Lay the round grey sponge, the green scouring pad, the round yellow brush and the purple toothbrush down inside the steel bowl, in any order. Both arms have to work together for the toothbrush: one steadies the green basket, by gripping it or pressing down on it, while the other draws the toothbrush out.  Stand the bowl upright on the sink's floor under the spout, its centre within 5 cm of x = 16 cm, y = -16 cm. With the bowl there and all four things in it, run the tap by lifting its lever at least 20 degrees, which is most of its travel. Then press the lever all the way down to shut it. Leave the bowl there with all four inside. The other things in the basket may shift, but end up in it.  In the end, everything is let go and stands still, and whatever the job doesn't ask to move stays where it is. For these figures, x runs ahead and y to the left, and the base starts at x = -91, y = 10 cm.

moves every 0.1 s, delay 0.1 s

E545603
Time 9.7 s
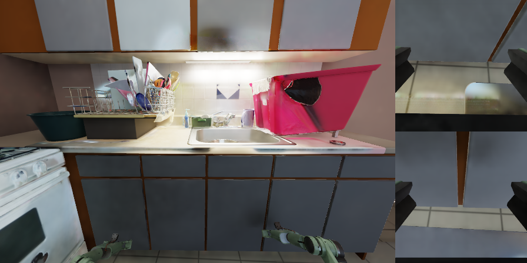C514 R605695407501568573600498500077e607649268 L387702400504566575600497498077e379651259 E501516

R498498501 L499501498 E545603
R498498501 L499501498 E519561
R498499501 E501515
hold
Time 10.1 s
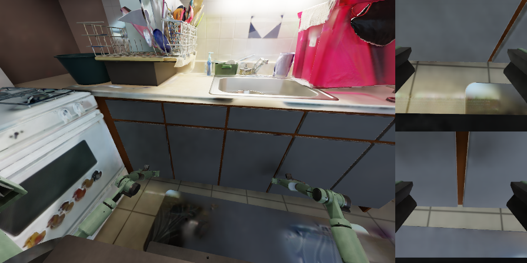C534 R632688391512568572599499485077e614642253 L416695415514566574599497483076e387644277 E509534

hold
R489480490504499500460 L504485496500501500500
R480462480509499499460 L509470491499502501500
R475458474510499499460 L511465490
R475459473510498500471 L510466490499502501500e489497505
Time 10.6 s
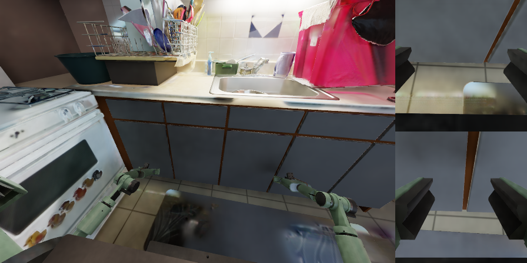C534 R627677386512562578599499486041e612643245 L418687413515567573598497482076e387644277 E509534

R475458475510498500491 L510465490499503501500e486497508
R476457475510499499500 L510465490499503501500
R475457475510499499500 L510466489
R475457475510498500500 L511465490499502500500
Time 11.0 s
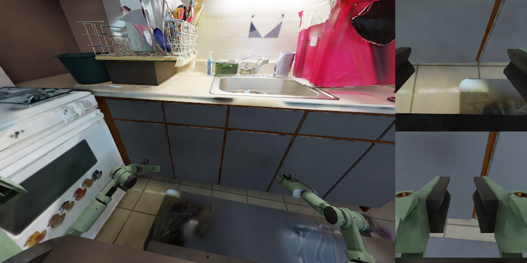C534 R617659376510550586599499489022e606644230 L422674408516568571598498479076e384643280 E509534

R476457474510498500500 L511465490499503501500e495497516
R476458474510499499500 L510464491499503501500e495496519
R475458475510499499500 L510464491
R476457475510498500500e493492468 L511464491500502501500
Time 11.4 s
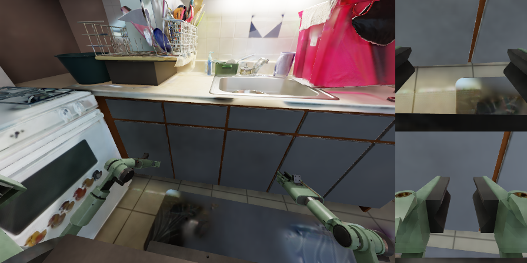C534 R607641366509536593600500491022e599641216 L426659404518570569597499476076e384642286 E509534

R476456475510498500500e474488467 L511465490500503501500
R476457475510499499500 L511464490499503501500
R476457477510499501500 L513462490
R479452476511501503500e461453460 L515461491499502500500
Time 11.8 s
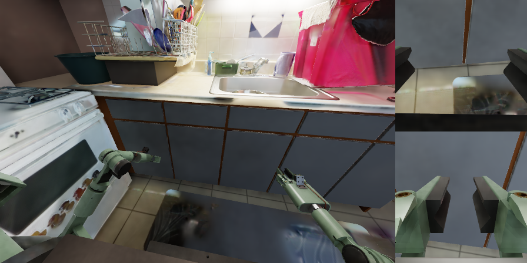C534 R596623356505522597600497495022e583634203 L431644400519571568596500472076e387639296 E509534

R482454483506499503500 L518457490498507502500
R483458490505496500500e491465486 L523453489498511503500
R491472495500498502500 L514470494499506502500
R491473498500498501500 L515469493498507502500
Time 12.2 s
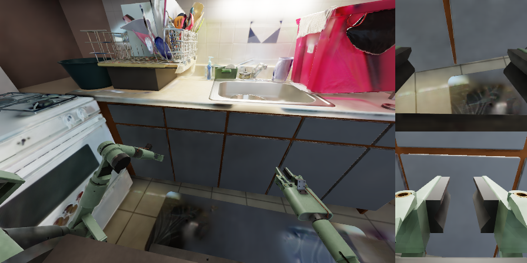C534 R593616349503512599600500497022e575628192 L443638394524572564593502463076e395638303 E509534

R494479499499499500500 L511479494498505502500
R492472499499498500500 L518467495499507501500
R489463499503496499500 L523459488497510503500
R492472499499498501500 L517467494499507502500
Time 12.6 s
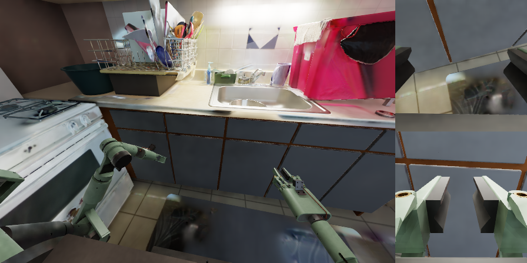C534 R588616348500511599600499500022e573628191 L447638390527576559589503454076e395638307 E509534

R492473499500498501500 L516468494499507502500
R494479499498499499500 L511479494498505501500
R492472499498498501500 L517468494499507502500
R488462499503496500500 L522458488497510504500
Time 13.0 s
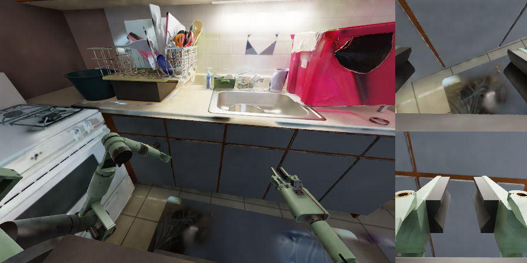C533 R585615349497511599600500503022e574627191 L454634388531578555584505446076e399633313 E509534

R492471499499498501500 L517467494499507501500
R492472499500498501500 L517468494499507501500
R494479499498498499500 L511480494498505502500
R492473499500498500500 L518468494498507502500
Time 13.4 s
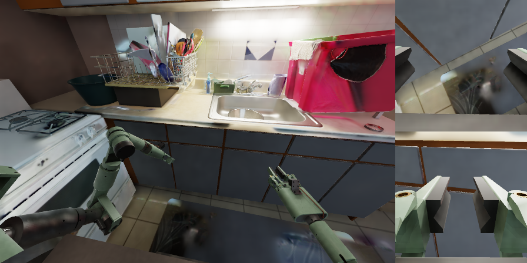C534 R583617348492510599600500508022e576631191 L462635384534580549578506437076e405635318 E509534

R494479499499499500500 L511478494498505502500
R491472498499498501500 L517467494499507502500
R488462499503496500500 L523458488497510503500
R492472499499498500500 L517469494499507502500
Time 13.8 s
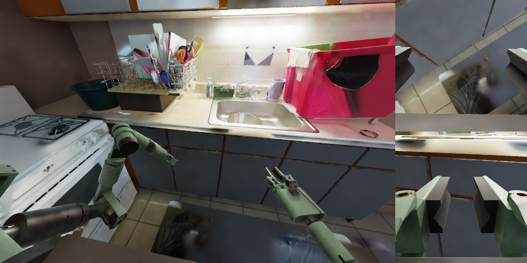C534 R574614346490510599600500510022e568628189 L463631381536583542570506429076e403629323 E509534

R492473499500498500500 L517468494499507502500
R494478499498498499500 L511479494498505502500
R492471499498498501500 L517468493499507501500
R488462499503497501500 L522458488497510503500
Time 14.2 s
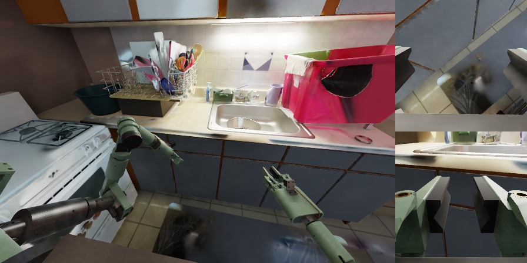C535 R571616346487510599599500513022e569630189 L470631379538585537562506422076e409627328 E509534

R492472498499498500500 L517469493498507502500
R492473499500498500500 L517468494499507502500
R494478499498498499500 L511479494499505502500e498470505
R492473499500498500500 L517468493499507501500e504462512
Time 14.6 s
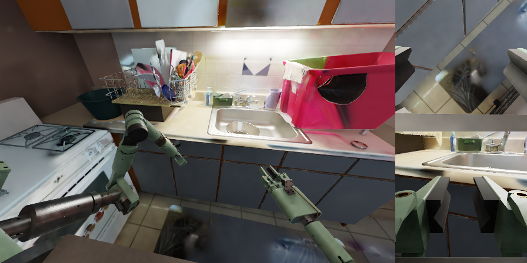C534 R569612347483508598599500517022e571628190 L479626376539587531554506416076e416621332 E509534

R494479499499498500500 L510478494498505502500
R492472499498498500500 L517468493498507502500
R489462499503497501500 L523457489497510503500
R492472499499498500500 L517468493499507501500
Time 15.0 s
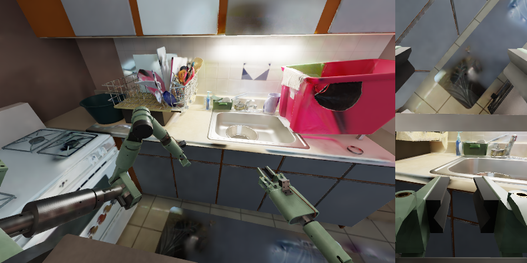C534 R567612346481508598598500519022e572628190 L487625373538589524544505411076e420617336 E509534

R492472499500498500500 L517468493499507502500e503460511
R494478499498498499500 L511479494498505502500e495466508
R492471498498497500500 L516467494499507502500
R488462499503497500500 L522457489497510503500
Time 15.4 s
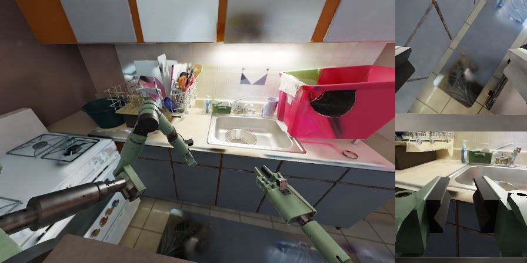C534 R564612345477508597597500523022e573629190 L494624369538591519536504407076e424613339 E509534

R492472499499498500500 L518467493499507501500
R498490499497499500500 L506488498e495483502
R501497500 Le492494502
hold
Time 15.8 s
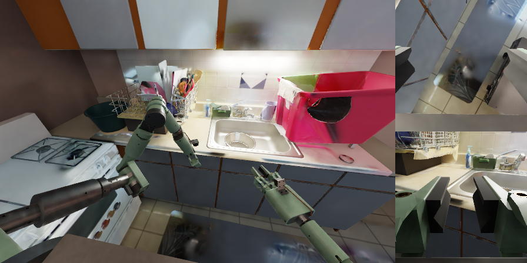C534 R560609347474508596597500526022e571627192 L497620369538592515529503404076e426606343 E509534

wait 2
B505499498
B510498497
B515496496
B518495496
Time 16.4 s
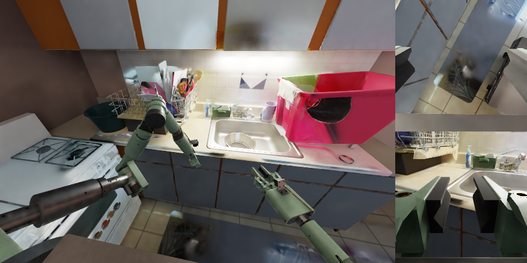C534 R561609347475508596597500526022e571627193 L497620370538592514529503404076e425606344 E509534

B519494496
B519494495
B519495495
B519495495
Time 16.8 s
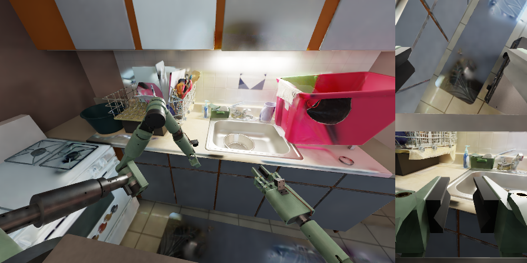C534 R565612347475508597597500525022e574629192 L502623369538592514528503404076e429609344 E509534

B519495495
B519494495
B519494496
B519494495
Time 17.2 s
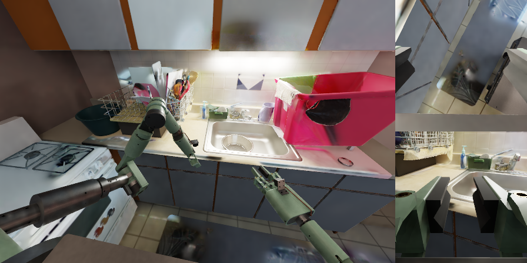C534 R561612350476508597597500524022e570629195 L498623372538592514527503404076e425609348 E509534

B519494495
B519494495
B519494495
B519494495
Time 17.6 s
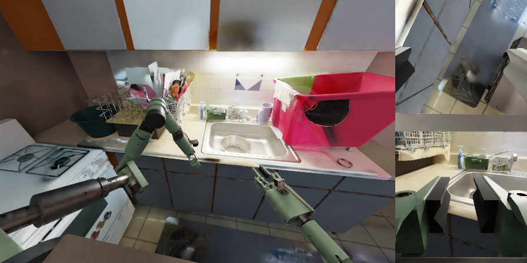C534 R562613347475508596597500525022e571630192 L499624370538592514528503404076e426610345 E509534

B519495495
B519495495
B520495496
B520494496
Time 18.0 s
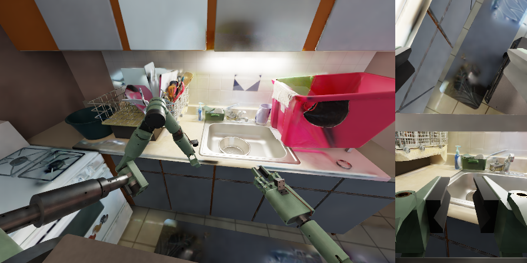C534 R562612346475508596597500525022e573630192 L499623369538592514528503404076e427609343 E509534

B520494495
B519494495
B519494495
B519494495
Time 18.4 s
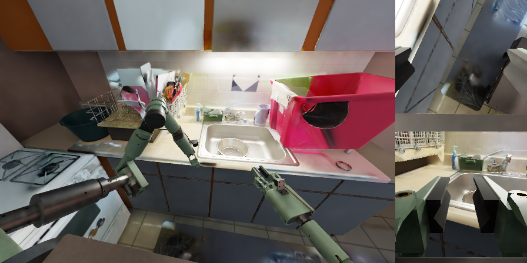C535 R562613347473508596596500527022e574631192 L498624368537592515530503405076e426610342 E509534

B519495495
B519495495
B519495495
B519494496
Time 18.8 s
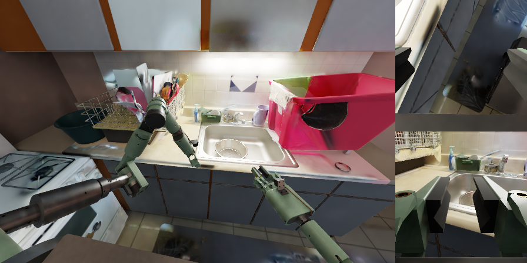C534 R565614348474508596597500526022e576632193 L501625370538592515529503404076e429611344 E509534

B519494496
B519494495
B519494495
B519494495
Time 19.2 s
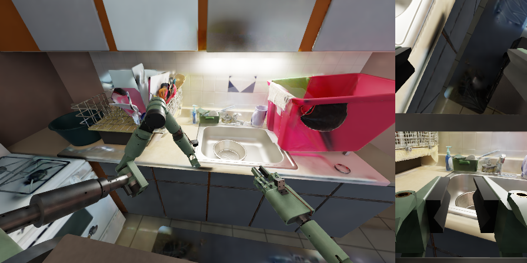C535 R566615347474508596597500526022e577633192 L502626369537592515529503404076e430612343 E509534

B520494495
B520495495
B520495495
B520495496
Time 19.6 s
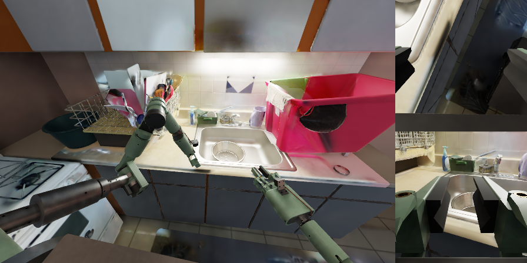C534 R562609347475508596597500525022e573626192 L499620369538592514528503404076e427606344 E509534

B519494496
B519494495
B519494495
B519494495
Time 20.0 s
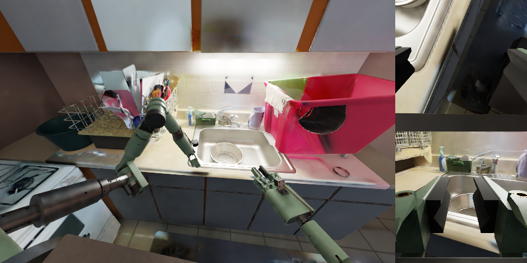C534 R560612346475508596597500525022e570629191 L497623368538592514528503404076e424609343 E509534

B519495495
B519495495
B519495495
B519494496
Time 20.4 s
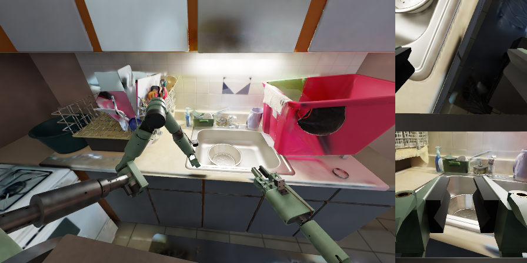C534 R561612347473508596596500527022e574630192 L498623368537592515530503405076e426610341 E509534

B519494495
B520494495
B520494495
B520494495
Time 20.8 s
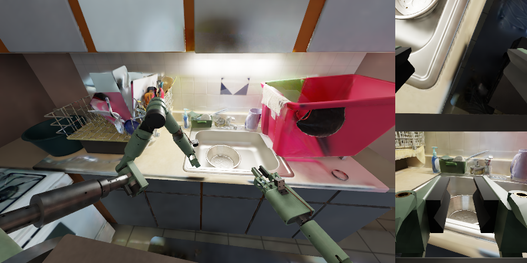C534 R564612346475508596597500525022e574629191 L501623368538592514528503404076e428609343 E509534

B519494496
B519494496
B519495495
B519495495
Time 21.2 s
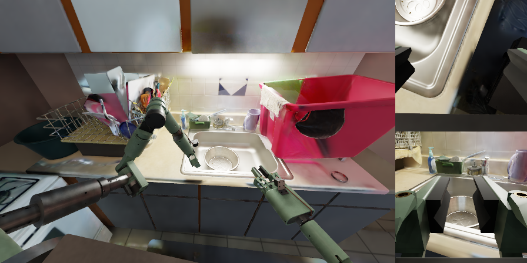C534 R562613347474508596597500526022e574630192 L499624369537592515529503404076e427610343 E509534

B519495495
B519495495
B519494495
B519494495
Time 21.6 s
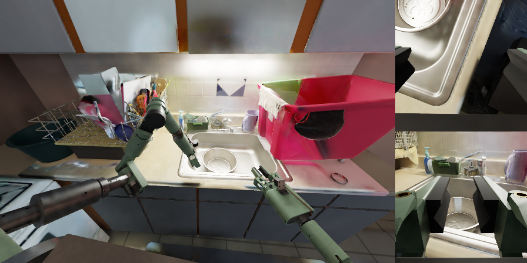C534 R562611348474508596597500526022e573629194 L498622370537592515529503404076e426609344 E509534

B520494495
B520494495
B520494496
B519495496
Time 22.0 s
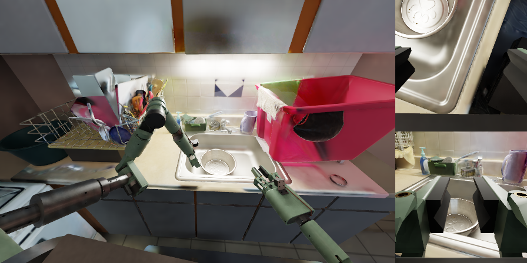C534 R561613345475508597597500525022e571631191 L499624368538592514528503404076e426610343 E509534

B519495495
B519495495
B519494495
B519494495
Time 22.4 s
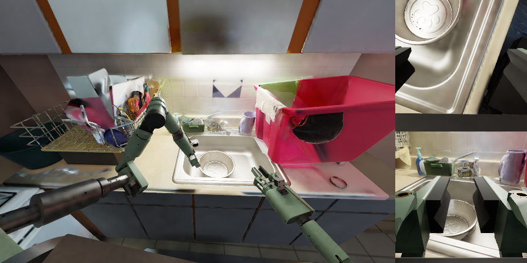C534 R562613346474508596597500526022e573630191 L499624368538592514529503404076e427610342 E509534

B519494495
B519494495
B519495495
B520495495
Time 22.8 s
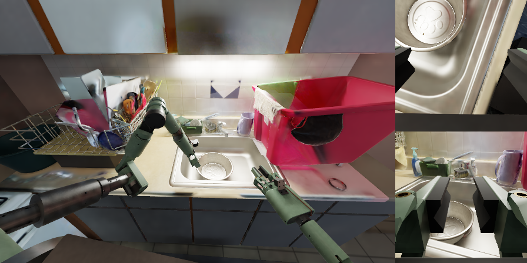C534 R566615346475508596597500525022e577632191 L503626368538592514528503404076e431612343 E509534

B520495496
B520494496
B520494496
B519494495
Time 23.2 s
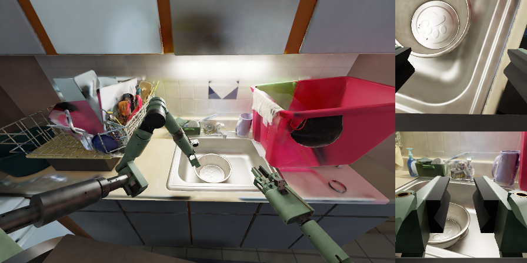C534 R561611347475508597597500525022e570628192 L498622370538592514528503404076e425608345 E509534

B519494495
B519495495
B519495495
B519495495
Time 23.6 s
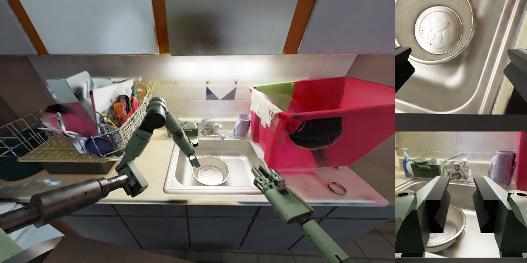C534 R565610343474508596597500526022e576627189 L501621365538592514529503404076e429607340 E509534

B519494495
B519494495
B519494495
B520494496
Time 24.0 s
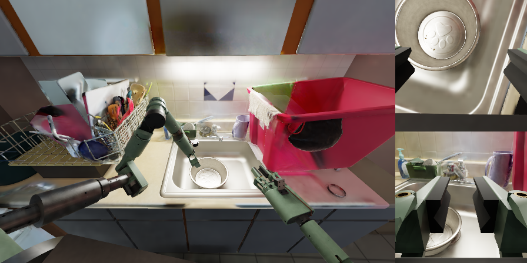C535 R563613347475508597597500525022e573630192 L500624369538592514528503404076e428610344 E509534

B520495496
B520495495
B520495495
B519494495
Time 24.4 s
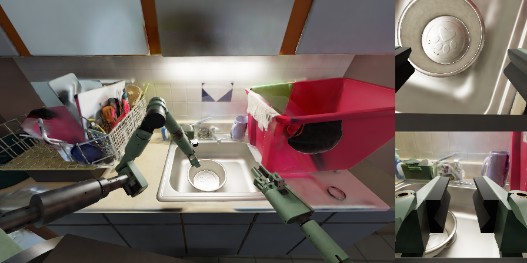C534 R561613345475508596597500525022e571630191 L498624368538592514528503404076e425610343 E509534

B519494495
B519494495
B519494495
B519495495
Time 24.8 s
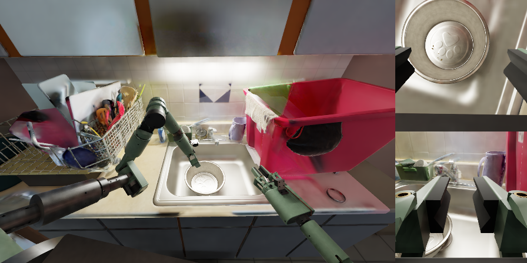C534 R561614346475508596597500525022e572631191 L498625368538592514529503404076e425611342 E509534

B520495496
B520495496
B520494495
B520494495
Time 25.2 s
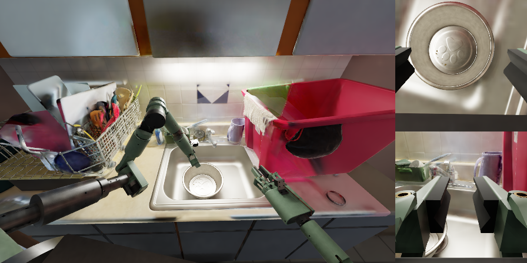C535 R562616344474508596596500526022e573633189 L498627365537592515529503404076e426613339 E509534

B519494495
B519494495
B519495495
B519495495
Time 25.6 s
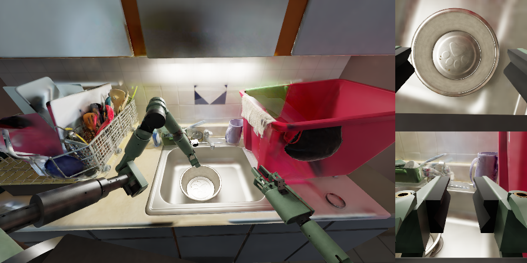C534 R562612344475508597597500525022e571630190 L499623367538592514528503404076e426609342 E509534

B519495495
B520495496
B515495497
B510497498
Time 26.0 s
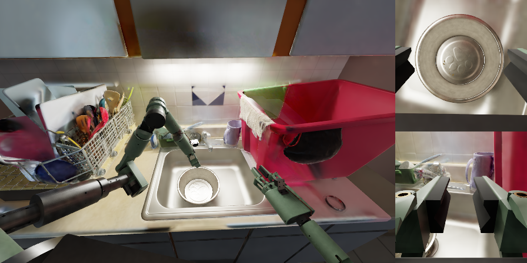C534 R561612346475508597597500525022e570630191 L498623369538592514528503404076e425609343 E509534

B505498499
hold
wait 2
L504505501499499499500e501503497
L515519506498497498500e502511489
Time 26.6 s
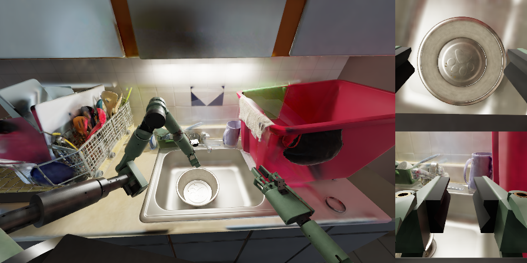C534 R564611347474508596597500526022e576629193 L501622369538591515529503404076e428609342 E509534

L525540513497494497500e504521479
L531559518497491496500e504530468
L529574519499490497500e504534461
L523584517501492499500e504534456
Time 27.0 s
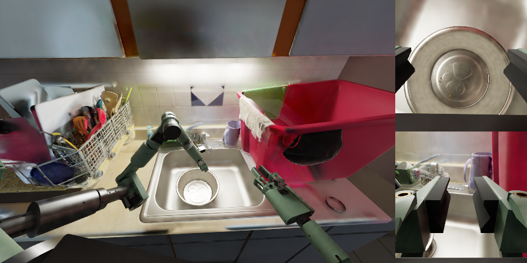C534 R564611347474508596597500526022e575629193 L511641376541590516539498408076e430618333 E509534

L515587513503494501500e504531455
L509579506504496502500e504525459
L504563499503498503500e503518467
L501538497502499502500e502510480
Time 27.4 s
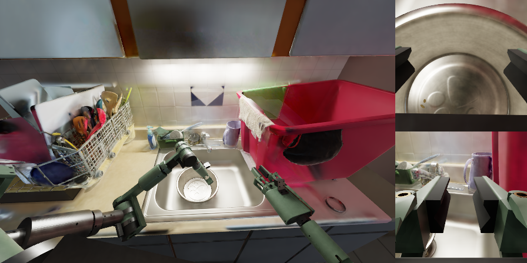C534 R564611347474508596597500526022e575629193 L517674381538590523546503411076e431630317 E509534

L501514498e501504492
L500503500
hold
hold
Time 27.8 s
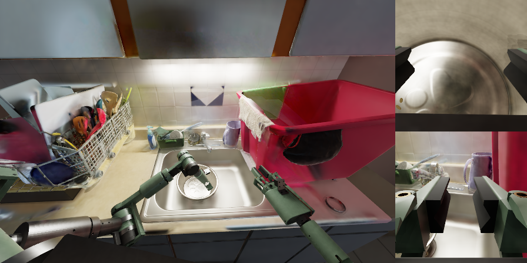C534 R564611347474508596597500526022e576629193 L517682380536590524547504412076e431632313 E509534

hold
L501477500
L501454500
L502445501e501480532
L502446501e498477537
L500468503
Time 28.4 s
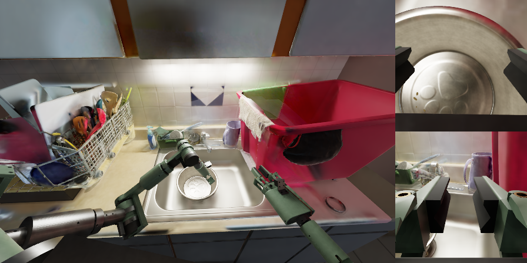C534 R564611347474508596597500526022e576629193 L518665380537590524547504412076e433628319 E509534

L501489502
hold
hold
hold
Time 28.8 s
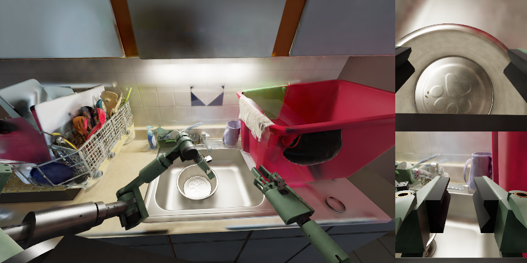C534 R564611347474508596597500526022e575629193 L518658381537589525546505412076e433624324 E509534

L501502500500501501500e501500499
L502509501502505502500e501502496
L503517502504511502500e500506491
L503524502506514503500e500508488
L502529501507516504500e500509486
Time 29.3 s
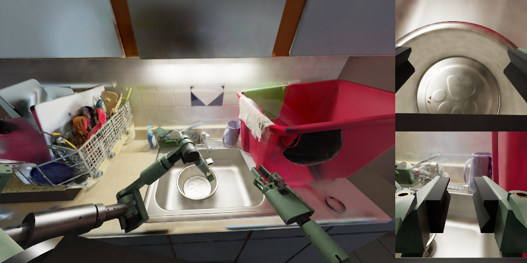C534 R564611347474508596597500526022e575629193 L519663381537590524535511407076e433626322 E509534

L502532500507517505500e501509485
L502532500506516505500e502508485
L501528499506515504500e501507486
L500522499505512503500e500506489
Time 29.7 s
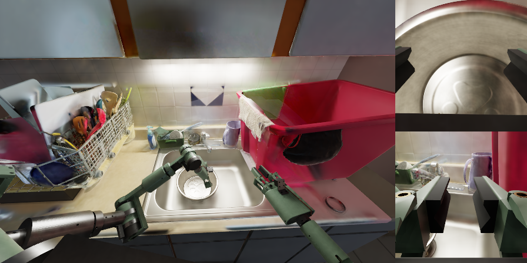C534 R564611347474508596597500526022e575629193 L520676381537590524510522403076e433629316 E509534

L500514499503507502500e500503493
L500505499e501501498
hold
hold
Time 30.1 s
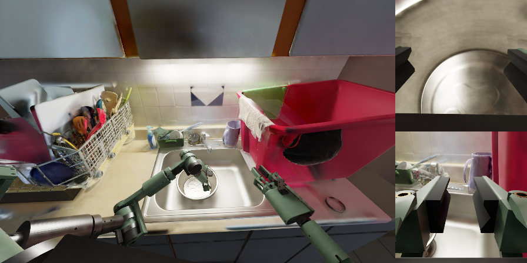C534 R564611347474508596597500526022e576629193 L520681381537590524501526403076e433631313 E509534

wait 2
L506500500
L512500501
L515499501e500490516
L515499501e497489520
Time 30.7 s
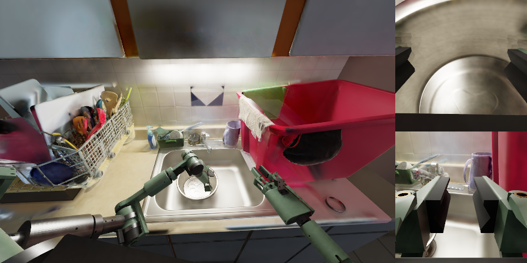C534 R564611347474508596597500526022e576629193 L523682381537590524501526403076e434630314 E509534

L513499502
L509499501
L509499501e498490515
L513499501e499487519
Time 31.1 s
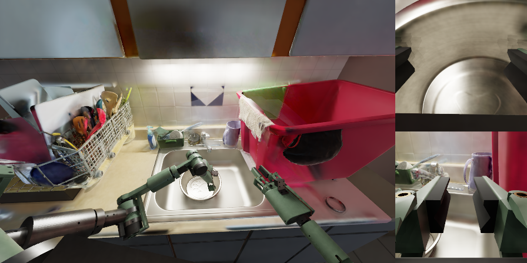C534 R564611347474508596596500526022e575629193 L528681381537590524501526403076e435627319 E509534

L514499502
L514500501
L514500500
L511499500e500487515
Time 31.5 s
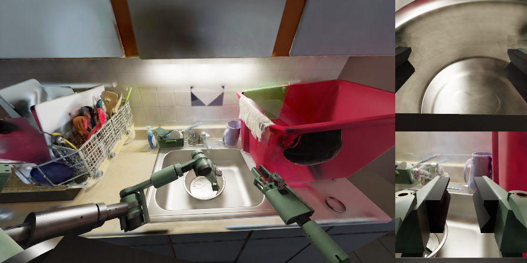C534 R564611347474508596597500526022e575629193 L533682382537590525501526403076e436623324 E509534

L490486494500498502500e485491519
L469474490500497504500
L464470487500496504500
L464470486500496504500
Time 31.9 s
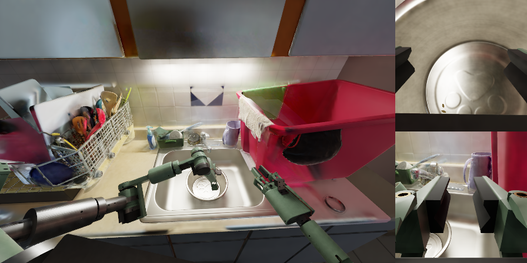C534 R564611347474508596597500526022e576629193 L528674378533591525503526403076e432620329 E509534

L466468488499495505500e488491516
L466466490497494507500e494484521
L468462494497493508500
L471461495496492508500
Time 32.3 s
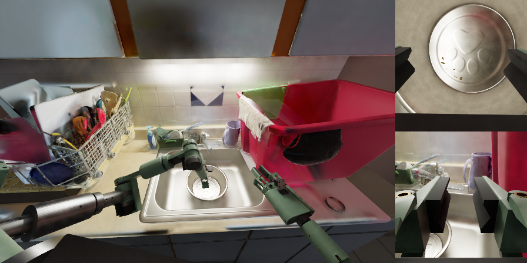C534 R564611347474508596597500526022e575629193 L513662373522594525509524403076e429617334 E509534

L473460495496492508500
L473459496496492509500e512470522
L485475498498496505500e505479516
L497491501
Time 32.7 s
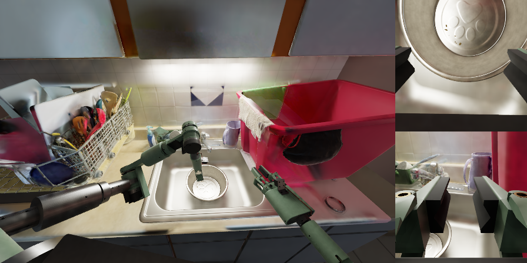C534 R564611347474508596597500526022e575629193 L502646371509597521518519404076e434609340 E509534

hold
hold
hold
L498497508500497499500e499498501
L495490528500490497500e498494505
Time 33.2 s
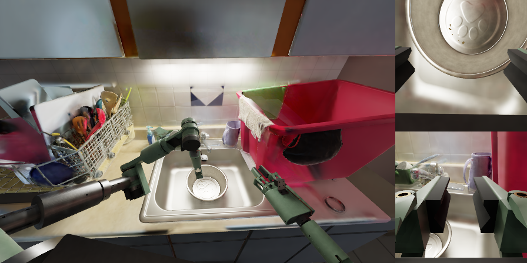C534 R564611347474508596597500526022e575629193 L502644371509597522518520404076e434607342 E509534

L488480553501482494500e497489510
L479472574501475491500e494484515
L468469586499469488500e493480518
L457468589498466487500e493478519
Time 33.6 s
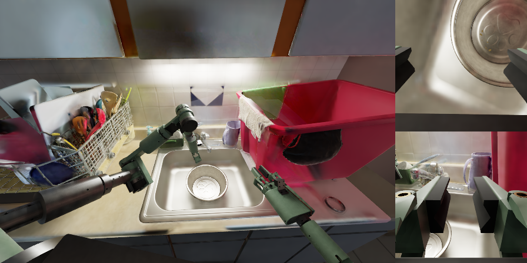C534 R564611347474508596597500526022e575629193 L495636395512596524547516413076e432602346 E509534

L450472584497467487500e493476519
L448479573495469487500e494475518
L450486559493472488500e495476516
L458493544492476489500e496477514
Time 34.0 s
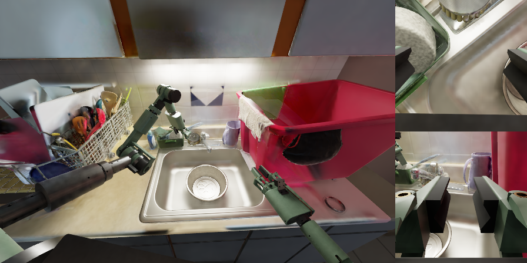C534 R564611347474508596597500526022e576629193 L474627428518595525583499445076e429593353 E509534

L469497531493481491500e497481511
L479500520495487493500e497486508
L489500511497493495500e498492504
L497500504499498498500e500496502
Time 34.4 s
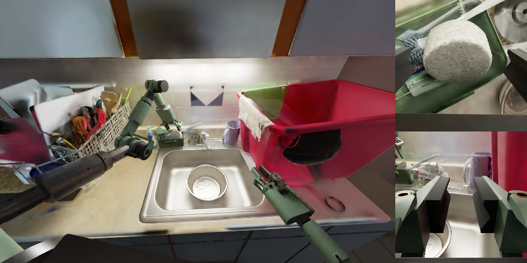C534 R564611347474508596597500526022e576629193 L462626440523595522593485467076e428586357 E509534

hold
hold
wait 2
L501505502499498500500
L502511504499496499500
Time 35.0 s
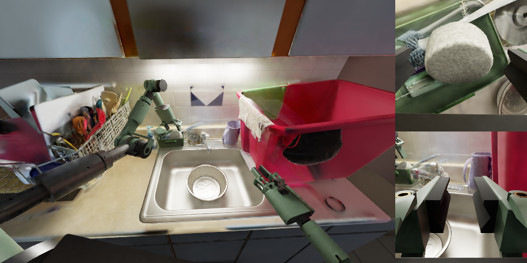C534 R564611347474508596597500526022e576629193 L462626441524595521594483469076e428586358 E509534

L502512504499496499500
L502513504499496499500
L503513504499496499500
L503514504499496499500
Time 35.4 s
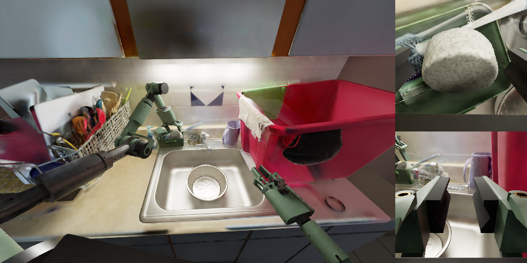C534 R564611347474508596597500526022e576629193 L463630443524594522595481475076e428586357 E509534

L502513504498496499500
L502513504498496499500
L503513504499496499500
L502507502500498500495
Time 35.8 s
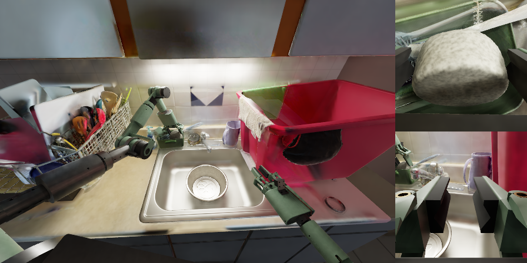C534 R564611347474508596597500526022e576629193 L464637444524595521596479481076e428587357 E509534

L500502500500500500495
L500500500500500500495
L500500500500500500495
L500500500500500500495
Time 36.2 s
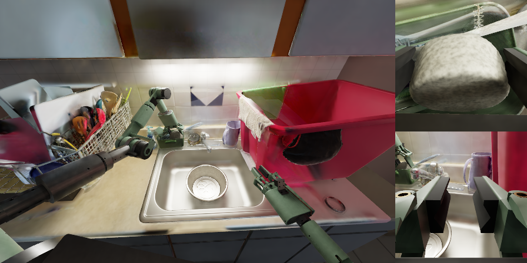C534 R564611347474508596597500526022e576629193 L464637445524595522596479482071e429587357 E509534

L500500500500500500495
L500500500500500500495
L500500500500500500495
L500500500500500500495
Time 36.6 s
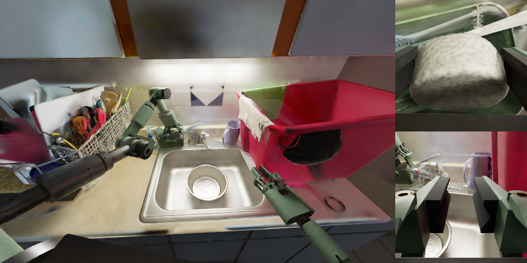C534 R564611347474508596597500526022e576629193 L464637445524595522596479482069e429587357 E509534

L500500500500500500509
hold
L500480500
L500460499
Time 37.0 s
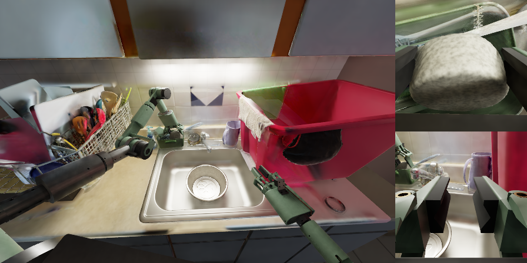C534 R564611347474508596596500526022e576629193 L464637444524595521596479482069e429586357 E509534

L501454491503500500500
L502455485506500500500
L504464473509500500500
L504469466511500500500
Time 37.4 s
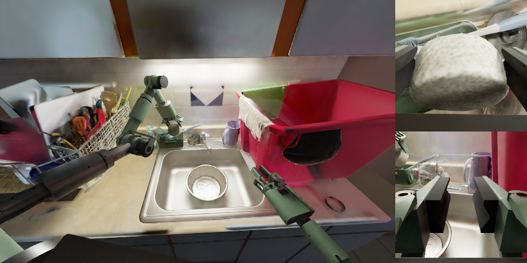C534 R564611347474508596597500526022e576629193 L465618440525593527596480481069e431586357 E509534

L504475462512500501500
L504474462512500500500
L504474462512501500500
L504473463512500500500e500517488
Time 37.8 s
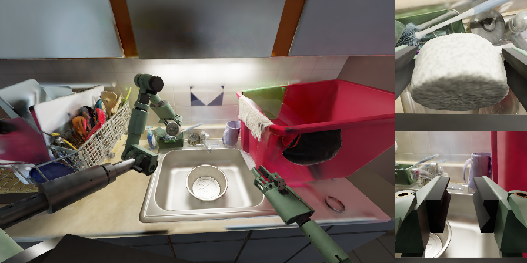C534 R564611347474508596597500526022e576629193 L466606425524587543596484478069e435597349 E509534

L504473463512500500500e498513491
L503473463512501501500
L501484479507500500500
L502496494
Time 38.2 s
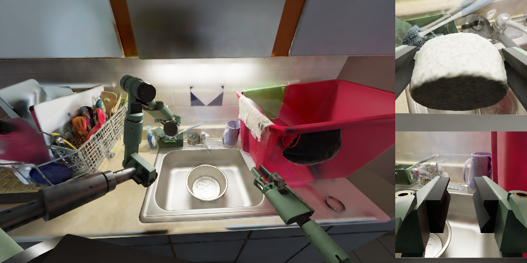C534 R564611347474508596596500526022e576629193 L468595410524578557596489475069e436603345 E509534

hold
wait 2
L503504499500502502500e500502498
L513517497500508507500e501507494
L526534494499515513500e502513488
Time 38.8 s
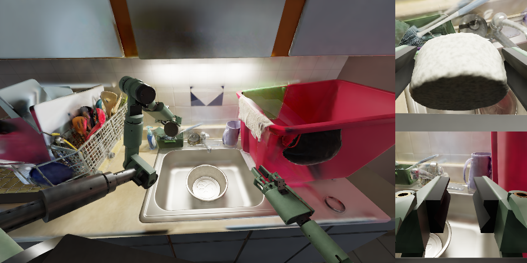C534 R564611347474508596596500526022e576629193 L469596409524578557596491472069e437604343 E509534

L537551488498522517500e504518483
L543565481497528520500e504522478
L547576473496532521500e504524474
L547583465495534521500e505525471
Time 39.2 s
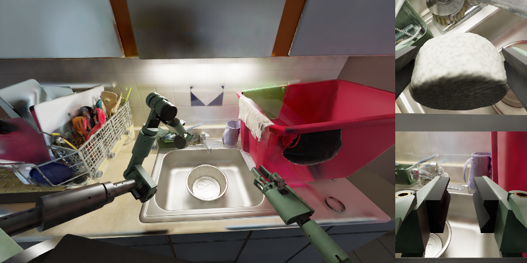C534 R564611347474508596597500526022e576629193 L484619404520586547579514441069e438612336 E509534

L544587457495535520500e505524469
L540584452494534517500e504522469
L533577451494530514500e504519472
L525565454495526511500e503515475
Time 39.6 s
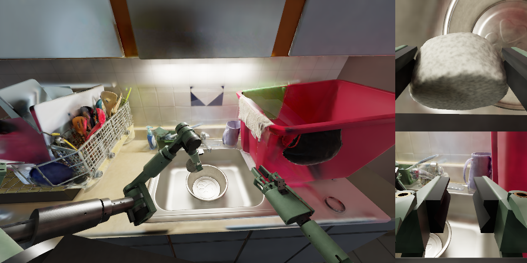C534 R564611347474508596597500526022e575629193 L502653387515594532534525410069e440621325 E509534

L517549463496520508500e502511481
L510529477497511505500e502506488
L503511490499504502500e501502495
L501502497
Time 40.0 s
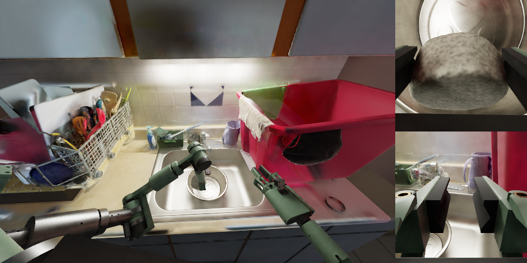C534 R564611347474508596597500526022e575629193 L508671374511597523509522403070e441625317 E509534

hold
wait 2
L500505503499500502500
L500510506497500504500
L500512507497500505500e500485521
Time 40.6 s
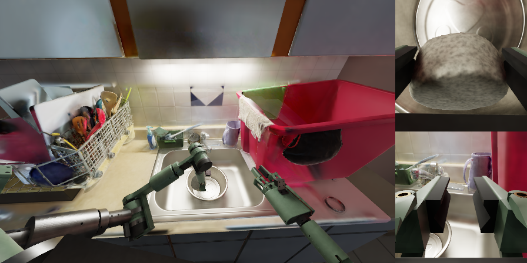C534 R564611347474508596597500526022e575629193 L508673374510597522508521403070e441624318 E509534

L500510507498500505500e497484524
L499510509498501505500
L500511508497500505500
L500511507497500505500
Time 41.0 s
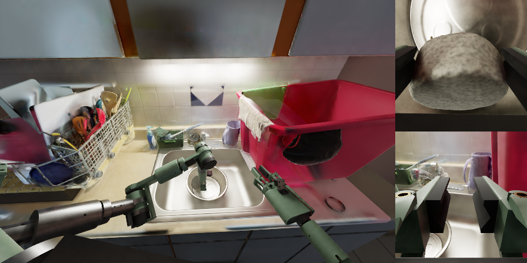C534 R564611347474508596597500526022e575629193 L508678377502598518507518402070e442619325 E509534

L501509506498501505500e504481518
L504510504498500501500e497486517
L506510503498500497500
L508511501498500496500
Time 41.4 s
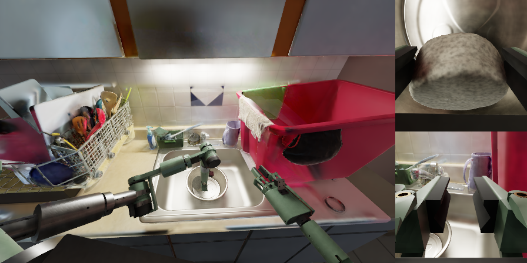C534 R564611347474508596597500526022e575629193 L510683379499599515505515401070e444613330 E509534

L507509500498500497500
L506509500497500496500e491496510
L506511500496500494500e486496512
L502509501497500496500
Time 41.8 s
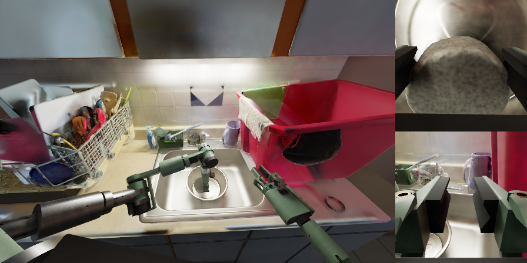C534 R564611347474508596597500526022e575629193 L513687378506599510506510401069e442613332 E509534

L501503500499500499514
L501500500500500500506
L501500500500500500506
hold
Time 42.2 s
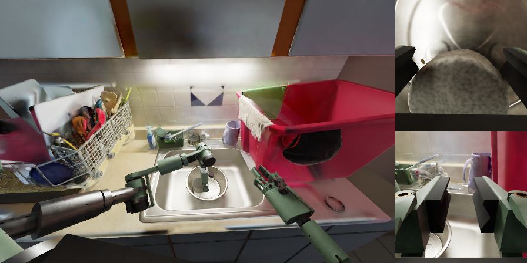C534 R564611347474508596597500526022e575629193 L513689379508599509507509401072e440613333 E509534

hold
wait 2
L505491500503500499500
L510482500506500498500
L504469496508498498500
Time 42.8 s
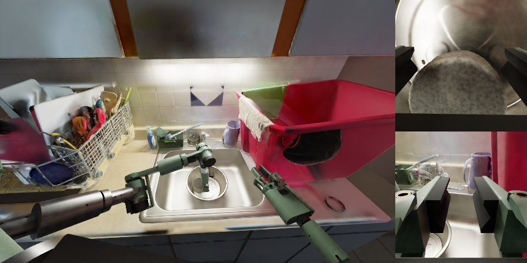C534 R564611347474508596597500526022e575629193 L514686379509599512507511401073e439613333 E509534

L497458493509497499500e485500507
L489456490505496500500e487493514
L482455491502496501500
L481454491500495501500
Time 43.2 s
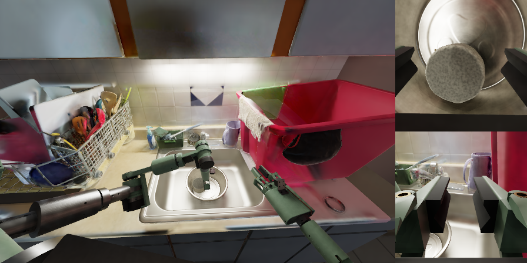C534 R564611347474508596597500526022e575629193 L512670375508597521512520403073e436612336 E509534

L482454490499495501500
L482453490500495502500e500482516
L482453490500495501500e500480517
L489472496
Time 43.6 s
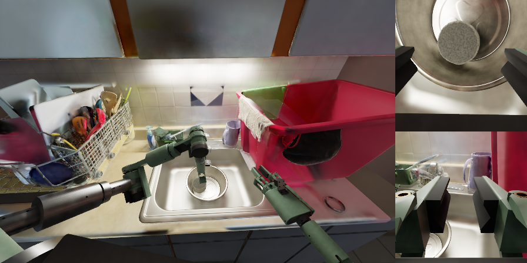C534 R564611347474508596597500526022e575629193 L505651371505598521519520404073e436608340 E509534

L497492500
hold
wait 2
L499498505e501498501
L497492519501498500500e500495504
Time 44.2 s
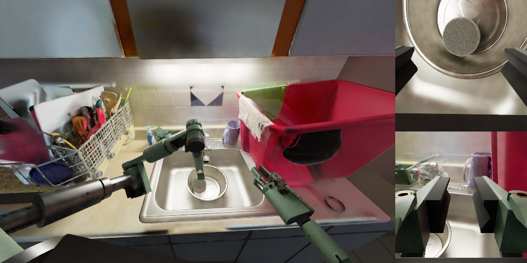C534 R564611347474508596596500526022e575629193 L503645370505598521520520404073e436605343 E509534

L493485538502497499500e500491507
L487478556503496498500e498488510
L479473567503494497500e497484513
L471470573503494497500e497481515
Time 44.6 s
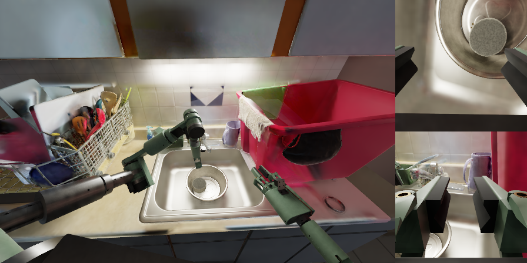C534 R564611347474508596597500526022e575629193 L499639388506597524524522406073e435601346 E509534

L463470575502495498500e497478516
L456472572501496499500e498476516
L452477565499497499500e498475515
L452484554497499499500e498475514
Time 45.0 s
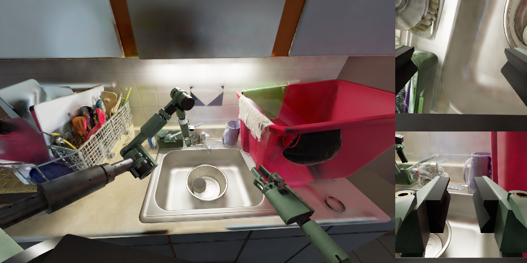C534 R564611347474508596597500526022e576629193 L482628418506596526530523407073e434592352 E509534

L455490543496501499500e498476513
L460496532495504499500e498476512
L468501522494506498500e499477510
L476504514494507498500e499479509
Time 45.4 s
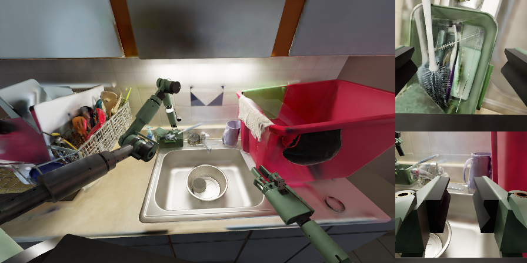C534 R564611347474508596596500526022e576629193 L464625435509598519526516405073e433582357 E509534

L485504508495508498500e500481507
L491504504496508499500e500484506
L496503501497507499500e500487504
L498501500498504499500e500492502
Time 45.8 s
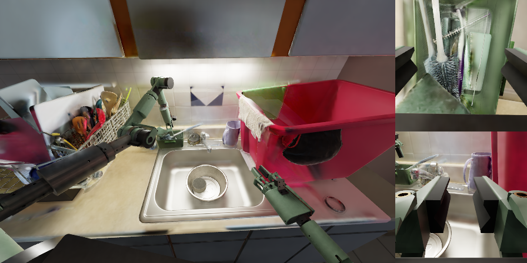C534 R564611347474508596596500526022e576629193 L458627438512599511514509401073e433576360 E509534

Le500496501
hold
hold
hold
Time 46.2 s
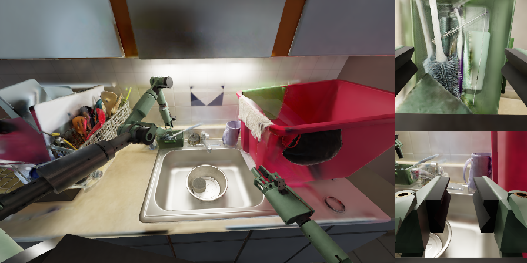C534 R564611347474508596597500526022e576629193 L458628438513599509512508401073e433574360 E509534

hold
R497501502e500501502
R489504507499498503500e501505508
R477508514499495505500e502510517
R464510521498493507500e503515527
R452511526497492508500e504518535
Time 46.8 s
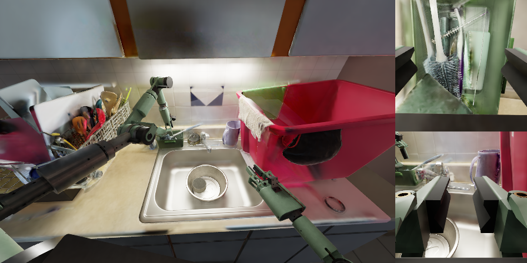C534 R557614352469508595595506530022e576632198 L458627438513599509512508401073e433574360 E509534

R441512530497490508500e504519544
R432513533496488507500e504519552
R424512534495487506500e504517560
R420510534495487504500e503513566
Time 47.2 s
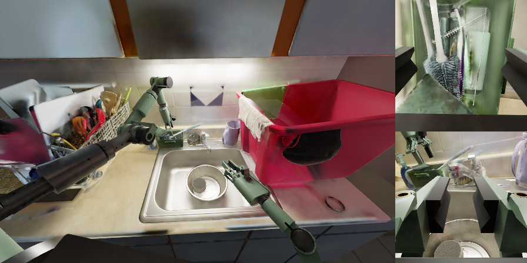C534 R531620364454510588588521543022e577639217 L458627438513599509512508401073e433574360 E509534

R418511534495488501500e502508571
R420511534495488499500e501502575
R426510534495490496500e500495578
R435510536496492494500e499488579
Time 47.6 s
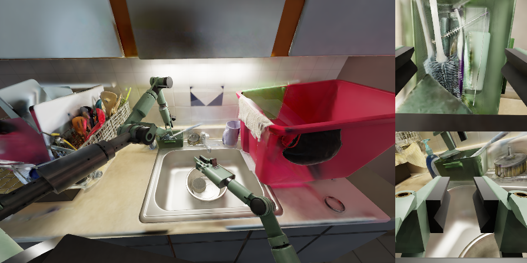C534 R497626378439516578578528556022e578641246 L458627438513599509512508401073e433574360 E509534

R446509540498494491500e498481577
R458507544498498490500e497474575
R471502547500501489500e496468570
R483497551501503488500e495464564
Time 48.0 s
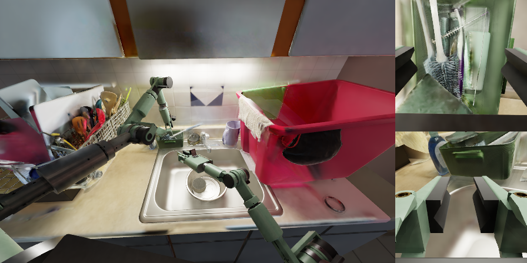C534 R476631395437528573578522559022e577633277 L458627438513599509512508401073e433574360 E509534

R495492554502505489500e495461557
R503486554504506491500e496461550
R510481551504507492500e496462542
R513479546504507493500e496465534
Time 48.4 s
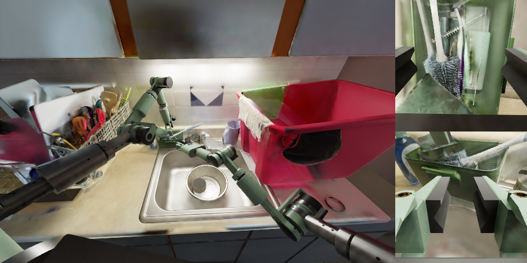C534 R474629416448535578584509553022e575618300 L458627438513599509512508401073e433574360 E509534

R513479538504506494500e496471526
R511482528503505496500e497478518
R507488516502503498500e499487510
R503495506e500495504
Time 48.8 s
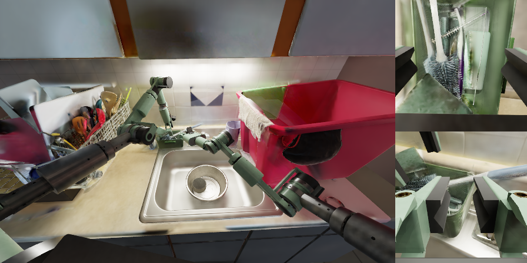C534 R479621430456535583589501546022e574608310 L458627438513599509512508401073e433574360 E509534

hold
hold
hold
hold
R498503502500500500478 L501504501500500500460
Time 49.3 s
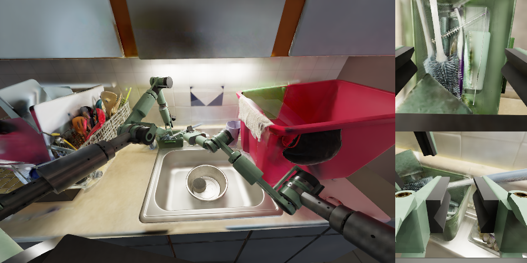C534 R479621431457534583589501546022e574607310 L458627438513599509512508401073e433574360 E509534

R497506504500500500478 L501508501500500500460
R497507504500500500487 L501509501500500501460
R497506503 L501508501500501501472
R497505503 L501508501500501500491
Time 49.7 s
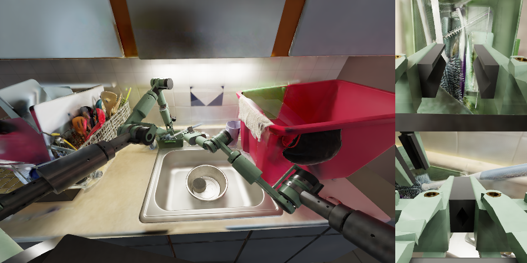C534 R480624433458535584589500545000e573606311 L458630439513599510512508401022e433574360 E509534

R497504503 L501507501
R498504502 L501506500
R498504502 L501505500
R498504502 L501505500
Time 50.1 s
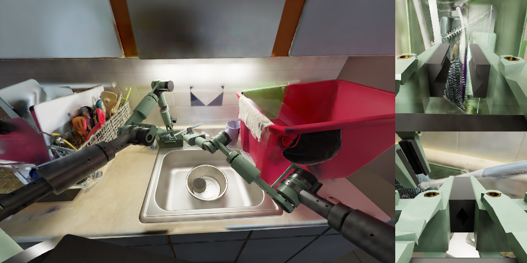C534 R479626434458535584589500545000e572605311 L458632439513599510512508401018e433575360 E509534

R498503502 L501504501
R498502501 L500504501
R499502501 L500504500
R499503502 L500504500
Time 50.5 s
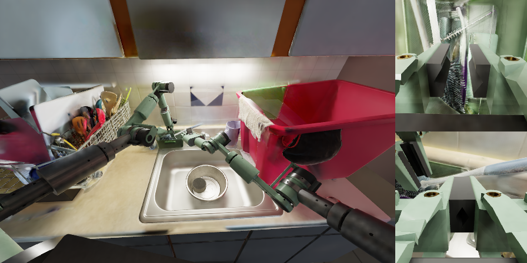C534 R478627435458535584589500545000e571604311 L458634439513599510512508401018e433576360 E509534

R499503502e494500496 L500504500500500501500
R498502501e494501496 L501503501
R498503500 L501503501
R498503501 L501503500
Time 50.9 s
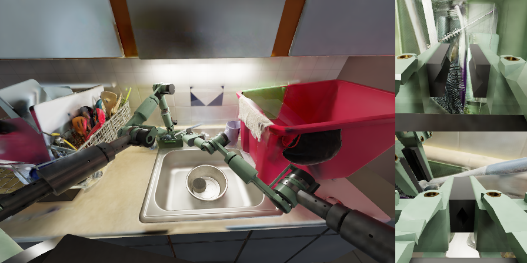C534 R478628435458535584589500545000e569604310 L459636439512599509511508401018e433576360 E509534

R498502502 L501504500
R499502502 L500504500
R499502501 L500503500
hold
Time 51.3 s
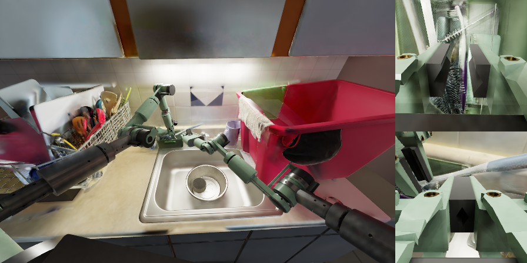C534 R477629436458535584589500545000e569603310 L459637439512599510511508401018e433577359 E509534

hold
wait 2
L500502501
L500503501
L500504500500501501500
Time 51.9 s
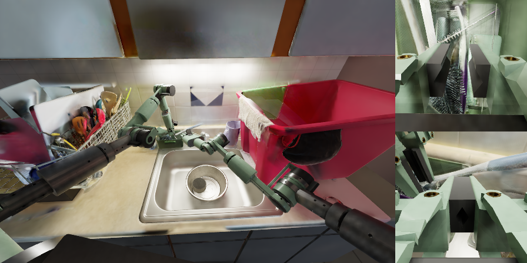C534 R477629436458535584589500545000e568603310 L459638440512599510511508401018e433577359 E509534

L500504500
L500503500
L500503500
L500504500
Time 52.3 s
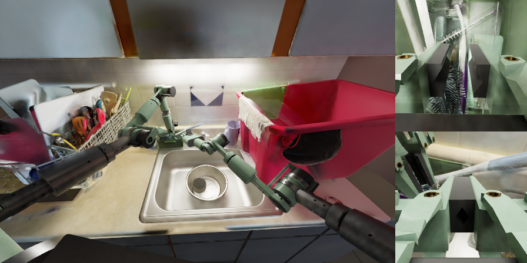C534 R477629436458535584589500545000e568603310 L459639440512599510511508401018e433577359 E509534

L500504500
L500503500
L500504499
L500504500
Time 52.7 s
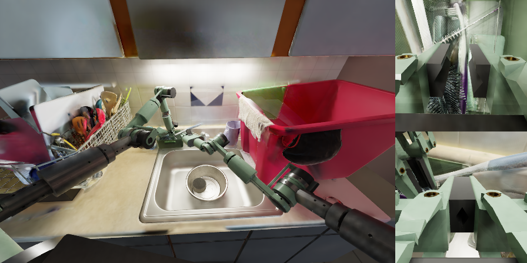C534 R477629436458535584589500545000e568603310 L459641440512599509511508401018e433578359 E509534

L500504500
L500503500
L500504500
L501504500
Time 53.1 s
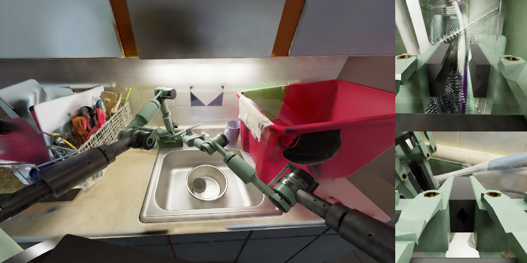C534 R477629436458535584589500545000e568603310 L459642440512599510511508401018e433579359 E509534

L501503500
L500502500
L500503500
L500503500
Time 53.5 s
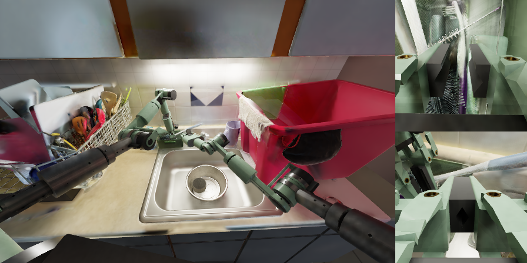C534 R477629436458535584589500545000e568603310 L459644440512599510511508401018e433579359 E509534

L500504499
L500504500
L500504500
L500503500
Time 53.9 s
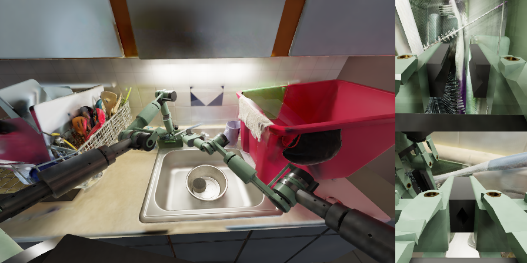C534 R477629436458535584589500545000e568603310 L459645440512599510511508401018e433580358 E509534

L500503500
L500504500
L500504500
L500504500
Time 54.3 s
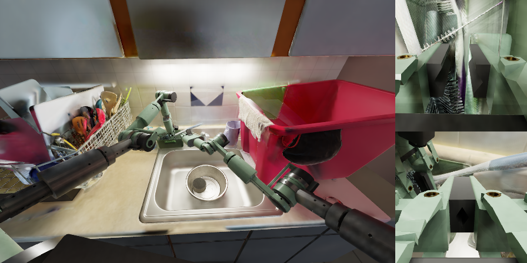C534 R477629436458535584589500545000e568603310 L459647440512599510511509401018e433580358 E509534

L500500500
L500500500
hold
hold
L500500500500500500482
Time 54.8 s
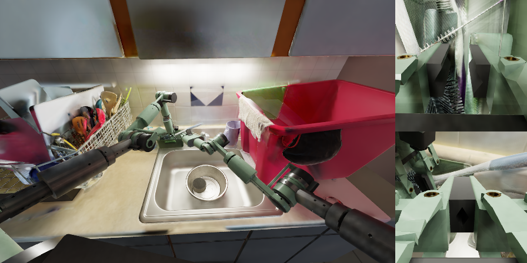C534 R477629436458535584589500545000e568603310 L459647440511599510511509401018e433581358 E509534

L500500500500500500482
L500500500500500500491
hold
hold
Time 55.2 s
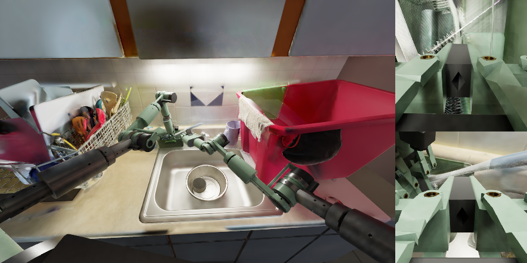C534 R477629436458535584589500545000e568603310 L459647440511599510511509401000e433581358 E509534

hold
hold
hold
hold
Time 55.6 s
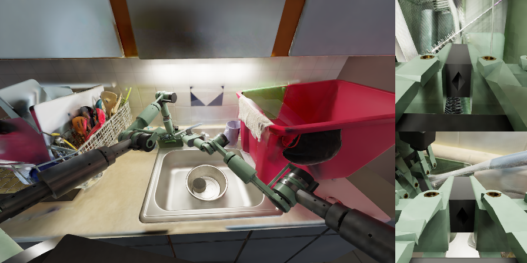C534 R477629436458535584589500545000e568603310 L459647440511599510511509401000e433581358 E509534

hold
L499493499
L498486499
L499491499500500500520
L500497500500500500520
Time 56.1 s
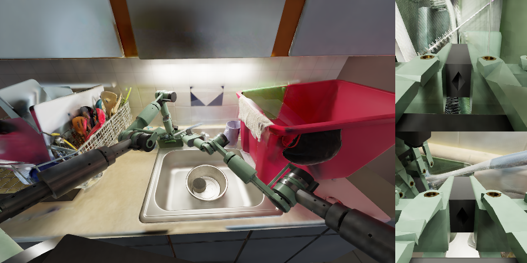C534 R477629436458535584589500545000e568603310 L458646439511599509511508401000e433581358 E509534

L500499500500500500518
L500500500500500500505
hold
hold
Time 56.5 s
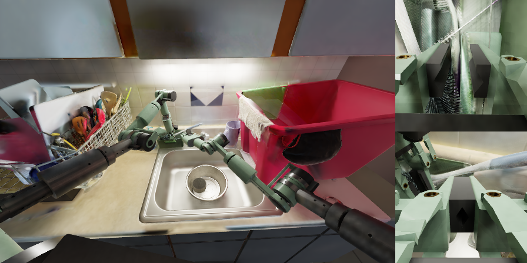C534 R477629436458535584589500545000e568603310 L459645439511599509511508401018e433580358 E509534

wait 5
R500500500500500500540
R500500500500500500540
R500500500500500500540
R500500500500500500540
R499500500500500500531
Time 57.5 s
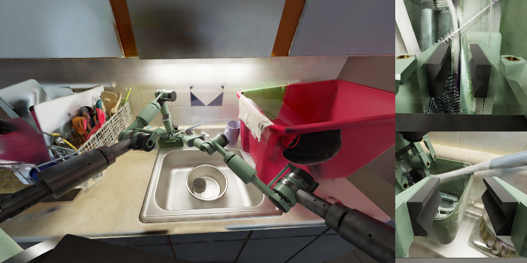C534 R477629436458535584589500545043e568603310 L459645439511599509511508401018e433580358 E509534

R500500500500500500521
R500500500500500500508
hold
hold
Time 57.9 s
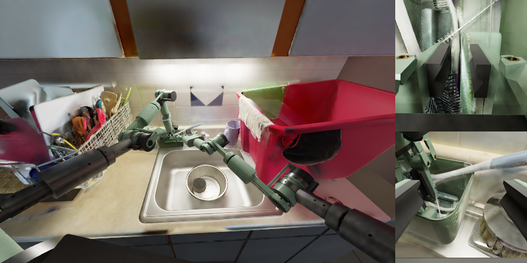C534 R477630436458535584589500545068e568603310 L459645439511599509511508401018e433580358 E509534

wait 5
L500501500
L500502501
L500503501
L500503502
L500504502
L500502501
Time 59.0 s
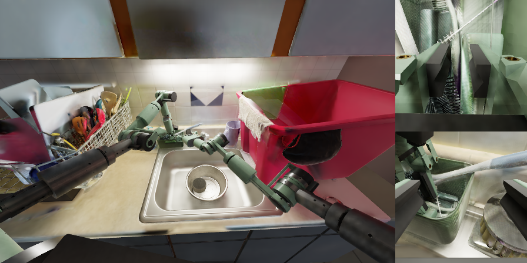C534 R477630436458535584589500545068e568603310 L459646439511599509511508401018e433580358 E509534

L500502500
L500503500
L501504500
L500503500
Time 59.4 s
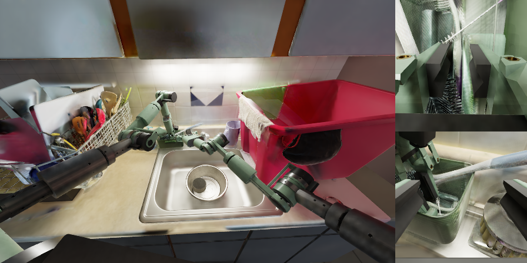C534 R477630436458535584589500545068e568603310 L459647440511599510511508401018e433580358 E509534

L500502500
L500503500
L500504500
L500503500
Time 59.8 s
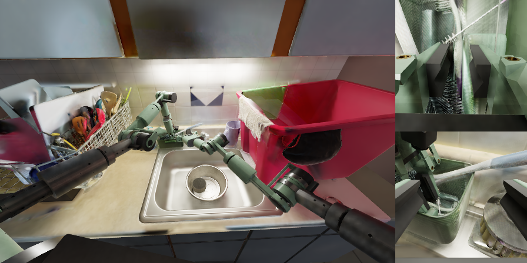C534 R477630436458535584589500545068e568603310 L459647440511599510511509401018e433580358 E509534

L500500500
L500500500
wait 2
R500482493500500500460 L499489498
R501465486500500500460 L498478497
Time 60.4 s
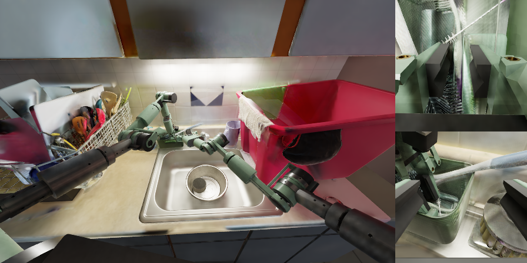C534 R477629435458535584589500545065e568603310 L459648440511599510511508401019e433580358 E509534

R501476491500500500461 L498479497
R501495498500500500480 L498484497
L498486497
R500500500500500500505 L499486498
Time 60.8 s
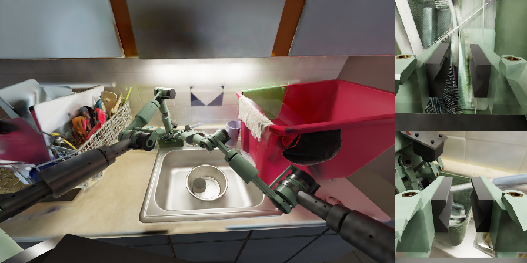C534 R476620432457535584589501545018e569604310 L458641438511599509511508401019e433580358 E509534

L499486498
L499486498
L499486496500499500509
L499486495501499500509
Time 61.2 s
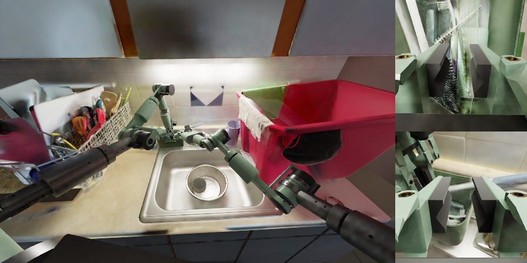C534 R476620432457535584589501545020e570604310 L457636437511599509511508401020e433579359 E509534

L499487495501499500507
L499488494
L499487494501499500500
L499487494
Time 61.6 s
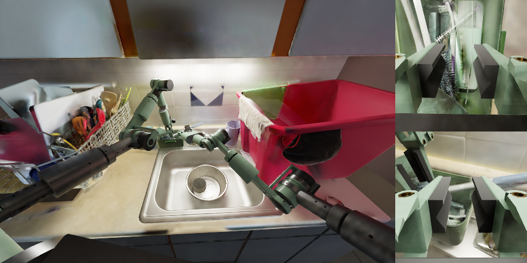C534 R476620432457535584589501545020e570604310 L457629435512599511512509401026e434579358 E509534

L499490496501499500500
L500491494503497500500
L500490491504495499500
L500491489505495499500
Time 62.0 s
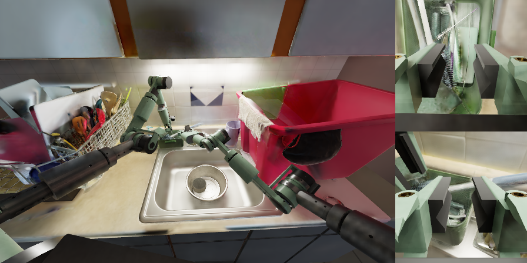C534 R476620432457535584589501545020e570604310 L457624433511598514515513402026e436582357 E509534

L500492490505495500500
L501493490504495500500
L500492490504495500500
L500492489505495500500e498514493
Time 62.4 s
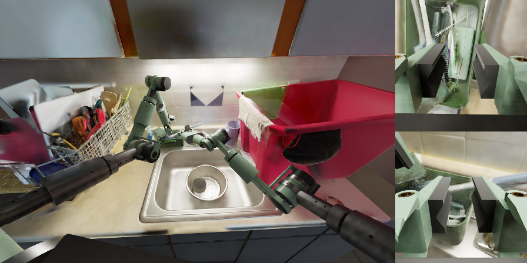C534 R476620432457535584589501545020e570604310 L457620429511597522522519404026e438589353 E509534

L501492489505495500500e497514493
L500493488504496500500
L500492489504495500500
L501492489505495500500
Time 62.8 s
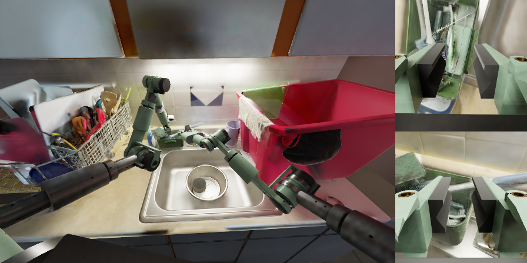C534 R476620432457535584589501545020e570604310 L457617424509595529529526408026e438594350 E509534

L501492489505495499500
L500493490504495499500e496509496
L500494491504496500500e493507498
L499495492503497500500
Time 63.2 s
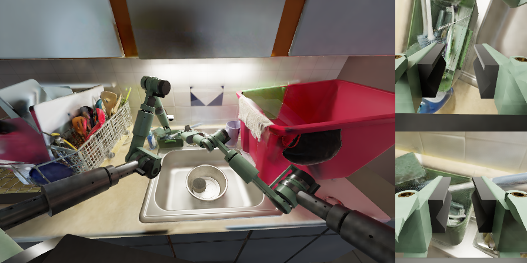C534 R476620432457535584589501545020e570604310 L457614420507593536536532412026e440598347 E509534

L500495493503497500500
L501495495502498500500
L500496495502498500500e493502501
L500496495502497500500e491503501
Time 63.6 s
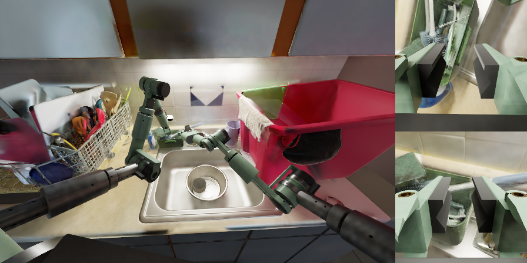C534 R476620432457535584589501545020e570604310 L457611417506591540540535415026e439600346 E509534

L499497496502498500500
L499496496502498500500
L500497496
L500497496502498500500
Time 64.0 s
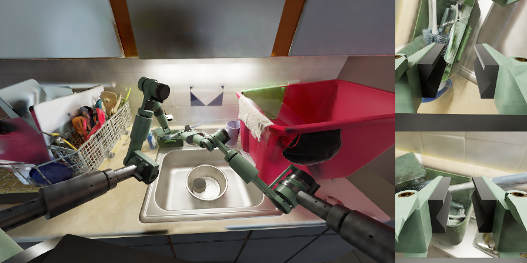C534 R476620432457535584589501545020e570604310 L457610416504590543542537417026e437601346 E509534

L500497497e491502502
L500498497501499500500e488501504
L499498498501499500500
L500498497501498500500
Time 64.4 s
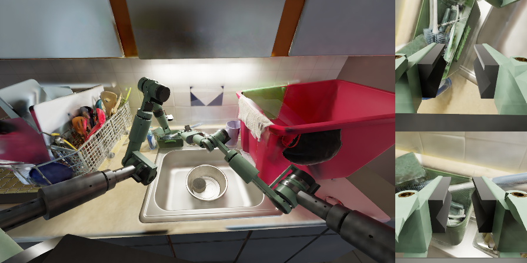C534 R476620432457535584589501545020e570604310 L457609414503589545544539419026e435601346 E509534

L500497497
L500497497502499500500e493501502
L500498497502498500500e491501502
L499499497
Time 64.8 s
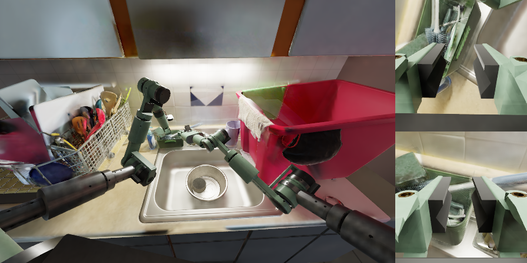C534 R476620432457535584589501545020e570604310 L458608413502588547546541421026e434602346 E509534

L500497497501499500500
L500497497502499499500
L500498498
Le494499503
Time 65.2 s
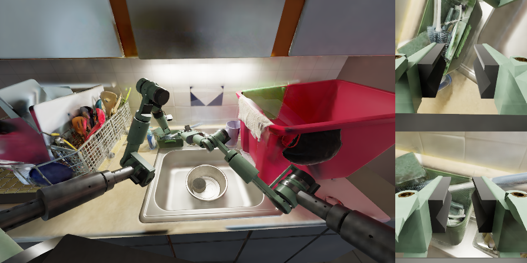C534 R476620432457535584589501545020e570604310 L457607412502587549547542422026e433602346 E509534

Le494498503
hold
hold
hold
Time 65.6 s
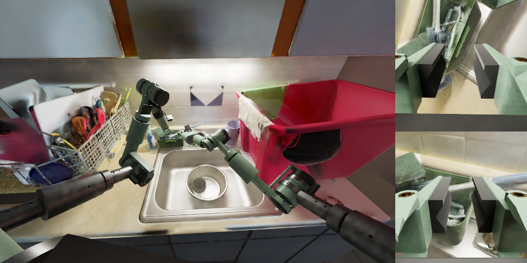C534 R476620432457535584589501545020e570605310 L457607412502587549547542422026e432602347 E509534

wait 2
R499502497e501503498
R495507488499498502500e502510493
R492513477497496505500e504520485
R491518467495495507500e505528477
R492519459494494508500e506534470
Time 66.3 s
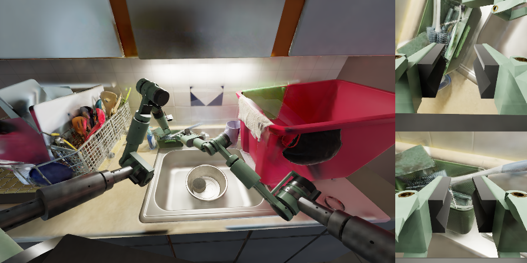C534 R475624426453535581587505549020e571610305 L457607412502587549547542422026e432602347 E509534

R496518453494494510500e508539461
R503514450495495513500e509542452
R513508449496496514500e510542444
R526503450497498514500e510539436
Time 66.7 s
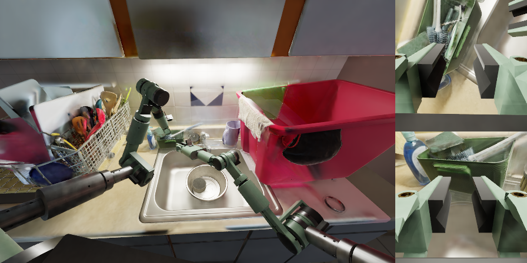C534 R474630407441532574581521555020e574626288 L457607412502587549547542422026e432602347 E509534

R540497453499501513500e509535430
R553493456501503512500e508529425
R565490458502505511500e508522422
R574488459503508509500e507515421
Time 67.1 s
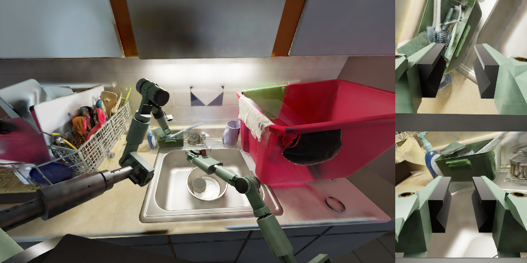C534 R492626388437519576577533555020e578639260 L457607412502587549547542422026e432602347 E509534

R580487459504510506500e505507421
R582486459505511503500e504500424
R579485459506511500500e503494430
R574484460506511497500e502489436
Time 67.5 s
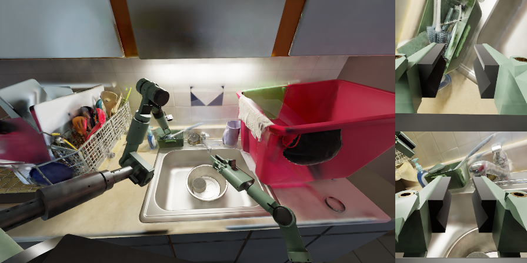C534 R525619371448509585582534547020e580642229 L457607412502587549547542422026e432602347 E509534

R565483462505510496500e500486444
R554483465504508495500e499485453
R542486471503507495500e499486462
R530489478502505496500e500489472
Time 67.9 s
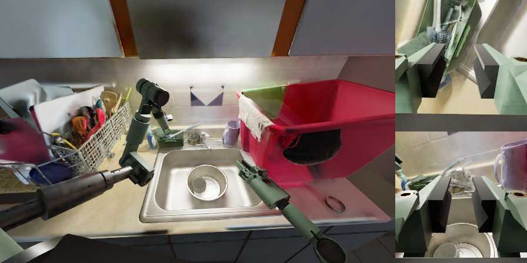C534 R551611356460505592589525538020e580637207 L457607412502587549547542422026e432602347 E509534

R517494487501503498500e500493484
R507498495e500497493
hold
hold
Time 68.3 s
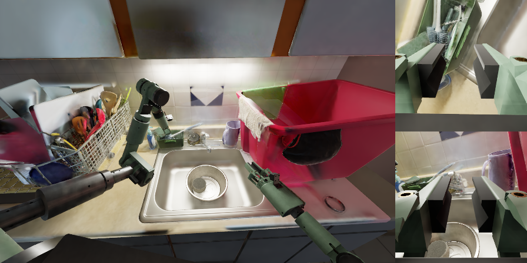C534 R557609351463504593591522535020e580634200 L457607412502587549547542422026e432602347 E509534

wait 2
L502501502500498500500e501499500
L506503506500495498500e503500499
L512505512501491494500e505501497
L518507517502487491500e507502495
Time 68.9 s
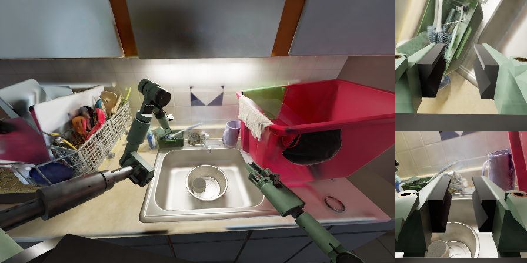C534 R557609351463504593591522535020e580634200 L459608414502587549553541426026e433602346 E509534

L523510521503485490500e509503494
L526512524503483489500e511503493
L528514525503481487500e512503493
L531516526504480486500e512503492
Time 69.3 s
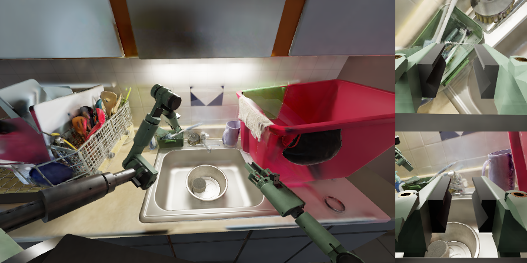C534 R557609351463504593591522535020e580634200 L469612423503584554575533443026e437603344 E509534

L531517525504481486500e512503491
L531518523503482486500e512503491
L530518521503483487500e512502492
L528517518504486488500e510503492
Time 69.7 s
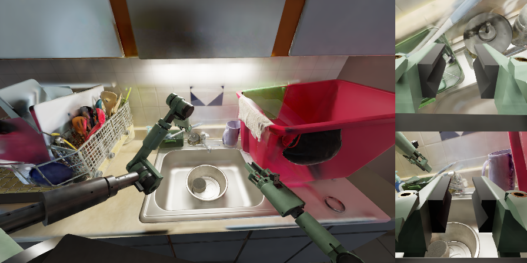C534 R557609351463504593591522535020e580634200 L481619433505581559594517470026e442604341 E509534

L525515514503488489500e509504492
L520513511502490490500e508502493
L515510508502493493500e505502495
L509506504501496496500e503501497
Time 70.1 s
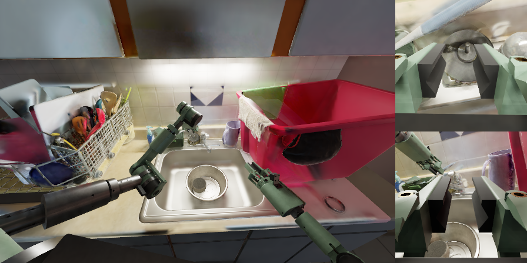C534 R557609351463504593591522535020e580634200 L491625439506577563599502487026e445605338 E509534

L504502501e501500499
hold
hold
hold
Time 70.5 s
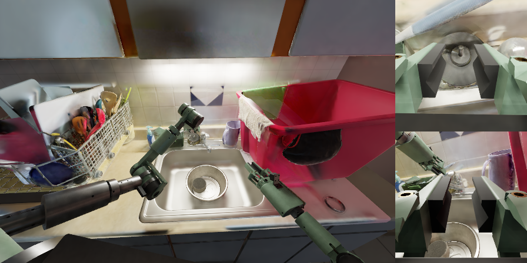C534 R557609351463504593591522535020e580634200 L492626440507577564599499490026e446606338 E509534

hold
L501504504
L501509508
L501511509
L501511509e486497510
L501510509e484496512
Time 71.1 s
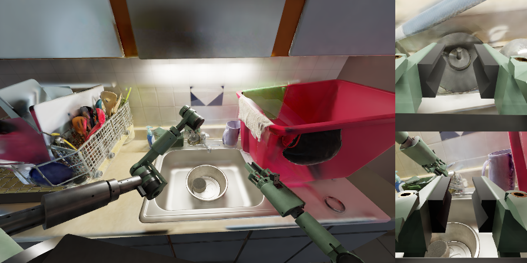C534 R557609351463504593591522535020e580634200 L494630443507577564599499490026e445605338 E509534

L499511509
L500511509
L501511509500501501500
L500506505500500501473e493497506
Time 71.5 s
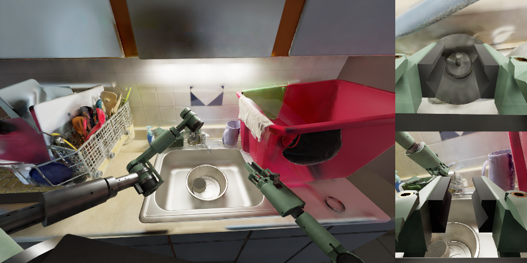C534 R557609351463504593591522535020e580634200 L494635446507577564599500490026e441604341 E509534

L500501501500500500473e493498505
L499499501501500500483
L500500500500500500495
L500500500500500500495
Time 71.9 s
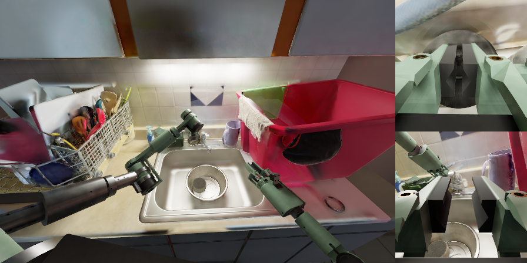C534 R557609351463504593591522535020e580634200 L494637447506577564599500490005e440604342 E509534

L500499500500500500495
hold
hold
L497486483
L493472466
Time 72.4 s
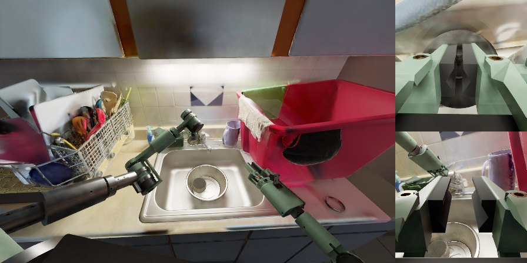C534 R557609351463504593591522535020e580634200 L493636446506577563600500490005e440604342 E509534

L493467460500498500495
L495468459500495500495e499498501
L497467459500492500495e503492504
L495466460500490501495
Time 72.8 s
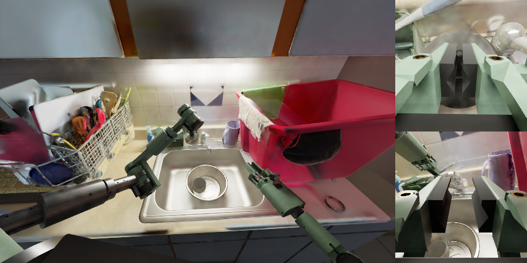C534 R557609351463504593591522535020e580634200 L491622429503577564600500495005e440605340 E509534

L495464461500489500495
L496464460500490500495e516482504
L498479477501495500495e505487506
L500493495
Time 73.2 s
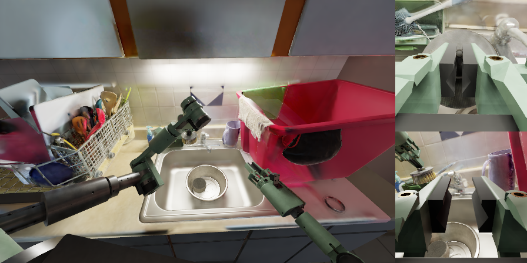C534 R557609351463504593591522535020e580634200 L489608414494577564600500510005e446601341 E509534

hold
hold
hold
L503507494500501501495e499503498
L512525478500505503495e493513494
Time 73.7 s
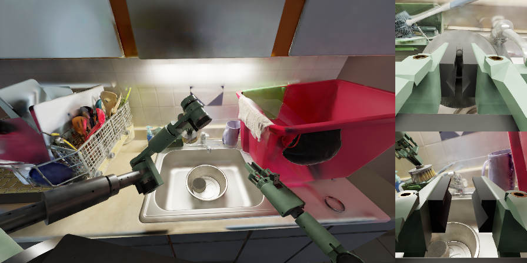C534 R557609351463504593591522535020e580634200 L489608413494576565600500510005e445601341 E509534

L521547457499510505495e486525488
L524563441498513507495e482530483
L519564438496513507495e483528482
L511546454496510505495e488519487
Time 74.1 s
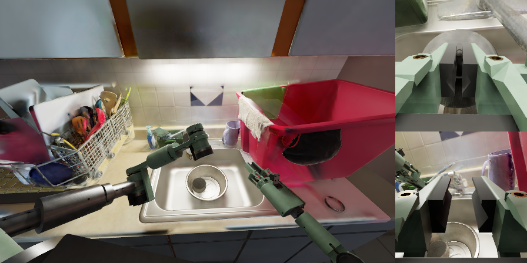C534 R557609351463504593591522535020e580634200 L497628394497577564600508496005e440609337 E509534

L503519481498504502495e495508494
L500504497
hold
hold
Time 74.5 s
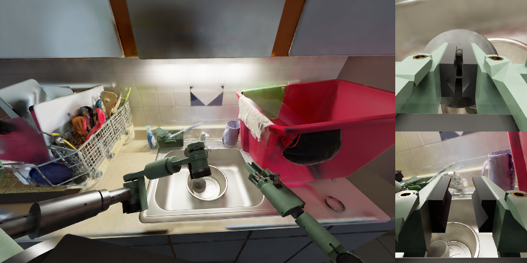C534 R557609351463504593591522535020e580634200 L499636386498579562599511489005e438613334 E509534

hold
L509502500501501499495e500498502
L531512498503505497495e500493506
L551527494504509496495e499488511
L557543490503510495495e499485514
L548554487500509495495e498484514
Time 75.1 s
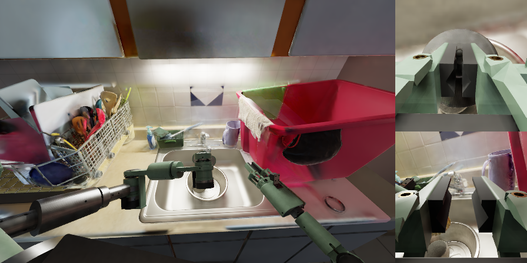C534 R557609351463504593591522535020e580634200 L515644384508576564598505481005e437610337 E509534

L531553488498506496495e498487512
L515536492498503498495e500491507
L505514497e501496503
L501502500
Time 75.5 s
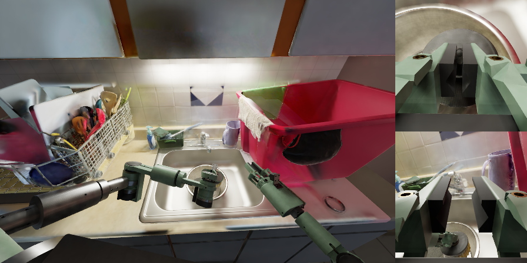C534 R557609351463504593591522535020e580634200 L526663380516577562597501474005e437606341 E509534

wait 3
L500502501
L500503501
L500503501
L500504500
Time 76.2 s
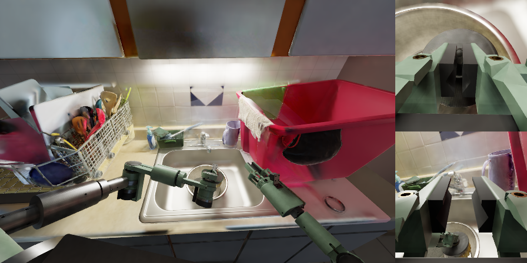C534 R557609351463504593591522535020e580634200 L526663380517577562597500474005e437605341 E509534

L500504500
L500503501e502494504
L500503501e502493504
L500502502
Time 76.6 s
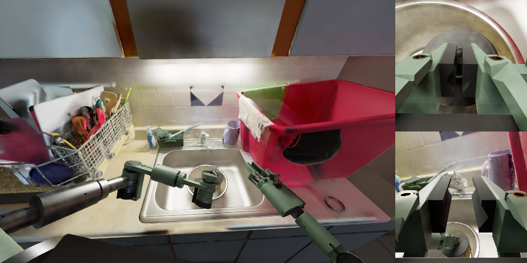C534 R557609351463504593591522535020e580634200 L526665380516577562597500474005e436605341 E509534

L501504501
L500504500
L500504500
L500502500
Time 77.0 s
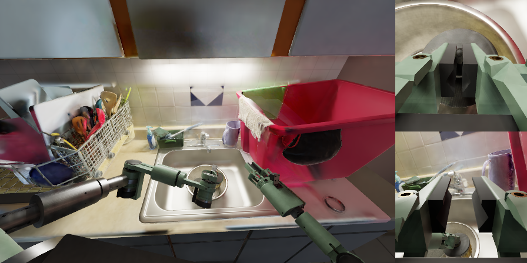C534 R557609351463504593591522535020e580634200 L527666381517577562597500474005e437604342 E509534

L500502500e502495503
L500503500e502494503
L499503501
L499503501
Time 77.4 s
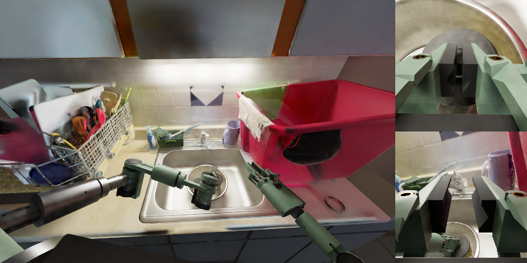C534 R557609351463504593591522535020e580634200 L526668380516577562597500474005e437604342 E509534

L499504500
L499504500
L500503500
L499503500
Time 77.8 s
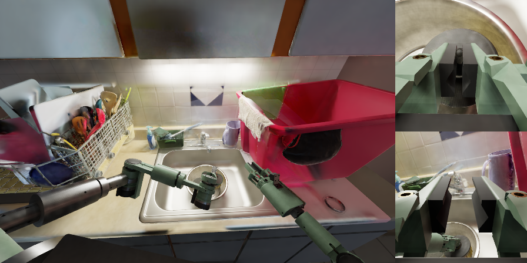C534 R557609351463504593591522535020e580634200 L526669381517577562597500474005e436604342 E509534

L499504500
L499504500e502495502
L499504500e502495503
L500502501
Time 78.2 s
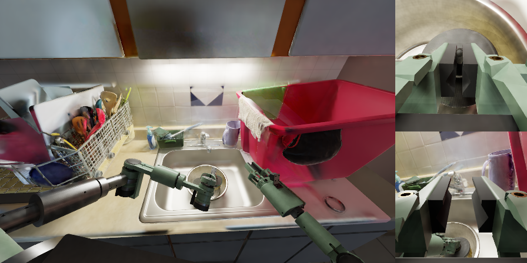C534 R557609351463504593591522535020e580634200 L525671380516577562597500474005e436604342 E509534

L500502501
L499503500
L499504500
L499504500
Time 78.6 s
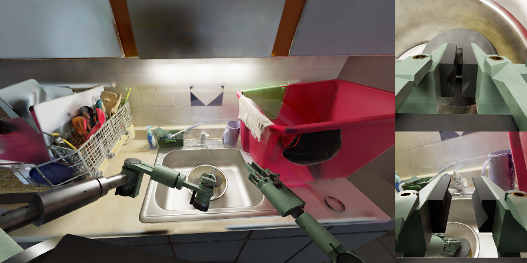C534 R557609351463504593591522535020e580634200 L526672381517577562597500474005e436604343 E509534

L499503500
L500503500
L500504500
L499504500e502496502
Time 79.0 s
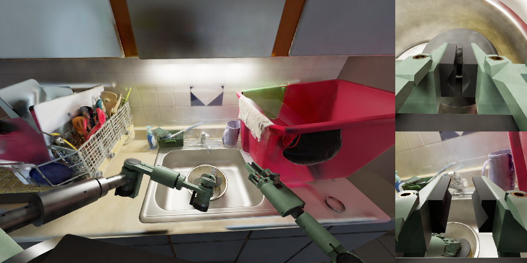C534 R557609351463504593591522535020e580634200 L526673381517577562597500474005e436604342 E509534

L499504500e502496502
L499503501
L499503500
L499503500
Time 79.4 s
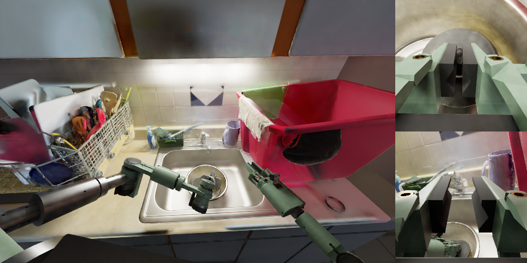C534 R557609351463504593591522535020e580634200 L525675381516577562597500474005e435604343 E509534

L500503500
L500503500
L500503500
L500504500
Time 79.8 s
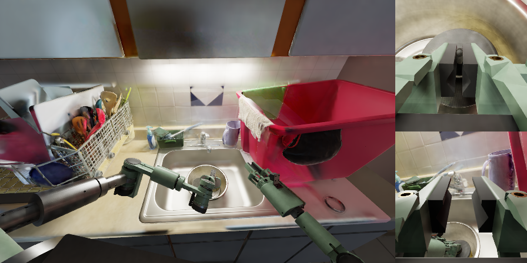C534 R557609351463504593591522535020e580634200 L525676381517577562597500474005e435604343 E509534

L500504500
L500504500e503497501
L500500500
L500500500
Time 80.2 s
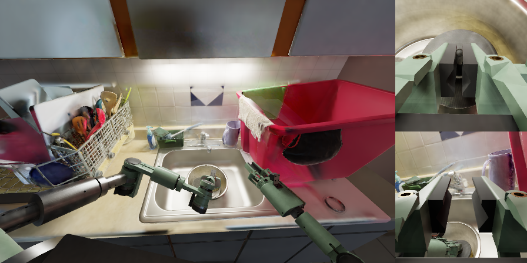C534 R557609351463504593591522535020e580634200 L525676382517576563597500474005e436604343 E509534

L500502499
L500500500
L499499499
hold
L499500500500500500532
L500500500500500500532
L500500500500500500528
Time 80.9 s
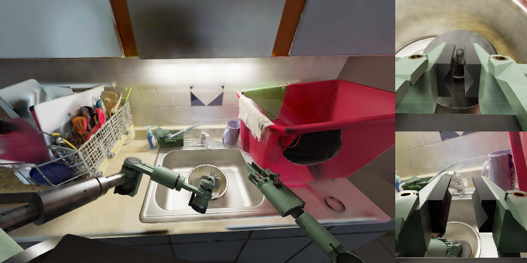C534 R557609351463504593591522535020e580634200 L525676382517576563597500474018e436603343 E509534

L500500499500500500509
hold
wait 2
L496479496
L492458491
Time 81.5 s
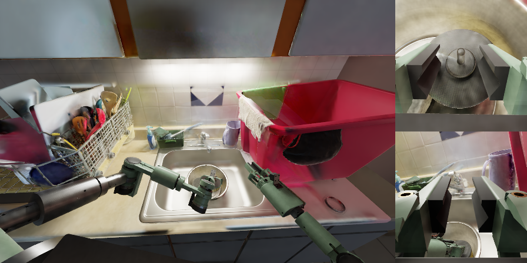C534 R557609351463504593591522535020e580634200 L524676381516577562597500475036e435602344 E509534

L490453490502505505500
L487456490503510511500
L486456489503511513500
L486455489503510512500
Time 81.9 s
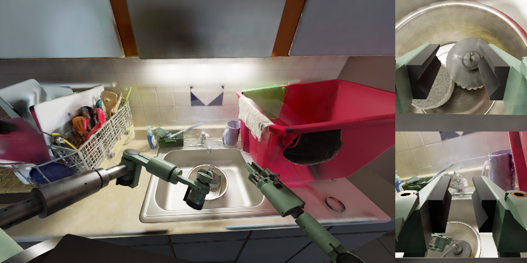C534 R557609351463504593591522535020e580634200 L520658376514577563593511466036e435595349 E509534

L486454489503510512500
L486454489503511513500
L486454489503511513500
L485454488503511512500
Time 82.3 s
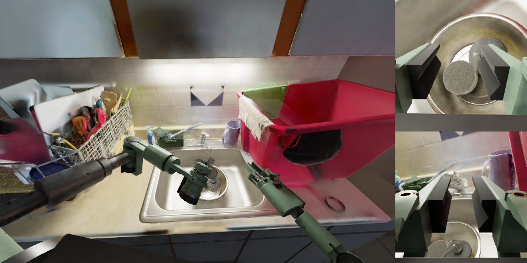C534 R557609351463504593591522535020e580634200 L513639371509576564583530452036e438583353 E509534

L486454488503511512500
L486455489503511513500
L492473494502506507500
L499492498
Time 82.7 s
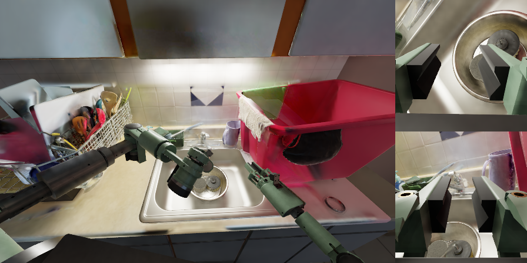C534 R557609351463504593591522535020e580634200 L508621367506575566568545443036e441571356 E509534

hold
hold
L501498501e500500500
L505494505501501499500e499502500
L511488511501502497500e499504500
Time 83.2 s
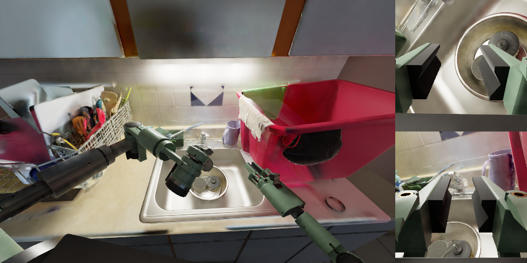C534 R557609351463504593591522535020e580634200 L508619367506575566568546442036e442569356 E509534

L515482517502501496500e499507499
L516477524502501496500e500509498
L515474530503501496500e499510498
L511471536504499496500e499512497
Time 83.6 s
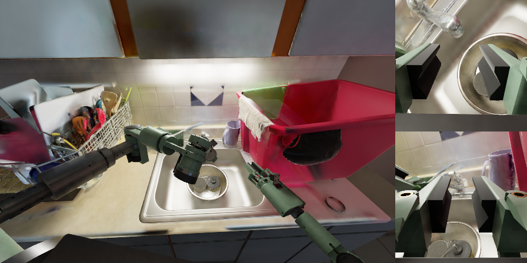C534 R557609351463504593591522535020e580634200 L514611375512572568568544442036e441572356 E509534

L506470541504499497500e500514496
L498470547504498498500e498516496
L488474552504496500500e498517495
L478479555503495502500e498517495
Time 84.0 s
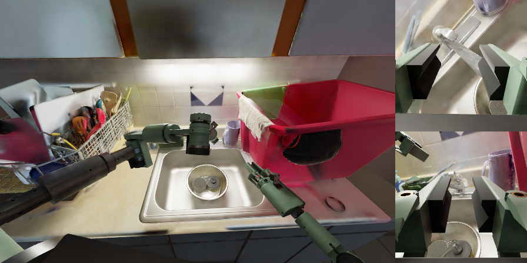C534 R557609351463504593591522535020e580634200 L515598394512567573570546446036e441578354 E509534

L468486555502494504500e498518494
L458494554501493507500e498519493
L450504550500492509500e498519493
L444512545498492511500e498519492
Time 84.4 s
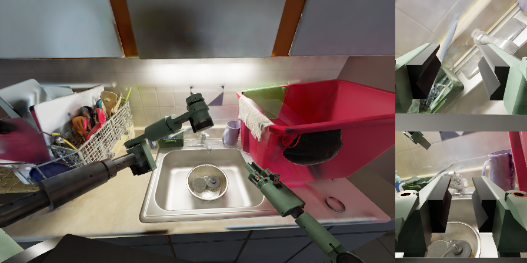C534 R557609351463504593591522535020e580634200 L500593417501566575570554453036e440586352 E509534

L440520538495493513500e498519492
L439526531493494514500e498518492
L440531523492495514500e498518491
L442533516491495514500e499517491
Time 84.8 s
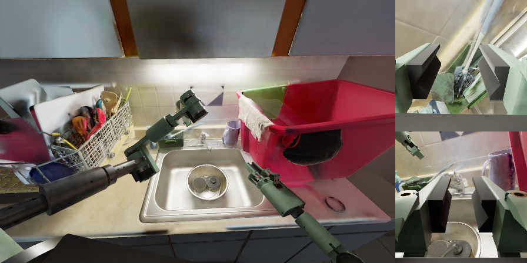C534 R557609351463504593591522535020e580634200 L475602432481569569562563454036e439593349 E509534

L447534509490496513500e499515492
L453532504490498512500e499514492
L460529501491499511500e499512493
L468524499492499509500e499509495
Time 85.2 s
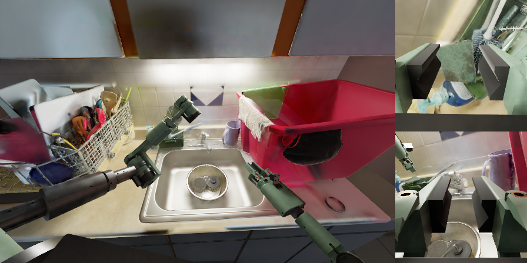C534 R557609351463504593591522535020e580634200 L453615436464573558552568447036e438599346 E509534

L477518498494499506500e500506496
L488510498496499503500e500503498
L496504499e500501499
hold
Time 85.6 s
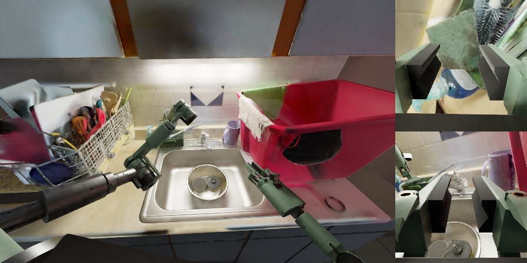C534 R557609351463504593591522535020e580634200 L445621435458574552547567443036e438602344 E509534

hold
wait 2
L500505501
L500511503
L499514504
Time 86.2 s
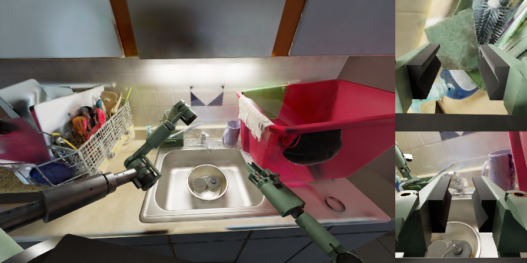C534 R557609351463504593591522535020e580634200 L445623436458574552547567443036e438602344 E509534

L499509502
L500508501501501500500e489502502
L500512503e488503502
L498515504
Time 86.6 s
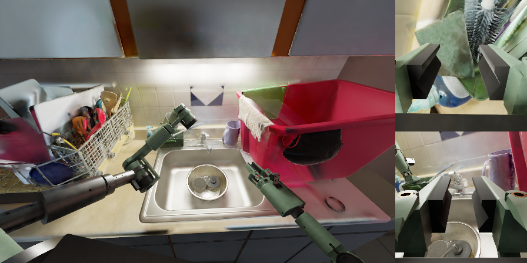C534 R557609351463504593591522535020e580634200 L445628437458574552547567442036e436604344 E509534

L499508502
L497506504
L495508507
L493506509e490495507
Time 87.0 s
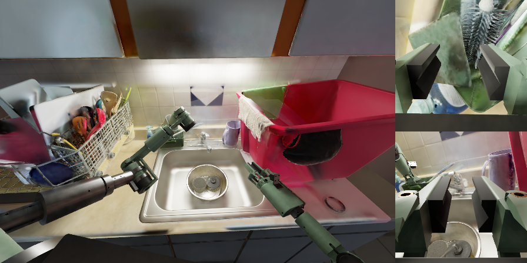C534 R557609351463504593591522535020e580634200 L444631439458574553547567443036e434605344 E509534

L492501510e489493509
L496501504500500501481
L502503497500500501481
L503502497500500500486
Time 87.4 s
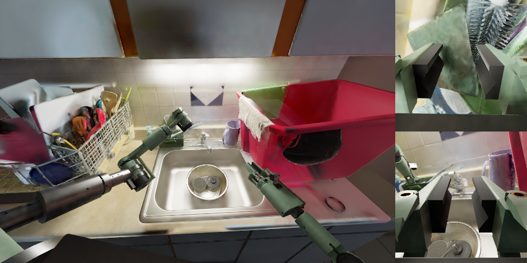C534 R557609351463504593591522535020e580634200 L442632441457573553546568443025e431604345 E509534

hold
L501497498504500504482
L501493498509500508482
L502491497511500509485
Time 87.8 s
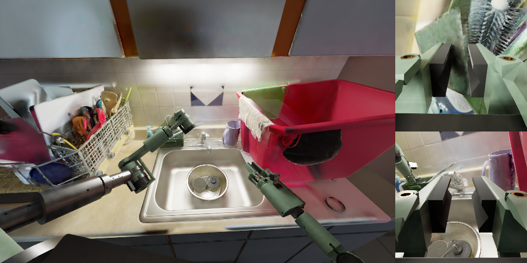C534 R557609351463504593591522535020e580634200 L443630441455569557544573447013e431605344 E509534

L502489497510500509489e494507496
L502487497509500507491e494502500
L502485497508500506492
L511476484504507505494
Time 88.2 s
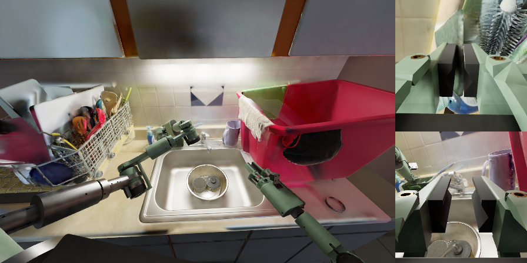C534 R557609351463504593591522535020e580634200 L444626439447555565535584457006e430608342 E509534

L521468471501513504494
L524466467501514502495
L524466467501515502496
L524465467501515503496e494498503
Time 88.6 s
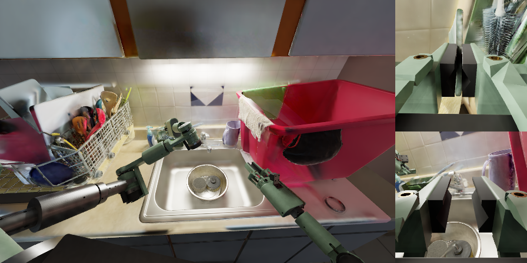C534 R557609351463504593591522535020e580634200 L453613428457551575522586454004e429611340 E509534

L524465467501514503496e497493506
L524466467501515503496
L525465467501515502496
L525465467501515502496
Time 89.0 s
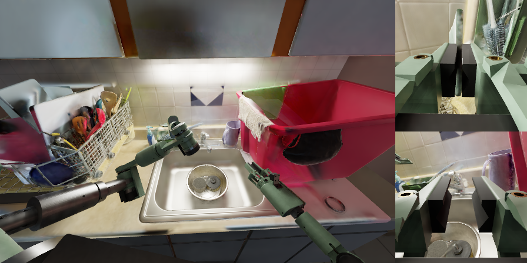C534 R557609351463504593591522535020e580634200 L462599414472548583508588452004e429609341 E509534

L525464467501515502496
L515479481501508501496e507487507
L505493495e500493505
hold
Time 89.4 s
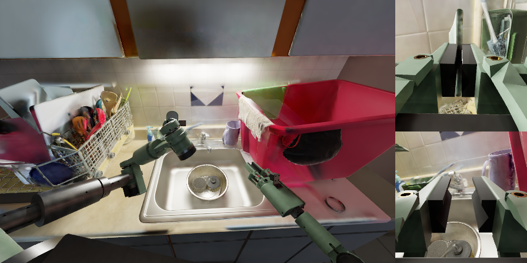C534 R557609351463504593591522535020e580634200 L471587404486546588498588453004e433605343 E509534

hold
hold
L505504499500501500496e499501500
L518515496498503500496e501502498
L535532491496505501496e503504495
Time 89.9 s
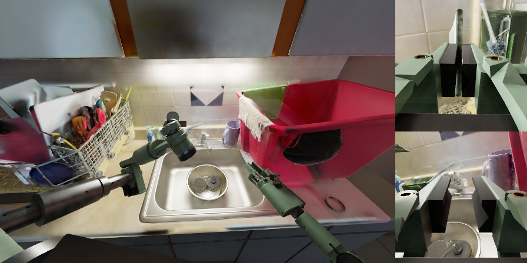C534 R557609351463504593591522535020e580634200 L472589403486547587498588453004e433605344 E509534

L548548485495507501496e504506493
L553563477493508501496e505508491
L551576469490507501496e505508490
L545584462489506501496e506508489
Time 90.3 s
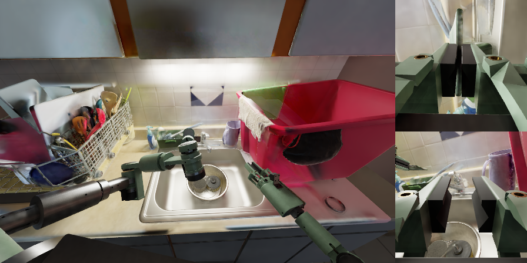C534 R557609351463504593591522535020e580634200 L492611396494554584493584446004e435607341 E509534

L535586459488504501496e506509489
L523582458488501502496e506508489
L512571461490499502496e506507490
L505554469492499501496e504505493
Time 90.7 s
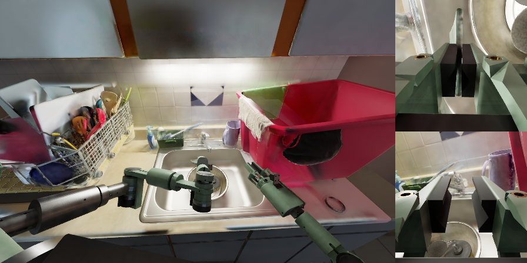C534 R557609351463504593591522535020e580634200 L505646380496567574491573433004e437610337 E509534

L501532482495499501496e501503496
L500512493e501501498
L501502499
hold
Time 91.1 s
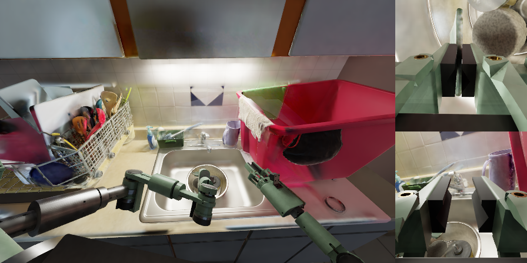C534 R557609351463504593591522535020e580634200 L506658373494572570490569428004e438611335 E509534

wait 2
L501505499
L502511498
L501509498
L502509498
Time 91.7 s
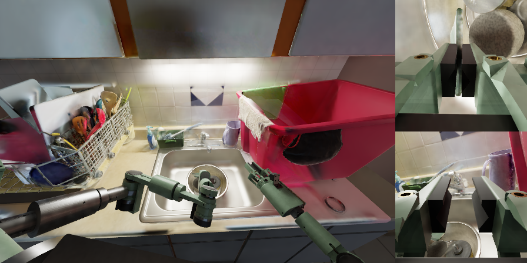C534 R557609351463504593591522535020e580634200 L506660373494572569491569428004e438612334 E509534

L503512498
L502510498500501500496e500496504
L500504499500501500522e499494506
L499499502501500500522
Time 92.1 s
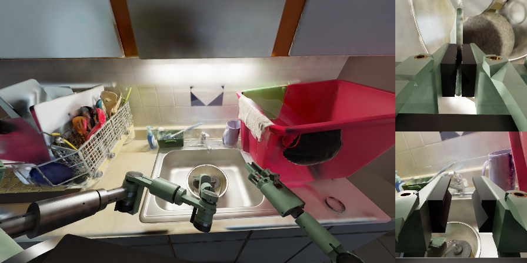C534 R557609351463504593591522535020e580634200 L507665371494572569490569428005e438613334 E509534

L500499501500500500519
L500500500500500500505
hold
hold
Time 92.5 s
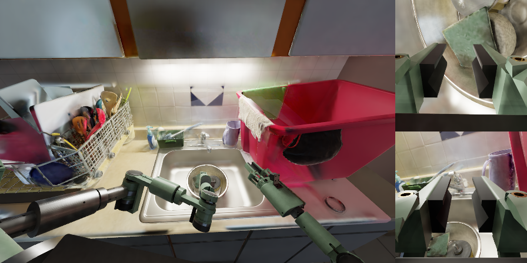C534 R557609351463504593591522535020e580634200 L507665372494572570490569428024e438612334 E509534

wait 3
L497479497
L493458495
L493449501498499494520
L494451506496497487520
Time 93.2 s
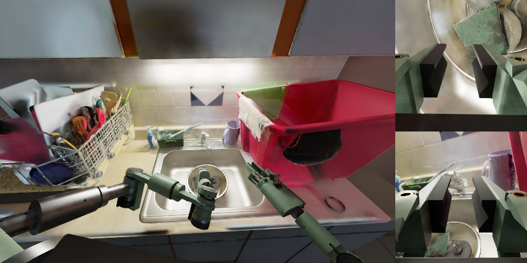C534 R557609351463504593591522535020e580634200 L505654370496572569491569428027e438609337 E509534

L494451510496496485515
L494451510496496485500e487483519
L494450511496496485500e488482519
L494449511496497486500
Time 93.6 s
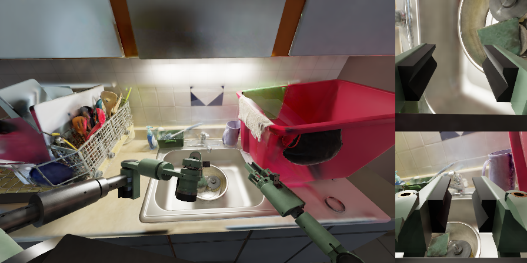C534 R557609351463504593591522535020e580634200 L503633374508576565510564424043e433604343 E509534

L497471507498498492500
L499492502
hold
hold
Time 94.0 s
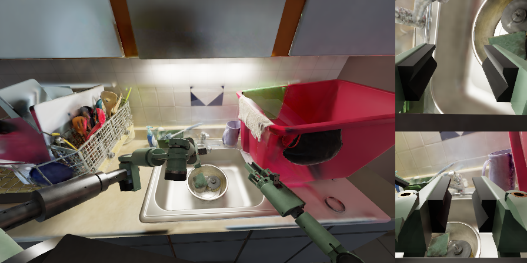C534 R557609351463504593591522535020e580634200 L502622377514576563518561423043e431600347 E509534

hold
L501498505e499500500
L504491518500499497500e499500500
L507483535500498495500e499501500
L505478552499497494500e500501500
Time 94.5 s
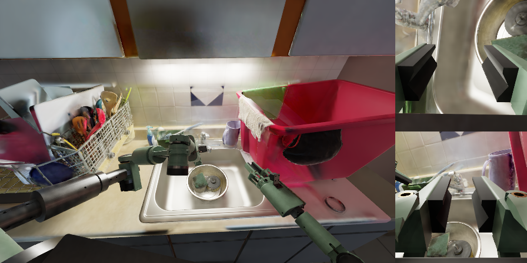C534 R557609351463504593591522535020e580634200 L503620381515576563519560423043e430601347 E509534

L499476565499496493500e500501500
L490478574499496493500e499502500
L480486577499496494500e500503499
L472495575499496496500e501504498
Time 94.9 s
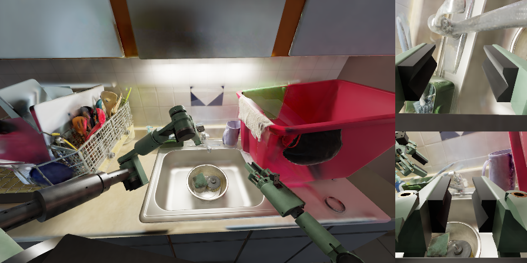C534 R557609351463504593591522535020e580634200 L500612409519575563528557423043e430602347 E509534

L467506568498497497500e502504498
L466514558497497498500e503504498
L469519545497498500500e503503498
L477518531e502502498
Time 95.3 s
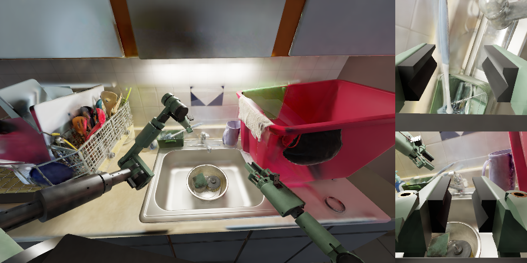C534 R557609351463504593591522535020e580634200 L487615436519577561533554422043e431603346 E509534

L486512518498500500500e501502499
L495505506e501500500
hold
hold
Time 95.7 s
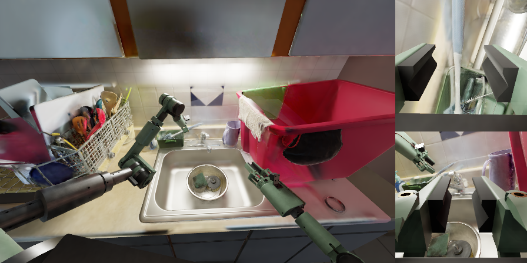C534 R557609351463504593591522535020e580634200 L481620443518578559533552421043e431604346 E509534

hold
hold
L501504504500500500486
L502509508501500500486
L503511509500500500490
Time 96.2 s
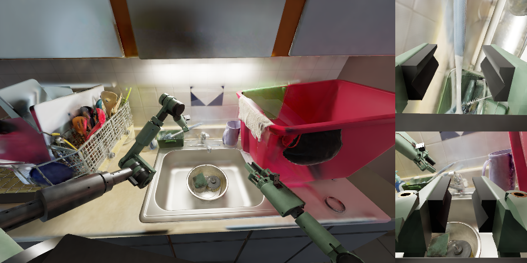C534 R557609351463504593591522535020e580634200 L482620444519578560533552422034e431604346 E509534

L503509508
L503508508e492498504
L503509509e490498504
L501510510
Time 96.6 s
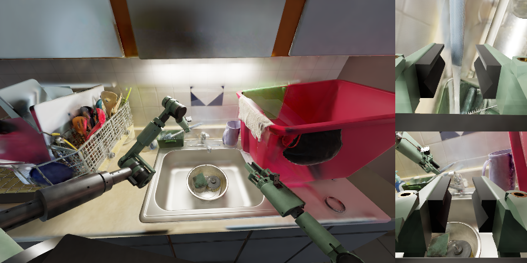C534 R557609351463504593591522535020e580634200 L484624447519578559533552421028e431603346 E509534

L502509509
L501505505501500499471
L500501501501500499471
L500500500500500500481
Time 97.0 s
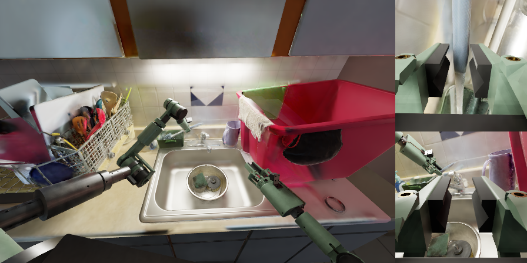C534 R557609351463504593591522535020e580634200 L485627450519578560533552422015e430603347 E509534

L500500500500500500488
L500500500500500500488
L500500500500500500488
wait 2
L503491499500500504490
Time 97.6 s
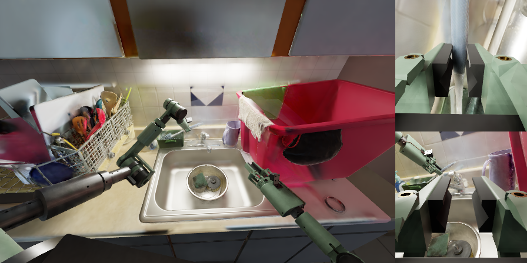C534 R557609351463504593591522535020e580634200 L485627450520577560533553422012e430602347 E509534

L507481498499500508490
L511473497500500511490
L514470495500500513490
L514470491500500515490e524459510
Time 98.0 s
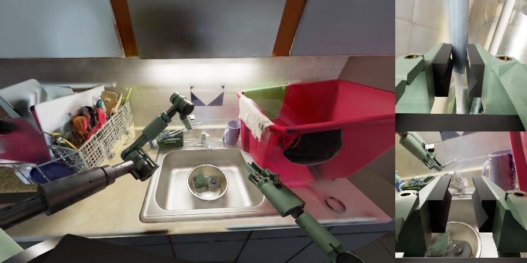C534 R557609351463504593591522535020e580634200 L487620449509580559527555421012e436594350 E509534

L513468489500500516490e524457508
L508467479500501512490
L505465469500501507490
L502469463499500505490
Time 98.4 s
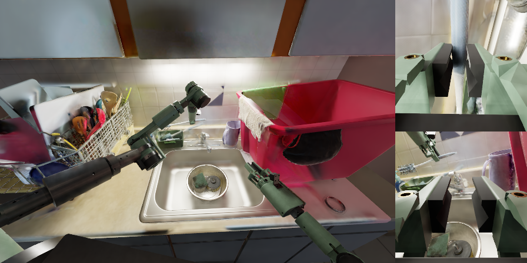C534 R557609351463504593591522535020e580634200 L491608442494581558516559421012e445580352 E509534

L500470461500500505490
L500471461500500505490e504491501
L500471461500500504490e503487502
L500483477
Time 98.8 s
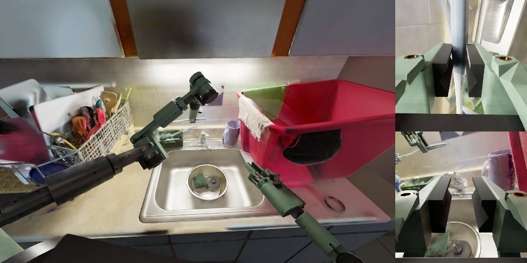C534 R557609351463504593591522535020e580634200 L491596425488581558512559420012e448577351 E509534

L499495495
hold
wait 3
L499505500500501501490e500505498
L496521499500501502490e499520494
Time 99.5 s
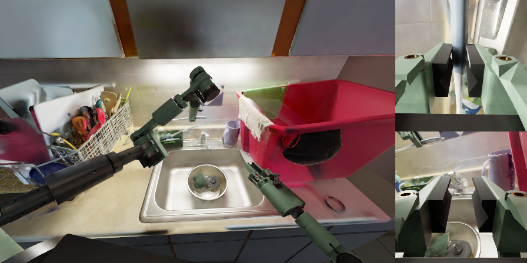C534 R557609351463504593591522535020e580634200 L491592422487580559511560421012e449577351 E509534

L491541498500501504490e497538486
L484558494500502506490e494554478
L477568489500502506490e491565469
L469575482500501507490e488569459
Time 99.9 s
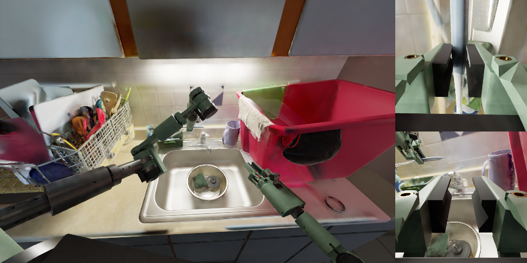C534 R557609351463504593591522535020e580634200 L486610421483578560504561421012e447593345 E509534

L462574476499499508490e486567452
L457570471499498509490e486561447
L455561468499498509490e485552446
L458550468498498508490e487542450
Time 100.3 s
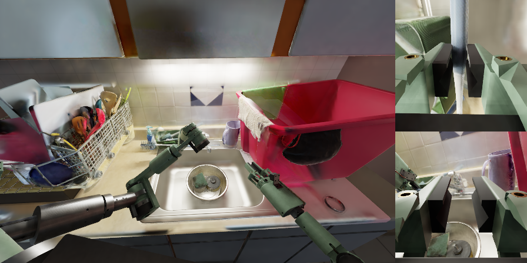C534 R557609351463504593591522535020e580634200 L470638411473576559497561421012e442618326 E509534

L466536474498498506490e490529461
L479521483499498504490e494516476
L491508493e497506490
L498502498
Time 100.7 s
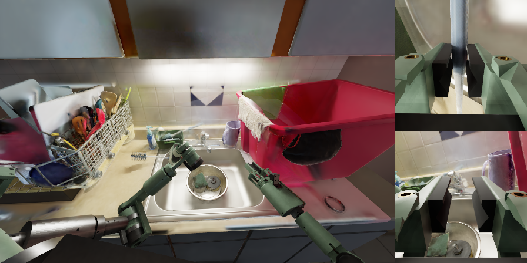C534 R557609351463504593591522535020e580634200 L458652402466575557495559419012e438630312 E509534

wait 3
L500501500
L501503500
L501503500e488499511
L500503500e484498515
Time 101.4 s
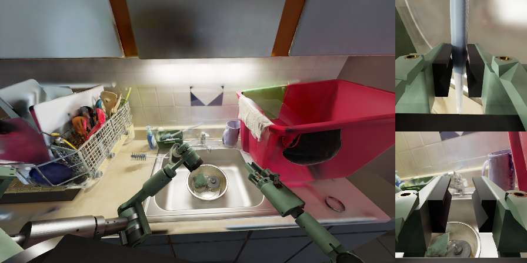C534 R557609351463504593591522535020e580634200 L459652402466575557495559420012e437630312 E509534

L498503501
L500503501
L500503500e489497511
L500503500e485496514
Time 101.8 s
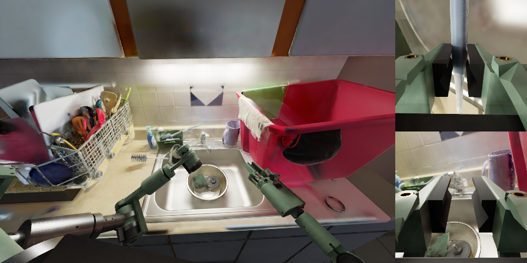C534 R557609351463504593591522535020e580634200 L459654402466575557495559419012e434630315 E509534

L499503501
L500503501
L500504500
L500503500e488496512
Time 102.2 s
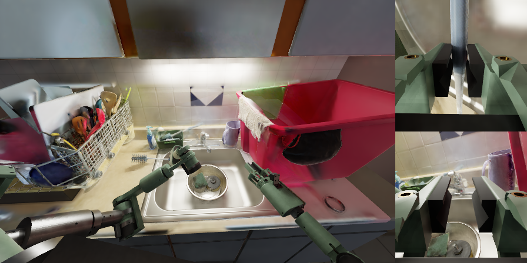C534 R557609351463504593591522535020e580634200 L459655402466575557495559419012e430629318 E509534

L500503500e486495514
L498502502
L500503501
L500503500
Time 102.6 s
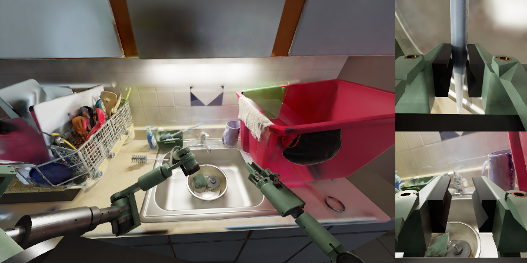C534 R557609351463504593591522535020e580634200 L458656402466575557495559420012e426628322 E509534

L500504500e491497508
L500504500e489496510
L498503501
L500500500
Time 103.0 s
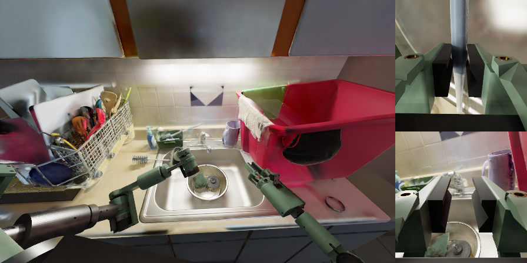C534 R557609351463504593591522535020e580634200 L459657402467575558495559420012e424627323 E509534

L500500500
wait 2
L500500500500500500534
L500500500500500500534
L500500500500500500531
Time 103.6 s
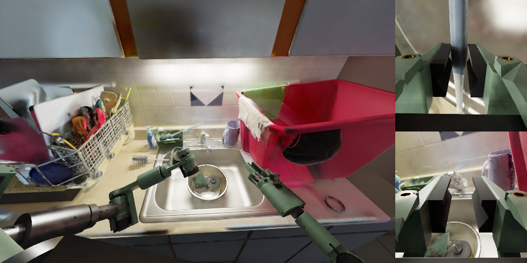C534 R557609351463504593591522535020e580634200 L459657402467575557495559420024e424627324 E509534

L500500500500500500512
hold
hold
hold
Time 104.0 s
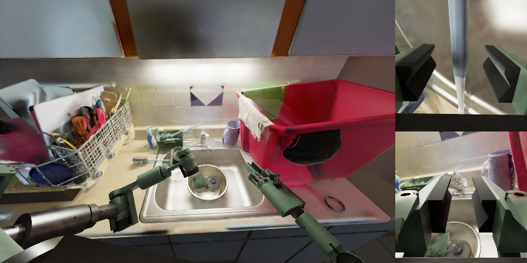C534 R557609351463504593591522535020e580634200 L459657402466575557495559420045e425627324 E509534

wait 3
L505484491
L510469482
L506460488496501497500
L497458497491502494500e502477529
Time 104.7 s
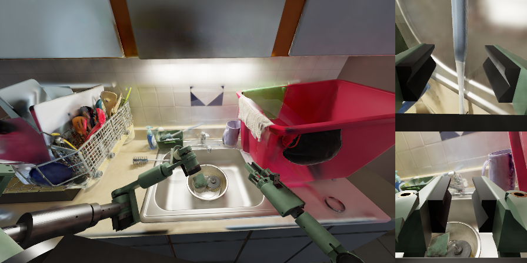C534 R557609351463504593591522535020e580634200 L460650398466576556495558418045e427624326 E509534

L492456504490502492500e498471535
L490455507490503493500
L490455508490502493500
L491456507490502492500
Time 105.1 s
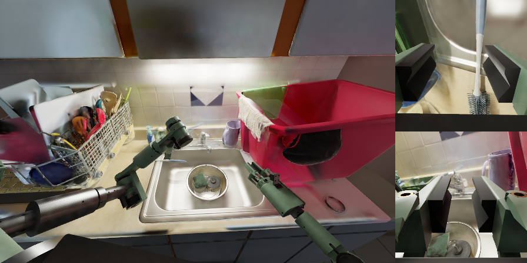C534 R557609351463504593591522535020e580634200 L457632398476586545497545411045e428614337 E509534

L495473505495501495500
L499491502
hold
hold
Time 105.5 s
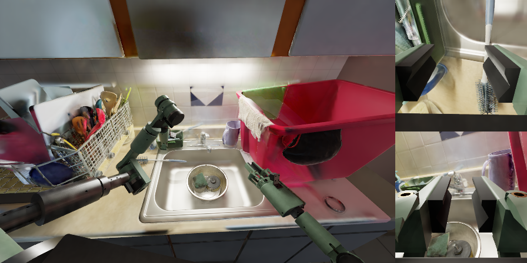C534 R557609351463504593591522535020e580634200 L455622400482590540499540408045e429606344 E509534

hold
L499499503e500498501
L496497512499498499500e501494504
L492495524498495498500e503489508
L488492534498494498500e505484511
L485492539497493497500e505480513
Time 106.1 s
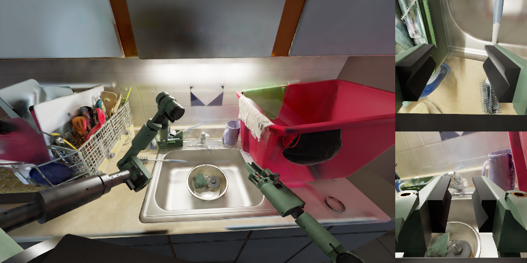C534 R557609351463504593591522535020e580634200 L453622407482591537502538407045e430604346 E509534

L483494541496493496500e506477514
L483496541495494495500e507474514
L485500538494495495500e507472514
L488503533493497495500e507471514
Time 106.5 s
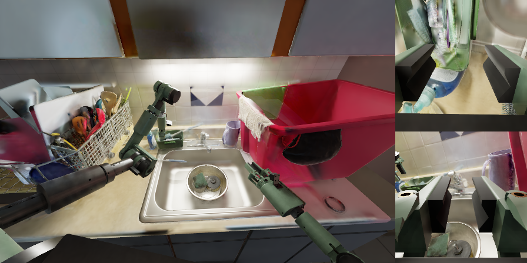C534 R557609351463504593591522535020e580634200 L446621423484595528513531406045e433594351 E509534

L493507528493500495500e507472512
L499508522493502496500e507473510
L504509515494503496500e507475508
L507508510495504496500e505480506
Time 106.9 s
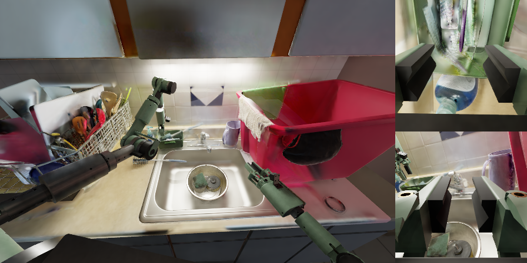C534 R557609351463504593591522535020e580634200 L443624434490598518514520403045e435583356 E509534

L507506506496503497500e504484505
L505503504497502499500e502489503
L502500502e501495502
hold
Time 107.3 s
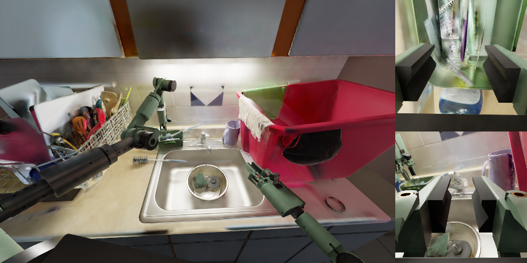C534 R557609351463504593591522535020e580634200 L446627437494599513511514402045e437578358 E509534

hold
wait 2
R496501502500499501500e502502503
R487505508499498502500e502505510
R475509517498496504500e502509521
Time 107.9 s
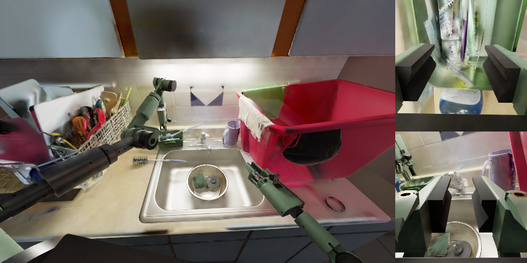C534 R556609352463504593591523535020e580635202 L446627437494599513511514402045e437577358 E509534

R462513524497493505500e501513533
R449515530496491505500e501514543
R437516534495490505500e501514552
R427516536494489503500e500512561
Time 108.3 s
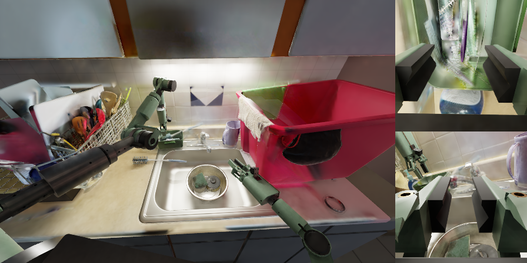C534 R538615362453506588584533543020e581640216 L446627437494599513511514402045e437577358 E509534

R420515537494488501500e499508568
R417514538495488498500e498503574
R418514537495489495500e497496577
R424514537496491492500e496489579
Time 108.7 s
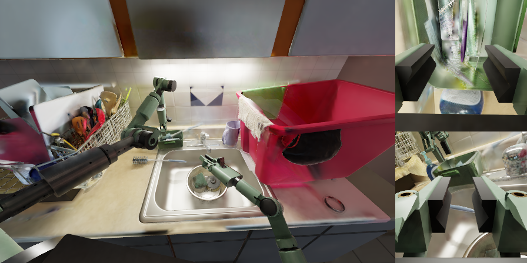C534 R504623377439514578576539552020e580642244 L446627437494599513511514402045e437577358 E509534

R433512539498494490500e494482578
R445510543499496488500e493474577
R459507547501499486500e492467573
R473501551503502486500e492462568
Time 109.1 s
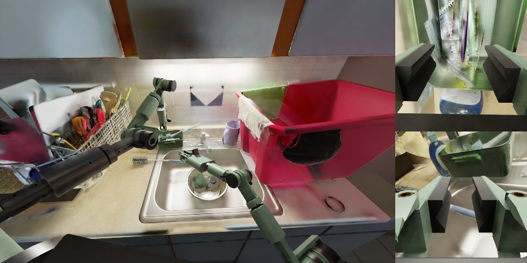C534 R478630394436527572576531557020e577634276 L446627437494599513511514402045e437577358 E509534

R485495553504504486500e492459561
R497488555505505487500e492457553
R506483553506506488500e492459544
R511479548506507490500e493462536
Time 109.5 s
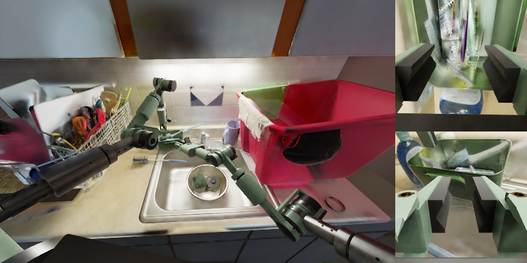C534 R473629415446535577584513552020e574618299 L446627437494599513511514402045e437577358 E509534

R512478540506506492500e495468528
R511481530505505495500e496476519
R507488518503503497500e498485511
R503495507e499493504
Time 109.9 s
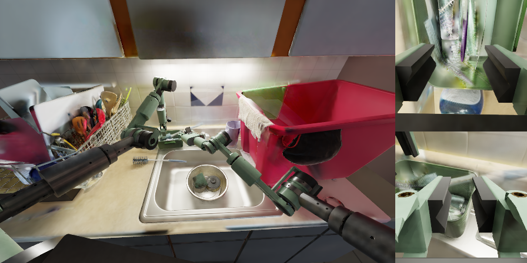C534 R477622430456535583589502546020e572607310 L446627437494599513511514402045e437577358 E509534

R501498502
hold
hold
hold
R499505503500500500480 L498506499501500500500
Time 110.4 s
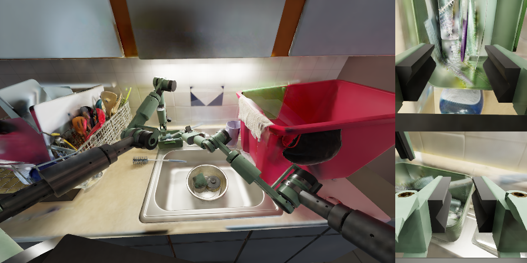C534 R477621431457534583589500546020e572605311 L446627437494599513511514402045e437578358 E509534

R498511506500500500480 L496511499
R498512507500500500487 L495514499501500500500
R498511507 L495513499
R498510506 L496512498501501500500
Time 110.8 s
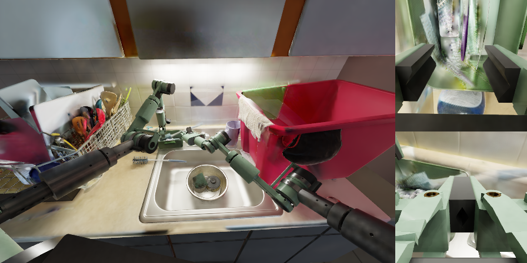C534 R478625434458535584589500545000e571604311 L444630436494599515511515402045e436582357 E509534

R498509506 L496511499
R498508505 L496510499
R498504503 L498505499
L499505500
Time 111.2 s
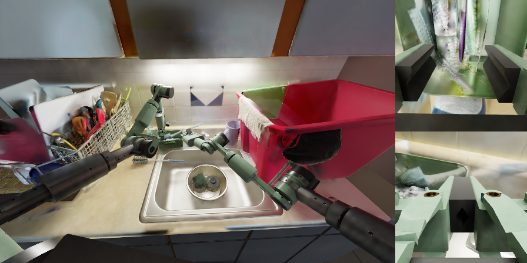C534 R478629437458535584589500545000e570602312 L442634436494599515510516402045e435586356 E509534

L499507501
L498508500
Re496502496 L498507500e495508498
Re496502496 L499506500
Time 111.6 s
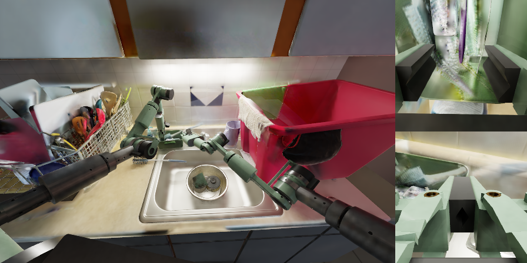C534 R477629437458534584589500545000e569602312 L442637436494599516510516402045e434587355 E509534

L500506500
L499505500
L499504500
L499504500
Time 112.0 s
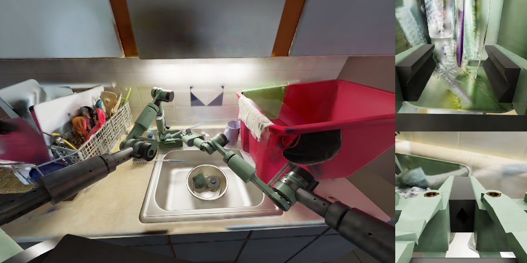C534 R477629437458534584589500545000e568602311 L442639436494599515509516402045e434588355 E509534

L499504501
L499504500
L499503500
L499504500
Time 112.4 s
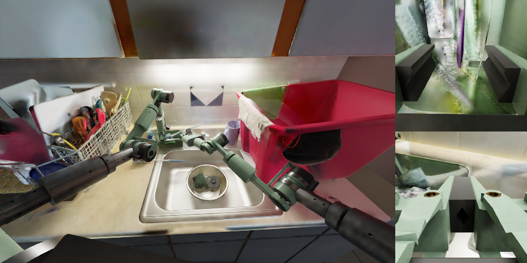C534 R477629437458534584589500545000e568602311 L442641436494599516510516402045e433589354 E509534

L499504501
L500504500
L499504500e495505499
L499504500e494506499
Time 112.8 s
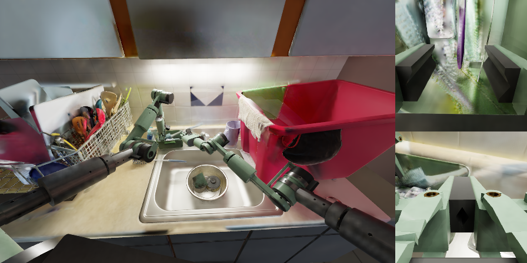C534 R477629437458534584589500545000e568602311 L441642437494599516510516402045e433590354 E509534

L499504500
hold
hold
hold
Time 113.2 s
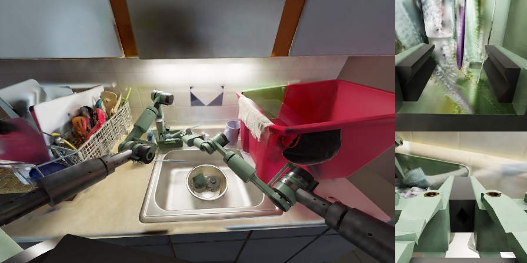C534 R477629437458534584589500545000e568602311 L441643437494599516510517402045e432591354 E509534

hold
R500501500 L500500500501500500472
R500503500 L500500500501500500472
R500504499 L500501499500500500480
R500502500
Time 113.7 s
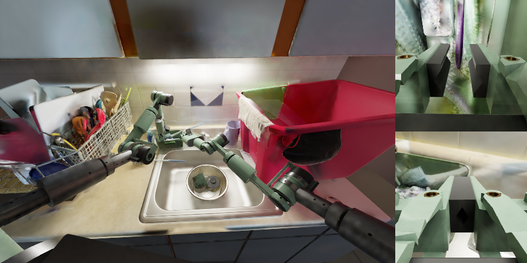C534 R477630437458534584589500545000e568602311 L441644436494599516510517402015e431591354 E509534

R501502500
R500503500
R500504500
R500503500
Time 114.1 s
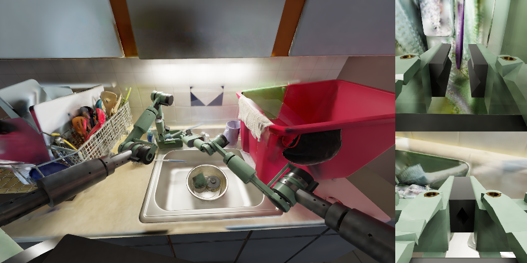C534 R477631437458534584589500545000e568603310 L441644436494599516510517402015e431591354 E509534

R500502500
R500504500
R500504500
R500503500
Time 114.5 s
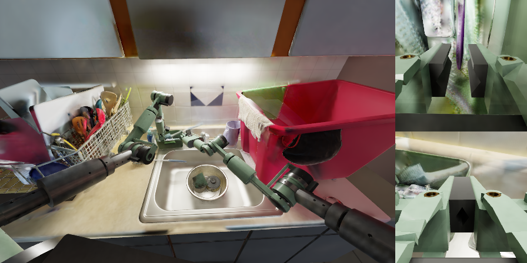C534 R477631437457534584589500545000e568603310 L441644437494599516510517402015e431591354 E509534

R500500500
R500500500
hold
hold
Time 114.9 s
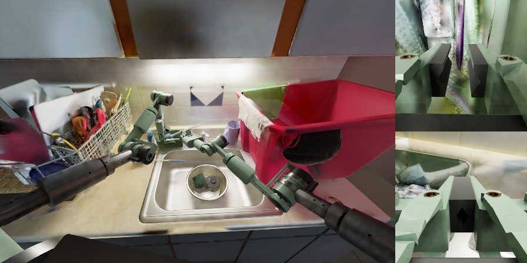C534 R477631437457533584589500545000e568603310 L441644437494599516510517402015e431591354 E509534

hold
R500502500
R500502500
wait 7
L500502500
L500503501
L500503501
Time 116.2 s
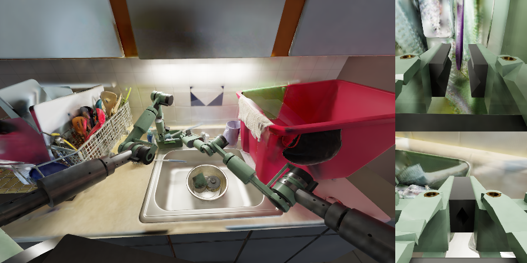C534 R477631437457533584589500545000e568602310 L441644437494598516510517402015e431592354 E509534

L500503500
L499503500
L499504501
L500504501
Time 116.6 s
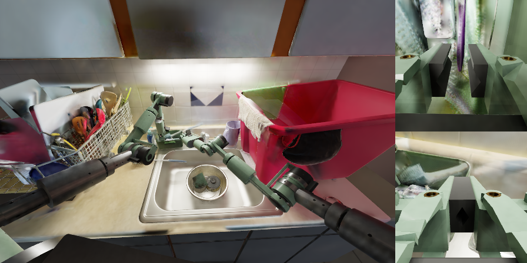C534 R477631437457533584589500545000e568602310 L441645437494598517510517402015e431592354 E509534

L500502500
L500502500
L500503500
L500504500
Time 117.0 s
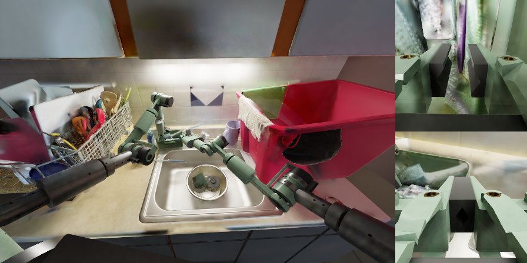C534 R477631437457533584589500545000e568602310 L441646437494598517510517402015e431592354 E509534

L500503500
L500503500
L500504500
L500504500
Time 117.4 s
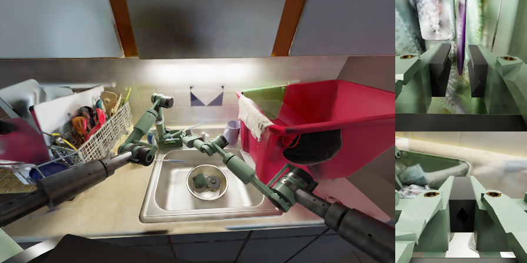C534 R477631437457533584589500545000e568602310 L440647437494598517510517402015e431593353 E509534

L500503500
L500503500
L500503500
L500500500
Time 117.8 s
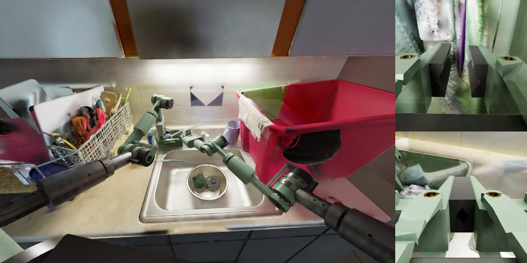C534 R477631437457533584589500545000e568602310 L440648438494598517510518402015e431593353 E509534

L500500500
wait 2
L503500500
L505500500
L506500501
L506500501
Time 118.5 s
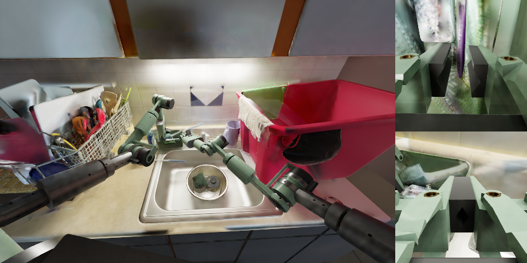C534 R477631437457533584589500545000e568602310 L441648438493598517510518402016e431593353 E509534

L506500501
L505501500
L504500500
L504500500
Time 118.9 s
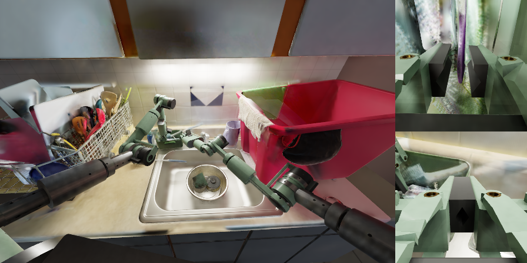C534 R477631437457533584589500545000e568602310 L443648438493598517510518402016e432592353 E509534

L504500500
L505500500
L505500500
L505500501
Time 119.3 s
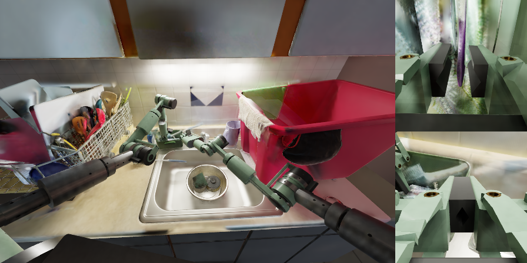C534 R477631437457533584589500545000e568602310 L444648438493598517510518402016e433591353 E509534

L504501501
L504500500
L505500500
L505500500
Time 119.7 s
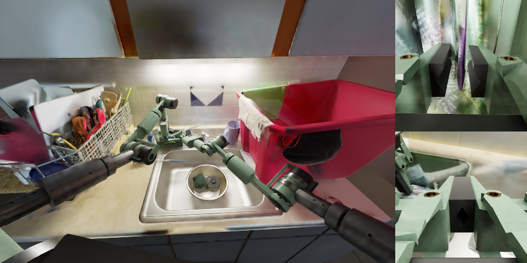C534 R477631437457533584589500545000e568602310 L446648439493598517510518402016e434591354 E509534

L503501500
hold
Le495500501
Le495500501
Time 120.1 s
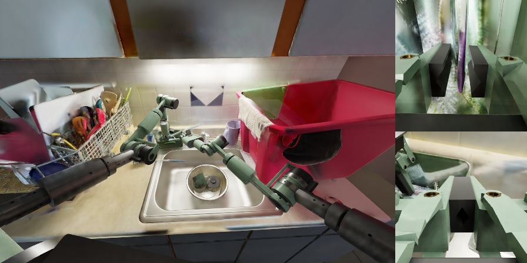C534 R477631437457533584589500545000e568602310 L447648439493598517510518402016e434590354 E509534

hold
hold
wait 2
L499494499
L498488498
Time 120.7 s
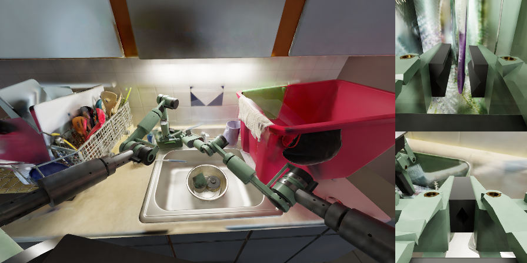C534 R477631437457533584589500545000e568602310 L447648439494598517510518402016e433590354 E509534

L495491498
L492496499
L491499499
L492499499
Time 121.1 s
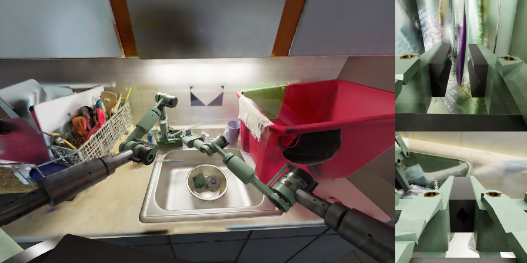C534 R477631437457533584589500545000e568602310 L445646438494598517510517402016e432590354 E509534

L495500499
L495500499
L495500499
L495500500
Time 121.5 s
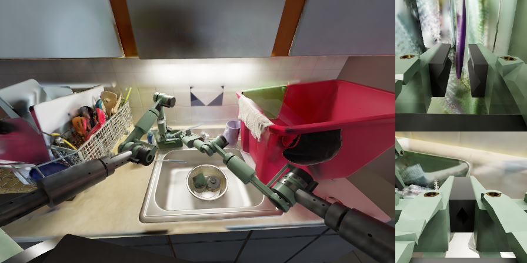C534 R477631437457533584589500545000e568602310 L443646437494598517510517402016e431592354 E509534

L495501500
L495501499
L496500499
L496500499
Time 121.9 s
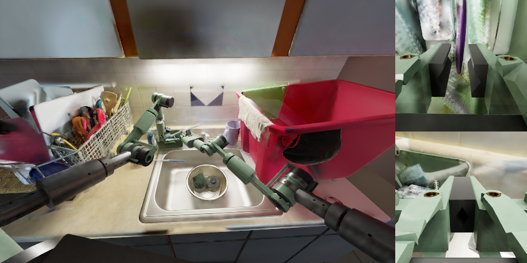C534 R477631437457533584589500545000e568602310 L441646437494598517510517402016e430592354 E509534

L496501499
L497500500
L498501500
L498503500
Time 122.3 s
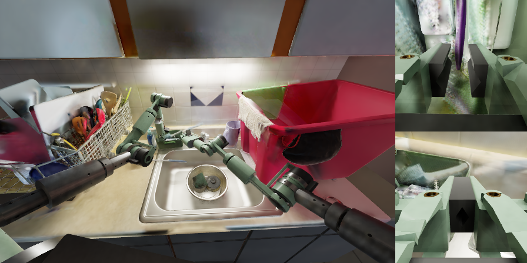C534 R477631437457533584589500545000e568602310 L439646437494598517510517402016e429593354 E509534

L498504500
L499504500
L499503500
L498503500
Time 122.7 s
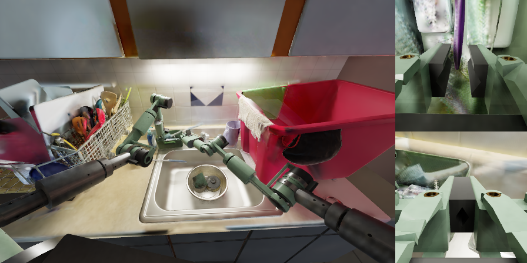C534 R477631437457533584589500545000e568602310 L439647437494598516510517402016e429594354 E509534

L499502500
hold
Le495501501
Le495501501
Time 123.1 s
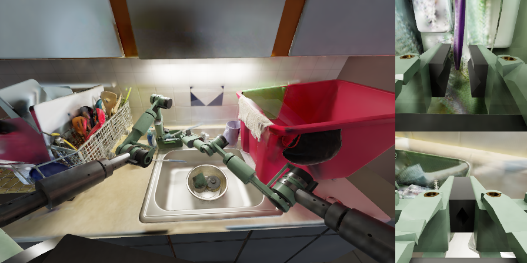C534 R477631437457533584589500545000e568602310 L439648437494598517510517402016e428594353 E509534

hold
hold
hold
hold
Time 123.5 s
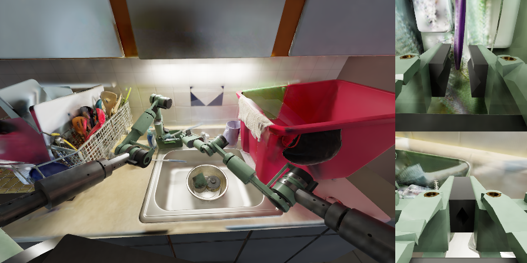C534 R477631437457533584589500545000e568602310 L438648437494598517510517402016e427594354 E509534

hold
L498500500
L497501500
L496501500
L496500500
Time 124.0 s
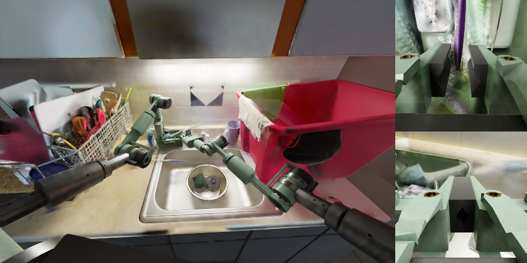C534 R477631437457533584589500545000e568602310 L438648437495598517510517402016e427594354 E509534

L496500500
L496501500
L498502500
L499503501
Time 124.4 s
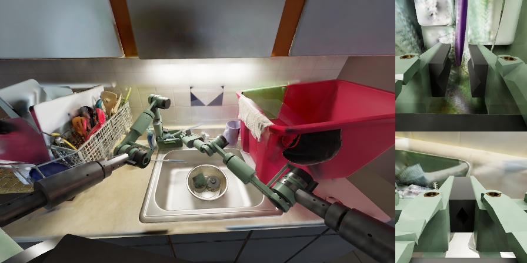C534 R477631437457533584589500545000e568602310 L437648437495598517510517402016e426595354 E509534

L500503501
L500503501
L500503501
L500504501
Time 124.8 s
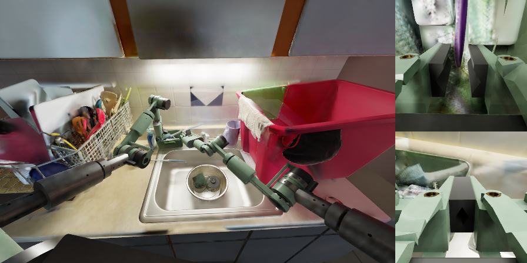C534 R477631437457533584589500545000e568602310 L437649437495598517510517402016e426595354 E509534

L500504500
L500504500
L499504501
L499503501
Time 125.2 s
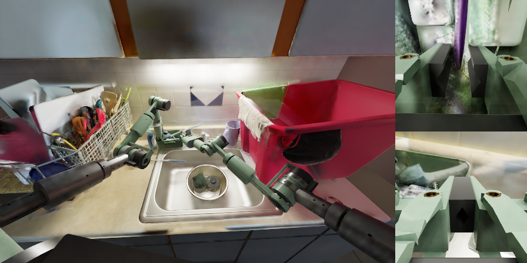C534 R477631437457533584589500545000e568602310 L437651438494598517510517402016e425595353 E509534

L500503500
L500503500
L500500500
L500500500
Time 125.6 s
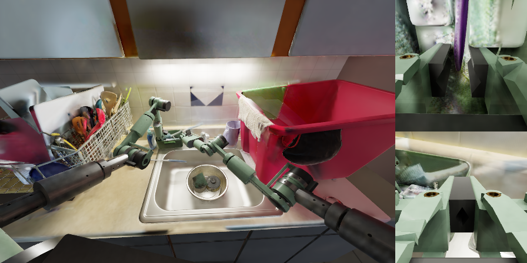C534 R477631437457533584589500545000e568602310 L436652438494598517510518402016e425596353 E509534

L500500500
L500498499
L500498499
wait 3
L500501500
L500503501500500501500
L500502501
hold
hold
L500499500
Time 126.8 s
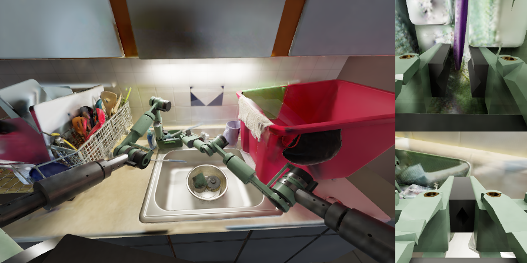C534 R476631437457533584589500545000e568602310 L436652438493598517509518402016e426595353 E509534

L500498499
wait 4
L500500501500500500484
L500500500500500500484
L501500500500500500491
L500500500500500500495
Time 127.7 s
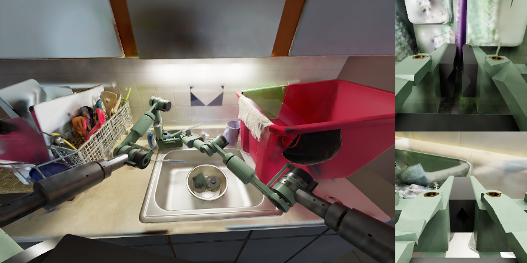C534 R476631437457533584589500545000e568602310 L436652438493598517510517402005e426595353 E509534

L500500500500500500495
L500500500500500500495
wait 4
L500497500
L501494499
L501492499
L500492499
L501490498500500504495
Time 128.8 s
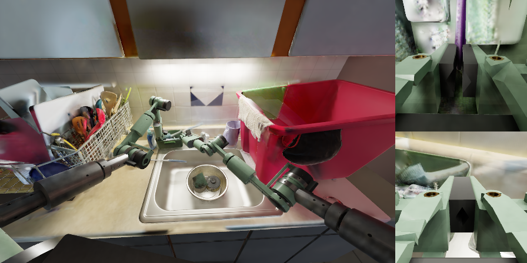C534 R476631437457533584589500545000e568602310 L436651437493598516510517402005e426595354 E509534

L501488498499499508495
L502486498499498509495
L502485499499499509495
L502484498502499511495
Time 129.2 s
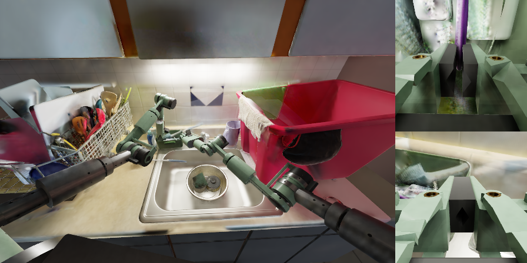C534 R476631437457533584589500545000e568602310 L436645436483597515510517402005e430591354 E509534

L501482497505500513495
L501483497506500514495
L501484497506500514495
L501490498503500508495
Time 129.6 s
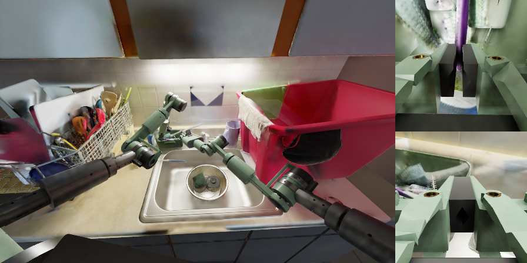C534 R476631437457533584589500545000e568602310 L437638435464591521507525403005e436589353 E509534

L501497499
hold
hold
hold
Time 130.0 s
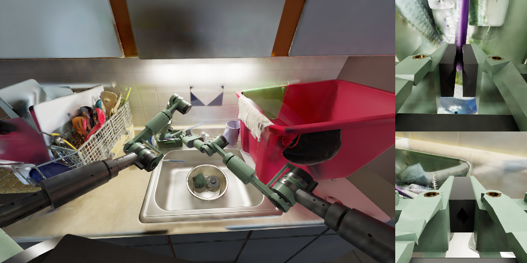C534 R477631437457533584589500545000e568602310 L438636435460589523505527404005e439589352 E509534

L499495498503501506495
L499489497506502513495
L498487497507503516495
L498487497507503515495
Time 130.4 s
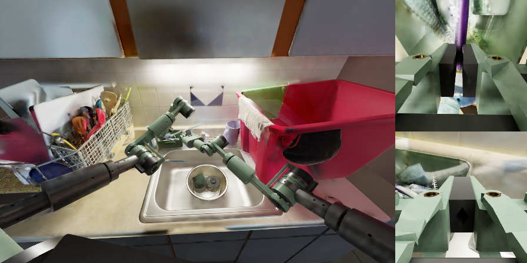C534 R477631437457533584589500545000e568602310 L436633434451582528501532405005e440591350 E509534

L495487496507503513495
L492487496507503511495
L489487495504502507495
L486487495502501502495e482507503
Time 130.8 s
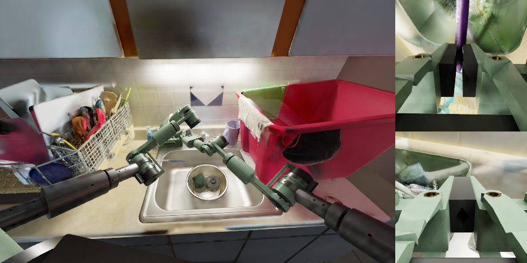C534 R477631437457533584589500545000e568602310 L434628433439569537490541409005e440597346 E509534

L492482491500501495495e480502507
L496477487499501490495
L500486492500500493495
L500496499
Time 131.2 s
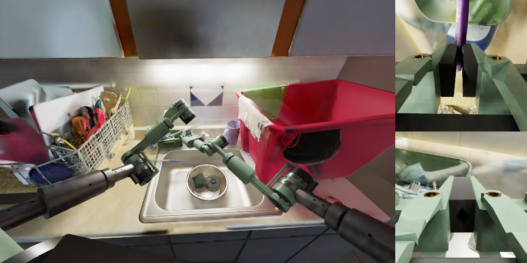C534 R476631437457533584589500545000e568602310 L431620429444573539492542410005e435599348 E509534

hold
hold
hold
L502495497499501498495
L504490495499501495495
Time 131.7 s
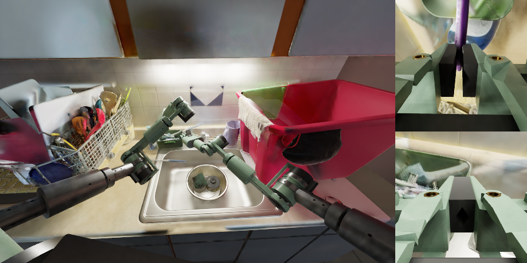C534 R477631437457533584589500545000e568602310 L431619429445574539492542410005e435598348 E509534

L504488494499500494495
L505488494499500494495
L504488495499500494495
L505489494499500495495e496493506
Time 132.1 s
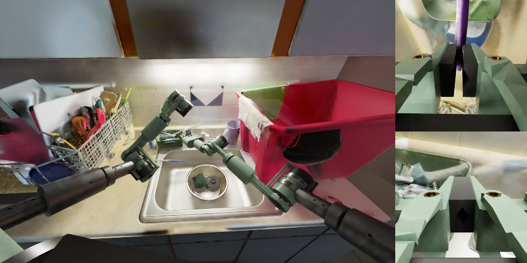C534 R477631437457533584589500545000e568602310 L433615426451579538495541409005e435596349 E509534

L506490493500501495495e496494505
L506490493500501495495
L507490493500501495495
L507489493500501495495
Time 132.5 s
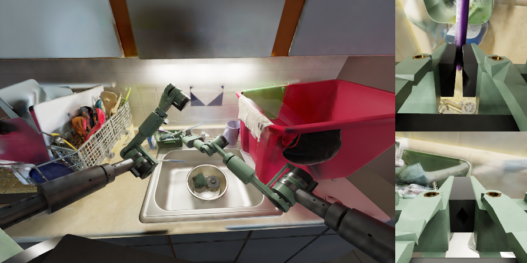C534 R477631437457533584589500545000e568602310 L436611423457582538498541409005e434594351 E509534

L505492494500500497495
L506493493500500498495
L508493491500501497495
L508492491501501497495e498498502
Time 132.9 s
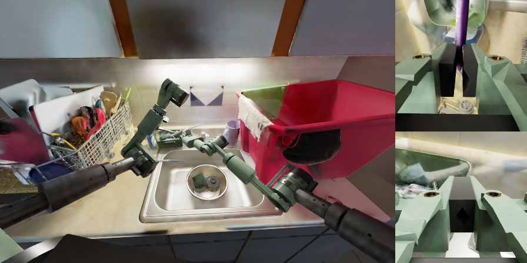C534 R477631437457533584589500545000e568602310 L438607420462584538499541409005e435593351 E509534

L508492491501501497495e498498502
L508493491501501497495
L508493491501501497495
L506495494
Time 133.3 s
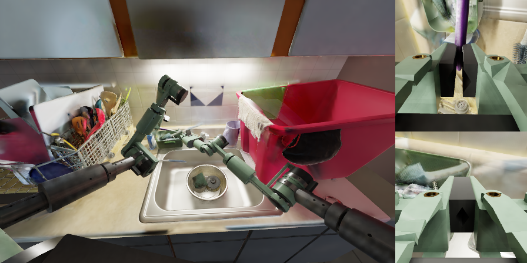C534 R477631437457533584589500545000e568603310 L442604416466585540500542409005e435592351 E509534

R501496499e498504496 L502498498
R501492497e499504496
R500491496
R500491497
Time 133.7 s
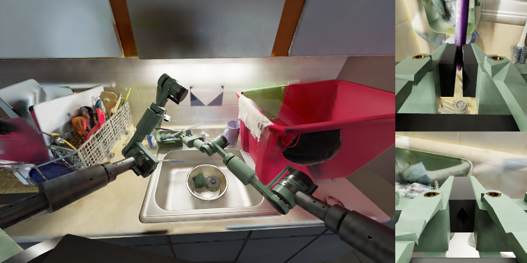C534 R477631436458535584589500545000e567604309 L443603415467586540499543409005e436592351 E509534

R499491498 Le494497503
R500492498 Le494497504
R500494499
R500494499
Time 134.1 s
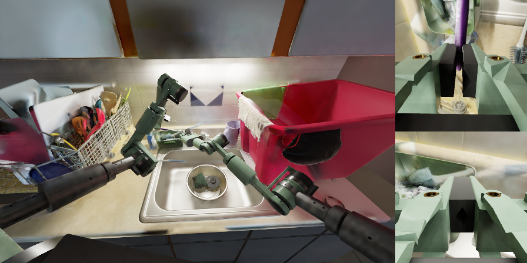C534 R476628434457535584589500545000e567604309 L443604415468586540500542409005e435592351 E509534

R500494499
R500493499
R500494499
R500495499
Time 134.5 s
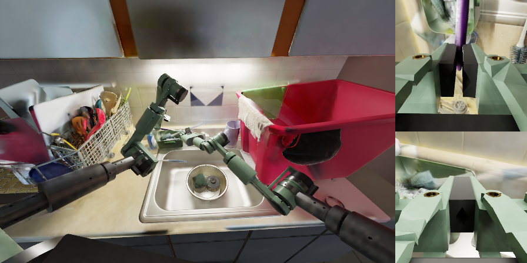C534 R476626434457535584589500545000e568604309 L443604415468586540500542409005e435592352 E509534

R500496499
R500495499
R499495499 Le495497503
R500495499 Le494497503
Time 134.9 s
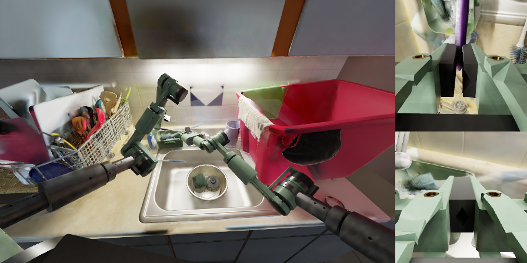C534 R476624433457535584589500545000e568605309 L443604415468586540500542409005e435592352 E509534

R500495499
R500495499
R500495499
R500495499
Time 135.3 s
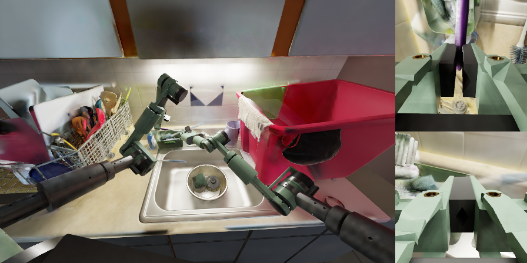C534 R476623433457535584589500545000e568605309 L443603415468586540500542409005e434591352 E509534

R500495500
R500496500
R499498500
hold
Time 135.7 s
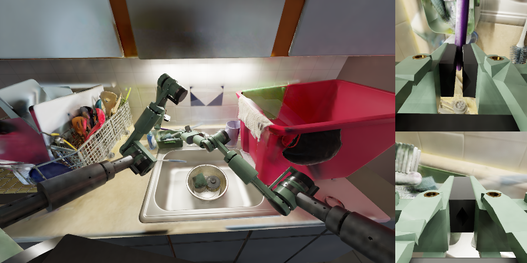C534 R476622433457535584589500545000e568605309 L443603415468586540500542409005e433591352 E509534

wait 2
R499500497e501503498
R496504490500498502500e502510493
R492509480499496504500e504518486
R491514470497495506500e506526479
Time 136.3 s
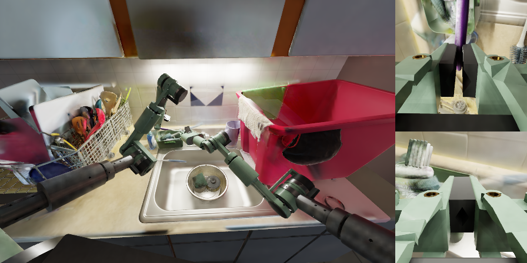C534 R475622430455534583588501547000e569608306 L443603415468586540500542409005e433591352 E509534

R492513463497494507500e507532472
R496511457498494509500e508537463
R503508454499495511500e509540455
R512503452499496512500e509540448
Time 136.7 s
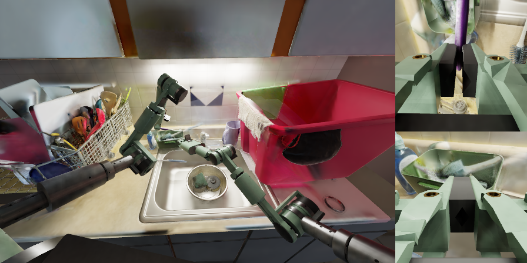C534 R473626414445530578583511554000e572621294 L443603415468586540500542409005e433591352 E509534

R523497453500498512500e509538441
R535492454502500512500e509534435
R547488457504502511500e509529430
R559484459505505510500e508523428
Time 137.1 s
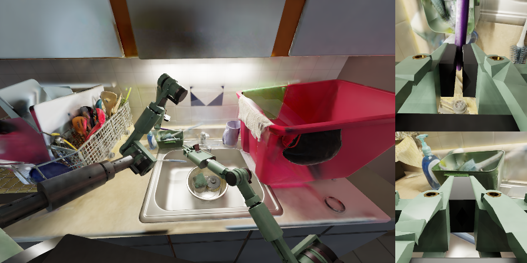C534 R484623395439518577579522557000e576636269 L443603415468586540500542409005e433591352 E509534

R568482460505508508500e507516426
R573481460506510505500e506509426
R576480461507510503500e504503429
R575480461506511501500e503497433
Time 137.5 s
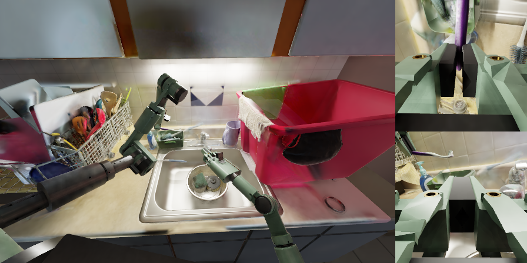C534 R513614378447504584583524551000e579642240 L443603415468586540500542409005e433591352 E509534

R570480462506511500500e502493438
R562480464506510497500e501490446
R554481468504509497500e501489454
R542484473504508497500e500489464
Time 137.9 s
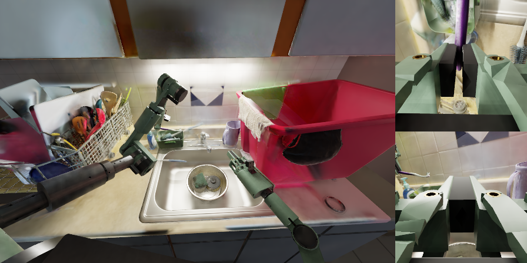C534 R541604363460497592590517540000e580640216 L443603415468586540500542409005e433591352 E509534

R530488480503506497500e500491473
R517494488501503498500e500494485
R507498496e500498495
hold
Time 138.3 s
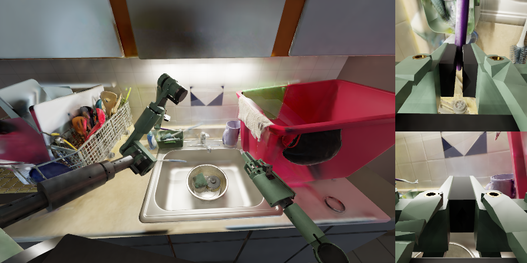C534 R552599356466494594593512534000e580637206 L443603415468586540500542409005e433591352 E509534

hold
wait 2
L506504499e502501499
L522516495498501499495e507504495
L542534489496503498495e512509490
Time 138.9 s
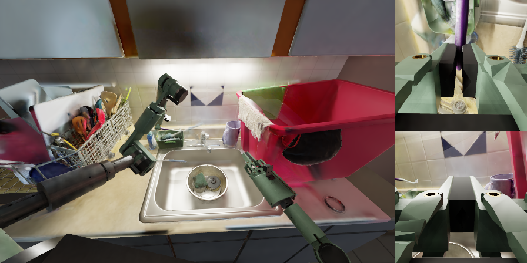C534 R552599356466494594593512534000e580636205 L445604415468586540501542409005e434592352 E509534

L559551479494504498495e517514485
L569564466492504497495e520517480
L574573453490503497495e522518477
L572577440488502497495e524518474
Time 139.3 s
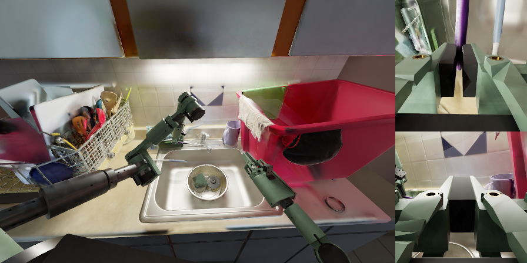C534 R552599356466494594593512534000e580636205 L470627405473590533499534406005e441597345 E509534

L564575431487500497495e523517473
L553568429487498498495e520515474
L541556434489497499495e517512477
L530541446491497499495e513509482
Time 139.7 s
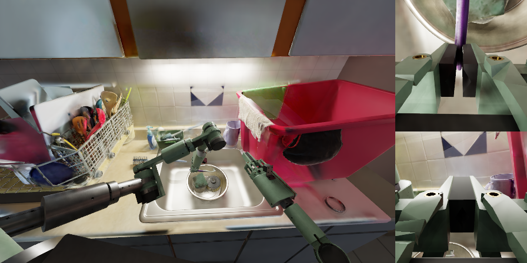C534 R552599356466494594593512534000e580636205 L495656377477596516502517402005e450604336 E509534

L517523466494498499495e507505489
L506509486e503502496
L501502498
hold
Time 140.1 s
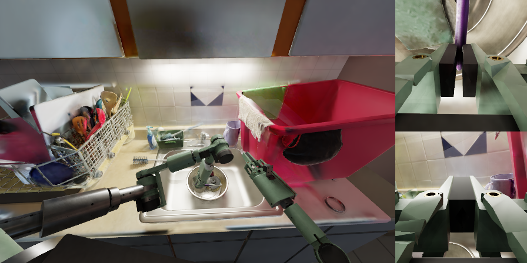C534 R552599356466494594593512534000e580636205 L502665365477597509504510401005e453606331 E509534

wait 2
L499505499
L498511498
L497514497
L498512497e491498508
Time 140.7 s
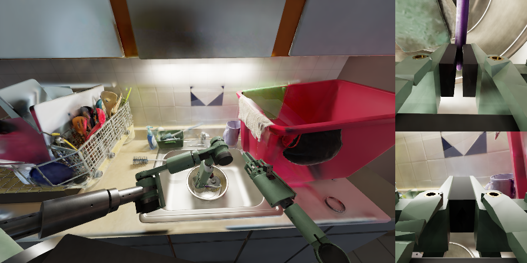C534 R552599356466494594593512534000e580636205 L502668364477597509504510401005e452607331 E509534

L499511498e491495511
L497514500501500501495
L499514499
L499509499
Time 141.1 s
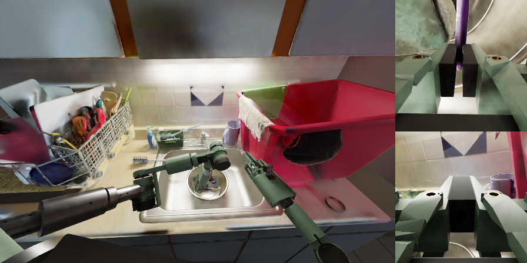C534 R552599356466494594593512534000e580636205 L501673364477597510505511401005e449607333 E509534

L500509499e495494509
L500513500e494493510
L498515501
L499508501
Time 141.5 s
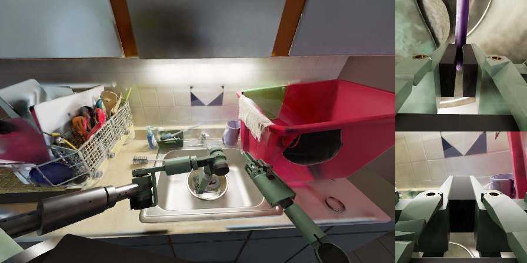C534 R552599356466494594593512534000e580636205 L501678363477597510505511401005e448607334 E509534

L500502500500500500514
L500500500500500500511e499496504
L500500500500500500510e499496504
hold
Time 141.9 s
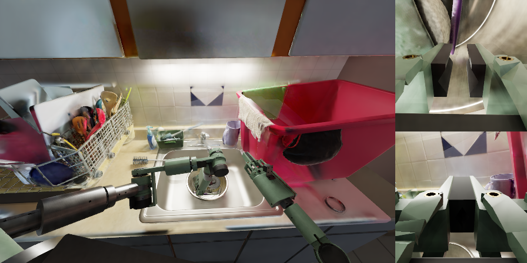C534 R552599356466494594593512534000e580636205 L501680363477597510505511401014e447607334 E509534

hold
hold
hold
L502478499500500500515
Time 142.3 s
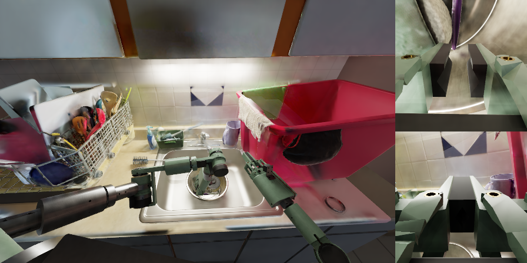C534 R552599356466494594593512534000e580636205 L501680363477597510505511401015e447606335 E509534

L503457499500500500515
L499449504505501498511
L494450507510502496500e484487520
L489452509511503496500e481486521
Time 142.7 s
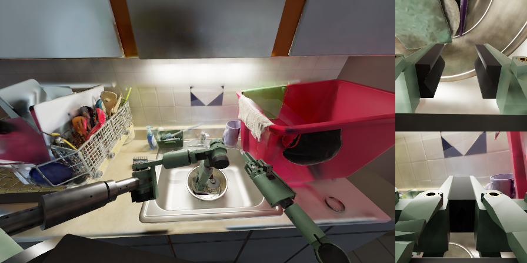C534 R552599356466494594593512534000e580636205 L501664364478597514505516401028e446602339 E509534

L488451510511503497500
L488451510511502497500
L489451509511502496500
L488451509511502496500
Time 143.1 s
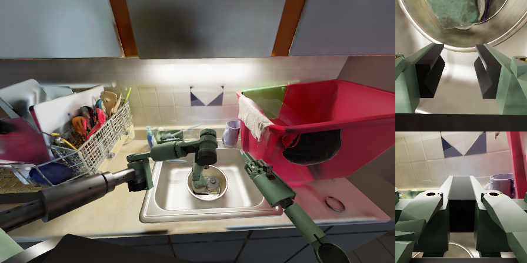C534 R552599356466494594593512534000e580636205 L496643367484594530502531405028e441597345 E509534

L488451509511503496500e491479516
L494472506507502498500e494484512
L498492502
hold
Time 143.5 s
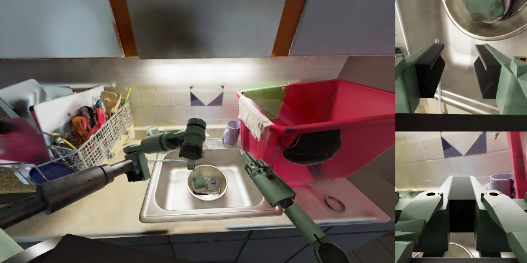C534 R552599356466494594593512534000e580636205 L492627371489590543501543410028e438591350 E509534

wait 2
L501501501e499501499
L503502504500500499500e500506497
L505504509501500497500e499512494
L507506513502500496500e499517490
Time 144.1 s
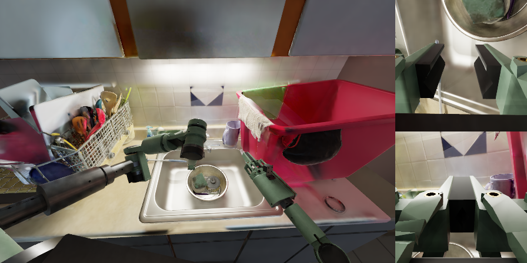C534 R552599356466494594593512534000e580636205 L493628372490590543501543410028e438593349 E509534

L506508516503501497500e500522487
L504509519504500497500e500525483
L499511521504499497500e500528480
L493513523505498499500e499530478
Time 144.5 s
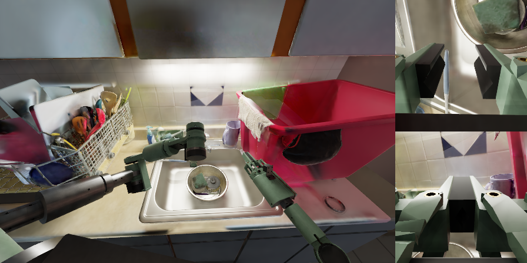C534 R552599356466494594593512534000e580636205 L495631379495588548502548412028e438602343 E509534

L487515524505498501500e500530475
L480517523505497503500e500530473
L473518521505496505500e499529472
L468519517504497507500e499527471
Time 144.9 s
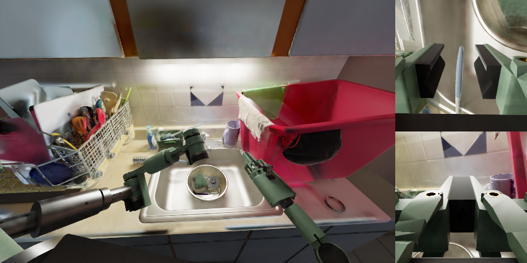C534 R552599356466494594593512534000e580636205 L489637390491584554503555416028e437614333 E509534

L464519513504497509500e498525471
L462519510503496510500e498522472
L462518506502496510500e499519474
L465515502501497510500e499516476
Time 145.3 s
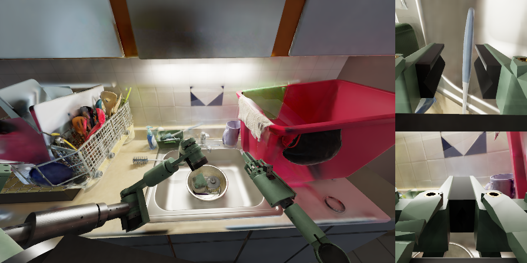C534 R552599356466494594593512534000e580636205 L474644395477578558499559419028e437624322 E509534

L471512500500498509500e499512481
L479509499500498507500e499509486
L487505499500499504500e499505491
L495502499e499502496
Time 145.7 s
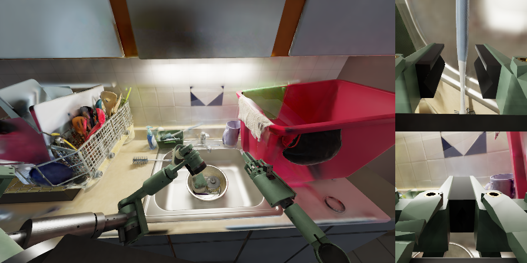C534 R552599356466494594593512534000e580636205 L463649396467575557495559420028e437628315 E509534

hold
hold
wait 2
L499504504501500499500
L497508508501500498500
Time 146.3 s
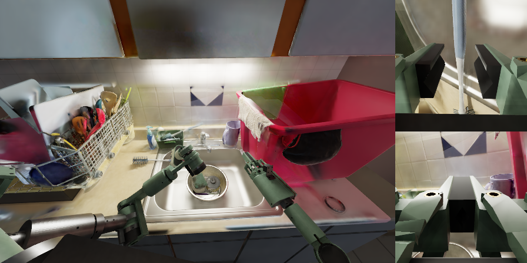C534 R552599356466494594593512534000e580636205 L462649396466575557494559420028e436629314 E509534

L496511508500500497500e481500511
L496509507e479498516
L495508508500501499500
L496509509500501498500
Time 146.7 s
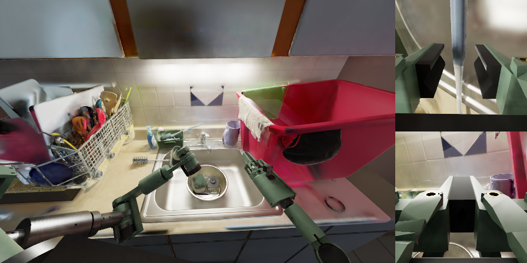C534 R552599356466494594593512534000e580636205 L460654399468575557497560420028e430630317 E509534

L496511508500500497500
L496509507e482498510
L497505503500500499471e485497511
L497501501500500500471
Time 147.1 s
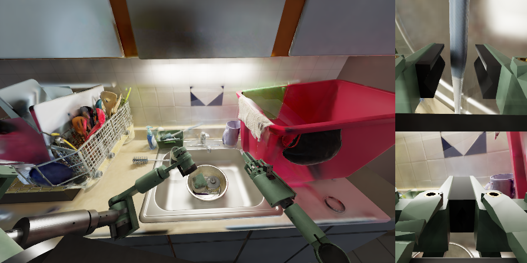C534 R552599356466494594593512534000e580636205 L459658402471576558498560420023e425630319 E509534

L500500500500500500481
L500500500500500500488
L500500500500500500488
L500500500500500500488
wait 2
L503486501
L506473501
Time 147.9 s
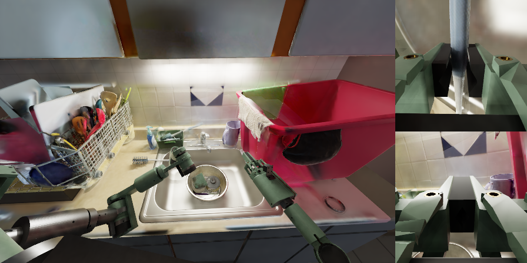C534 R552599356466494594593512534000e580636205 L458657402471576558498560420012e425629321 E509534

L517461505501500498490
L525456508501500497490e519472530
L531453511500501496490e521465533
L531452512500501496490
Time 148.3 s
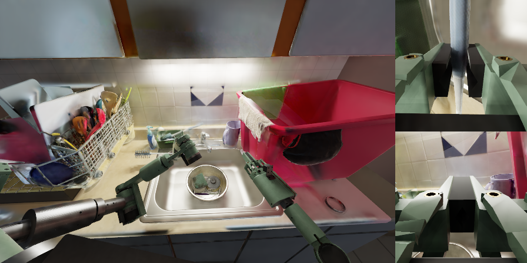C534 R552599356466494594593512534000e580636205 L466641404474577558501560420012e432620329 E509534

L532452512501500496490
L533452511501500496490
L533452511500500495490e522456525
L533452511500501495490e518453525
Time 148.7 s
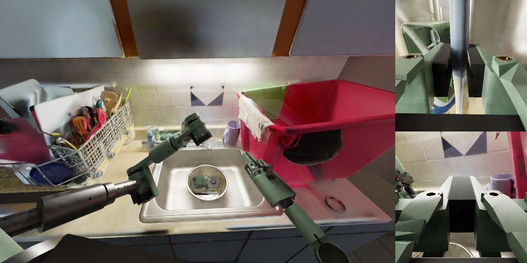C534 R552599356466494594593512534000e580636205 L480622409479578558505560420012e443606338 E509534

L519471507
L506490502
hold
hold
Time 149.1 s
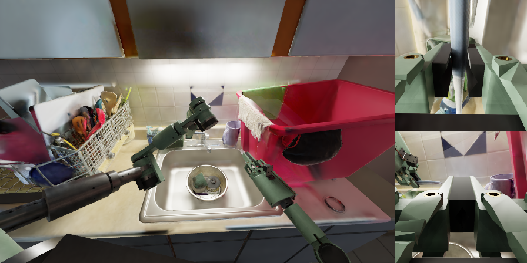C534 R552599356466494594593512534000e580636205 L486612411482579559506561421012e447595344 E509534

hold
L503499508e502498500
L510495526501501497490e508493500
L516492544501502494490e513488501
L519493550501504494490e516484501
L518496544500505496490e516484500
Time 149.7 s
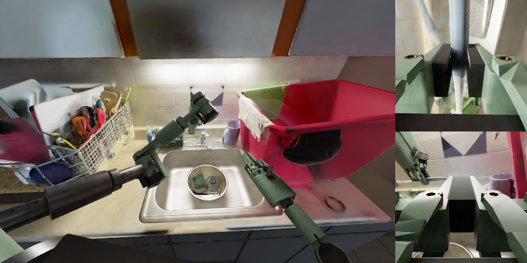C534 R552599356466494594593512534000e580636205 L490611424487579559507560421012e450593344 E509534

L513499528500503498490e511488500
L506499511e505495500
L501500502
hold
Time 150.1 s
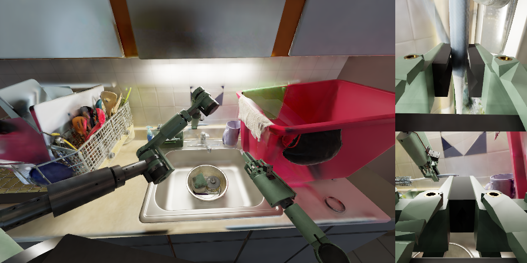C534 R552599356466494594593512534000e580636205 L494611434490580559506560420012e454588344 E509534

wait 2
L496496512500498498490e503493502
L491493531499494496490e508480505
L492493532499494496490e510477505
L498494515500498498490e505488502
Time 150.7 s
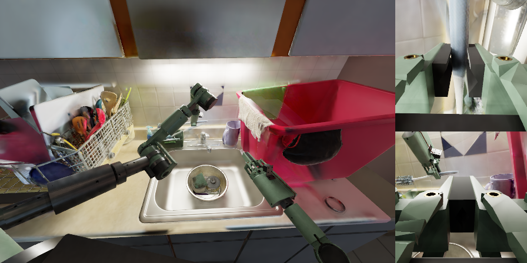C534 R552599356466494594593512534000e580636205 L492610441491581558512559420012e456585344 E509534

L500499503
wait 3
L499501501
L499502501500500498490
L499503501
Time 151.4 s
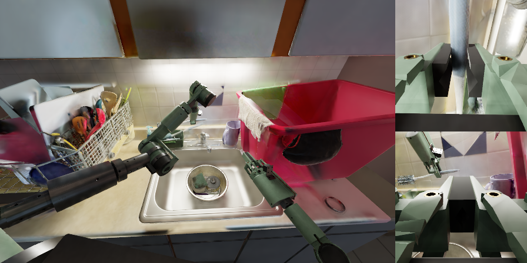C534 R552599356466494594593512534000e580636205 L492609444491581558514559420012e457582345 E509534

L499504501500500498490
L499504501500500498490e487503507
L499504502500500498490e485502508
L497504502500500498490
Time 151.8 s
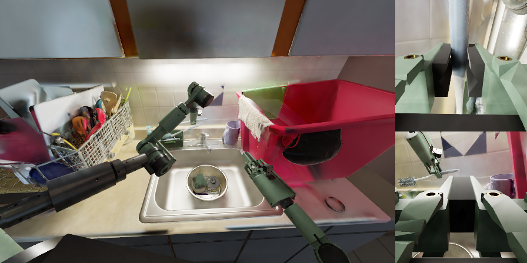C534 R552599356466494594593512534000e580636205 L492610444494581558516558420012e454584346 E509534

L499503501
L499503501500499498490
L499504501e489503505
L499504501500500498490e486503506
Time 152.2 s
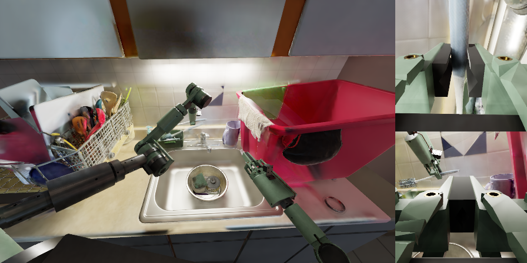C534 R552599356466494594593512534000e580636205 L491611445496581558518558421012e452585347 E509534

L498504502500500498490
L498504502500500498490
L499503501500500498490
L499503501500500498490
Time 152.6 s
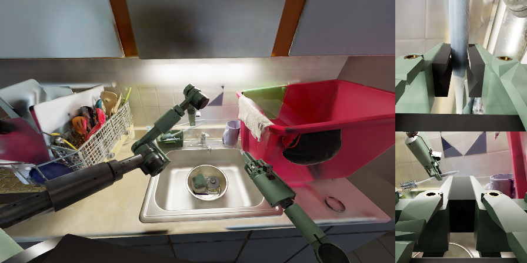C534 R552599356466494594593512534000e580636205 L491613445498581558519558421012e448586349 E509534

L499503501e488502505
L498504501500500498490e486502506
L497503501
L498504501501500498490
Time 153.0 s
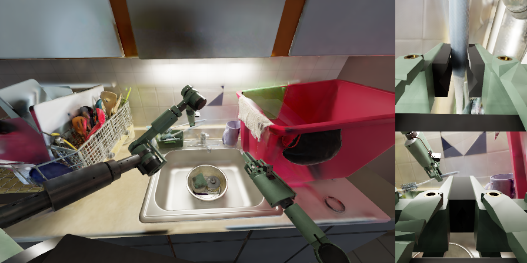C534 R552599356466494594593512534000e580636205 L491614445501581558521557420012e444587350 E509534

L499504500501500498490
L498504500500499498490e489502504
L498503501500500498490e488500505
L497503501500500498490
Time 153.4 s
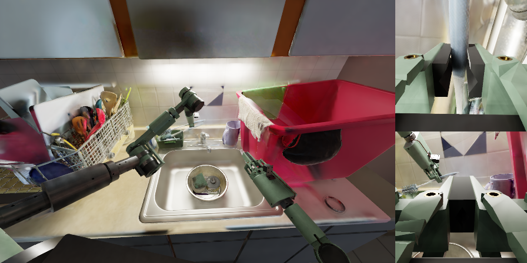C534 R552599356466494594593512534000e580636205 L490616446503581559523557421012e441589350 E509534

L498504500
L499504500500500498490
L499504501
L498504501500500498490e489502503
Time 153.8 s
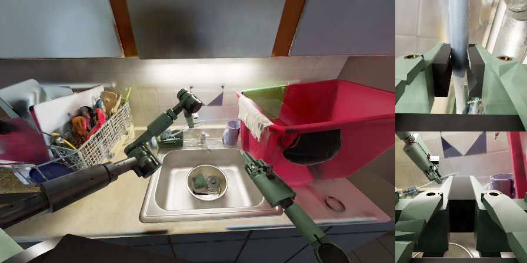C534 R552599356466494594593512534000e580636205 L490617446505581559524557421012e439591351 E509534

L498503500e488501504
L497503500
L499503500500500498490
L499503501
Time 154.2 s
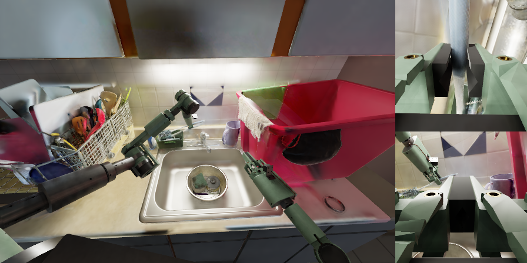C534 R552599356466494594593512534000e580636205 L489618446507580559525556421012e436592351 E509534

L498503501500500498490
L498503500
L499504500500500498490
L499504500e490502502
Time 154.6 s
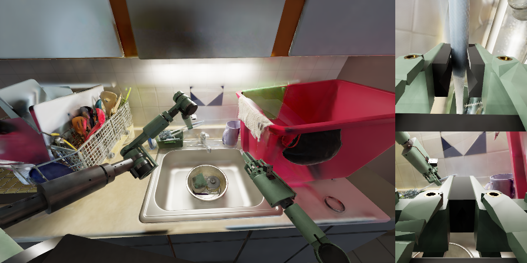C534 R552599356466494594593512534000e580636205 L488619446509580560526556421012e434593351 E509534

L498504500500500498490e489501503
L497503501
L498504501500499498490
L499503500
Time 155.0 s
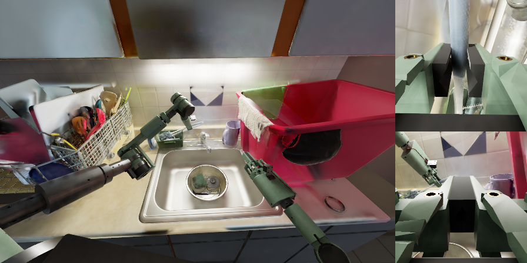C534 R552599356466494594593512534000e580636205 L488621446511580559528555421012e431595351 E509534

L499504500500500498490
L499502500
L498503500
L499503500500500499490
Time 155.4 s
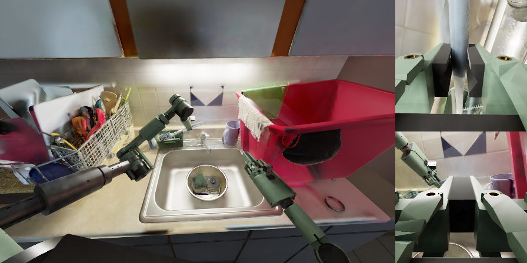C534 R552599356466494594593512534000e580636205 L487622446512579559529554421012e429596351 E509534

L498503500
L498503500500500498490e491502501
L499504500e491503501
L498504501500500499490
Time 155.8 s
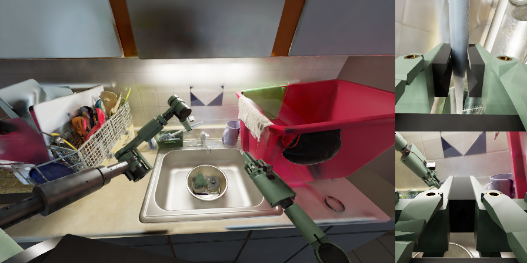C534 R552599356466494594593512534000e580636205 L486623447514579559531554421012e427597351 E509534

L498504500500500498490
L499503500
L499503500
L499503500500500499490
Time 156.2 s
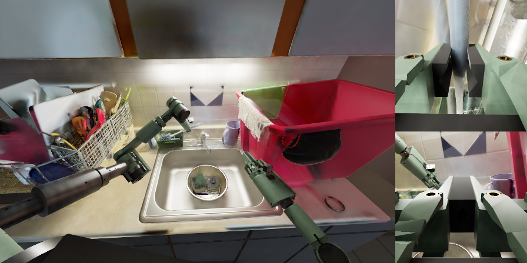C534 R552599356466494594593512534000e580636205 L486625447515579560531553421012e426599350 E509534

L499504500
L499504500500500498490
L499503500
L498504500500499498490
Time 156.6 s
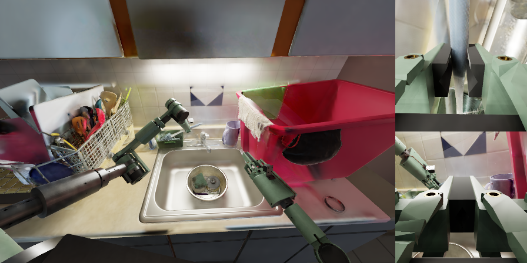C534 R552599356466494594593512534000e580636205 L486626447517578560531553421012e425600350 E509534

L499504500
L499504500
L499504500
L500504500
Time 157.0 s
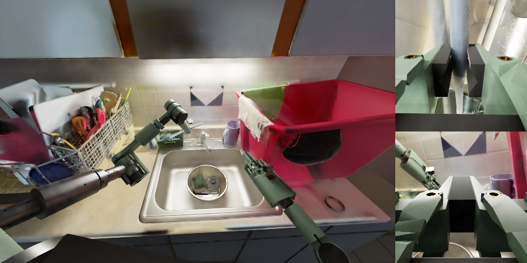C534 R552599356466494594593512534000e580636205 L485628447518578560532553422012e424602349 E509534

L500504500
L500500500
L500500500
hold
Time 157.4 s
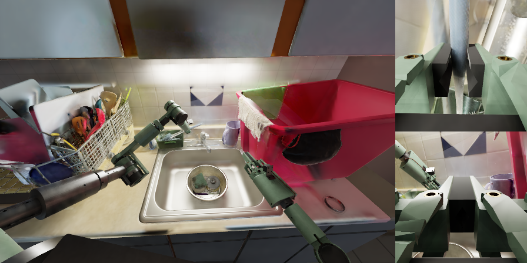C534 R552599356466494594593512534000e580636205 L486628447518578560532553422012e423602349 E509534

hold
L500500500500500500522
L500500500500500500522
L500500500500500500520
L500500500500500500506
hold
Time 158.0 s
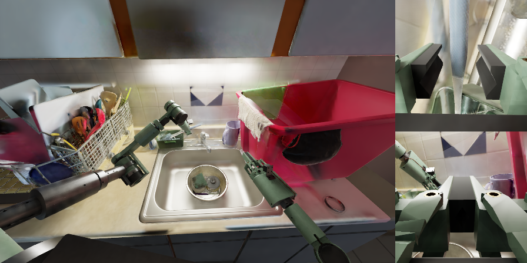C534 R552599356466494594593512534000e580636205 L486628447518578560533553422032e423602349 E509534

hold
hold
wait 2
L498490492
L495480485
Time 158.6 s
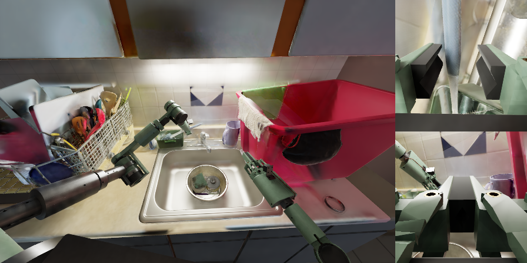C534 R552599356466494594593512534000e580636205 L485628446518578560533553422032e423602349 E509534

L498474481500500500515
L502472479500500500515
L507468477501500500512
L510465475
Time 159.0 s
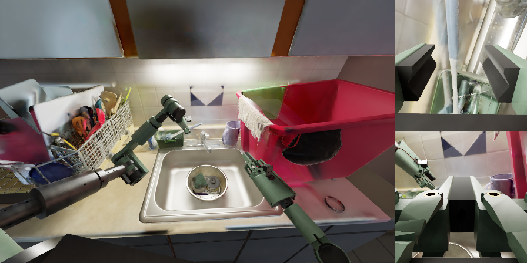C534 R552599356466494594593512534000e580636205 L484618438517578560533553422045e424601350 E509534

L507479485
L502493496
hold
hold
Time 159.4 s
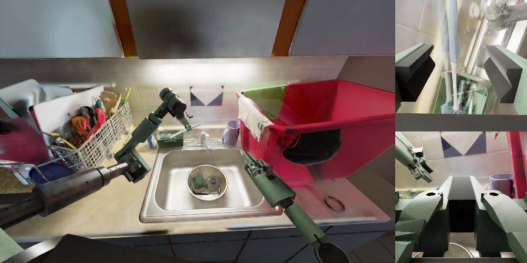C534 R552599356466494594593512534000e580636205 L487609433519577561533553422046e427598350 E509534

hold
L501500500e501499501
L503500499499499499500e501498501
L506500497499497498500e502497501
L509499496499496497500e503496501
L511499496499495497500e503495502
L513499495499493496500e504494502
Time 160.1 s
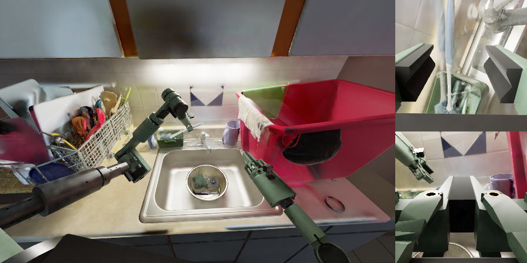C534 R552599356466494594593512534000e580636205 L489610432518578560539551423046e428597351 E509534

L515499493499492495500e505493502
L517499492499491494500e505493502
L517499492499490493500e506492502
L518500491499489493500e507491502
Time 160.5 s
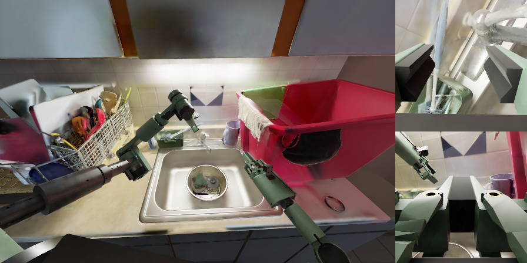C534 R552599356466494594593512534000e580636205 L495610429516577561554545429046e430595352 E509534

L518501491499488493500e508489503
L518501490499488493500e508489503
L518502490499487493500e508489502
L517502490499487492500e509488502
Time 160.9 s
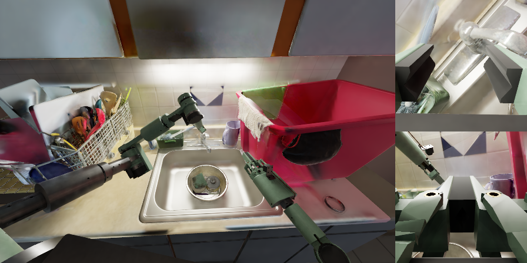C534 R552599356466494594593512534000e580636205 L503611425513577563571537440046e432591353 E509534

L516503490499486492500e508489502
L514504491500486492500e508489502
L513503491501486492500e508489501
L512504492501485491500e508489501
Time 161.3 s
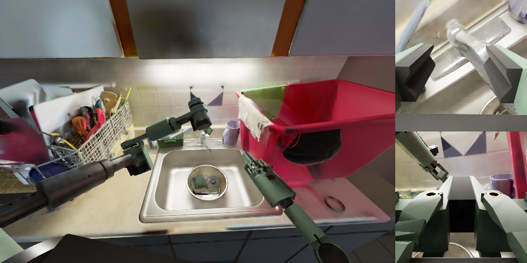C534 R552599356466494594593512534000e580636205 L509612421509576564587526457046e436586353 E509534

L511505493501485491500e508489501
L509504493501486492500e508489501
L507504494501487492500e508490500
L506504495502487492500e507491500
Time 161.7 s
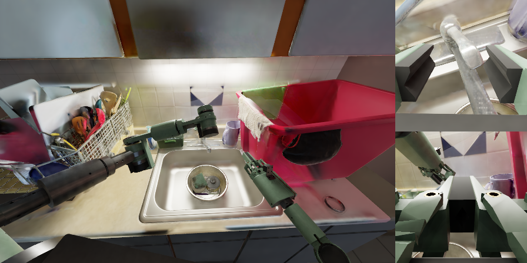C534 R552599356466494594593512534000e580636205 L513614418504574567597514479046e439582354 E509534

L505505496502487493500e508490500
L505504496502488493500e508491500
L503503497502489494500e506492500
L502503498502491494500e505493500
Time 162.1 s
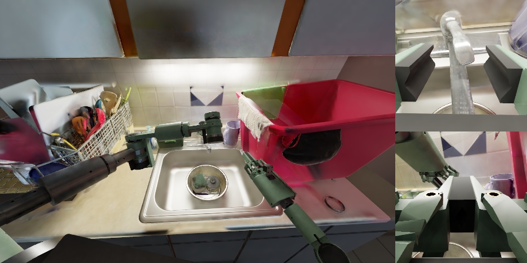C534 R552599356466494594593512534000e580636205 L515616416499572569600502498046e442578354 E509534

L502502498502492495500e504495500
L501502499502493496500e504495499
L501501500502494496500e503496500
L500501500501496497500e502497500
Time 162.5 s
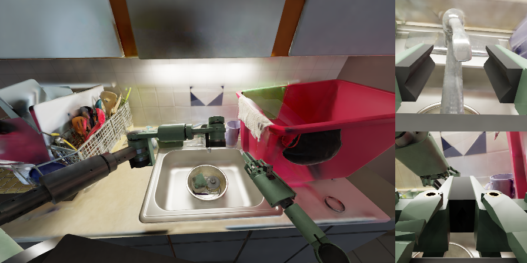C534 R552599356466494594593512534000e580636205 L516618416497570571599495510046e444576353 E509534

Le501498500
Le501499500
hold
hold
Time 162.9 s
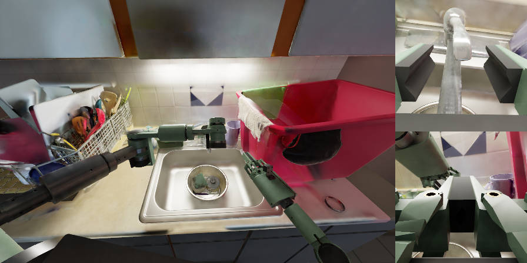C534 R552599356466494594593512534000e580636205 L516618415496570572599493512046e444576353 E509534

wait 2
L500505504500499500495
L501509508501499500495
L500510509501500500495
L500509508500500500494
L500510509500500500494
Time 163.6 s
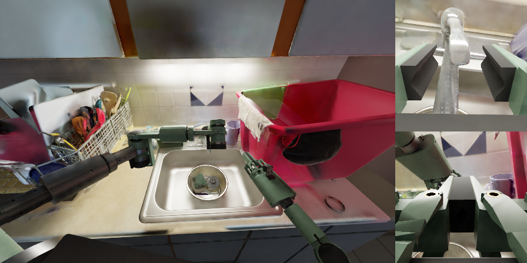C534 R552599356466494594593512534000e580636205 L516621418496569572599492513041e444576353 E509534

L501510509
L500511509
L500510509e500496501
L500505505500500500495e500495502
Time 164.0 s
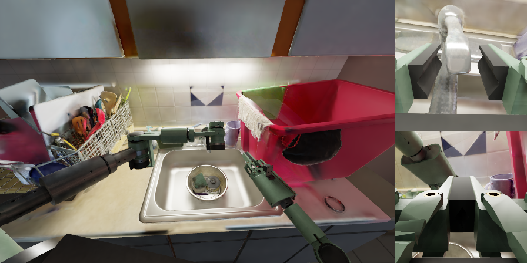C534 R552599356466494594593512534000e580636205 L517625422496569572599492513035e444578353 E509534

L499501502500500500495
L500499501500500500494
L500500500500500500494
L500500500500500500495
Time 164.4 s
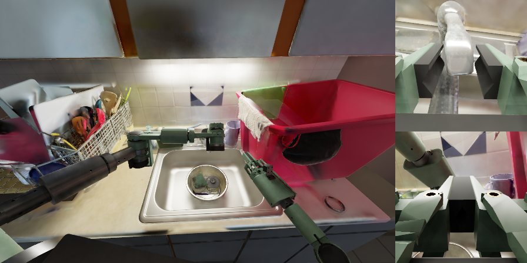C534 R552599356466494594593512534000e580636205 L516627423496569572599493513029e444577353 E509534

L500500500500500500494
L500500500500500500494
L500500500500500500495
L500500500500500500494
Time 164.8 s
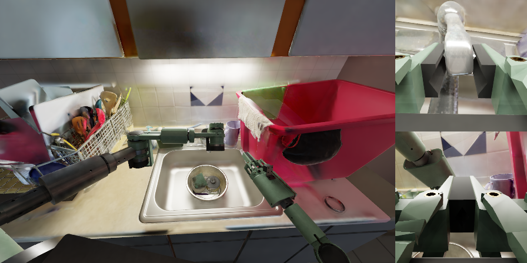C534 R552599356466494594593512534000e580636205 L516627423496569572599493513023e444577353 E509534

L500500500500500500507
hold
hold
hold
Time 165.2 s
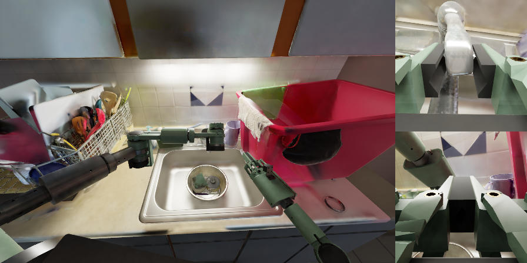C534 R552599356466494594593512534000e580636205 L516627423496569572599493513023e444576353 E509534

L499494503494500499500
L499487506487500498500
L499484509485500497500
L499483512485500496500
L498484513484500496500
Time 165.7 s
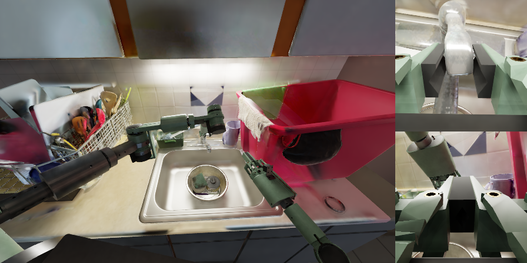C534 R552599356466494594593512534000e580636205 L516623425498582558599492515023e445569355 E509534

L498485514484500497500
L500490509491500498500
L501495502
hold
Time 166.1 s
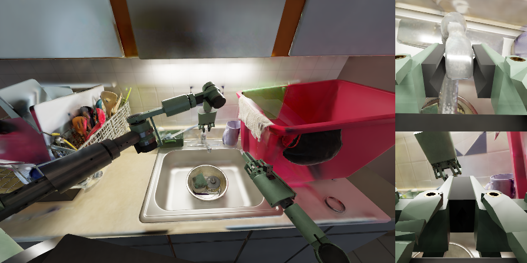C534 R552599356466494594593512534000e580636205 L514618430501590543598491518023e449559355 E509534

hold
L502504496506501501500
L502508492511501502500
L501507494507501502500
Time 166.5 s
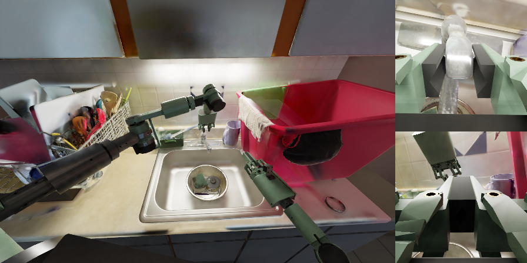C534 R552599356466494594593512534000e580636205 L514618429500587549598490517022e447561355 E509534

L501508494507501502500
L502509493510501502500
L501511492510501503500
L501511493510500503500
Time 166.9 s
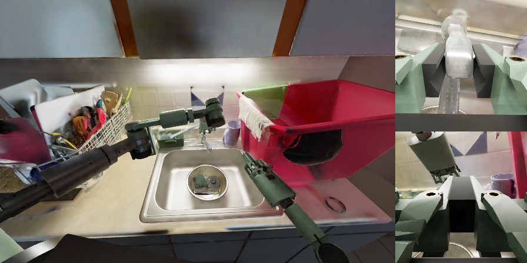C534 R552599356466494594593512534000e580636205 L515620427498580560598491515022e444568355 E509534

L501512493511500503500
L501511494509501502500
L501511494509501502500e498509498
L501511495510500502500e500509497
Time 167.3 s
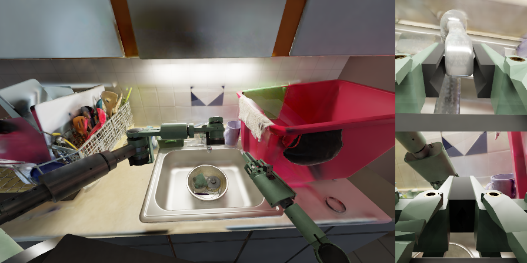C534 R552599356466494594593512534000e580636205 L516624424496570571599492514022e444575354 E509534

L500508497505501502500
L500503499
L500500500500500500526
L500500500500500500526
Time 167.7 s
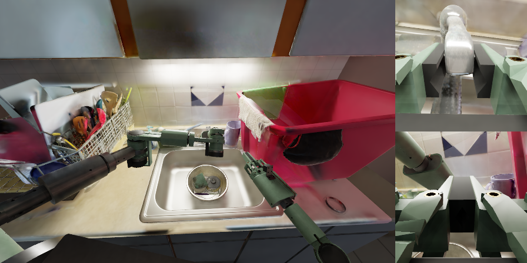C534 R552599356466494594593512534000e580636205 L516627423495565576599493512025e444577353 E509534

L500500500500500500520
hold
hold
hold
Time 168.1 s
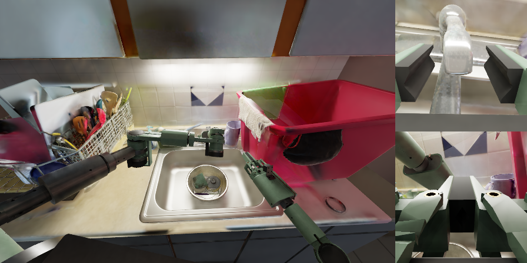C534 R552599356466494594593512534000e580636205 L516627423495565576599493512047e444576353 E509534

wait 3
L500486487
L500472475
L501466471
L501465471
L501465470
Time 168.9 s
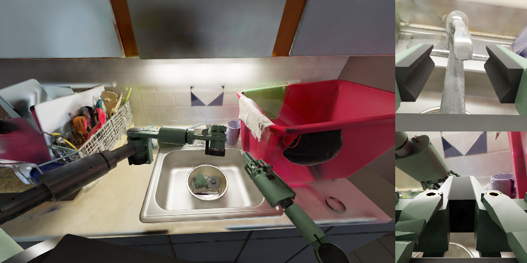C534 R552599356466494594593512534000e580636205 L516617414494565576599494513047e444573354 E509534

L501466470
L501480483
L501494496
hold
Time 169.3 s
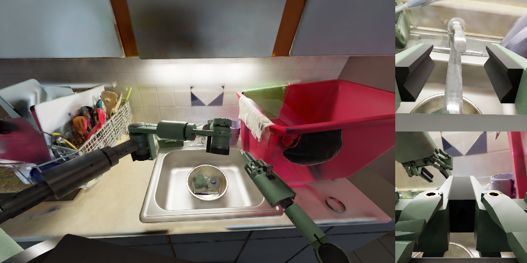C534 R552599356466494594593512534000e580636205 L517606404495565576599493512047e447568354 E509534

hold
hold
hold
hold
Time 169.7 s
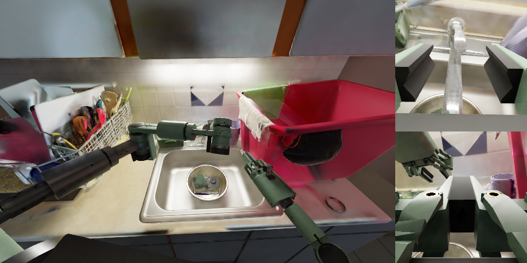C534 R552599356466494594593512534000e580636205 L517606404495565576599493512047e447568354 E509534

hold
hold
hold
hold
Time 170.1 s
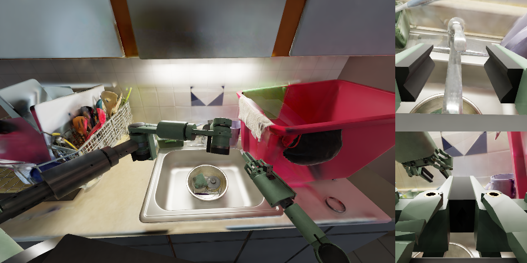C534 R552599356466494594593512534000e580636205 L517606404495565576599493512047e447568354 E509534

hold
hold
hold
hold
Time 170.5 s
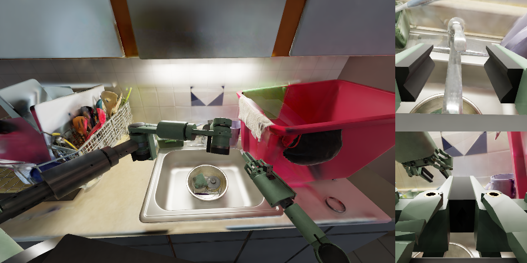C534 R552599356466494594593512534000e580636205 L517606404495565576599493512047e447568354 E509534

done
